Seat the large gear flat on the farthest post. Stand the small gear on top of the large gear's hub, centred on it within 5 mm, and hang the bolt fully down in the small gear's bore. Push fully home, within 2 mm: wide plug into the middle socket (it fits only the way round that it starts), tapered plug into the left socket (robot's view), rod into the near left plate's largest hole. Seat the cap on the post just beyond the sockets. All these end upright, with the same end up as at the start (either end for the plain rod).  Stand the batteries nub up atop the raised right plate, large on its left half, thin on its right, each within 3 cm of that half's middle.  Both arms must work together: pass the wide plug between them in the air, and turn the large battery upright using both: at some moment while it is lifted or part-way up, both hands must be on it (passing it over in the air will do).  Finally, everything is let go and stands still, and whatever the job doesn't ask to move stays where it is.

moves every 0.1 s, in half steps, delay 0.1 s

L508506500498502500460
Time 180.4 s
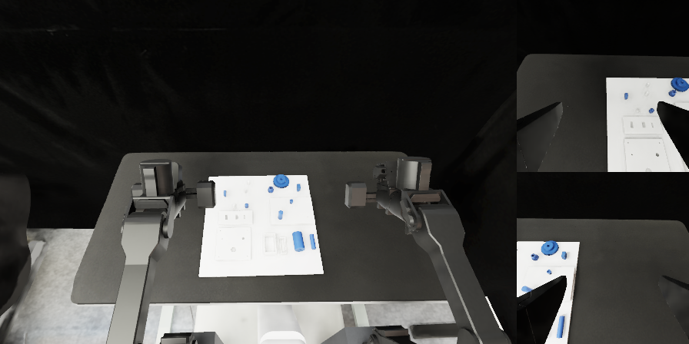C552 R576650356496565576600501504086 L453647353497561579600499505086

L516512503498504500460
L546538509492514500463
L569556514486522501484
L589572518482528503505
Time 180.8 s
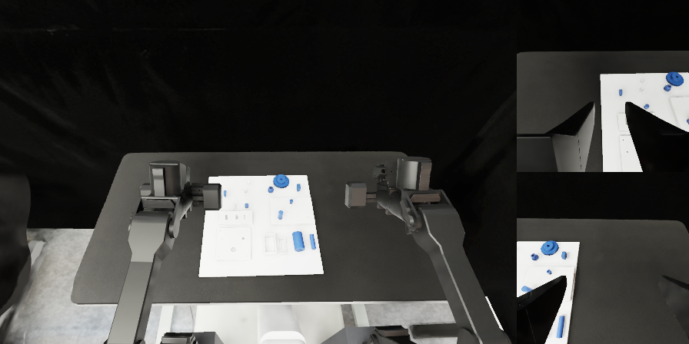C552 R576650356496565576600501504086 L459652354501564577600499499031

L597578516482530503500
L601582518482530503500
L601580518482528505500
L601580518482526505500
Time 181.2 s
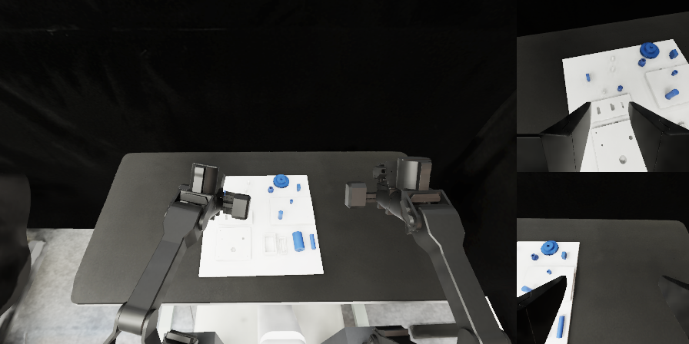C552 R576650356496565576600501504086 L479668357515574566598500479034

L601578518484526505500
L599578518484524507500
L599580518483524509500
L599580518483522509500
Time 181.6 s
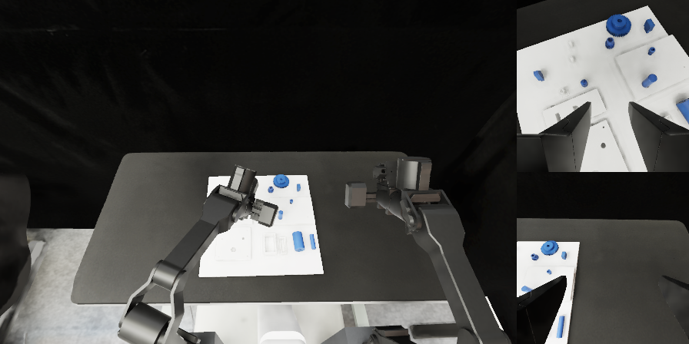C552 R576650356496565576600501504086 L499684360522582553592500462034

L599578520484520507500
L583564517488516507500
L567552512490514505500
L536528506494508504500
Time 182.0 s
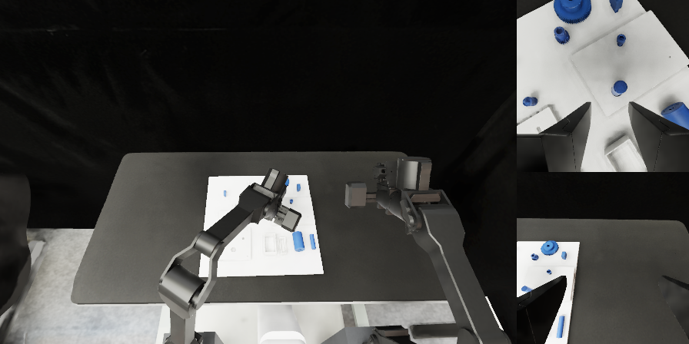C552 R576650356496565576600501504086 L517699363523588541587500450034

L514510505
L504500502
hold
hold
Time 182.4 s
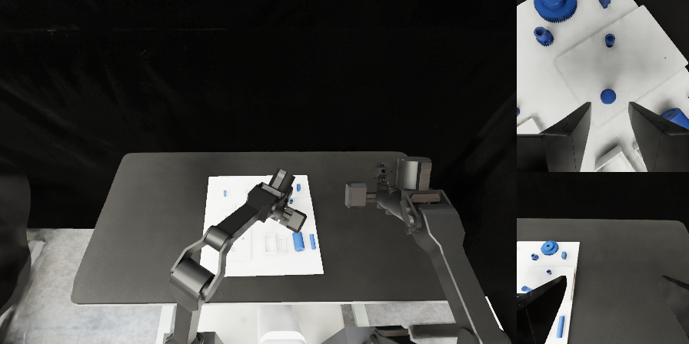C552 R576650356496565576600501504086 L520702364524589538585500448034

hold
L500506502
L504510506
L507524512
L511532517
L507526514
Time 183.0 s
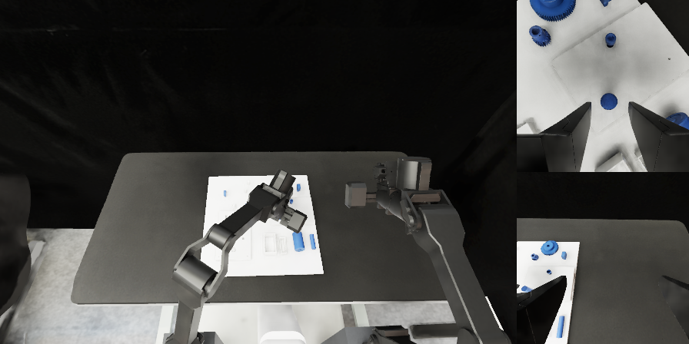C552 R576650356496565576600501504086 L521707366523589538585500448034

L503518510
L502506504
hold
L500498502502500500474
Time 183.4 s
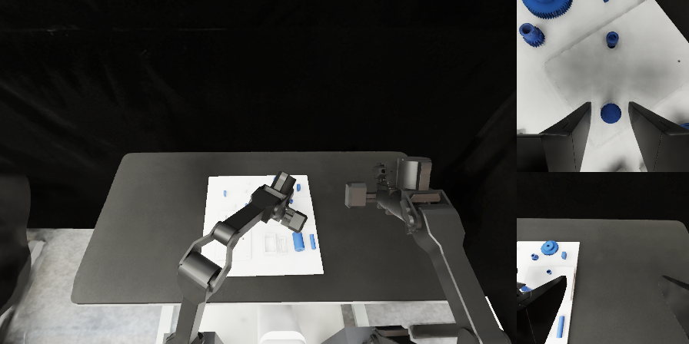C552 R576650356496565576600501504086 L522709367523589538585500448034

L500500500500500500474
L500500498500500500488
hold
L500494500
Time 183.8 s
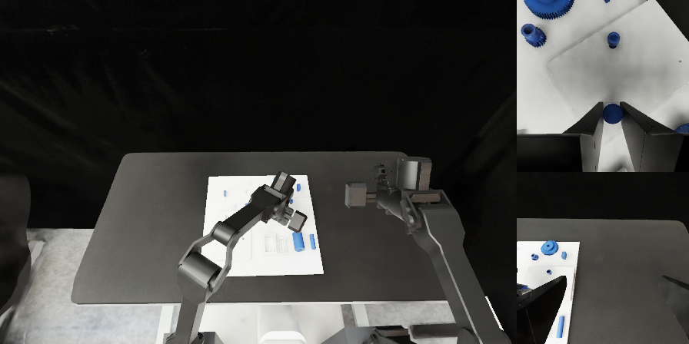C552 R576650356496565576600501504086 L522708367523589538585500448012

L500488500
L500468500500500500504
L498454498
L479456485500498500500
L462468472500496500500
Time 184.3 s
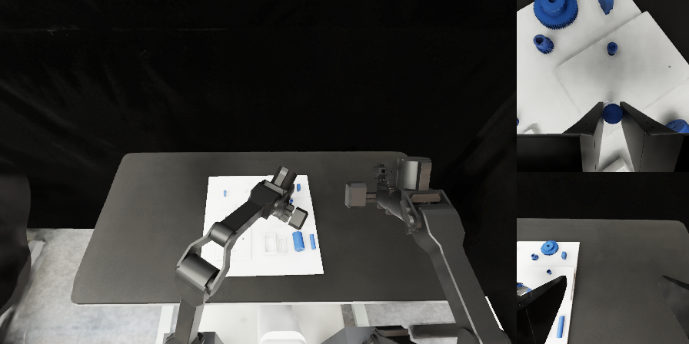C552 R576650356496565576600501504086 L521701366523589539586500448012

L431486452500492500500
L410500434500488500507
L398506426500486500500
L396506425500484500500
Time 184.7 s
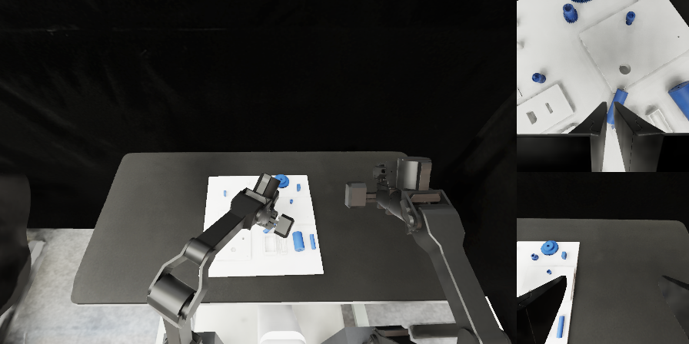C552 R576650356496565576600501504086 L507699356521589540589500453006

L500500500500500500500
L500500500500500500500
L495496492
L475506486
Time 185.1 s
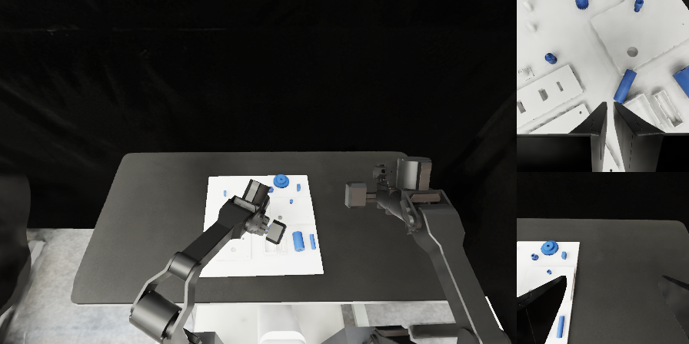C552 R576650356496565576600501504086 L501698351520589541590500456005

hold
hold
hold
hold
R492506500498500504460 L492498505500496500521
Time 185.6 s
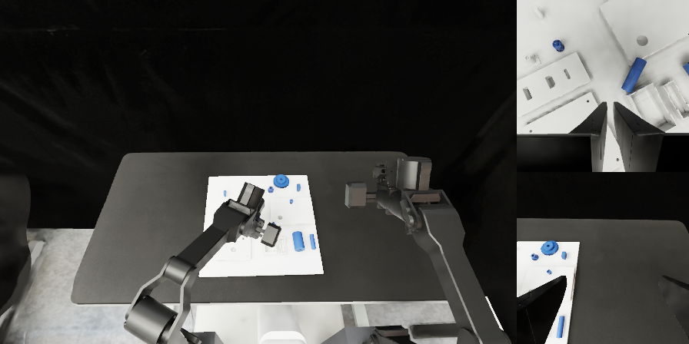C552 R576650356496565576600501504086 L499699350519589541590500457005

R486512501496500508460 L483498511500494500521
R456538501487502523462 L446492535502482498510
R430562502478506537484 L415490553504472498500
R408578502469508544505 L390486569504464498500
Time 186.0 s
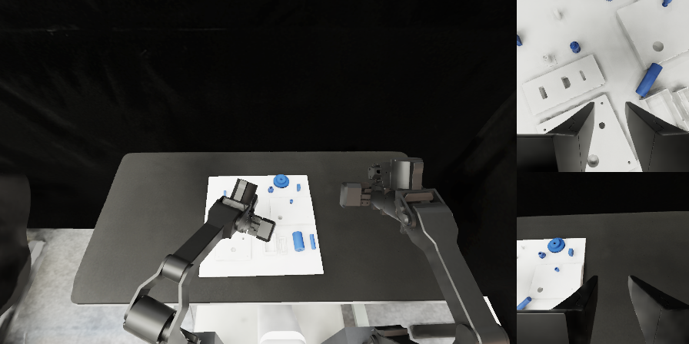C552 R571655356491569572599511503031 L492698355516589543594500465027

R402582504465510546500 L385484575504464498500
R402586504461514544500 L379482577504464500500
R402584502459516542500 L379482577506466500500
R400584502456518537500 L398486564504472500500
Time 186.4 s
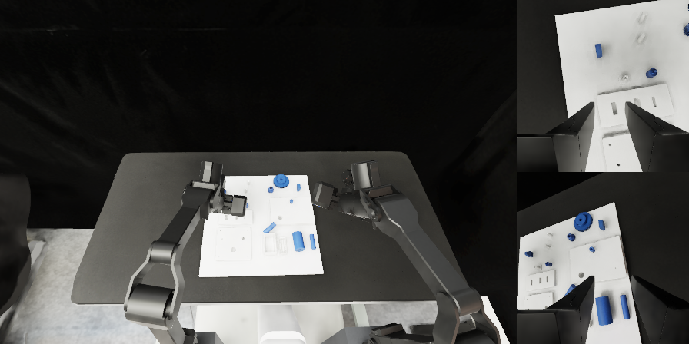C552 R551672357474579555591539487034 L468695370505587549599500489027

R398582502454520533500 L415490553504478500500
R400582502452524529500 L454494531502488500500
R402582504452526525500 L479498513500494500500
R406580504453528521500
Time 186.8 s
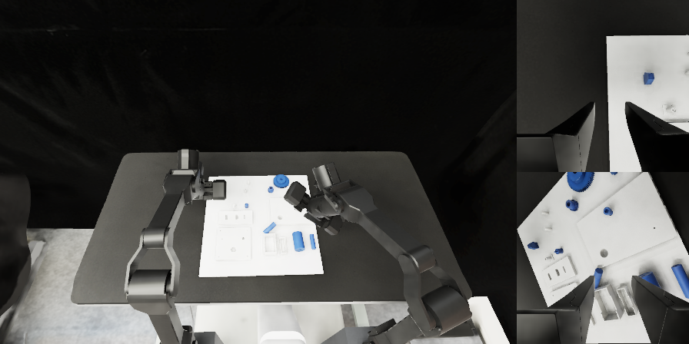C552 R532689357463587533577549459034 L454693379499586551600500502027

R408576502453528517500
R436552500465520510500
R460532502478512505500
R484512501492504502500
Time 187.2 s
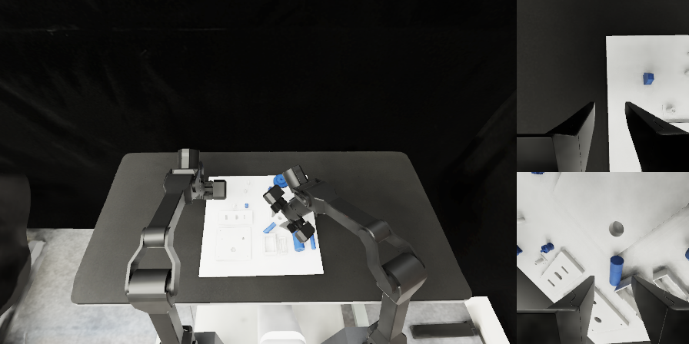C552 R516703357459590516564541435034 L454693379499586551600500502027

R496504502
hold
hold
hold
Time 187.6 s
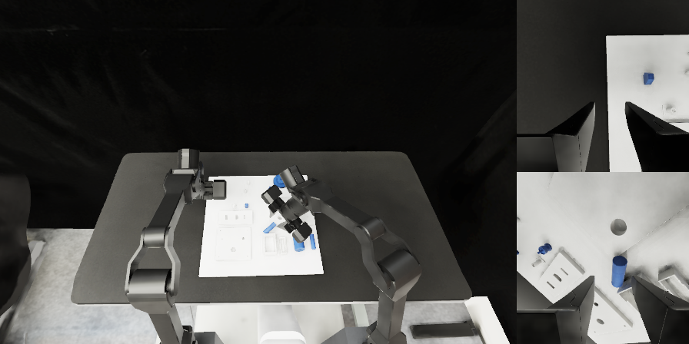C552 R515704357459590514563539433034 L454693379499586551600500502027

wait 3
R498504500500500500495
R498506500500500500495
R498522502500496500500
R498534504500494500500
R496536502498494498500
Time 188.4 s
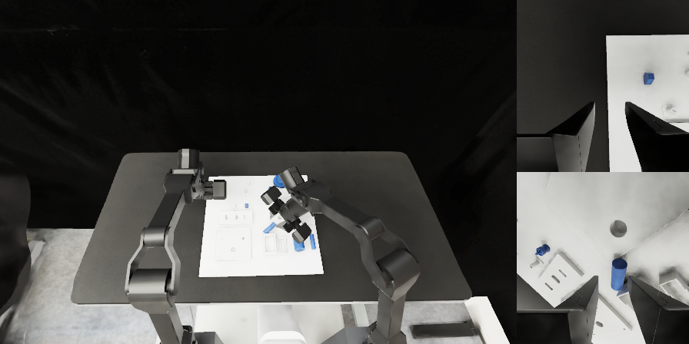C552 R514708358458590513565540435027 L454693379499586550600500503027

R496530500500496498500
R498518500
R498506500
R500502502
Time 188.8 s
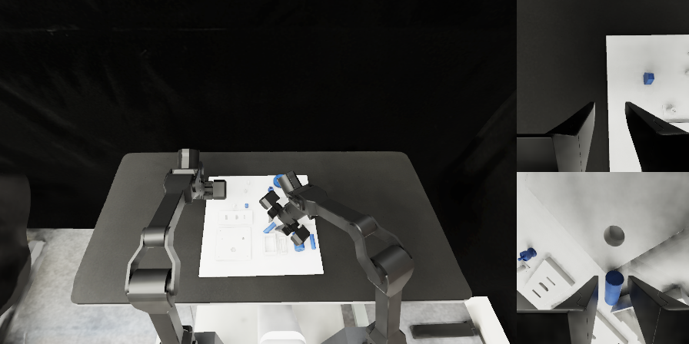C552 R514711358459590513566539436027 L454693379499586550600500503027

hold
R502500502498500500480
R500500500498500500480
R500498500500500500491
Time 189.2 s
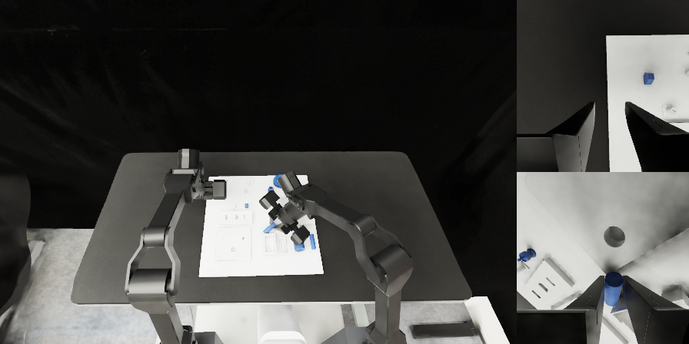C552 R514711358459590512566539436012 L454693379499586550600500503027

hold
R500494498
R500488500
R498468500502498500504
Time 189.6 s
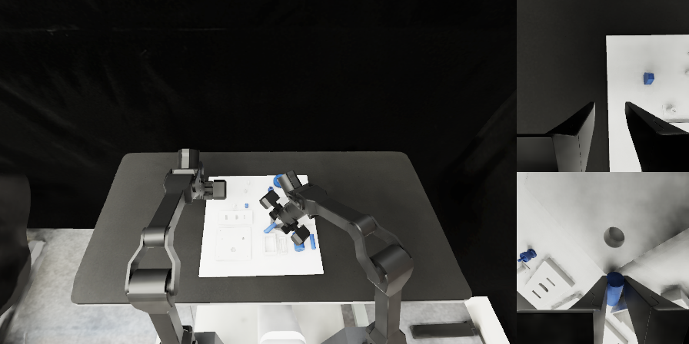C552 R514711358459590512566539436012 L454693379499586550600500503027

R498452498504496500500
R477452487526470500500
R460462473548446497500
R442480462567428492500
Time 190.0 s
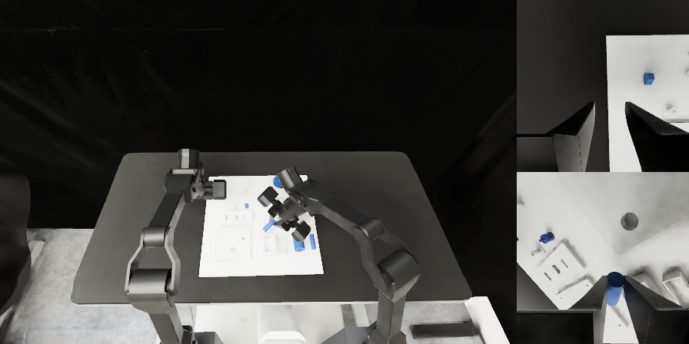C552 R510702355456588518577547457012 L454693379499586550600500503027

R436488460577422491500
R432492458583422489500
R431492456585424489500
R429490456587428487500
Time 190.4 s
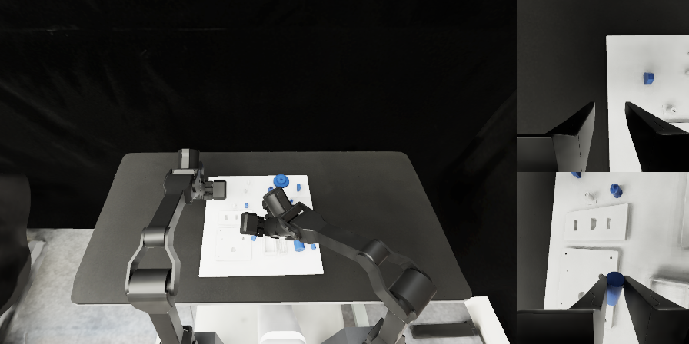C552 R496700347446575537584545530012 L454693379498586550600500503027

R425490453591430488500
R434498460583444489500
R442508462573454492500
R467514478542476495500
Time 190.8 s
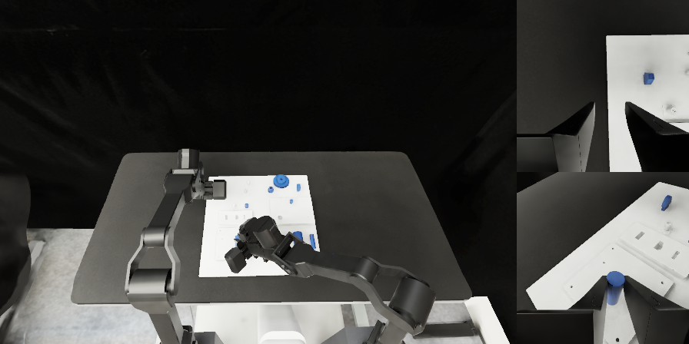C552 R483701338432555548562507578012 L454693379498586550600500503027

R487514491518490497500
R498506502
hold
hold
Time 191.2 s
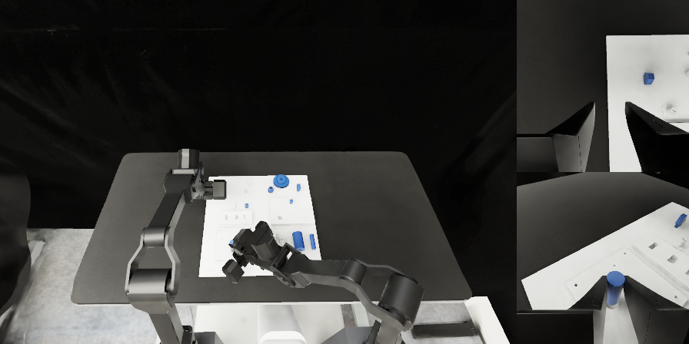C552 R481702337430552549558500582012 L454693379498586550600500503027

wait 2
R502502500
R502506498
R502510498
R502510498
R500510500
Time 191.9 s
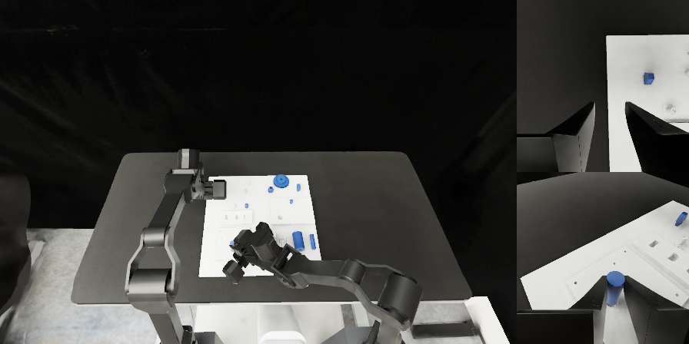C552 R481704337430552549558500582012 L454693379498586550600500503027

R500506500
R500506500
R500508500
R500510500
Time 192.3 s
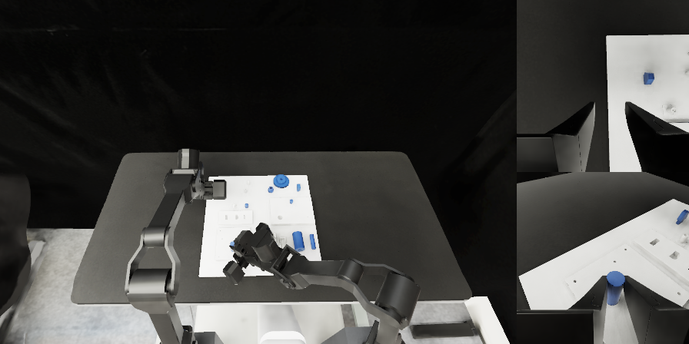C552 R481705337430552549558500582012 L454693379498586550600500503027

R502508500
R500506500
R500510498
R500510500
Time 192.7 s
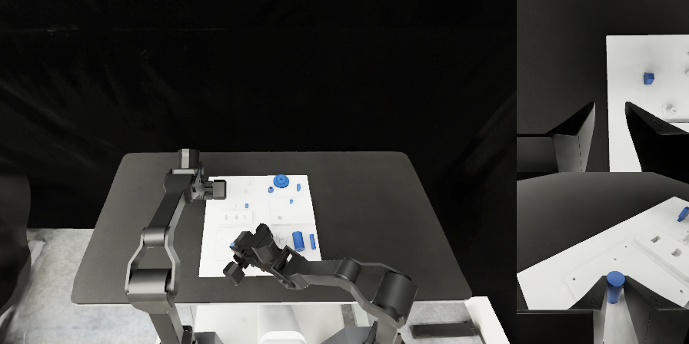C552 R481706337430552549558500582012 L454693379498586550600500503027

R500508500
R500500500
R500500500
hold
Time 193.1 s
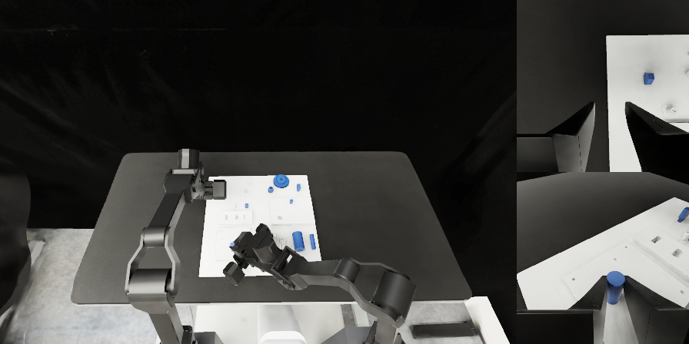C552 R481706337430551550558500582012 L454693379498586550600500503027

hold
hold
R500500500500500500518 L508506504
R502500500500500500518 L513508511
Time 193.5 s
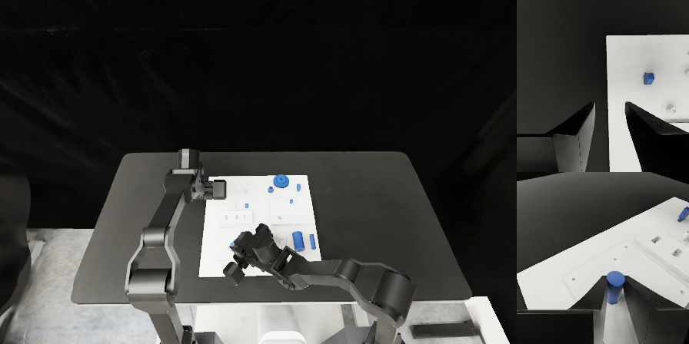C552 R481706337430551550558500581017 L454693379498586550600500503027

R502492498500500500511 L545528525496500500500
R500478500 L568542540494500498500
R508462502500502500500 L575548545492500498500
R518454503 L570546540494500500500
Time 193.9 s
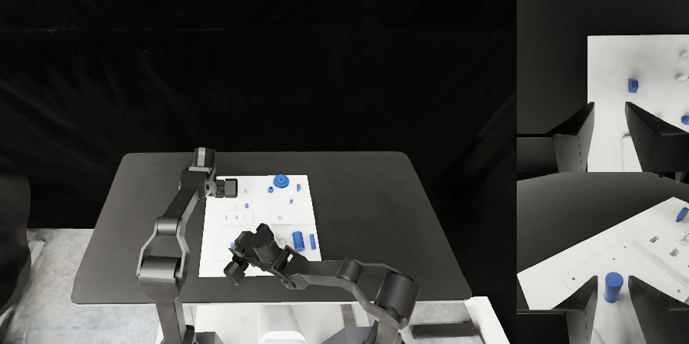C552 R482703337431552550558500581028 L466701386499588547600500502027

R557460512496510496500 L542526527
R593472518493518492500 L521512511
R625480522491526489500 L504502506
R637478522491528489500
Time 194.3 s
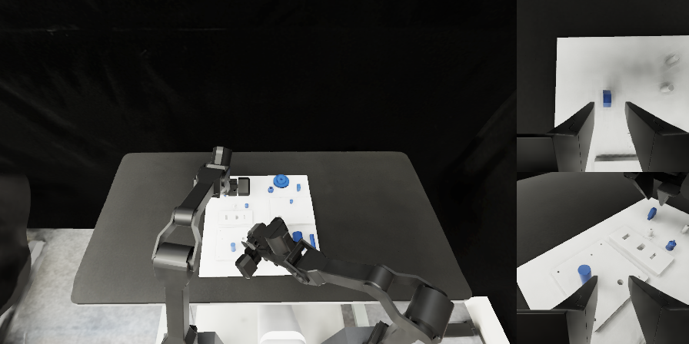C552 R495697339437557553565500576028 L472705389499589546600500502027

R643476525489532489500
R643478525487536489500
R641478523487538491500
R643478525489540491500
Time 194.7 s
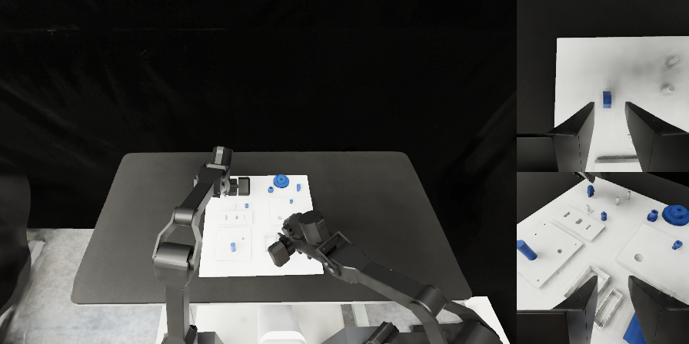C552 R527692345458567561582500557028 L472705389499589546600500502027

R641476525486542493500
R643474525486544493500
R639476523486544495500
R635476522486544495500
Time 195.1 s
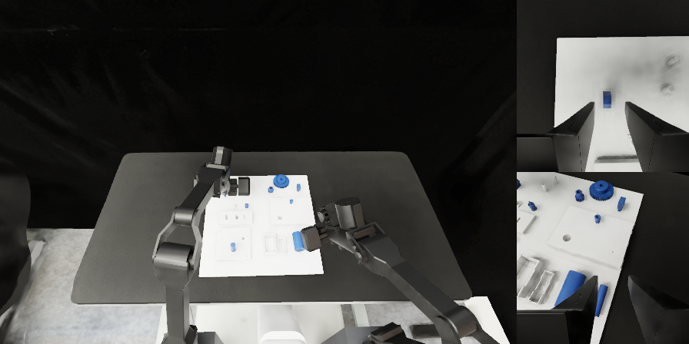C552 R553689349478574564595500533028 L472705389499589546600500502027

R597482516490532497500
R563486512494522500500
R528494506498510500500
R510494503
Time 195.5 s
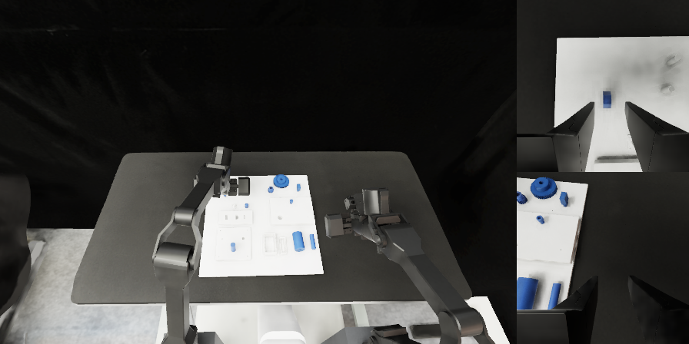C552 R571686352493578562599499512028 L472705389499589546600500502027

hold
R500496502
hold
R500496502
hold
L500506502
L498510504
L499524512498498500500
L499536516
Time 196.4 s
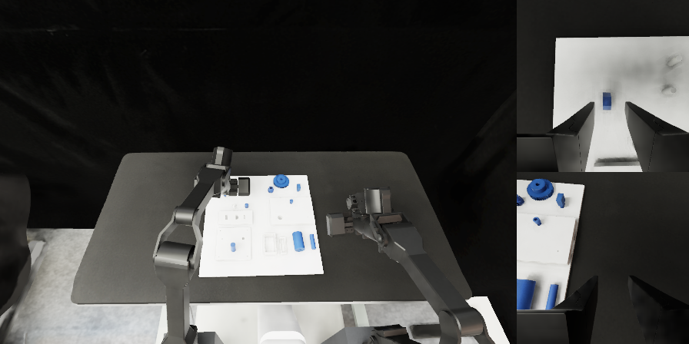C552 R571685352493578562599499512028 L472706390499589546600500502027

L499530514
L499518510
L500506504
hold
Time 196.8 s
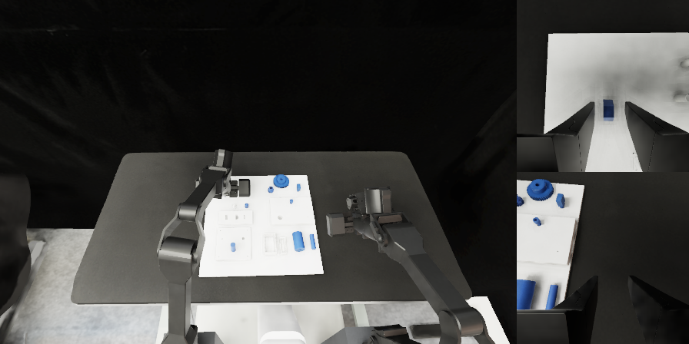C552 R571685352493578562599499512028 L471712392498589545600500503027

L500500500502500500472
L500500500500500500472
L502500500500500500488
L500500500500500500494
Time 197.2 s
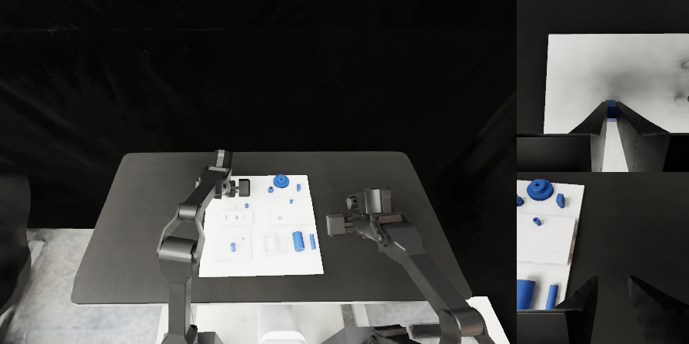C552 R571685352493578562599499512028 L471712392498589546600500503006

L500494500500500500494
L498488500500500500494
L500470498
L500460496
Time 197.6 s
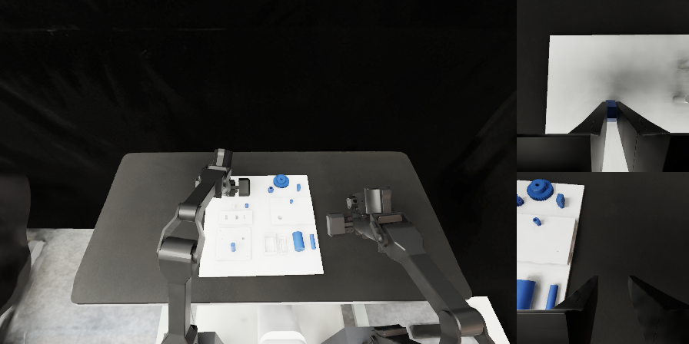C552 R571685352493578562599499512028 L471710392498589545600500503006

L504468470
L505484446
L513500413
L515506395500498500494
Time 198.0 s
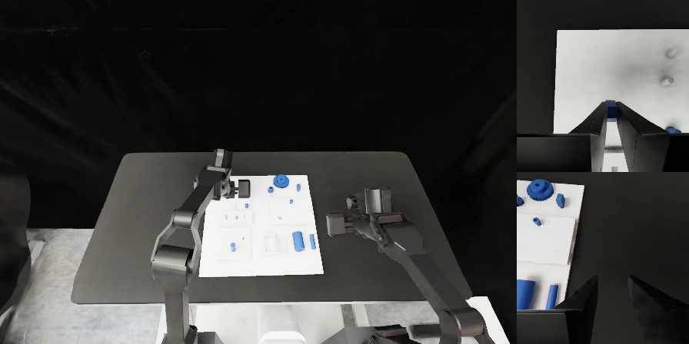C552 R571685352493578562599499512028 L472705382498589546600501503006

L512516411
L508524436
L502520468
L503510490
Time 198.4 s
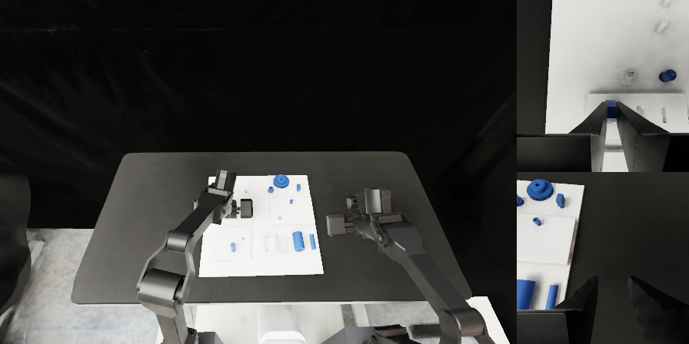C552 R571685352493578562599499512028 L474708368498589546600501504006

L502500500
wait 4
L498502500
L498506500
L500508500
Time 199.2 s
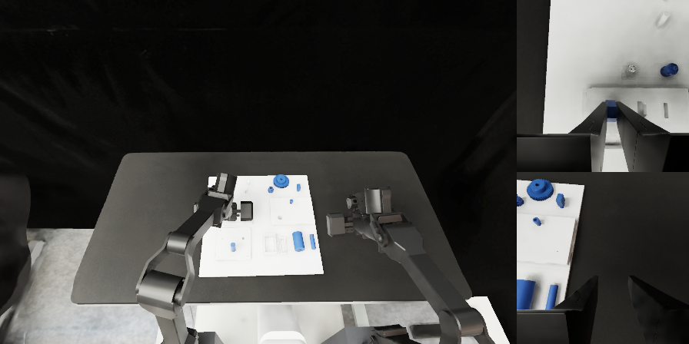C552 R571685352493578562599499512028 L474709368498589546600501504006

L502508500
L500510500
L500510500
L500512500
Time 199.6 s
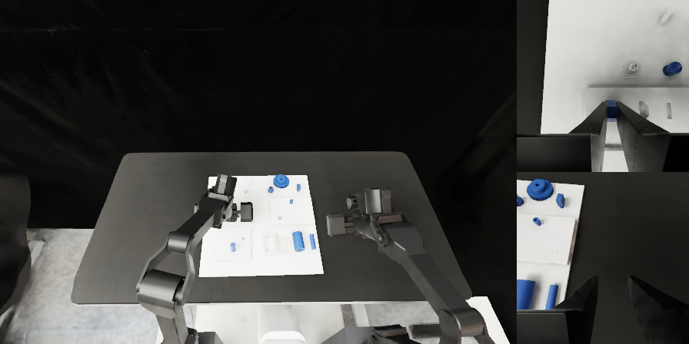C552 R571685352493578562599499512028 L474710368497589546600501504006

L500512498
L500500500
L500500500
L500500500
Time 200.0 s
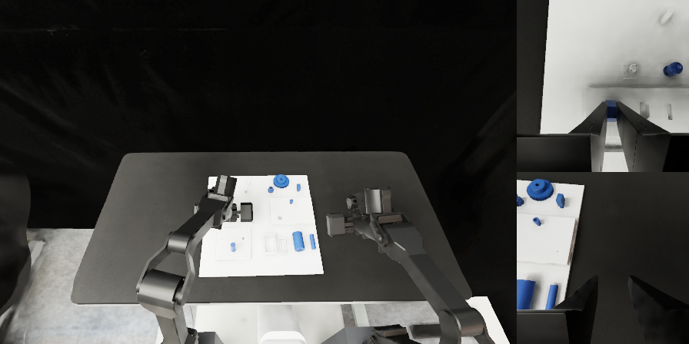C552 R571685352493578562599499512028 L474710368498588547600501504006

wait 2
L500498498
L500494496
L500492498
L502492500
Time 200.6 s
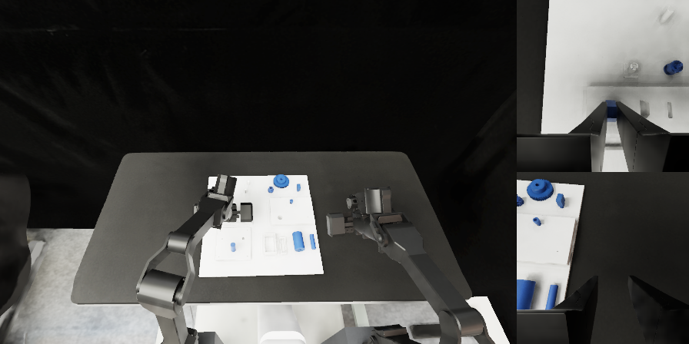C552 R571685352493578562599499512028 L474710367497589546600501504006

hold
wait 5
L500502500
L500506498
L500508500
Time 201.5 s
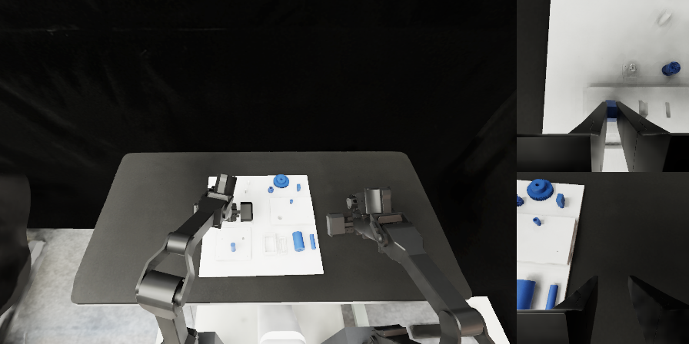C552 R571685352493578562599499512028 L474709367497589546600501504006

L500510500
L500510498
L500510498
L500512498
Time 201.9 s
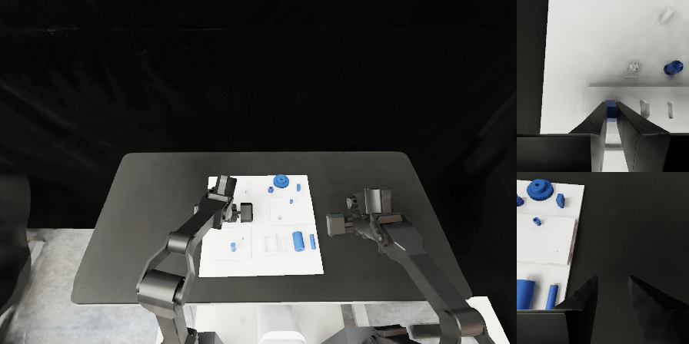C552 R571685352493578562599499512028 L474710367498588547600501504006

L500512500
L500512500
L500512500
L500512500
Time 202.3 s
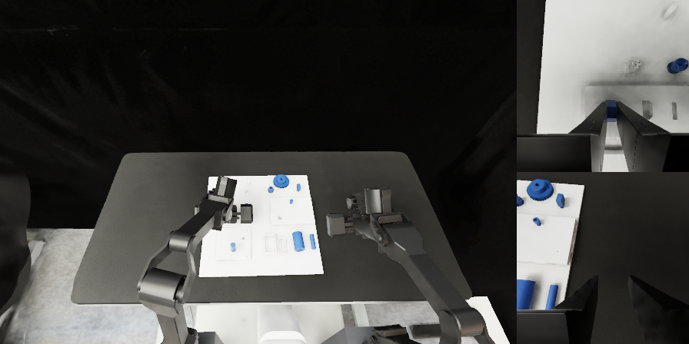C552 R571685352493578562599499512028 L474712368497589546600501504006

L500512498
L500500500
hold
hold
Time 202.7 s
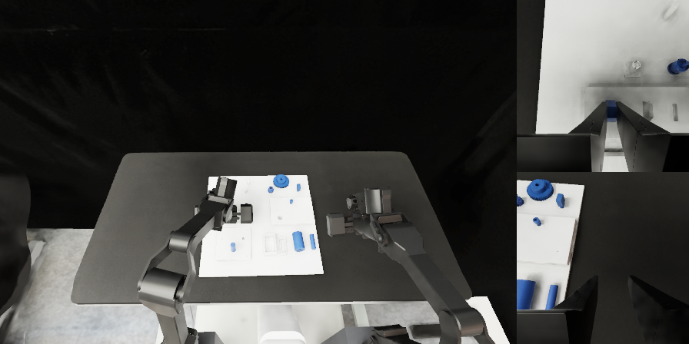C552 R571685352493578562599499512028 L474712368497588547600501504006

hold
hold
L500500502502500500517
L500500502502500500517
L500492498500500500515
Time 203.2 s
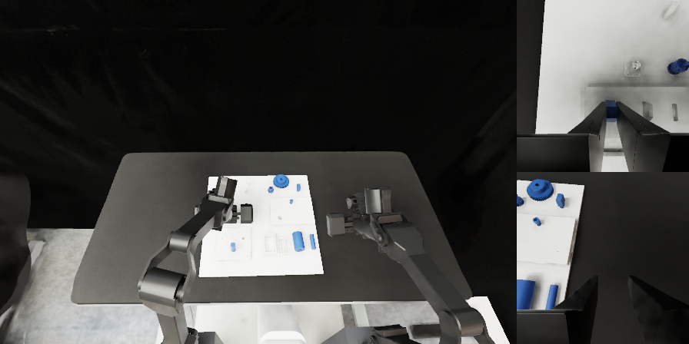C552 R571685352493578562599499512028 L474713368498588547600501504025

L500478500
L513468509502504500500
L525464520504508498500
L558474542508518498528
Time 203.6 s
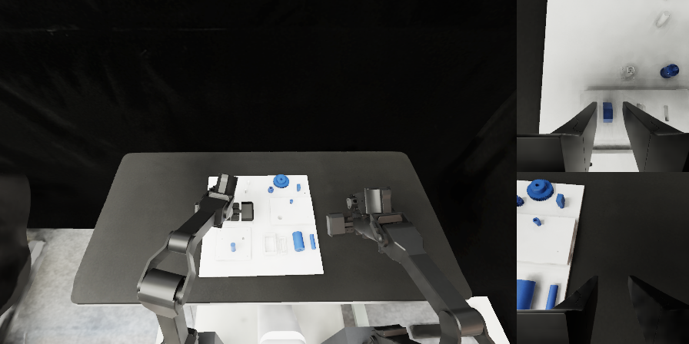C552 R571685352493578562599499512028 L476708370499588548600501502023

L582486561510526499528
L602490572512530497516
L603488577512530497500
L605488579512530497500
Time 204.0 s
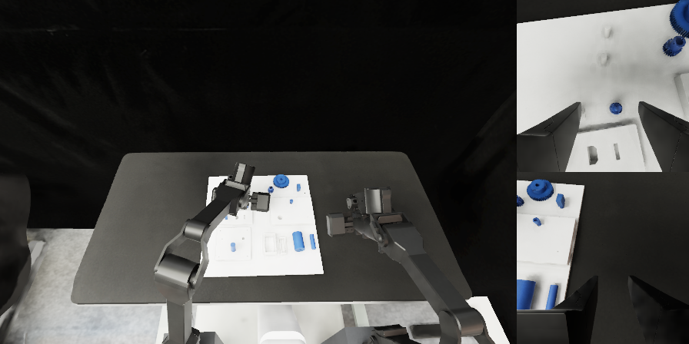C552 R571685352493578562599499512028 L492706381508585552599499486052

L607488577512528497500
L605488577514526497500
L601490576514524499500
L580490561512520499500
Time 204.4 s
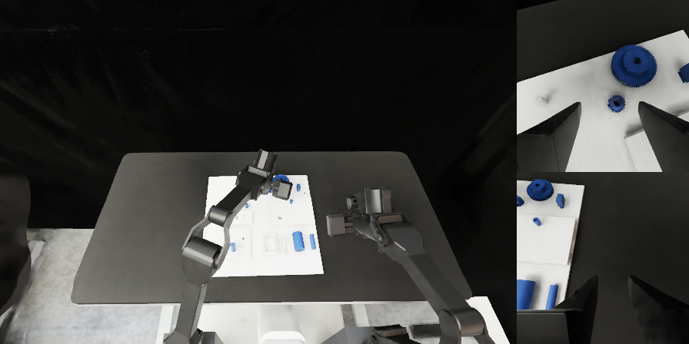C552 R571685352493578562599499512028 L516706399522579557594500465052

L563492546508516498500
L531496524504508498500
L513496509
L502498502
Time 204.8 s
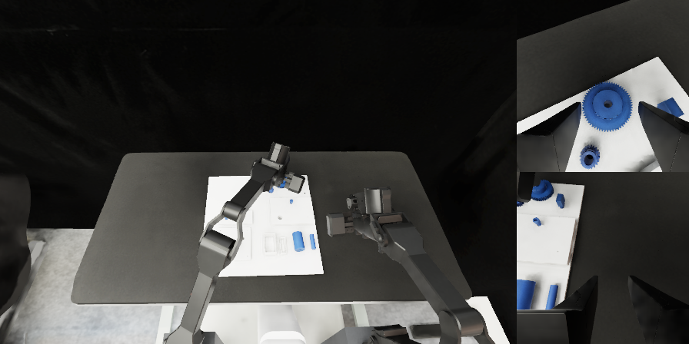C552 R571685352493578562599499512028 L523705405526578557591500459052

hold
hold
hold
L502496500
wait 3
L500504502
L502510506
L505524512
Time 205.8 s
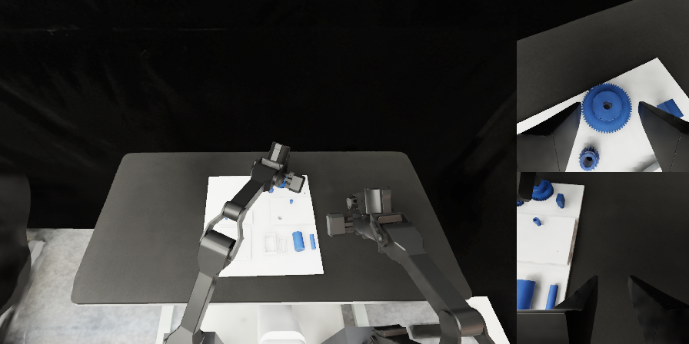C552 R571685352493578562599499512028 L524706405526577558591500459052

L507538516
L505532514
L503520508500502502500
L504506502
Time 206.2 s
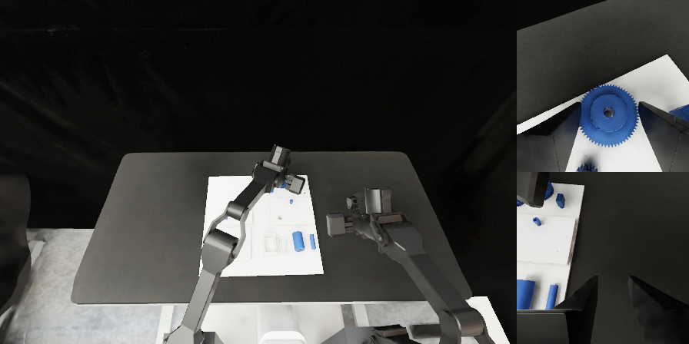C552 R571685352493578562599499512028 L525711408526578557591500458052

hold
L500504500500500500471
L500504500498500500471
L500502500498500500486
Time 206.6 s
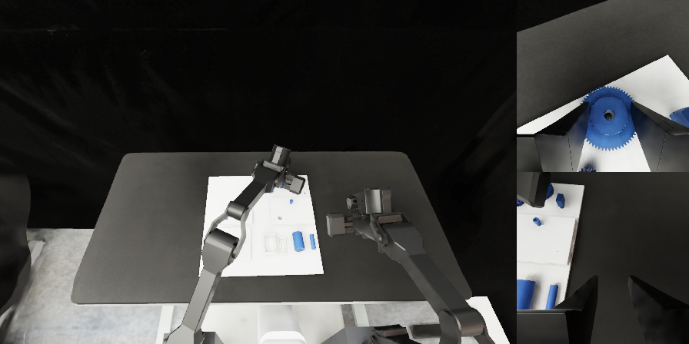C552 R571685352493578562599499512028 L525712408526577558591500458033

L500502498500500500495
L498494500502500500495
L500490498500500500495
L498470498498498500504
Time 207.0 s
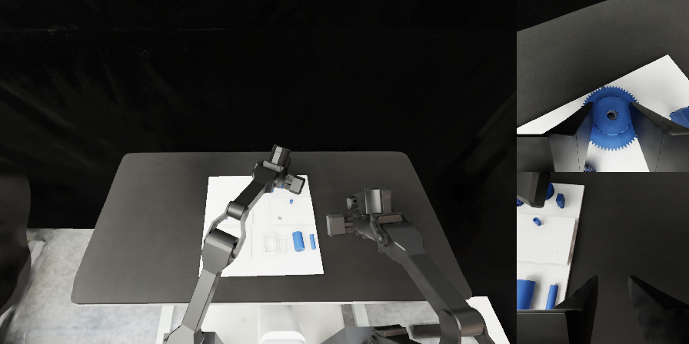C552 R571685352493578562599499512028 L525712408527577557591500458029

L498452500
L476452497500496500500
L452464495502492500500
L412486495500486500500
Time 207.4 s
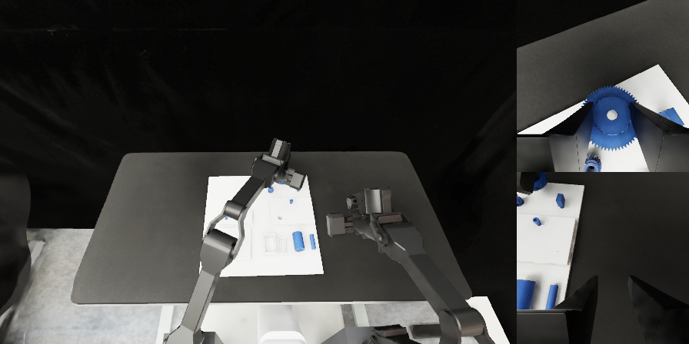C552 R571685352493578562599499512028 L523703407526578558591500459029

L386498493500482500500
L380506491500480500500
L388510491500480500500
L428518496500486500500
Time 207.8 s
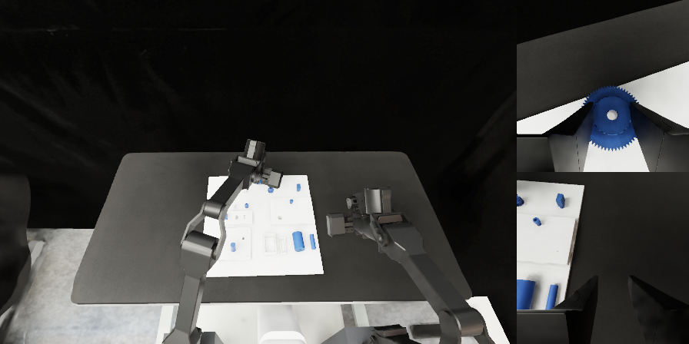C552 R571685352493578562599499512028 L498703406517578561596500473029

L460524500500492500500
L488516499
L496506500
hold
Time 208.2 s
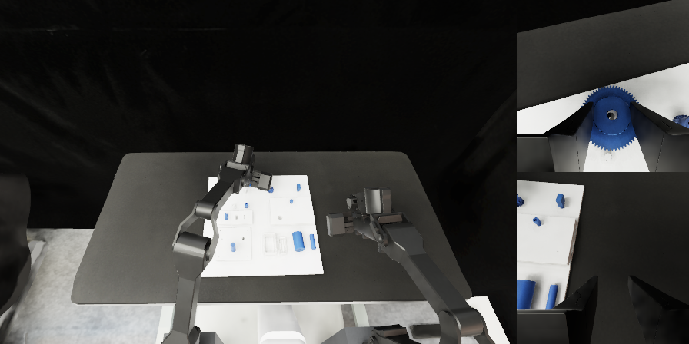C552 R571685352493578562599499512028 L493706405515578561597501476029

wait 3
L498502500
L498502502
L498506502
L498508502
L500510502
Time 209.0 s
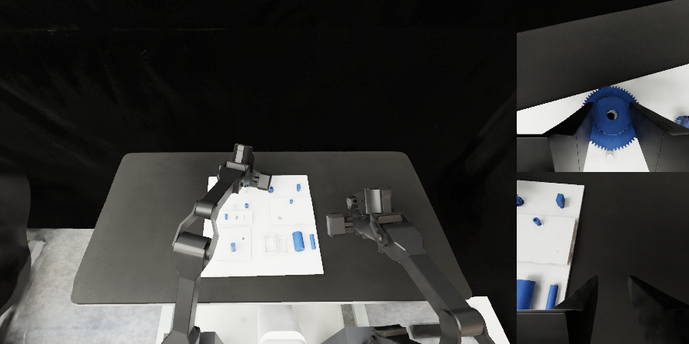C552 R571685352493578562599499512028 L493707406515577562597500476029

L500508500
L502508500
L500508500
L500510500
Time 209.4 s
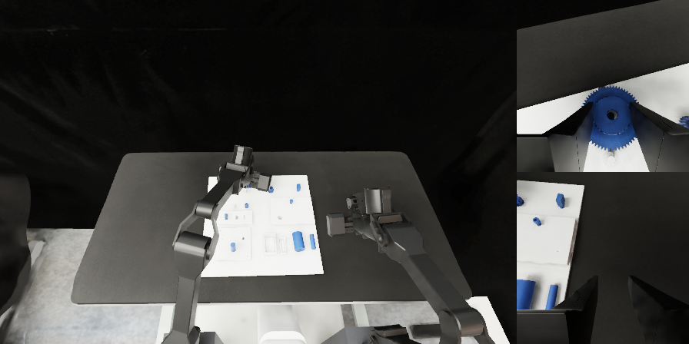C552 R571685352493578562599499512028 L493708406515577562597500476029

L500510500
L500510500
L500510500
L500510500
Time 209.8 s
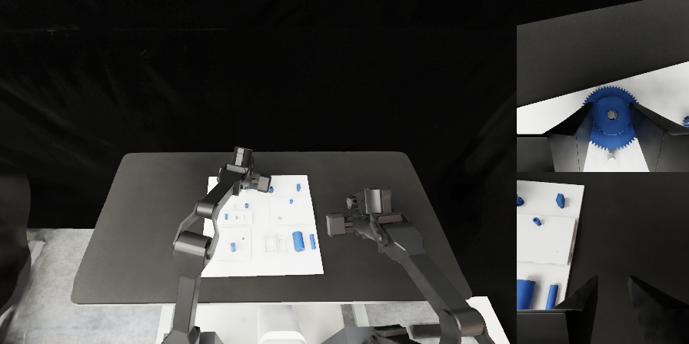C552 R571685352493578562599499512028 L493710406515577562597501476029

L500508500
L500508500
L500508500
L500510500
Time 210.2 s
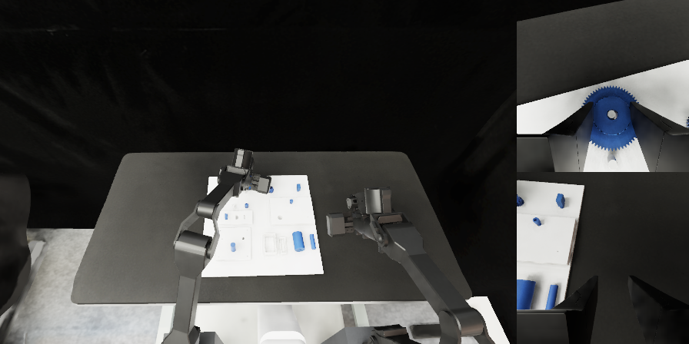C552 R571685352493578562599499512028 L493712406515577562597501476029

L500508500
L500510500
L500500500
L500500500
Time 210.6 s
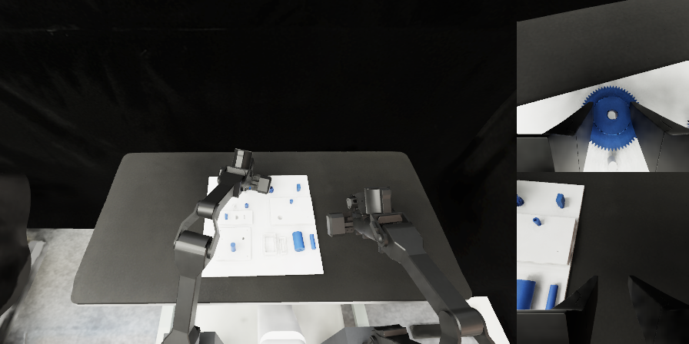C552 R571685352493578562599499512028 L493712406515577562597500476029

hold
L500504498
hold
L500504500500500500518
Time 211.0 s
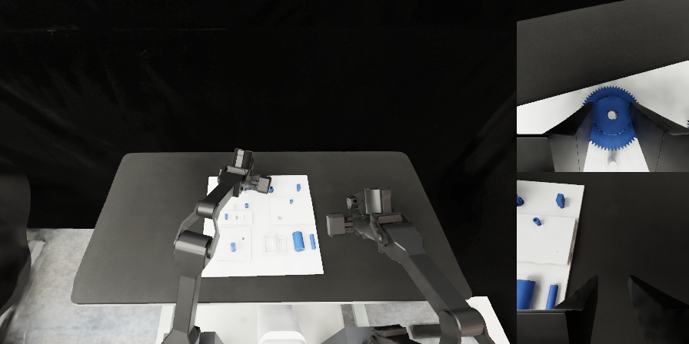C552 R571685352493578562599499512028 L493712406515577562597500476029

L502502498500500500518
L500490500500500500512
L498476500
L514466493498504500500
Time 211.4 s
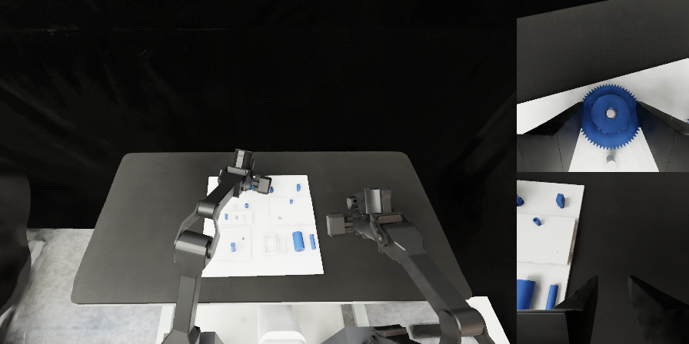C552 R571685352493578562599499512028 L493711405515578561597500476048

L531464484496506502500
L564476464490514503485
L589488449484520505485
L585494451484518505500
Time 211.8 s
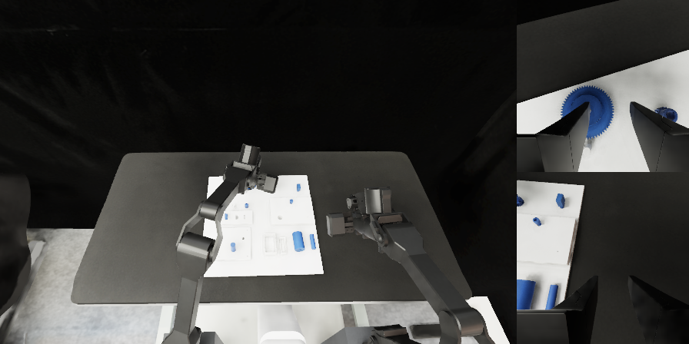C552 R571685352493578562599499512028 L501706401517581556595500470032

L571494460488516505500
L537498478492508503500
L514498493
hold
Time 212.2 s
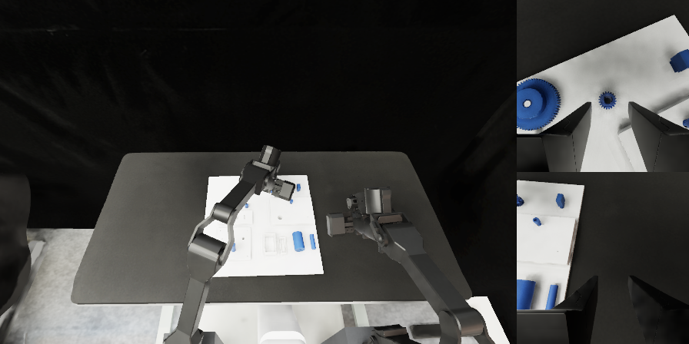C552 R571685352493578562599499512028 L513706394519586547592500461033

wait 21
L500506502
L504510504
L505524510
L507536514
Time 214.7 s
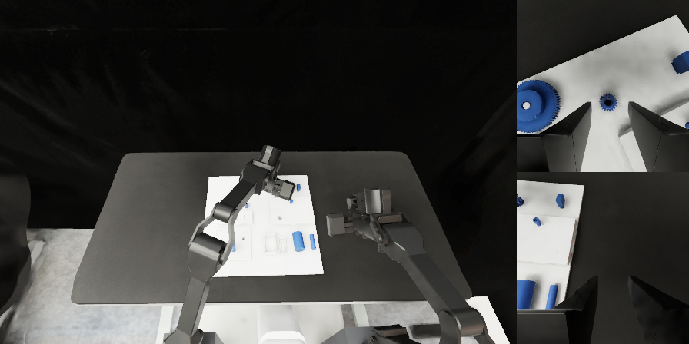C552 R571685352493578562599499512028 L513707395519586547592500462033

L507528512
L503520508
L502508506
L502502502
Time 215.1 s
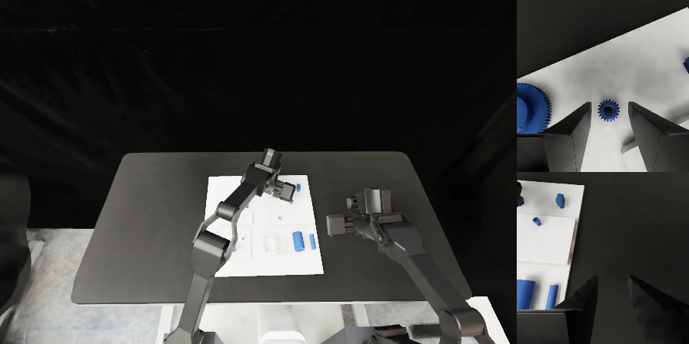C552 R571685352493578562599499512028 L514712397519586547592500462033

L500500500500502500474
L498500500500500500474
L500500500500500500489
hold
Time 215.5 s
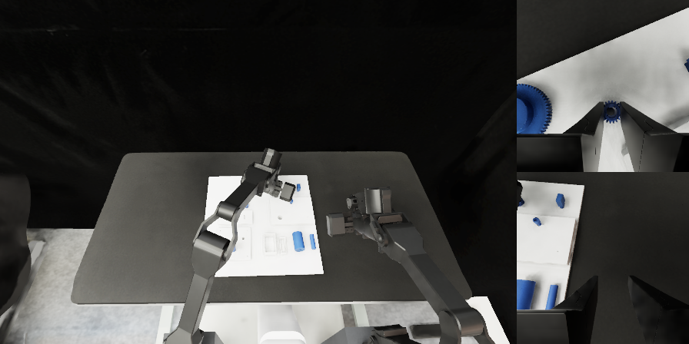C552 R571685352493578562599499512028 L514713397519586547592501462011

L500494500
L500488500
L498470500
L496452500
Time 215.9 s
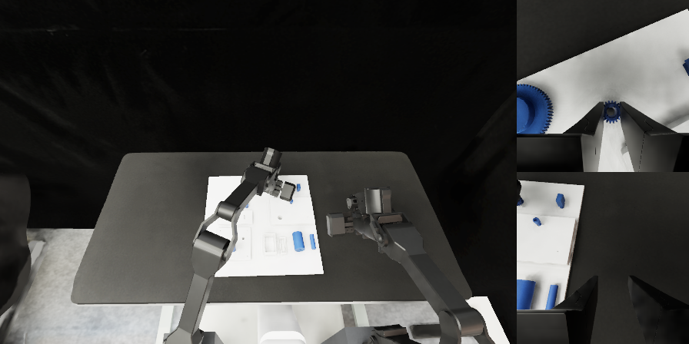C552 R571685352493578562599499512028 L514710397519586547592501462011

L473454508500494500500
L451466517500490500500
L416486529500484500500
L399498538500480500500
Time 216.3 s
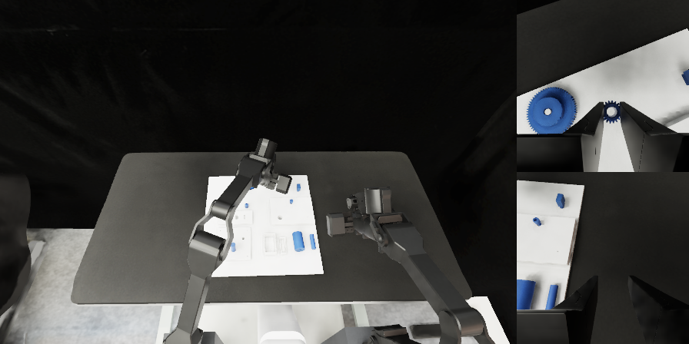C552 R571685352493578562599499512028 L508703399517586548594500466011

L416514531500484500500
L445520521500488500500
L477516509
L494506504
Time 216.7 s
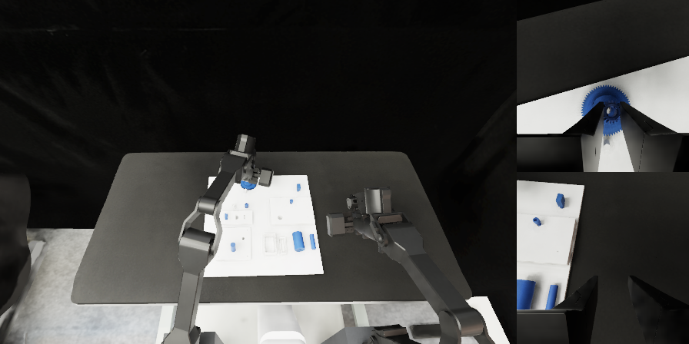C552 R571685352493578562599499512028 L493705405512586550597500476011

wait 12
L500504500
L500510498
L498510500
L498510500
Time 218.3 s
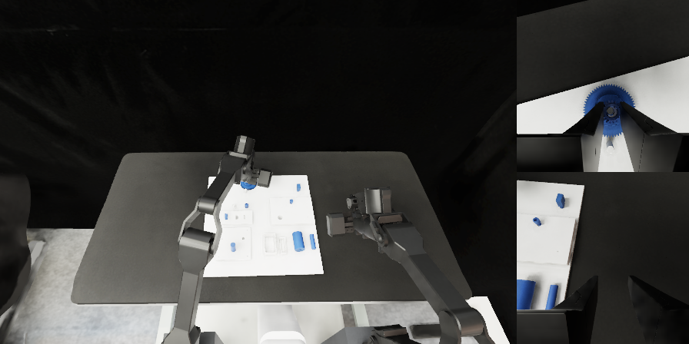C552 R571685352493578562599499512028 L492707405512586550597500476011

L500510500
L498510500
L498508500
L500508500500500500504
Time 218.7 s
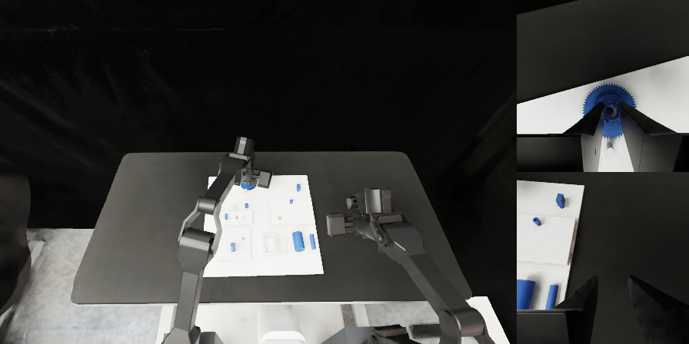C552 R571685352493578562599499512028 L492708405512586550597500476011

L500500500
L500500500
hold
hold
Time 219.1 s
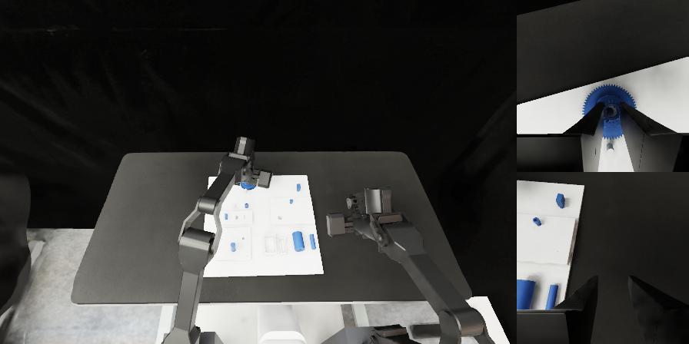C552 R571685352493578562599499512028 L493708405512586550597500476011

hold
L500500500502500500519
L498498500502500500519
L500492498500500500511
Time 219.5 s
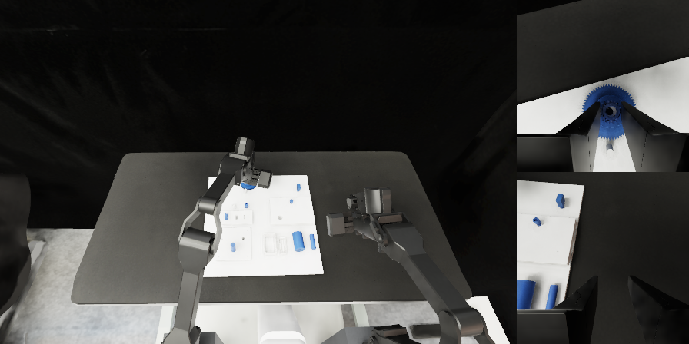C552 R571685352493578562599499512028 L493708405512585551597500476025

L498478500
L515470491500504500500
L527466482502506500500
L561478460502514500500
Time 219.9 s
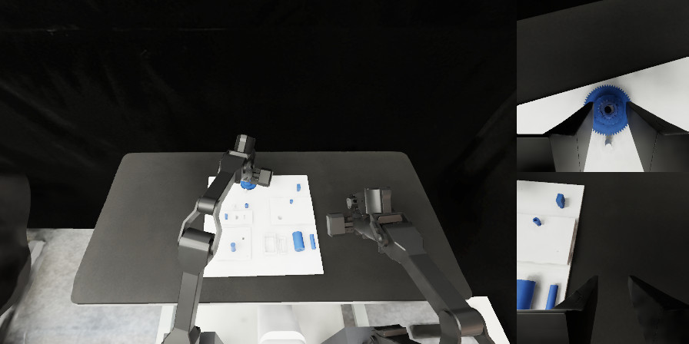C552 R571685352493578562599499512028 L495703403513586550597500474029

L588494441502520498500
L603506430502524498500
L607504428504524498500
L604500430504524498500
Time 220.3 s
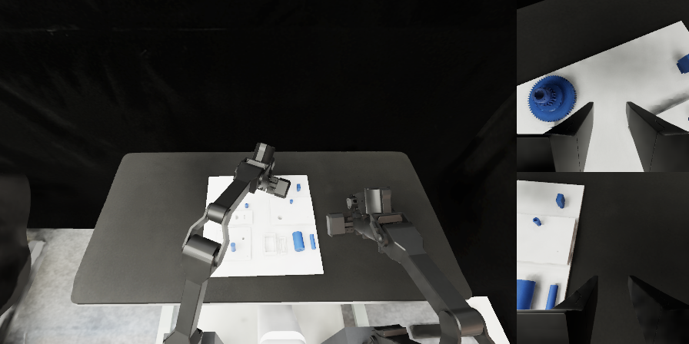C552 R571685352493578562599499512028 L514703391521585549592500460029

L602502432504526500500
L575504449502520500500
L550500465502512498500
L519498485
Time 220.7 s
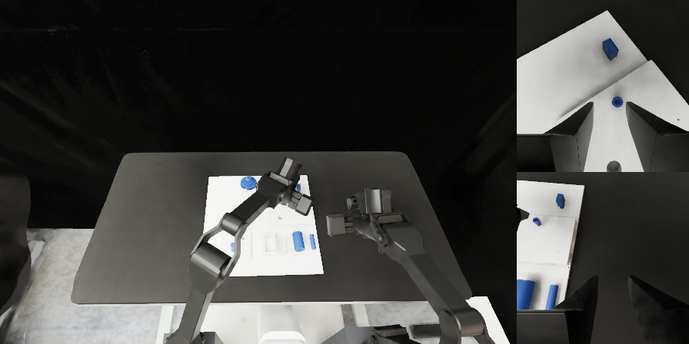C552 R571685352493578562599499512028 L530703380528584546585500448029

L508498497
hold
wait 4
L502504502
L504510504
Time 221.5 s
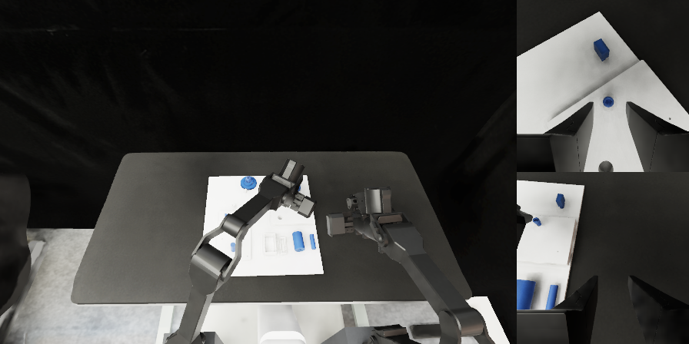C552 R571685352493578562599499512028 L531703380529584547585500447029

L505522510
L509534515
L509528513
L505518508498500502500
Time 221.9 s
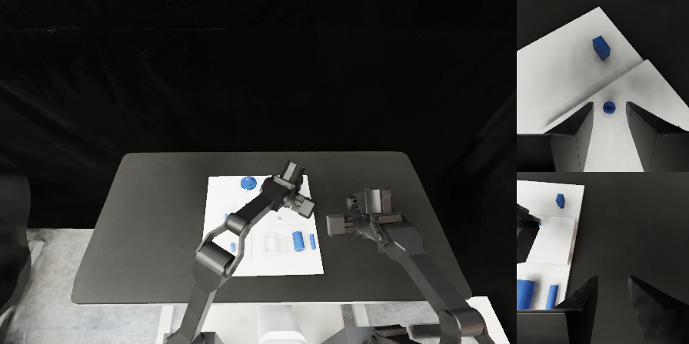C552 R571685352493578562599499512028 L532708382529584547585500447029

L504508504
L502502500
L498500500500500500477
L498500500500500500477
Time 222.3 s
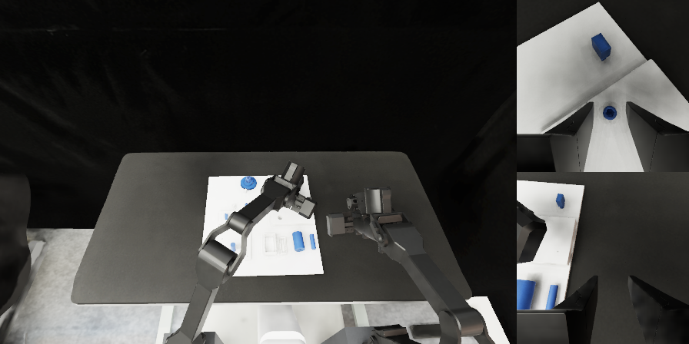C552 R571685352493578562599499512028 L532710382528584546585500447022

L500498500500500500491
hold
L502494500
L500490500
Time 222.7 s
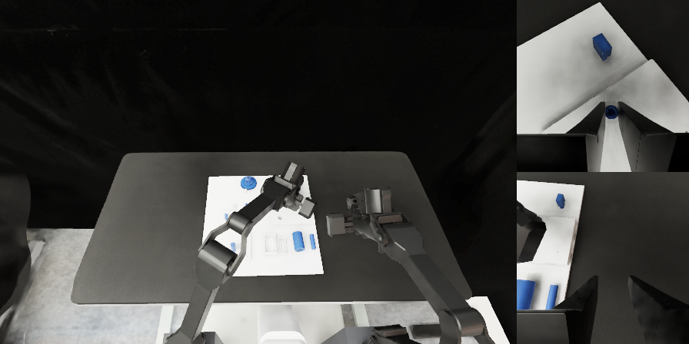C552 R571685352493578562599499512028 L532710382528584546585500447008

L498470500
L498452498
L498446500
L492454502
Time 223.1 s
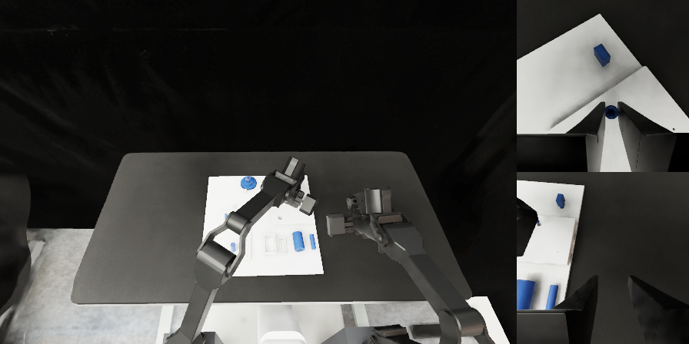C552 R571685352493578562599499512028 L532702383528584546585500447008

L463472516500492500500
L438486526500484500500
L407496544502476500500
L391500551500472500500
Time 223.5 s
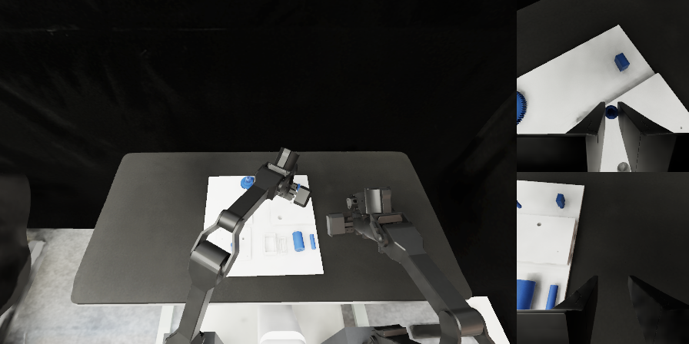C552 R571685352493578562599499512028 L524698386525584548589500453008

L385500553500472500500
L385498551500472500500
L415498539500480500500
L442498528500486500500
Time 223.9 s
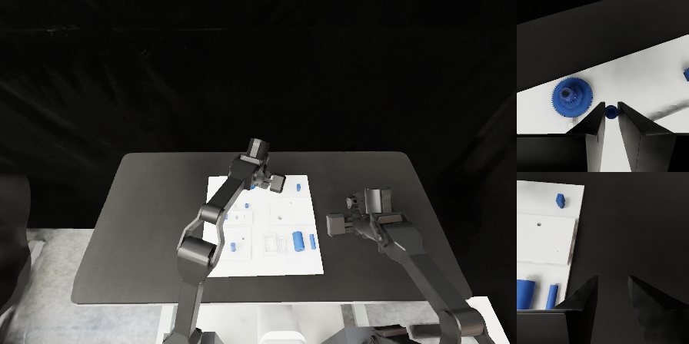C552 R571685352493578562599499512028 L501698397515584552596501471008

L475500512500494500500
L492500503
hold
hold
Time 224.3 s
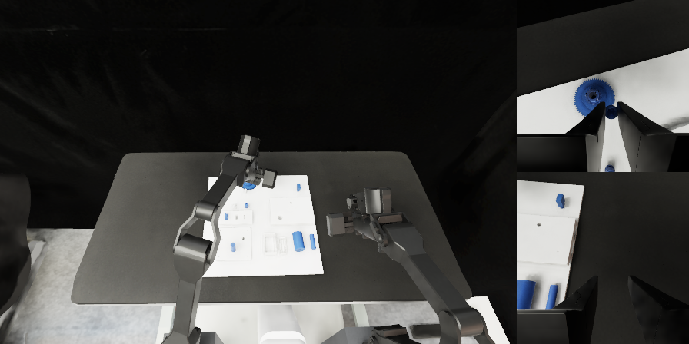C552 R571685352493578562599499512028 L496698399513584553597501475008

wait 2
L496500508
L493502516
L484502525
L478502535
L482502525
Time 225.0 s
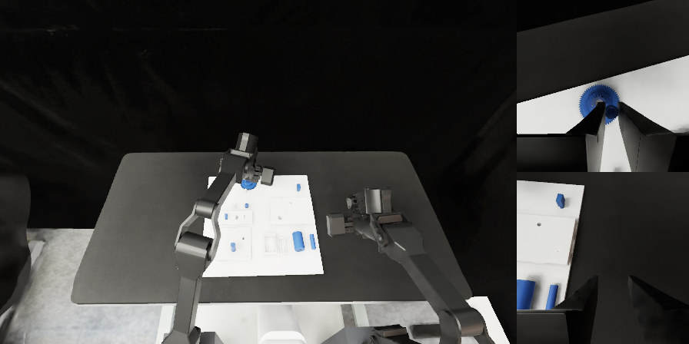C552 R571685352493578562599499512028 L494698403513584553597500476008

L493502510
hold
hold
hold
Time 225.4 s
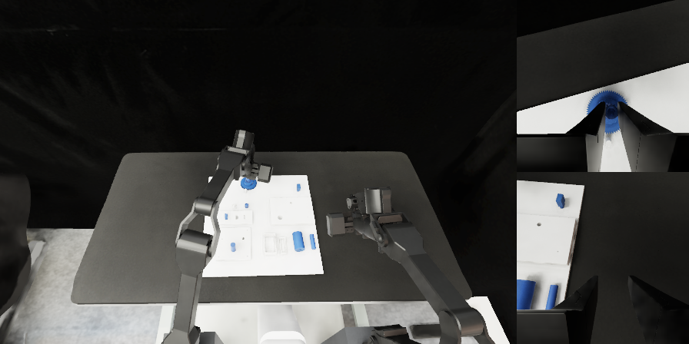C552 R571685352493578562599499512028 L493698405513584553597500476008

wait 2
L498502500
L498504502
L498510500
L500508502
L500510502
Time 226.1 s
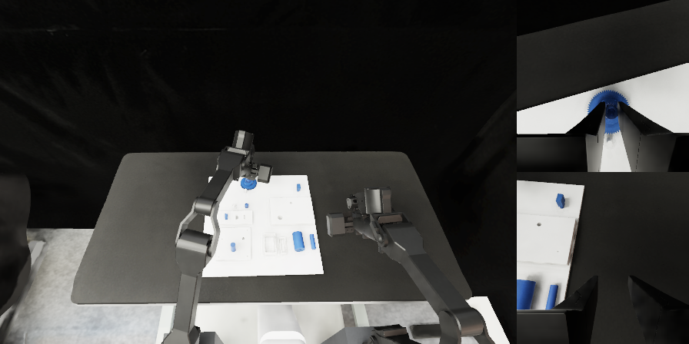C552 R571685352493578562599499512028 L492699405513584553597500476008

L500508500
L498510500
L500508502
L500510502
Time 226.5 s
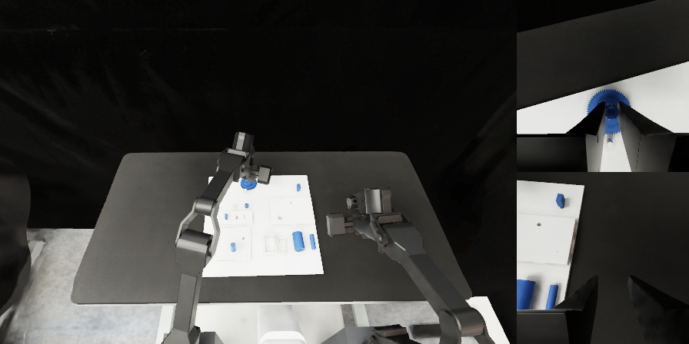C552 R571685352493578562599499512028 L492701405513584553597500476008

L500510500
L498510500
L500508500
L500510500
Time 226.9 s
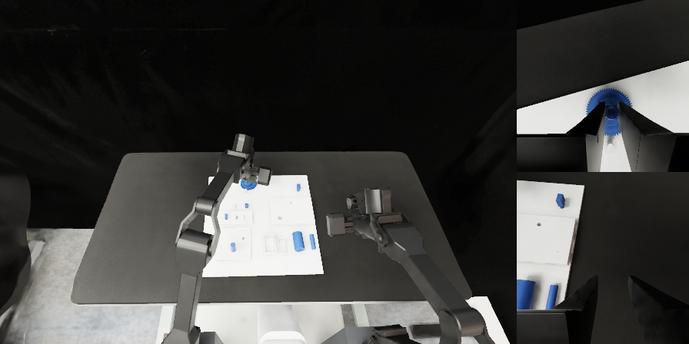C552 R571685352493578562599499512028 L492703405513584553597500476008

L502510500
L500510500
L500508500
L500508500
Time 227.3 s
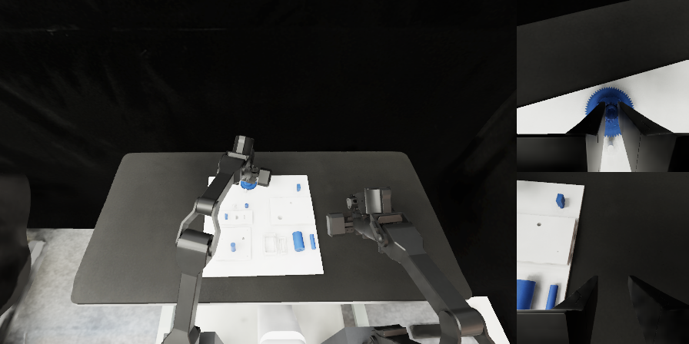C552 R571685352493578562599499512028 L492704405513584553597500476008

L500506500
L500504500
hold
hold
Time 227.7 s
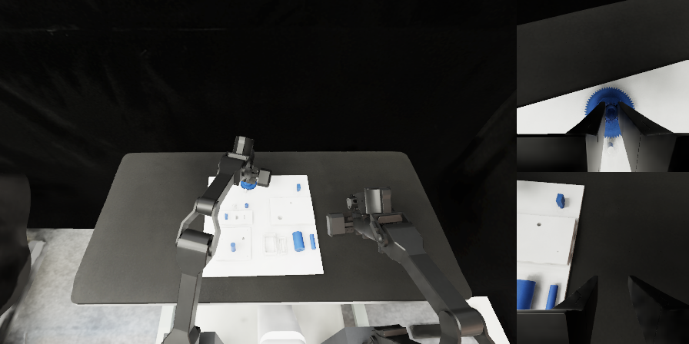C552 R571685352493578562599499512028 L492705405513584553597500476008

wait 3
L500500500
L500500500
hold
hold
L500498500500500500518
L500498500500500500518
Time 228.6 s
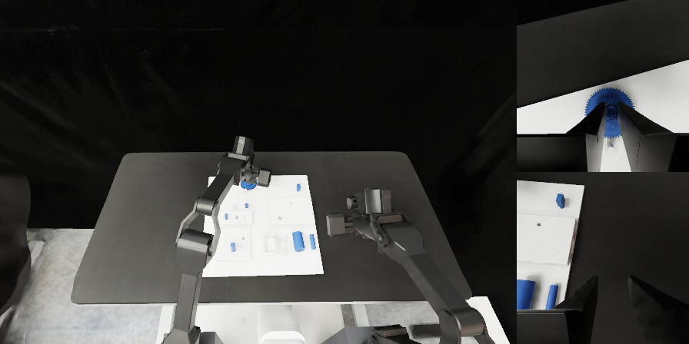C552 R571685352493578562599499512028 L492705405513584553597500476015

L500488500500500500511
L500476500
L499474484
L498476470498502500500
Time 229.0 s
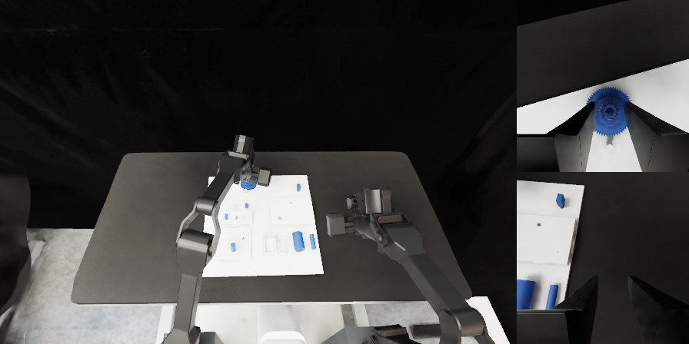C552 R571685352493578562599499512028 L492702404513584552597500476026

L496502434492502502504
L496526404490504503500
L497536392490504503500
L496536398490504503500
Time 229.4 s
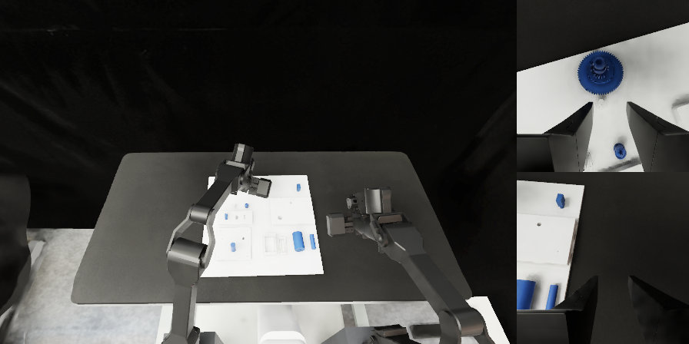C552 R571685352493578562599499512028 L492704389513587547596500473030

L496522432494504502500
L496510462
L499502488
L502498496
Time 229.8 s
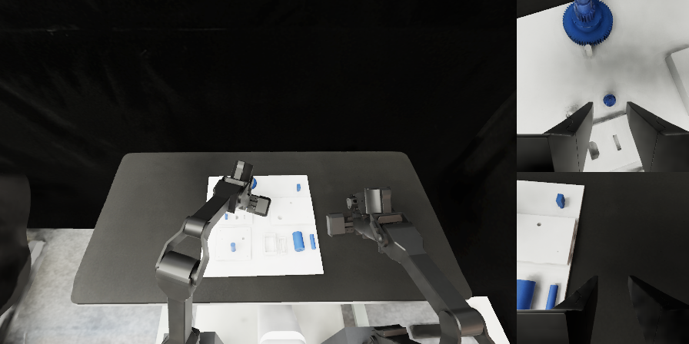C552 R571685352493578562599499512028 L491708377513589544596500472030

hold
L498496502
L500496502
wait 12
L500506502
L502510504
L503524512
L507536516
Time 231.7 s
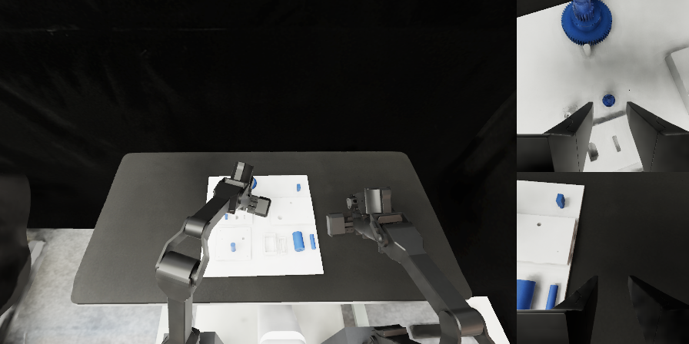C552 R571685352493578562599499512028 L491709377513589544596500471030

L505530514
L503520508
L502506504
hold
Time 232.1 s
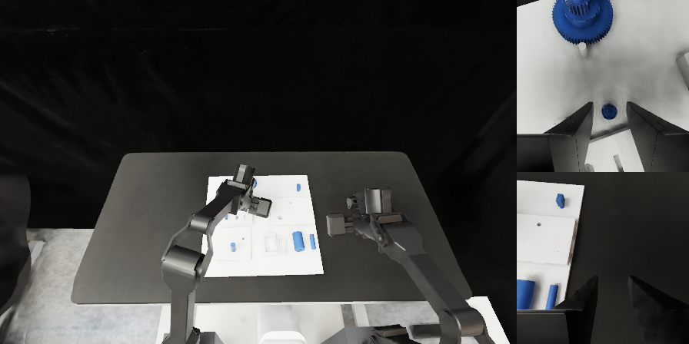C552 R571685352493578562599499512028 L492714380513589544596500471030

L500500500498500500476
L500500500498500500476
L500500500500500500490
hold
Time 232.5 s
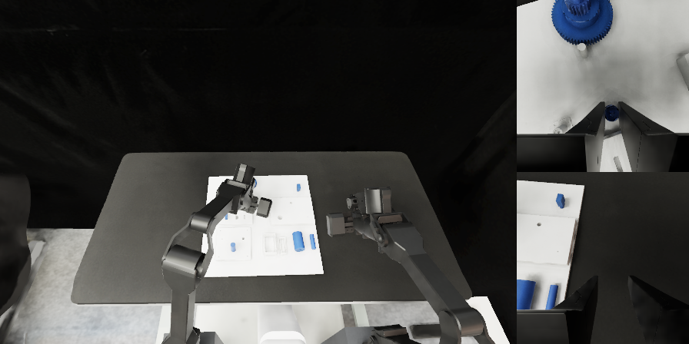C552 R571685352493578562599499512028 L492714380513589544596500471009

L500494500
L500488498
L496468500
L492452500
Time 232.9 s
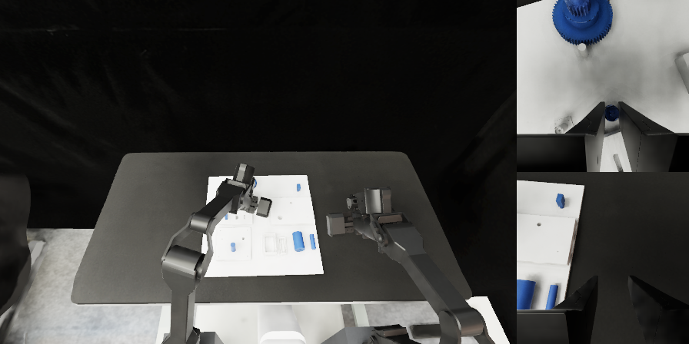C552 R571685352493578562599499512028 L492713379513589543596500471009

L464460498500492500500
L438478496500486500500
L440504498500486500500
L456520499500490500500
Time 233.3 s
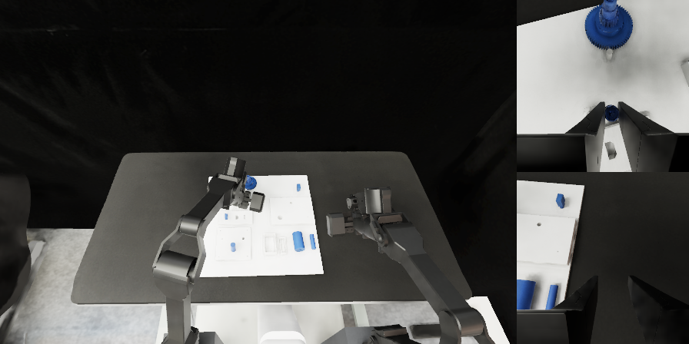C552 R571685352493578562599499512028 L483707379510589544598500479009

L480514501
L494504502
hold
hold
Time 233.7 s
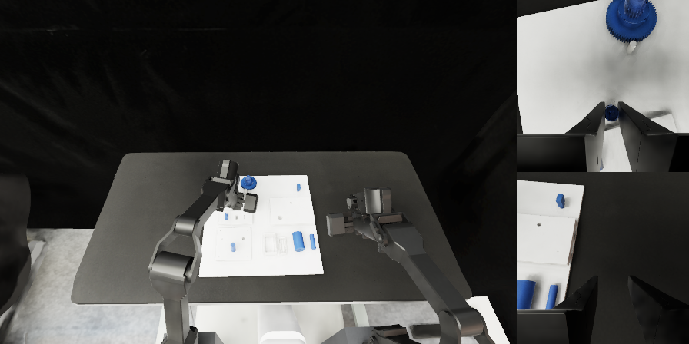C552 R571685352493578562599499512028 L480709379509589545598500480009

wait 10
L498504500
L498508498
L500510498
L500510500
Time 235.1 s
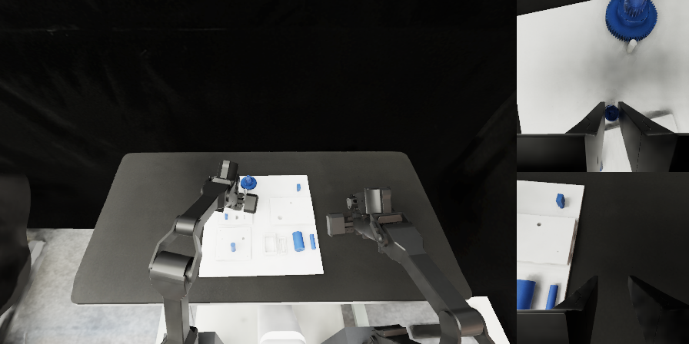C552 R571685352493578562599499512028 L480710379509589544598500480009

L498508502
L498510500
L500512498
L500510500
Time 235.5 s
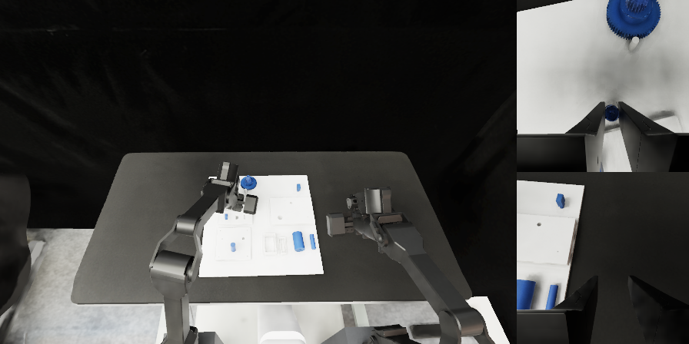C552 R571685352493578562599499512028 L480711379509589545598500481009

L500510500
L500512500
L500500500
L500500500
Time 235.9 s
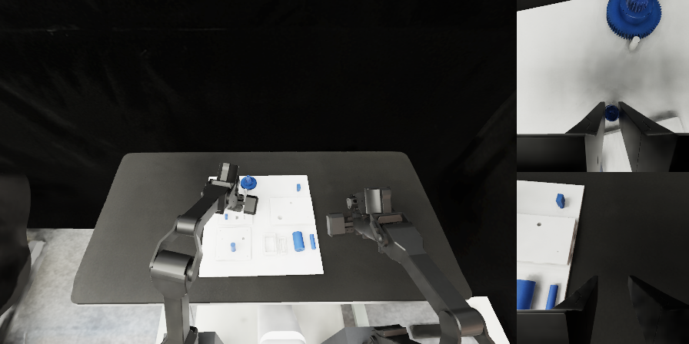C552 R571685352493578562599499512028 L480712379509589546598500481009

hold
hold
hold
R496502508 L500502500502500500519
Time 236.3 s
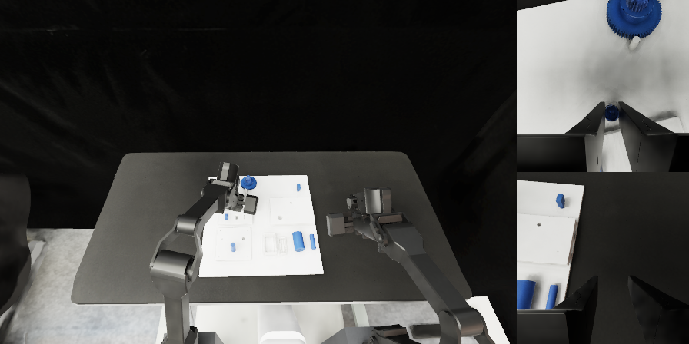C552 R571685352493578562599499512028 L480712379509589545598500481009

R489508513502500500500 L500500500502500500519
R465520542510498499500 L500490500500500500511
R448534567514500499500 L500476500
R435542586518502499500 L503462490496490494500
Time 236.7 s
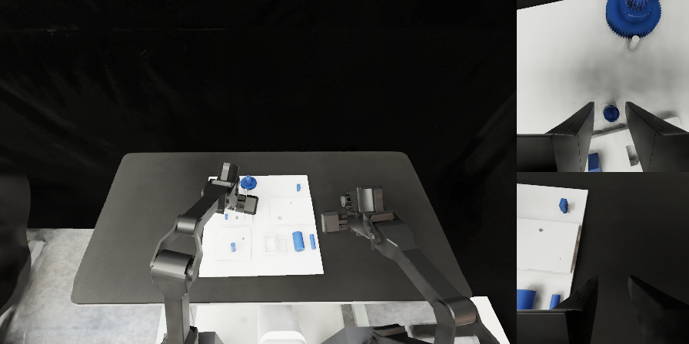C552 R565689359493575566599498513028 L480710379509589545598500480028

R430544594522506499500 L503452480491478487500
R426546596524508501500 L507446458478448475500
R426544596524510503500 L510446442466426466500
R432544592522512505500 L512444431460410465500
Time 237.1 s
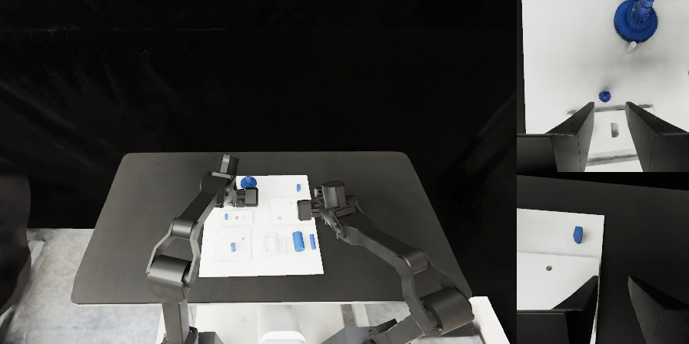C552 R552698376496565576600496509028 L481702374508592537599489506028

R432542592522514507500 L512440429460406469500
R452530567516510507500 L510446436465416476500
R469520542512508505500 L509456446471428482500
R489506521506504502500 L506474468483458491500
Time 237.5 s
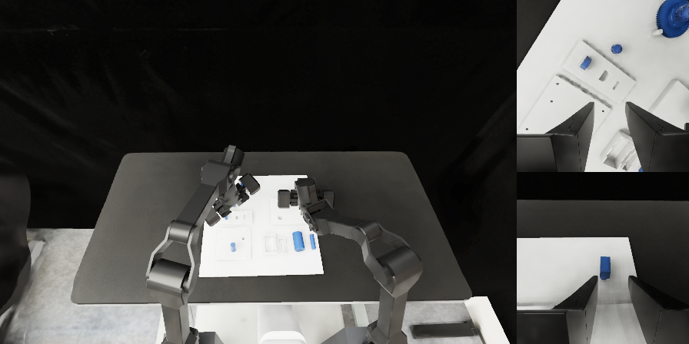C552 R541706391500555583600500501028 L483691361507598518574483565028

R494502508 L503486488494480498500
L500496498
hold
hold
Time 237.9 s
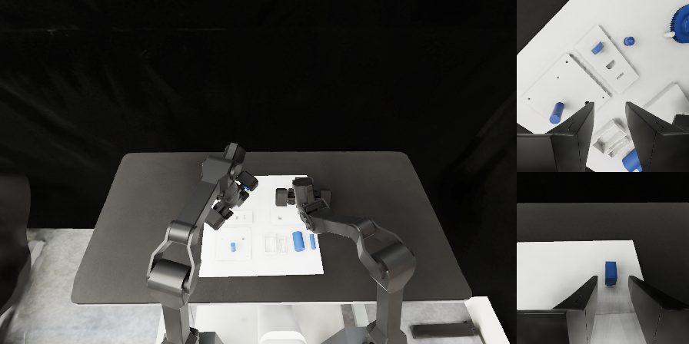C552 R540707393500554584600500500028 L484688358507599514563485576028

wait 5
R500506502
R502510506
R501524510
R501532516502502502500
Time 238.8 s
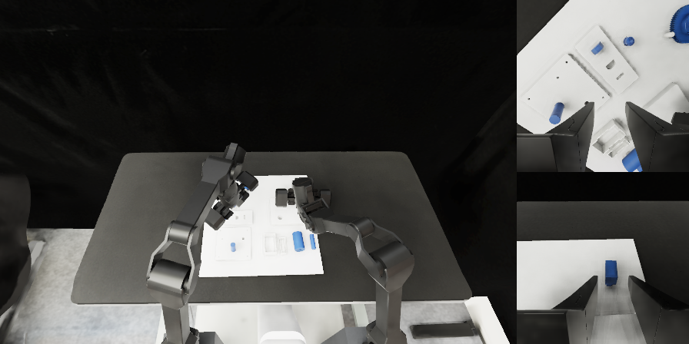C552 R540708394500554584600500500028 L484688358507599514563485576028

R497528512
R498518508
R500506504
hold
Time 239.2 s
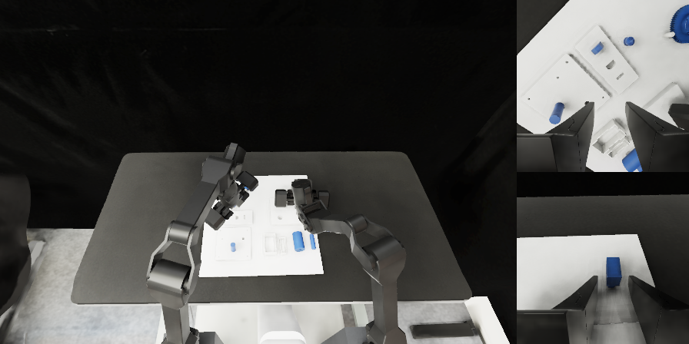C552 R540713396500553585600501499028 L484688358507599514563485576028

R500504498498502500478
R500502498500502500478
R500502498500500500490
hold
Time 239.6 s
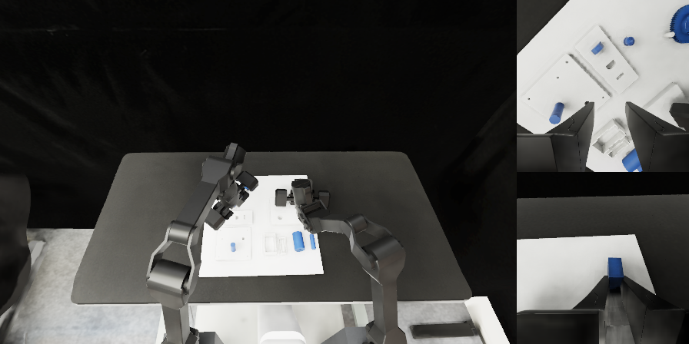C552 R540713396502553585600501498009 L484688358507599514563485576028

R498496500
R500490500
R500470498
R500454500
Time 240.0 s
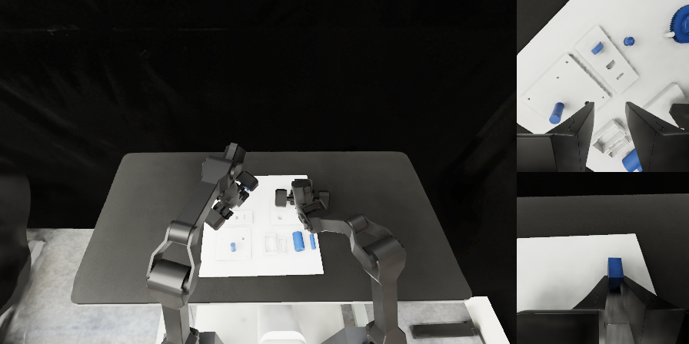C552 R540712396501554584600501498009 L484688358507599514563485576028

R489454487500492498500
R478466475500484496500
R453480443502464492500 L502500500
R435488418503448490500
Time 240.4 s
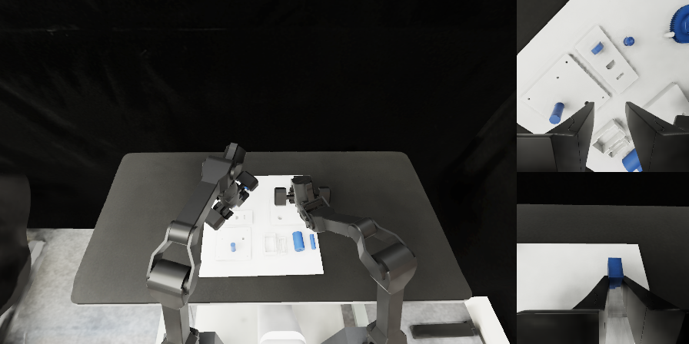C552 R537705392495554584600499506009 L484688358507599514563485576028

R420490401505436488500 L516504503
R418486399507434488500 L529508510
R418488399511434489500 L551510515
R420486399513434491500 L565512518
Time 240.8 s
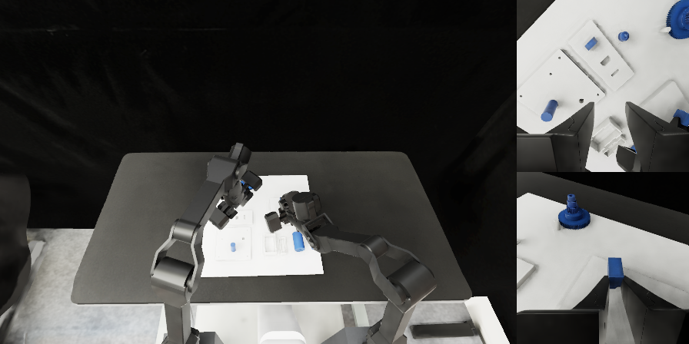C552 R519703370460553574584490553009 L489689360507599514563485576028

R435490416512446493500 L559510516
R448490435512456497500 L545508511
R472492466508476498500 L522504507
R491496487504492500500 L510504503
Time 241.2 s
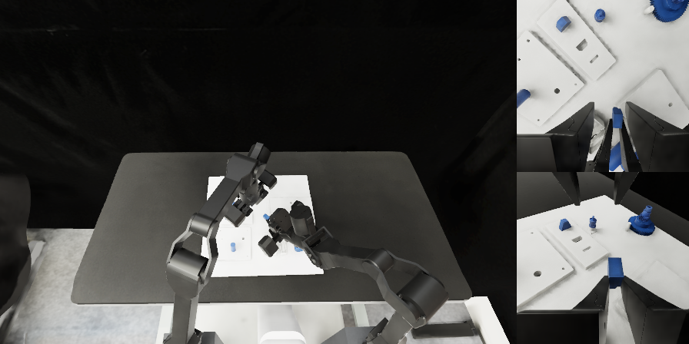C552 R509702357440551562565484575009 L498691362507599514563485576028

R498494500
hold
R500496502
R500496502
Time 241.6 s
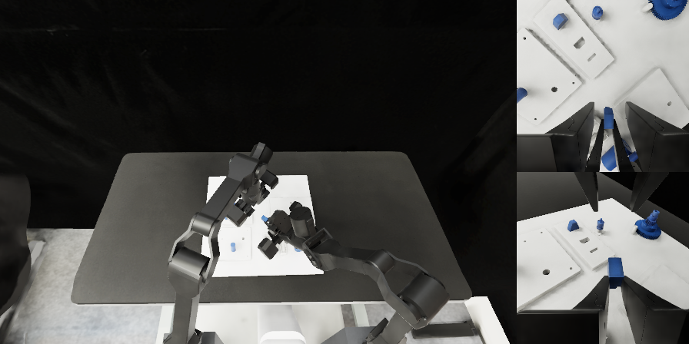C552 R508701356439550562563483576009 L499691362507599514563485576028

R498494502
R500496502
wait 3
L502502500500500498500
L502506498
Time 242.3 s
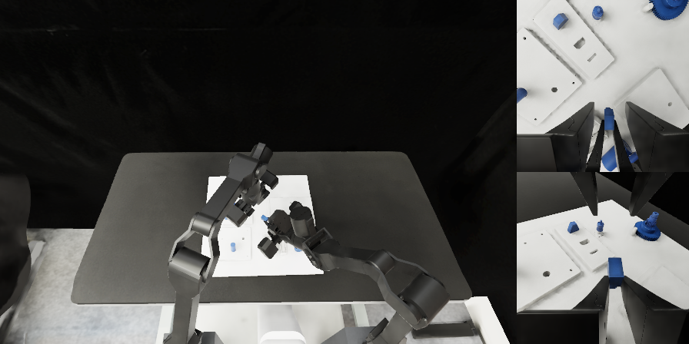C552 R508701356439550562563483576009 L499691362507599514563485576028

L512520493496502494500
L521530491497502492500
L529538488495504490500
L531542488495504492500
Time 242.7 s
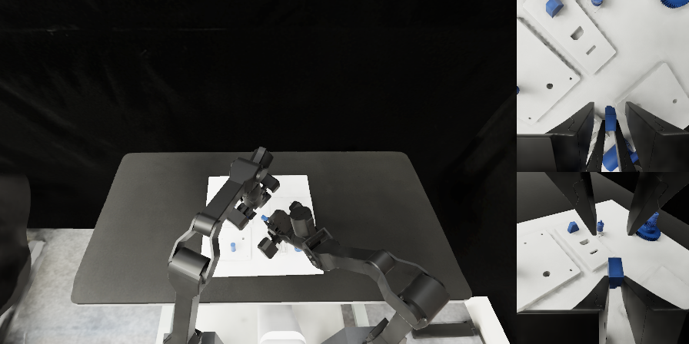C552 R508701356439550562563483576009 L501696361511599512563484576028

L523534491497502492500
L516524493498500494500
L508512497
L504504500
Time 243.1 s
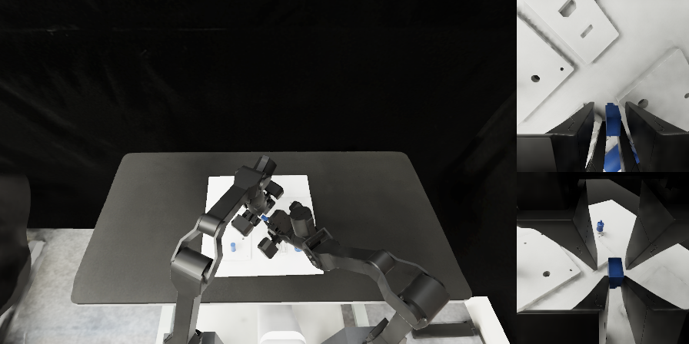C552 R508701356439550562563483576009 L505702359515598510563483576028

hold
hold
L500498500500500500478
L500498500500500500478
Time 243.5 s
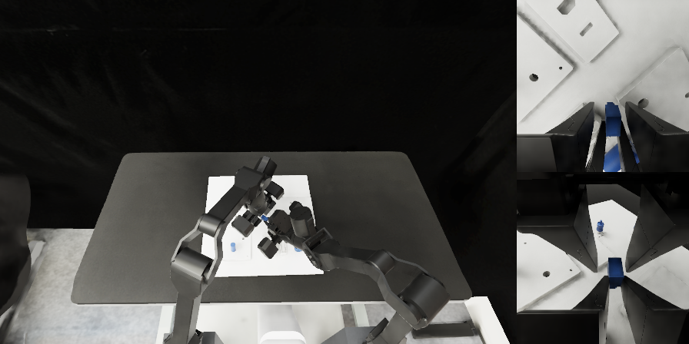C552 R508701356439550562563483576009 L506702359515598510563483576013

L500500500500500500492
hold
hold
hold
R500500500500500500522
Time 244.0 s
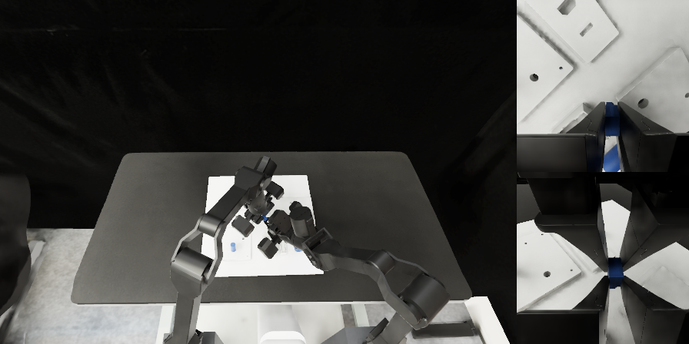C552 R508701356439550562563483576008 L505702359515598510563483576008

R500502500500500500522
R507496490500500500515
R515488483 L498500502500502500500
R536482470492506500500 L481504509500520506500
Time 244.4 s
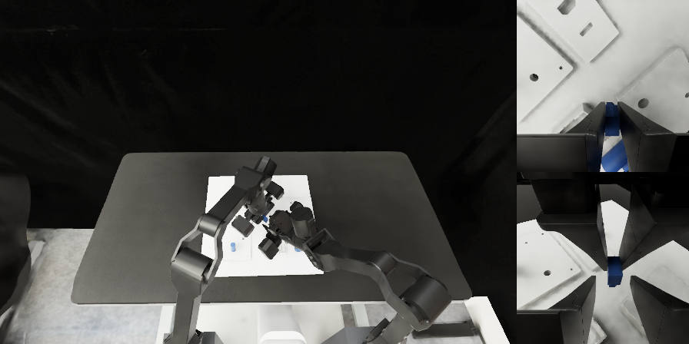C552 R509700355439550562563483576031 L506702359515598510563483576008

R548478463486512499500 L467508516501536512500
R564500470462544500522 L440516528501560520500
R575524481440572498522 L422520537498578526500
R585536485440592494511 L418524537495584524500
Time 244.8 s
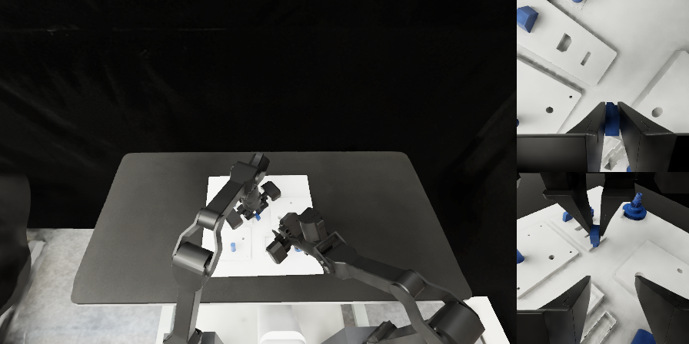C552 R519698349452561563577495564048 L498704363510599505584489553008

R587540485447598489500 L422524535491582519500
R561534490469570490500 L446526527493556512500
R536528494486542493500 L467530516496534508500
R512518497496514496500 L488518505498514504500
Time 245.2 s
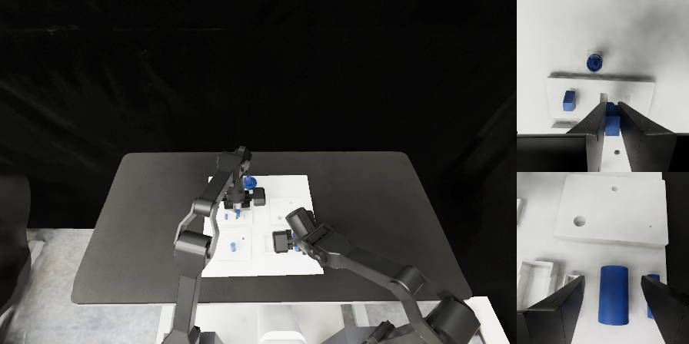C552 R534705346492582557599501512052 L484709369501600497600500508008

R504504500 L494506502
hold
hold
hold
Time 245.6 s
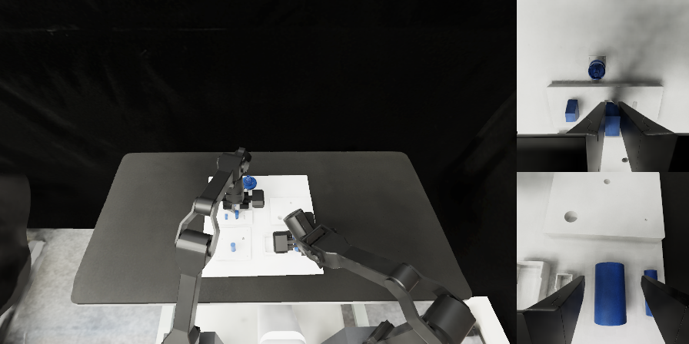C552 R535707346495582557600500509052 L483711369500600496600500504008

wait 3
L498502500
L498504498
L500508498
L500508500
L498510500
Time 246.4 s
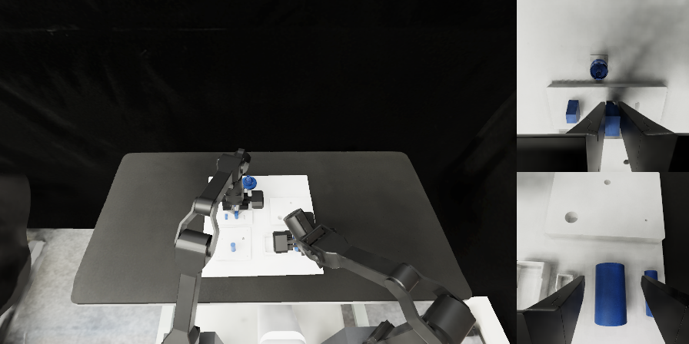C552 R535707346495582557600500509052 L483712369500600496600500504008

L498510500
L500510500
L500508502
L500510500
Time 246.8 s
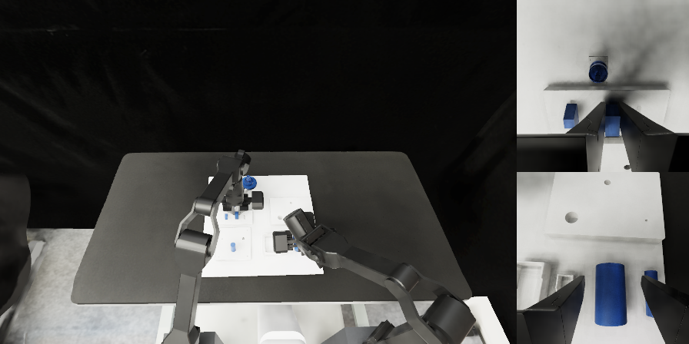C552 R535707346495582557600500509052 L483714369500600496600500504008

L500510500
L500510500
L500500500
hold
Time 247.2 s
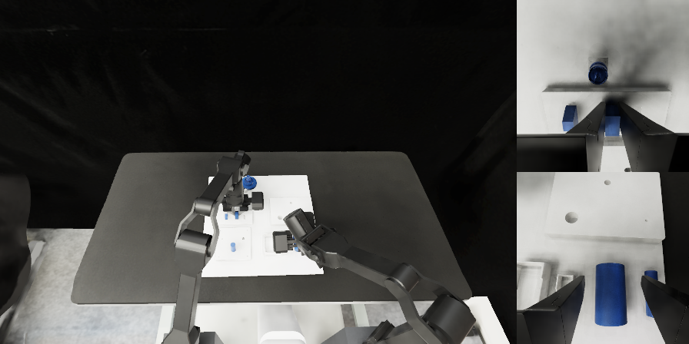C552 R535707346495582557600500509052 L483714369500600497600500504008

hold
hold
L498504500
R500506502 L500500500502500500518
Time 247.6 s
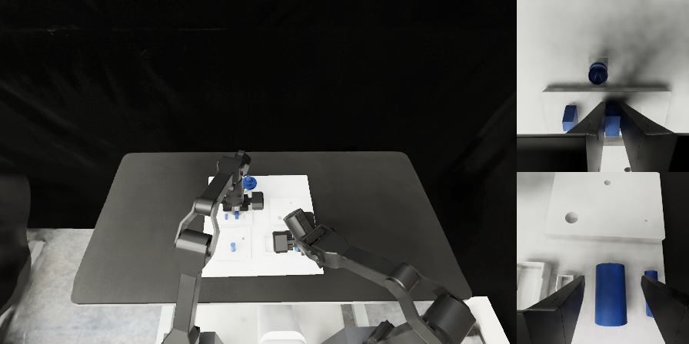C552 R535707346495582557600500509052 L483714369500600496600500504008

R498512504 L500500500500500500518
R497524512 L500490500500500500512
R497536516 L496480500
R497530512 L500468498510502499500
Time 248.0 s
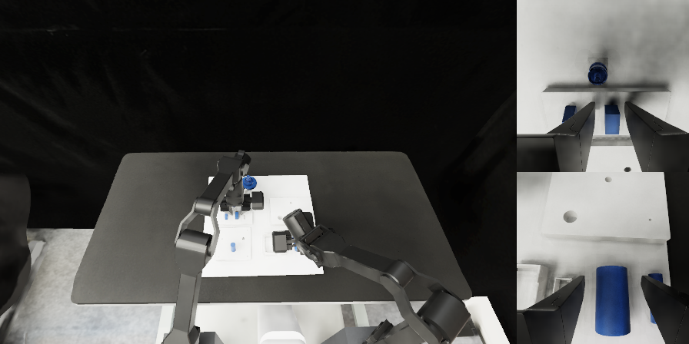C552 R535710348495582557600500509052 L483714369500600496600500504026

R498520508 L500456498520504495500
R500508504 L496456496541510492526
R500504500 L492458496559514492526
R500500500500502500470 L490458495573516490514
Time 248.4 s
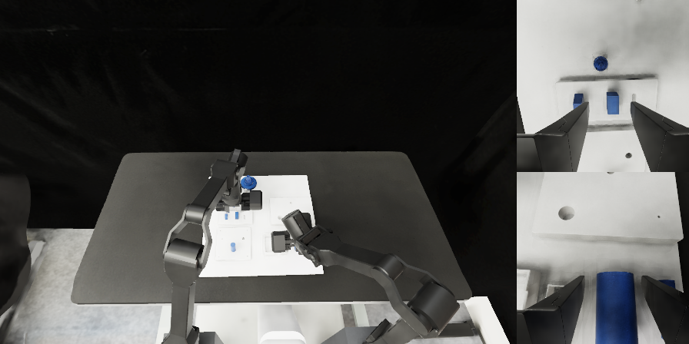C552 R534713349495582557600500509052 L482705368504598521600496498055

R500500500500502500470 L490456495575514493500
R500500500500500500484 L490454493576512495500
R500500500500500500494 L488452493576512497500
R500494500500500500494 L489452491576510497500
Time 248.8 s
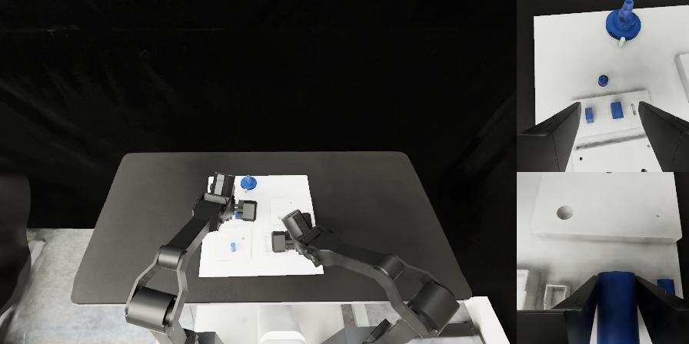C552 R534713349495582557600500508029 L479697368512574566599496486052

R500490500500500500494 L489450491576508499500
R500470500500500500504 L489450491578504501500
R500452500 L489452489576502503500
R498450508494506506500 L489458489566500502500
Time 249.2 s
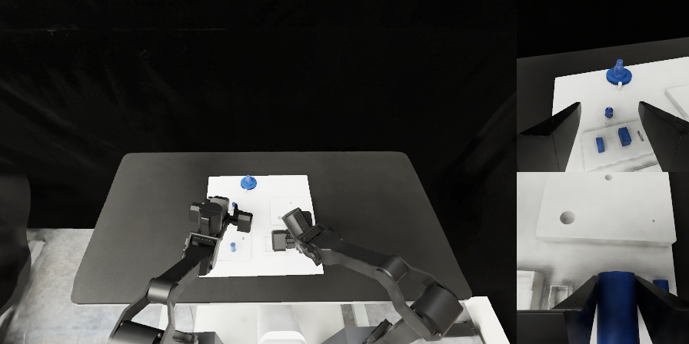C552 R534710349495582557600500508029 L477689367515537592598504482052

R497460514487512509500 L493466490552500501500
R494464540460540528500 L502478492530502500500
R488468561435562542500 L514490495514504499500
R488466571425578547500 L543500489504512500500
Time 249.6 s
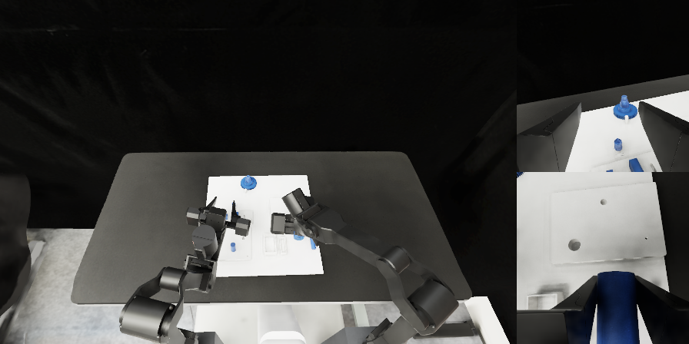C552 R533701357493593536597515480029 L477684366516507598598510483052

R488472567423578543500 L571504482502520500500
R489480545450550527500 L590506477502526500500
R495490522477526515500 L596508476502528500500
R496496506496508504500 L598506476502528500500
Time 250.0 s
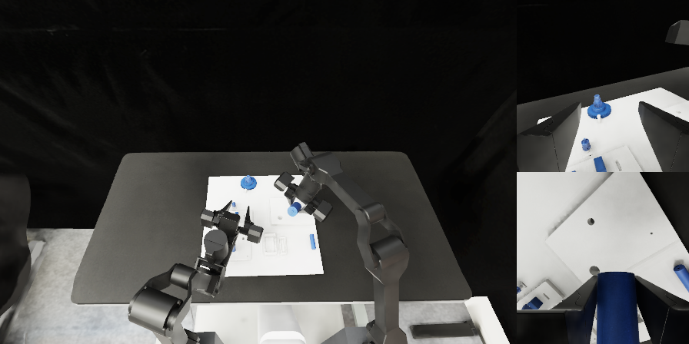C552 R532697366481598506578519440029 L491685362529507596595510471052

R500496504 L600508476500526500500
L600508476500526498500
L600506474502526498500
L588506477502522500500
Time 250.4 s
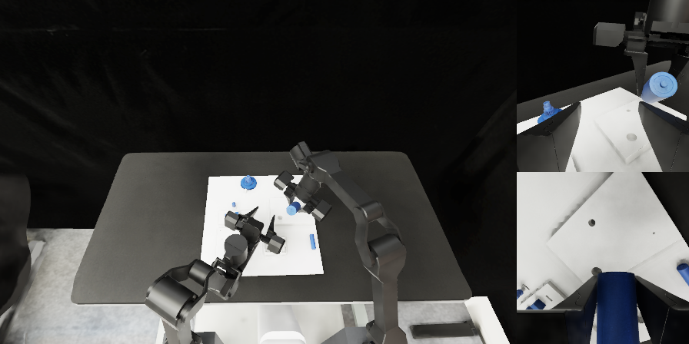C552 R531697367481598506576519438029 L511688358546507588588511453052

L577504481500520500500
L547502487500512500500
L522500493
L508498498
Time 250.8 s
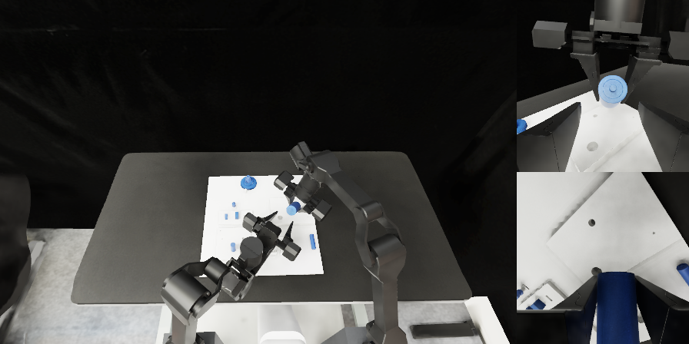C552 R531697367481598506576519438029 L523690354556507583582511444052

L504494498
L502496498
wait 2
L504498502
L506498506
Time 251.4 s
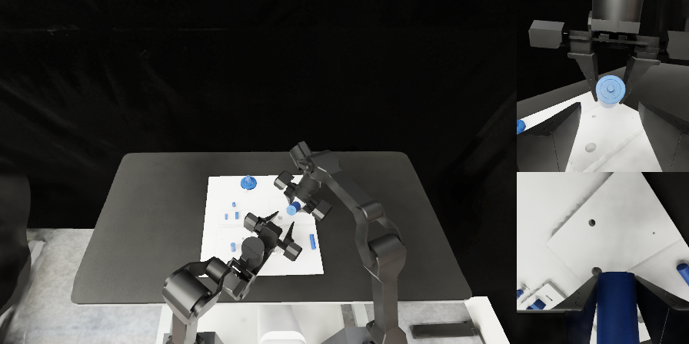C552 R531697367481598506576519438029 L524689354556507583582511444052

L513498519502502498500
L522498529
L526498536
L528496536
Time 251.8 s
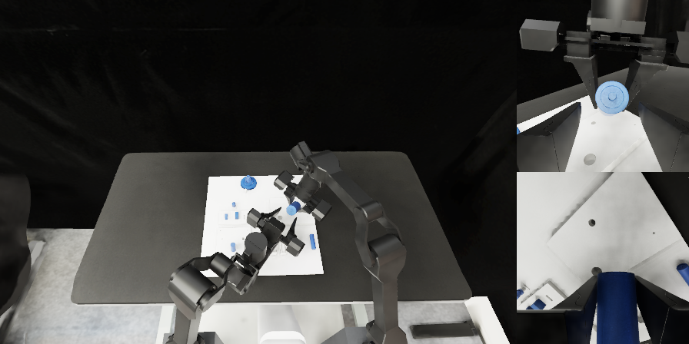C552 R531697367481598506576519438029 L527689359556506583582510444052

L518498525
L511498513
L504500504
hold
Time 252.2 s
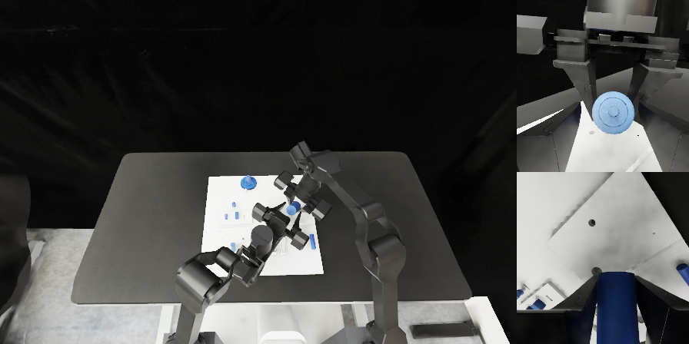C552 R531697367481598506576519438029 L530690363556506583582510444052

L500498500500502498469
L502496500500502498469
L502498500500500500485
L502498500500500500494
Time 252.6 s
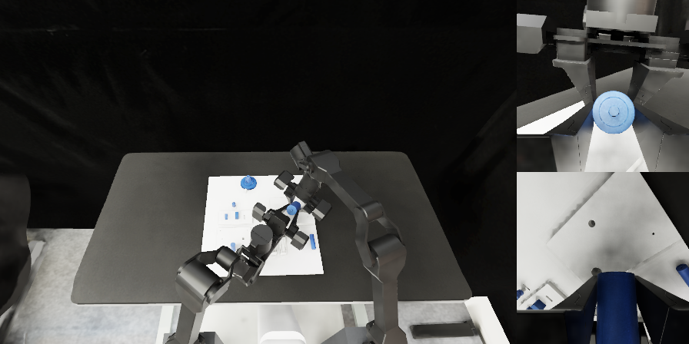C552 R532697367481598506576519438029 L530690363557506582581510443028

L500500500500500500494
L500498500500500500494
L498500500500500500504
R500500500500498500524
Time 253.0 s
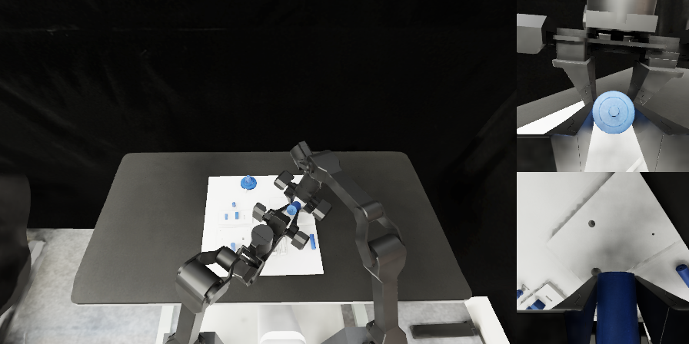C552 R532697367481598506577519439029 L530690363556506582582510443028

R500500500498500500524
R502488498500500500515
R504476498
R516458497504496500500
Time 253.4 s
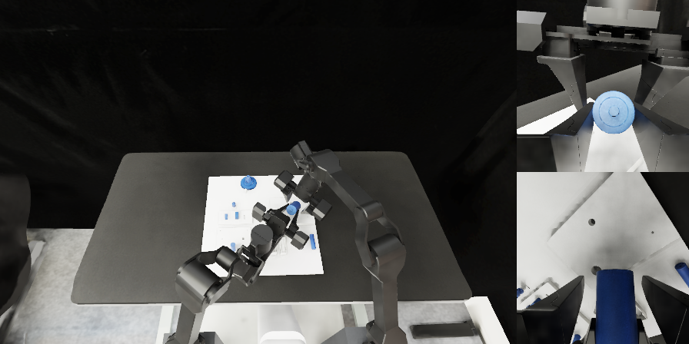C552 R531696367481598505577518438053 L530690363556506582582510443028

R526446496508494500500
R560472496528480498479
R586502497544468495479
R614526497557462483491 L500500504496500502500
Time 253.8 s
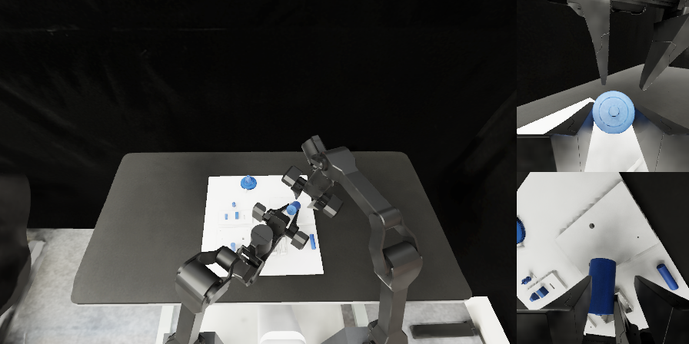C552 R542690366480596519584527453022 L530690363557506582582510443028

R623524496566462476508 L498504506492498505500
R627524494566464466500 L493510518473496516500
R627524494563468458500 L486514527454494525500
R617522493553478453500 L482520533440492532500
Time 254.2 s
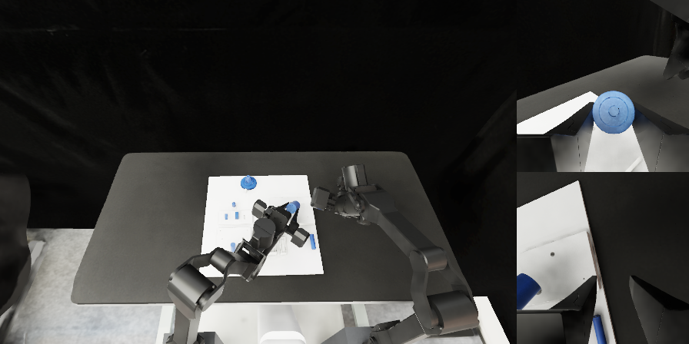C552 R567694364488582555597521488030 L528692366553526581582509443028

R605522492547484453500 L482522533436490532500
R566512496530490470500 L482522535434490532500
R534508498513496485500 L480522533434490532500
R510500501504498494500 L484528525448492525500
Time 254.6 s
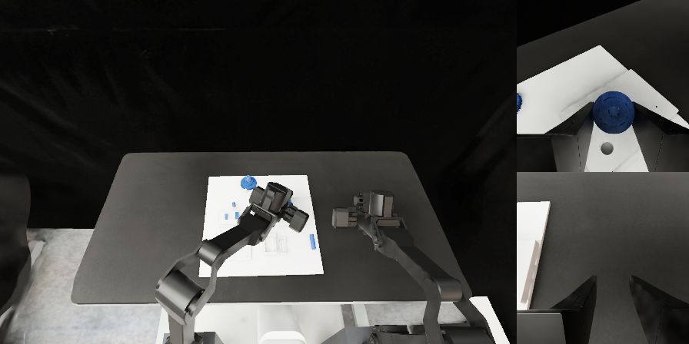C552 R581697363500569572600501499030 L524696373537570562585502447028

R504502498 L489532517463492518500
L496526508481496509500
L498512504494498504500
hold
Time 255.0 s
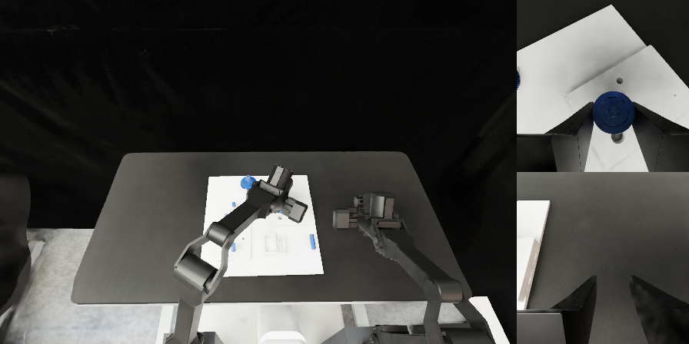C552 R582697364500569573600500500030 L523701375529581550587500450028

hold
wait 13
L500504500
L498506502
L500510500
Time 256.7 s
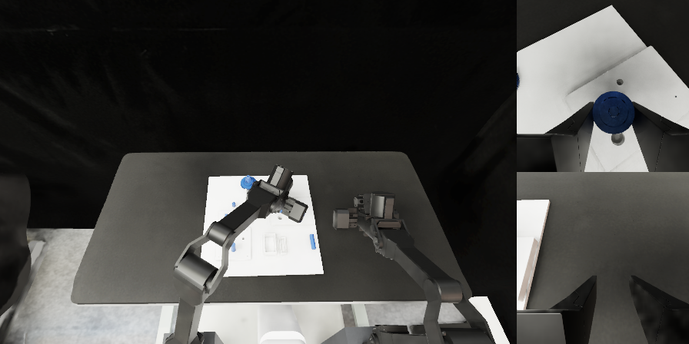C552 R582697363500569572600500500030 L523701375529582550587500450028

L500508500
L500508500
L500510500
L500510500
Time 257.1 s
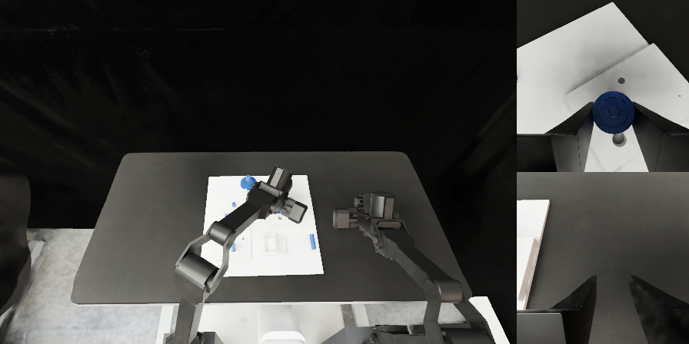C552 R582697363500569572600500500030 L523703375529581550587500450028

L500510500
L500500500
hold
hold
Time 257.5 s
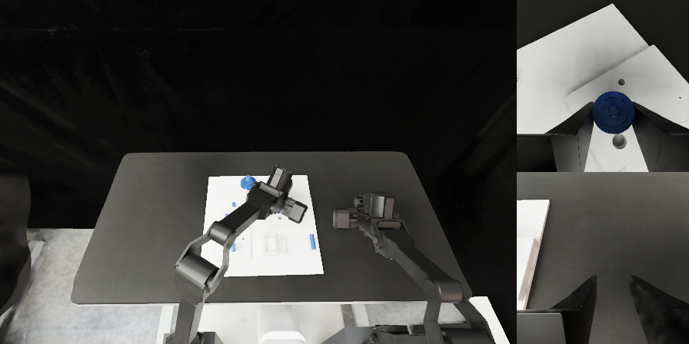C552 R582697363500569572600500500030 L523703375529581551587500450028

hold
hold
L500500500502500500518
L500498500502500500518
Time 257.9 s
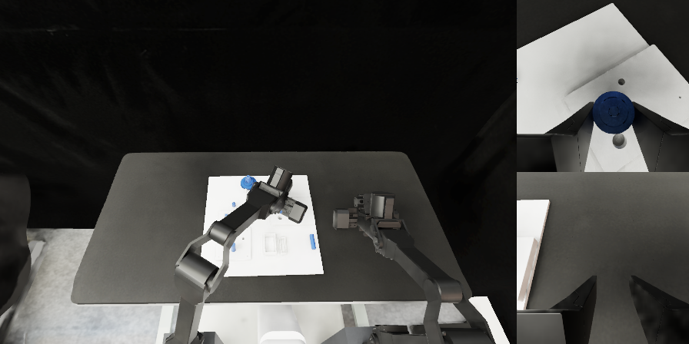C552 R582697363500569572600500500030 L523703375529581551587500450031

R494504496498502502500 L496492496500500500511
R485506489 L495484492
R454516469494502502500 L489464483
R427522451492500503500 L484450473
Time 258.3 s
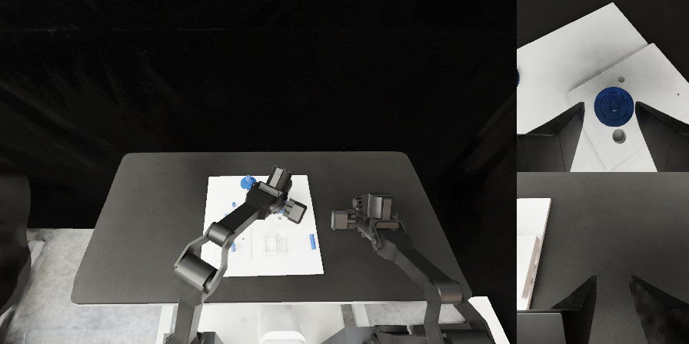C552 R579698362500570572600500499030 L522701374529581550587500450046

R408530436490500503500 L458458467502494500500
R398530432490498503500 L436474468502490500500
R398530432492494502500 L400486462500484498500
R402530434496492500500 L379486454502478498500
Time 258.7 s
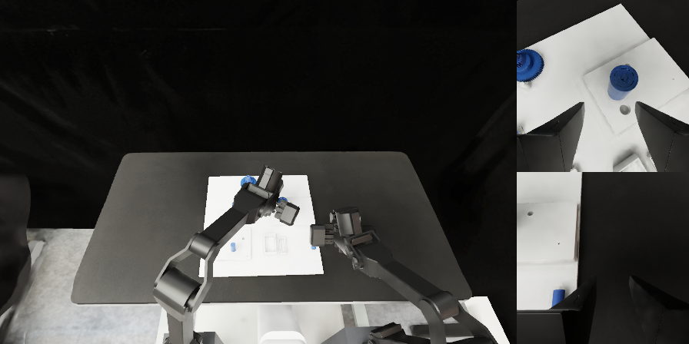C552 R560703350498574567600502501030 L512694368526581552589501454046

R427522451498494498500 L367486450504474498500
R452516467 L367486450502472500500
R479506487 L367486450502468500500
R494504496 L365486450502464498500
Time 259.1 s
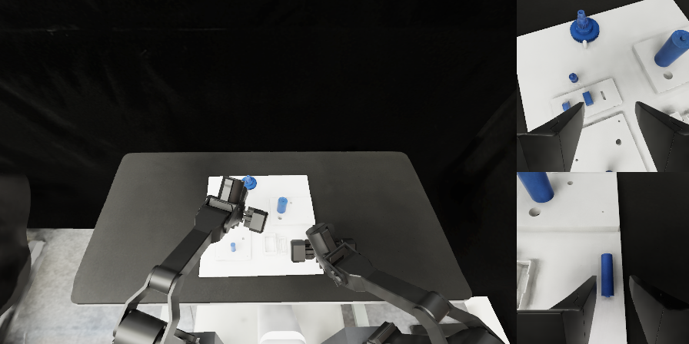C552 R547707341497575566600500504030 L482690357515580558597500474046

L379488452502466498500
L392488459504468498500
L433494474502480500500
L467494488502490500500
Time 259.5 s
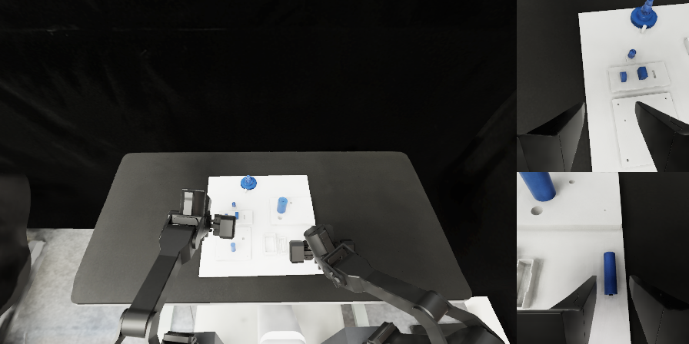C552 R547707341497575566600500504030 L463688349504579561600500494046

L492496498
hold
hold
hold
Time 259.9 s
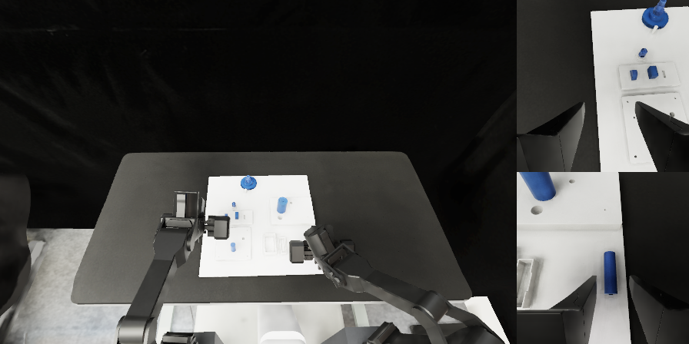C552 R547707341497575566600500504030 L460687348502579561600500496046

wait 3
R500504502
R500508506
R499524510
R499536514
R499530512
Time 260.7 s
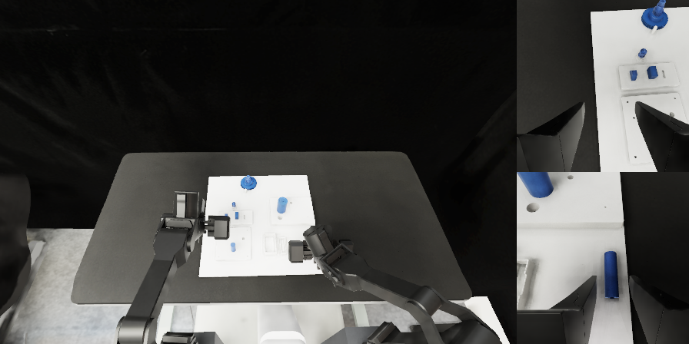C552 R547711343497575566600500504030 L460687348502579561600500496046

R499518510
R498508504
hold
R500500498500498500477
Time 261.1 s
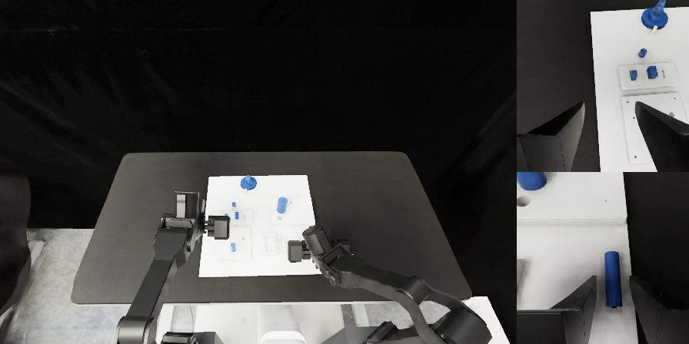C552 R547714344497575566600500504030 L460687348502579561600500496046

R502500500500498500477
R500500500500500500490
hold
R500494500
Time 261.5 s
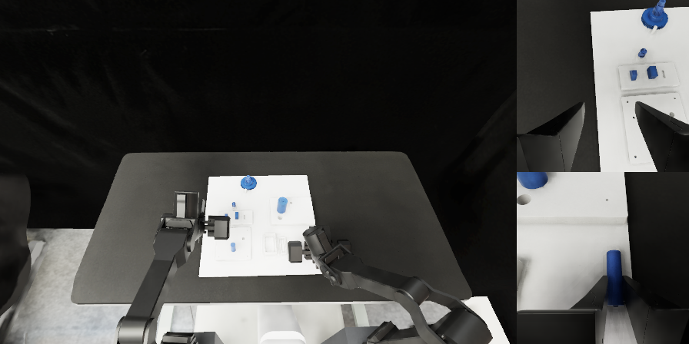C552 R547714344497575566600500504011 L460687348502579561600500496046

R500488500
R500468500500498500504
R500452500
R500442500
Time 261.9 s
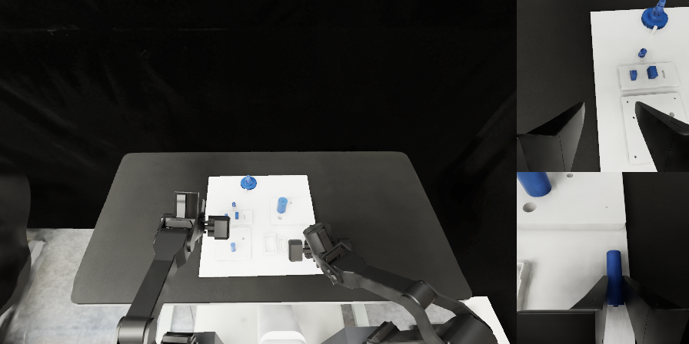C552 R547710344497575566600500504011 L460687348502579561600500496046

R500440500500502502500
R498456508499518520500
R497472518496534538500
R496488532492558566500
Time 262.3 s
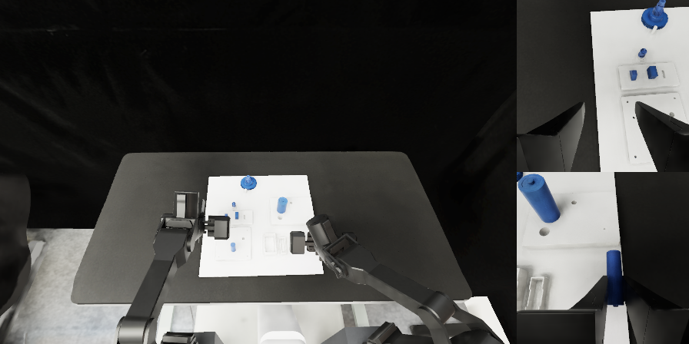C552 R547700345496575566600508497011 L460687348502579561600500496046

R494494540489574583500
R491500542484578589500
R491498544485576587500
R491498544483572585500
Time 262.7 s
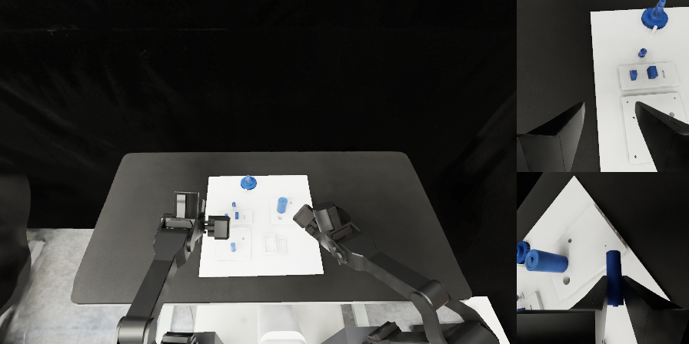C552 R546699352487575564567554450011 L460687348502579561600500496046

R491498544481572585500
R493500544476574589500
R491498546474574591500
R489496547470574592500
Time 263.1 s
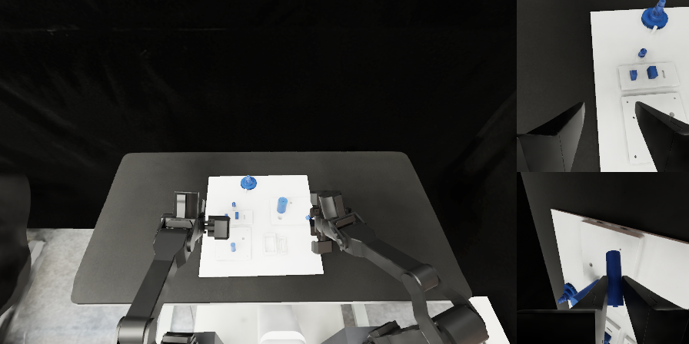C552 R544699363476573564484562423011 L460687348502579561600500496046

R491496546468572592500
R491498546467566586500
R493502542465562582500
R494516530474542557500
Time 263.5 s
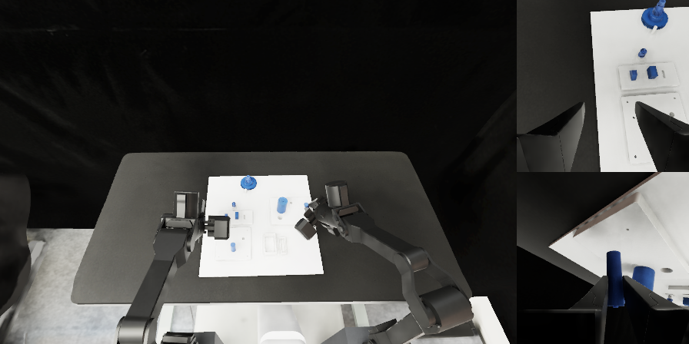C552 R543699370465569563427523435011 L460687348502579561600500496046

R497528518486524533500
R498526508495508512500
R500518502
R500508500
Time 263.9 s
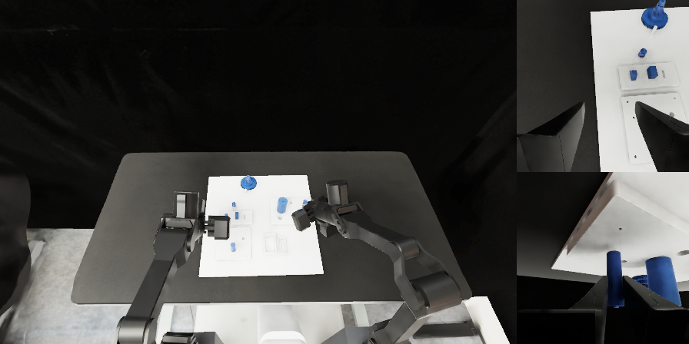C552 R542703374461567563415500447011 L460687348502579561600500496046

hold
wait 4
R500500498
R500502498502502500500
R500508498
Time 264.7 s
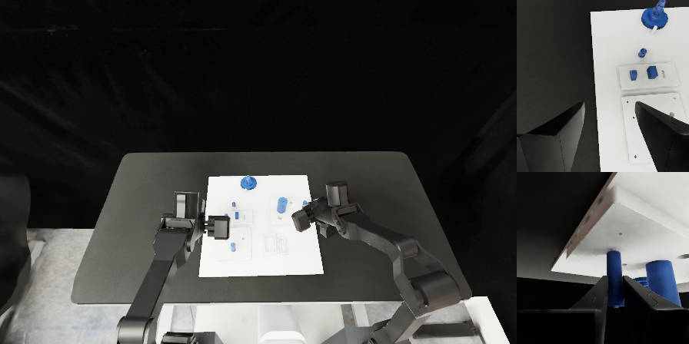C552 R542704374461567563415501447011 L460687348502579561600500496046

R502508500
R502508500
R502510500
R500512498
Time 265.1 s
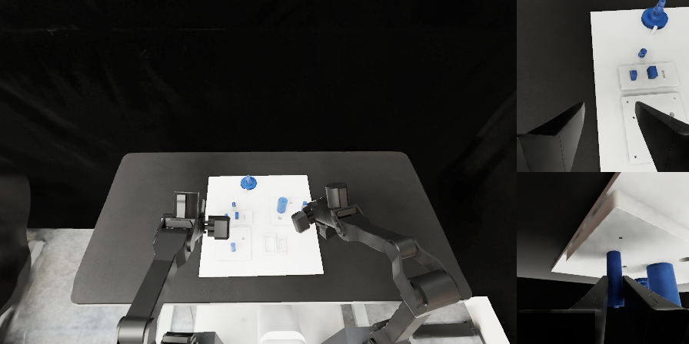C552 R542705374461566564415501448011 L460687348502579561600500496046

R502512498
R500500500500500500500
R500500500
R500504498
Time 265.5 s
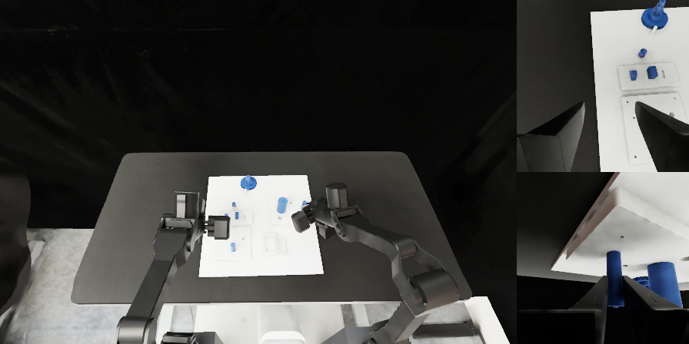C552 R542705374461565565415501447011 L460687348502579561600500496046

hold
R500504498
R500502498500500500518
R502502498500500500518
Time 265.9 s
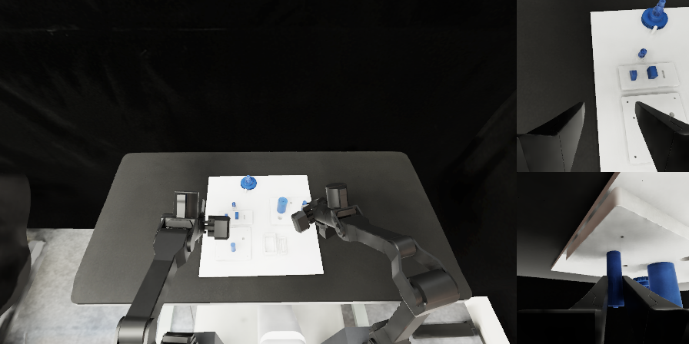C552 R542705374461566565415501447016 L460687348502579561600500496046

R504496492498500500512
R507484490
R513464479
R520454469
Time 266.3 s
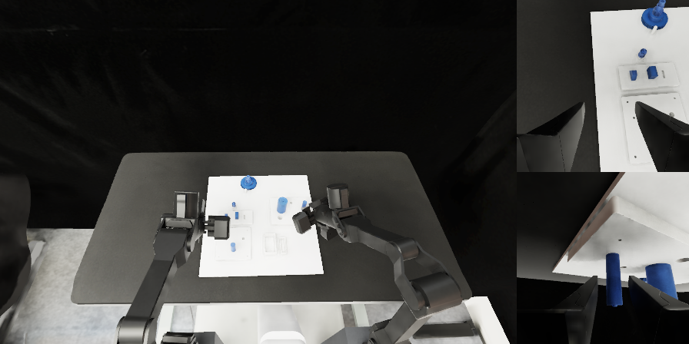C552 R544703372462567564415501448028 L460687348502579561600500496046

R520444469
R518440473
R518430473
R518420471
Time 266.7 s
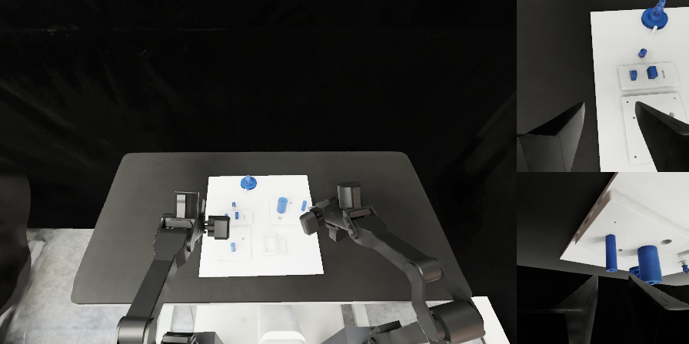C552 R547693366462567564415501448028 L460687348502579561600500496046

R513436479
R509458487
R506480494
R502490498
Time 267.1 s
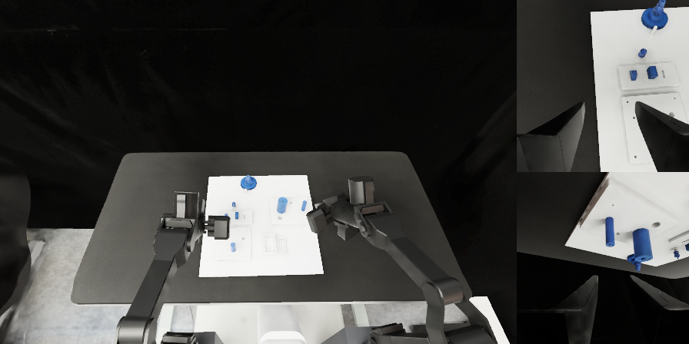C552 R550682363462567564415501448028 L460687348502579561600500496046

R500496500
R498496500
R498496500
hold
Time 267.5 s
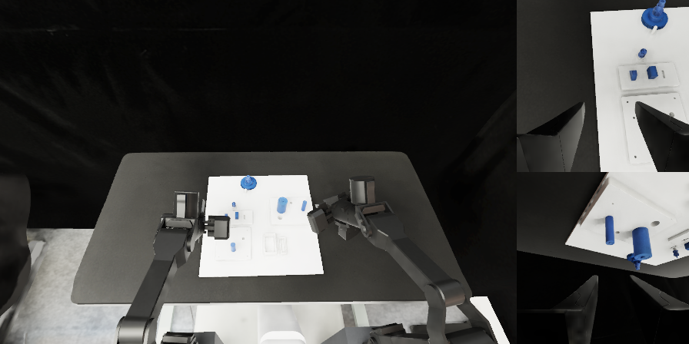C552 R550682362461566564415501448028 L460687348502579561600500496046

hold
hold
hold
hold
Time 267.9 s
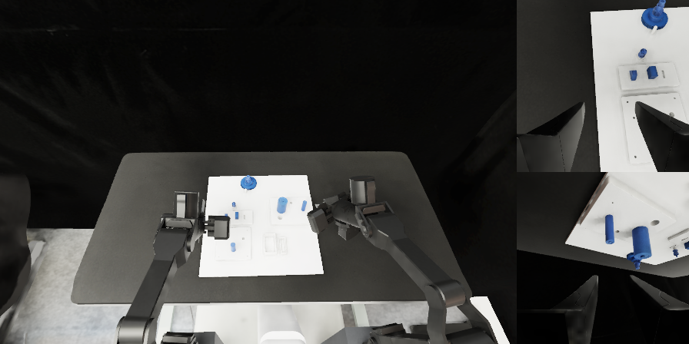C552 R550681362461566564415501448028 L460687348502579561600500496046

hold
hold
hold
hold
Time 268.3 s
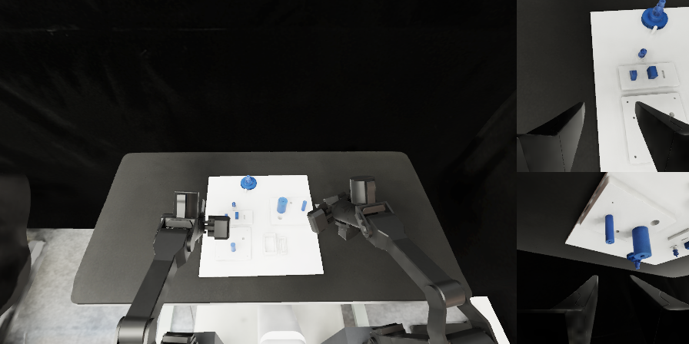C552 R550681362461566564415501448028 L460687348502579561600500496046

done
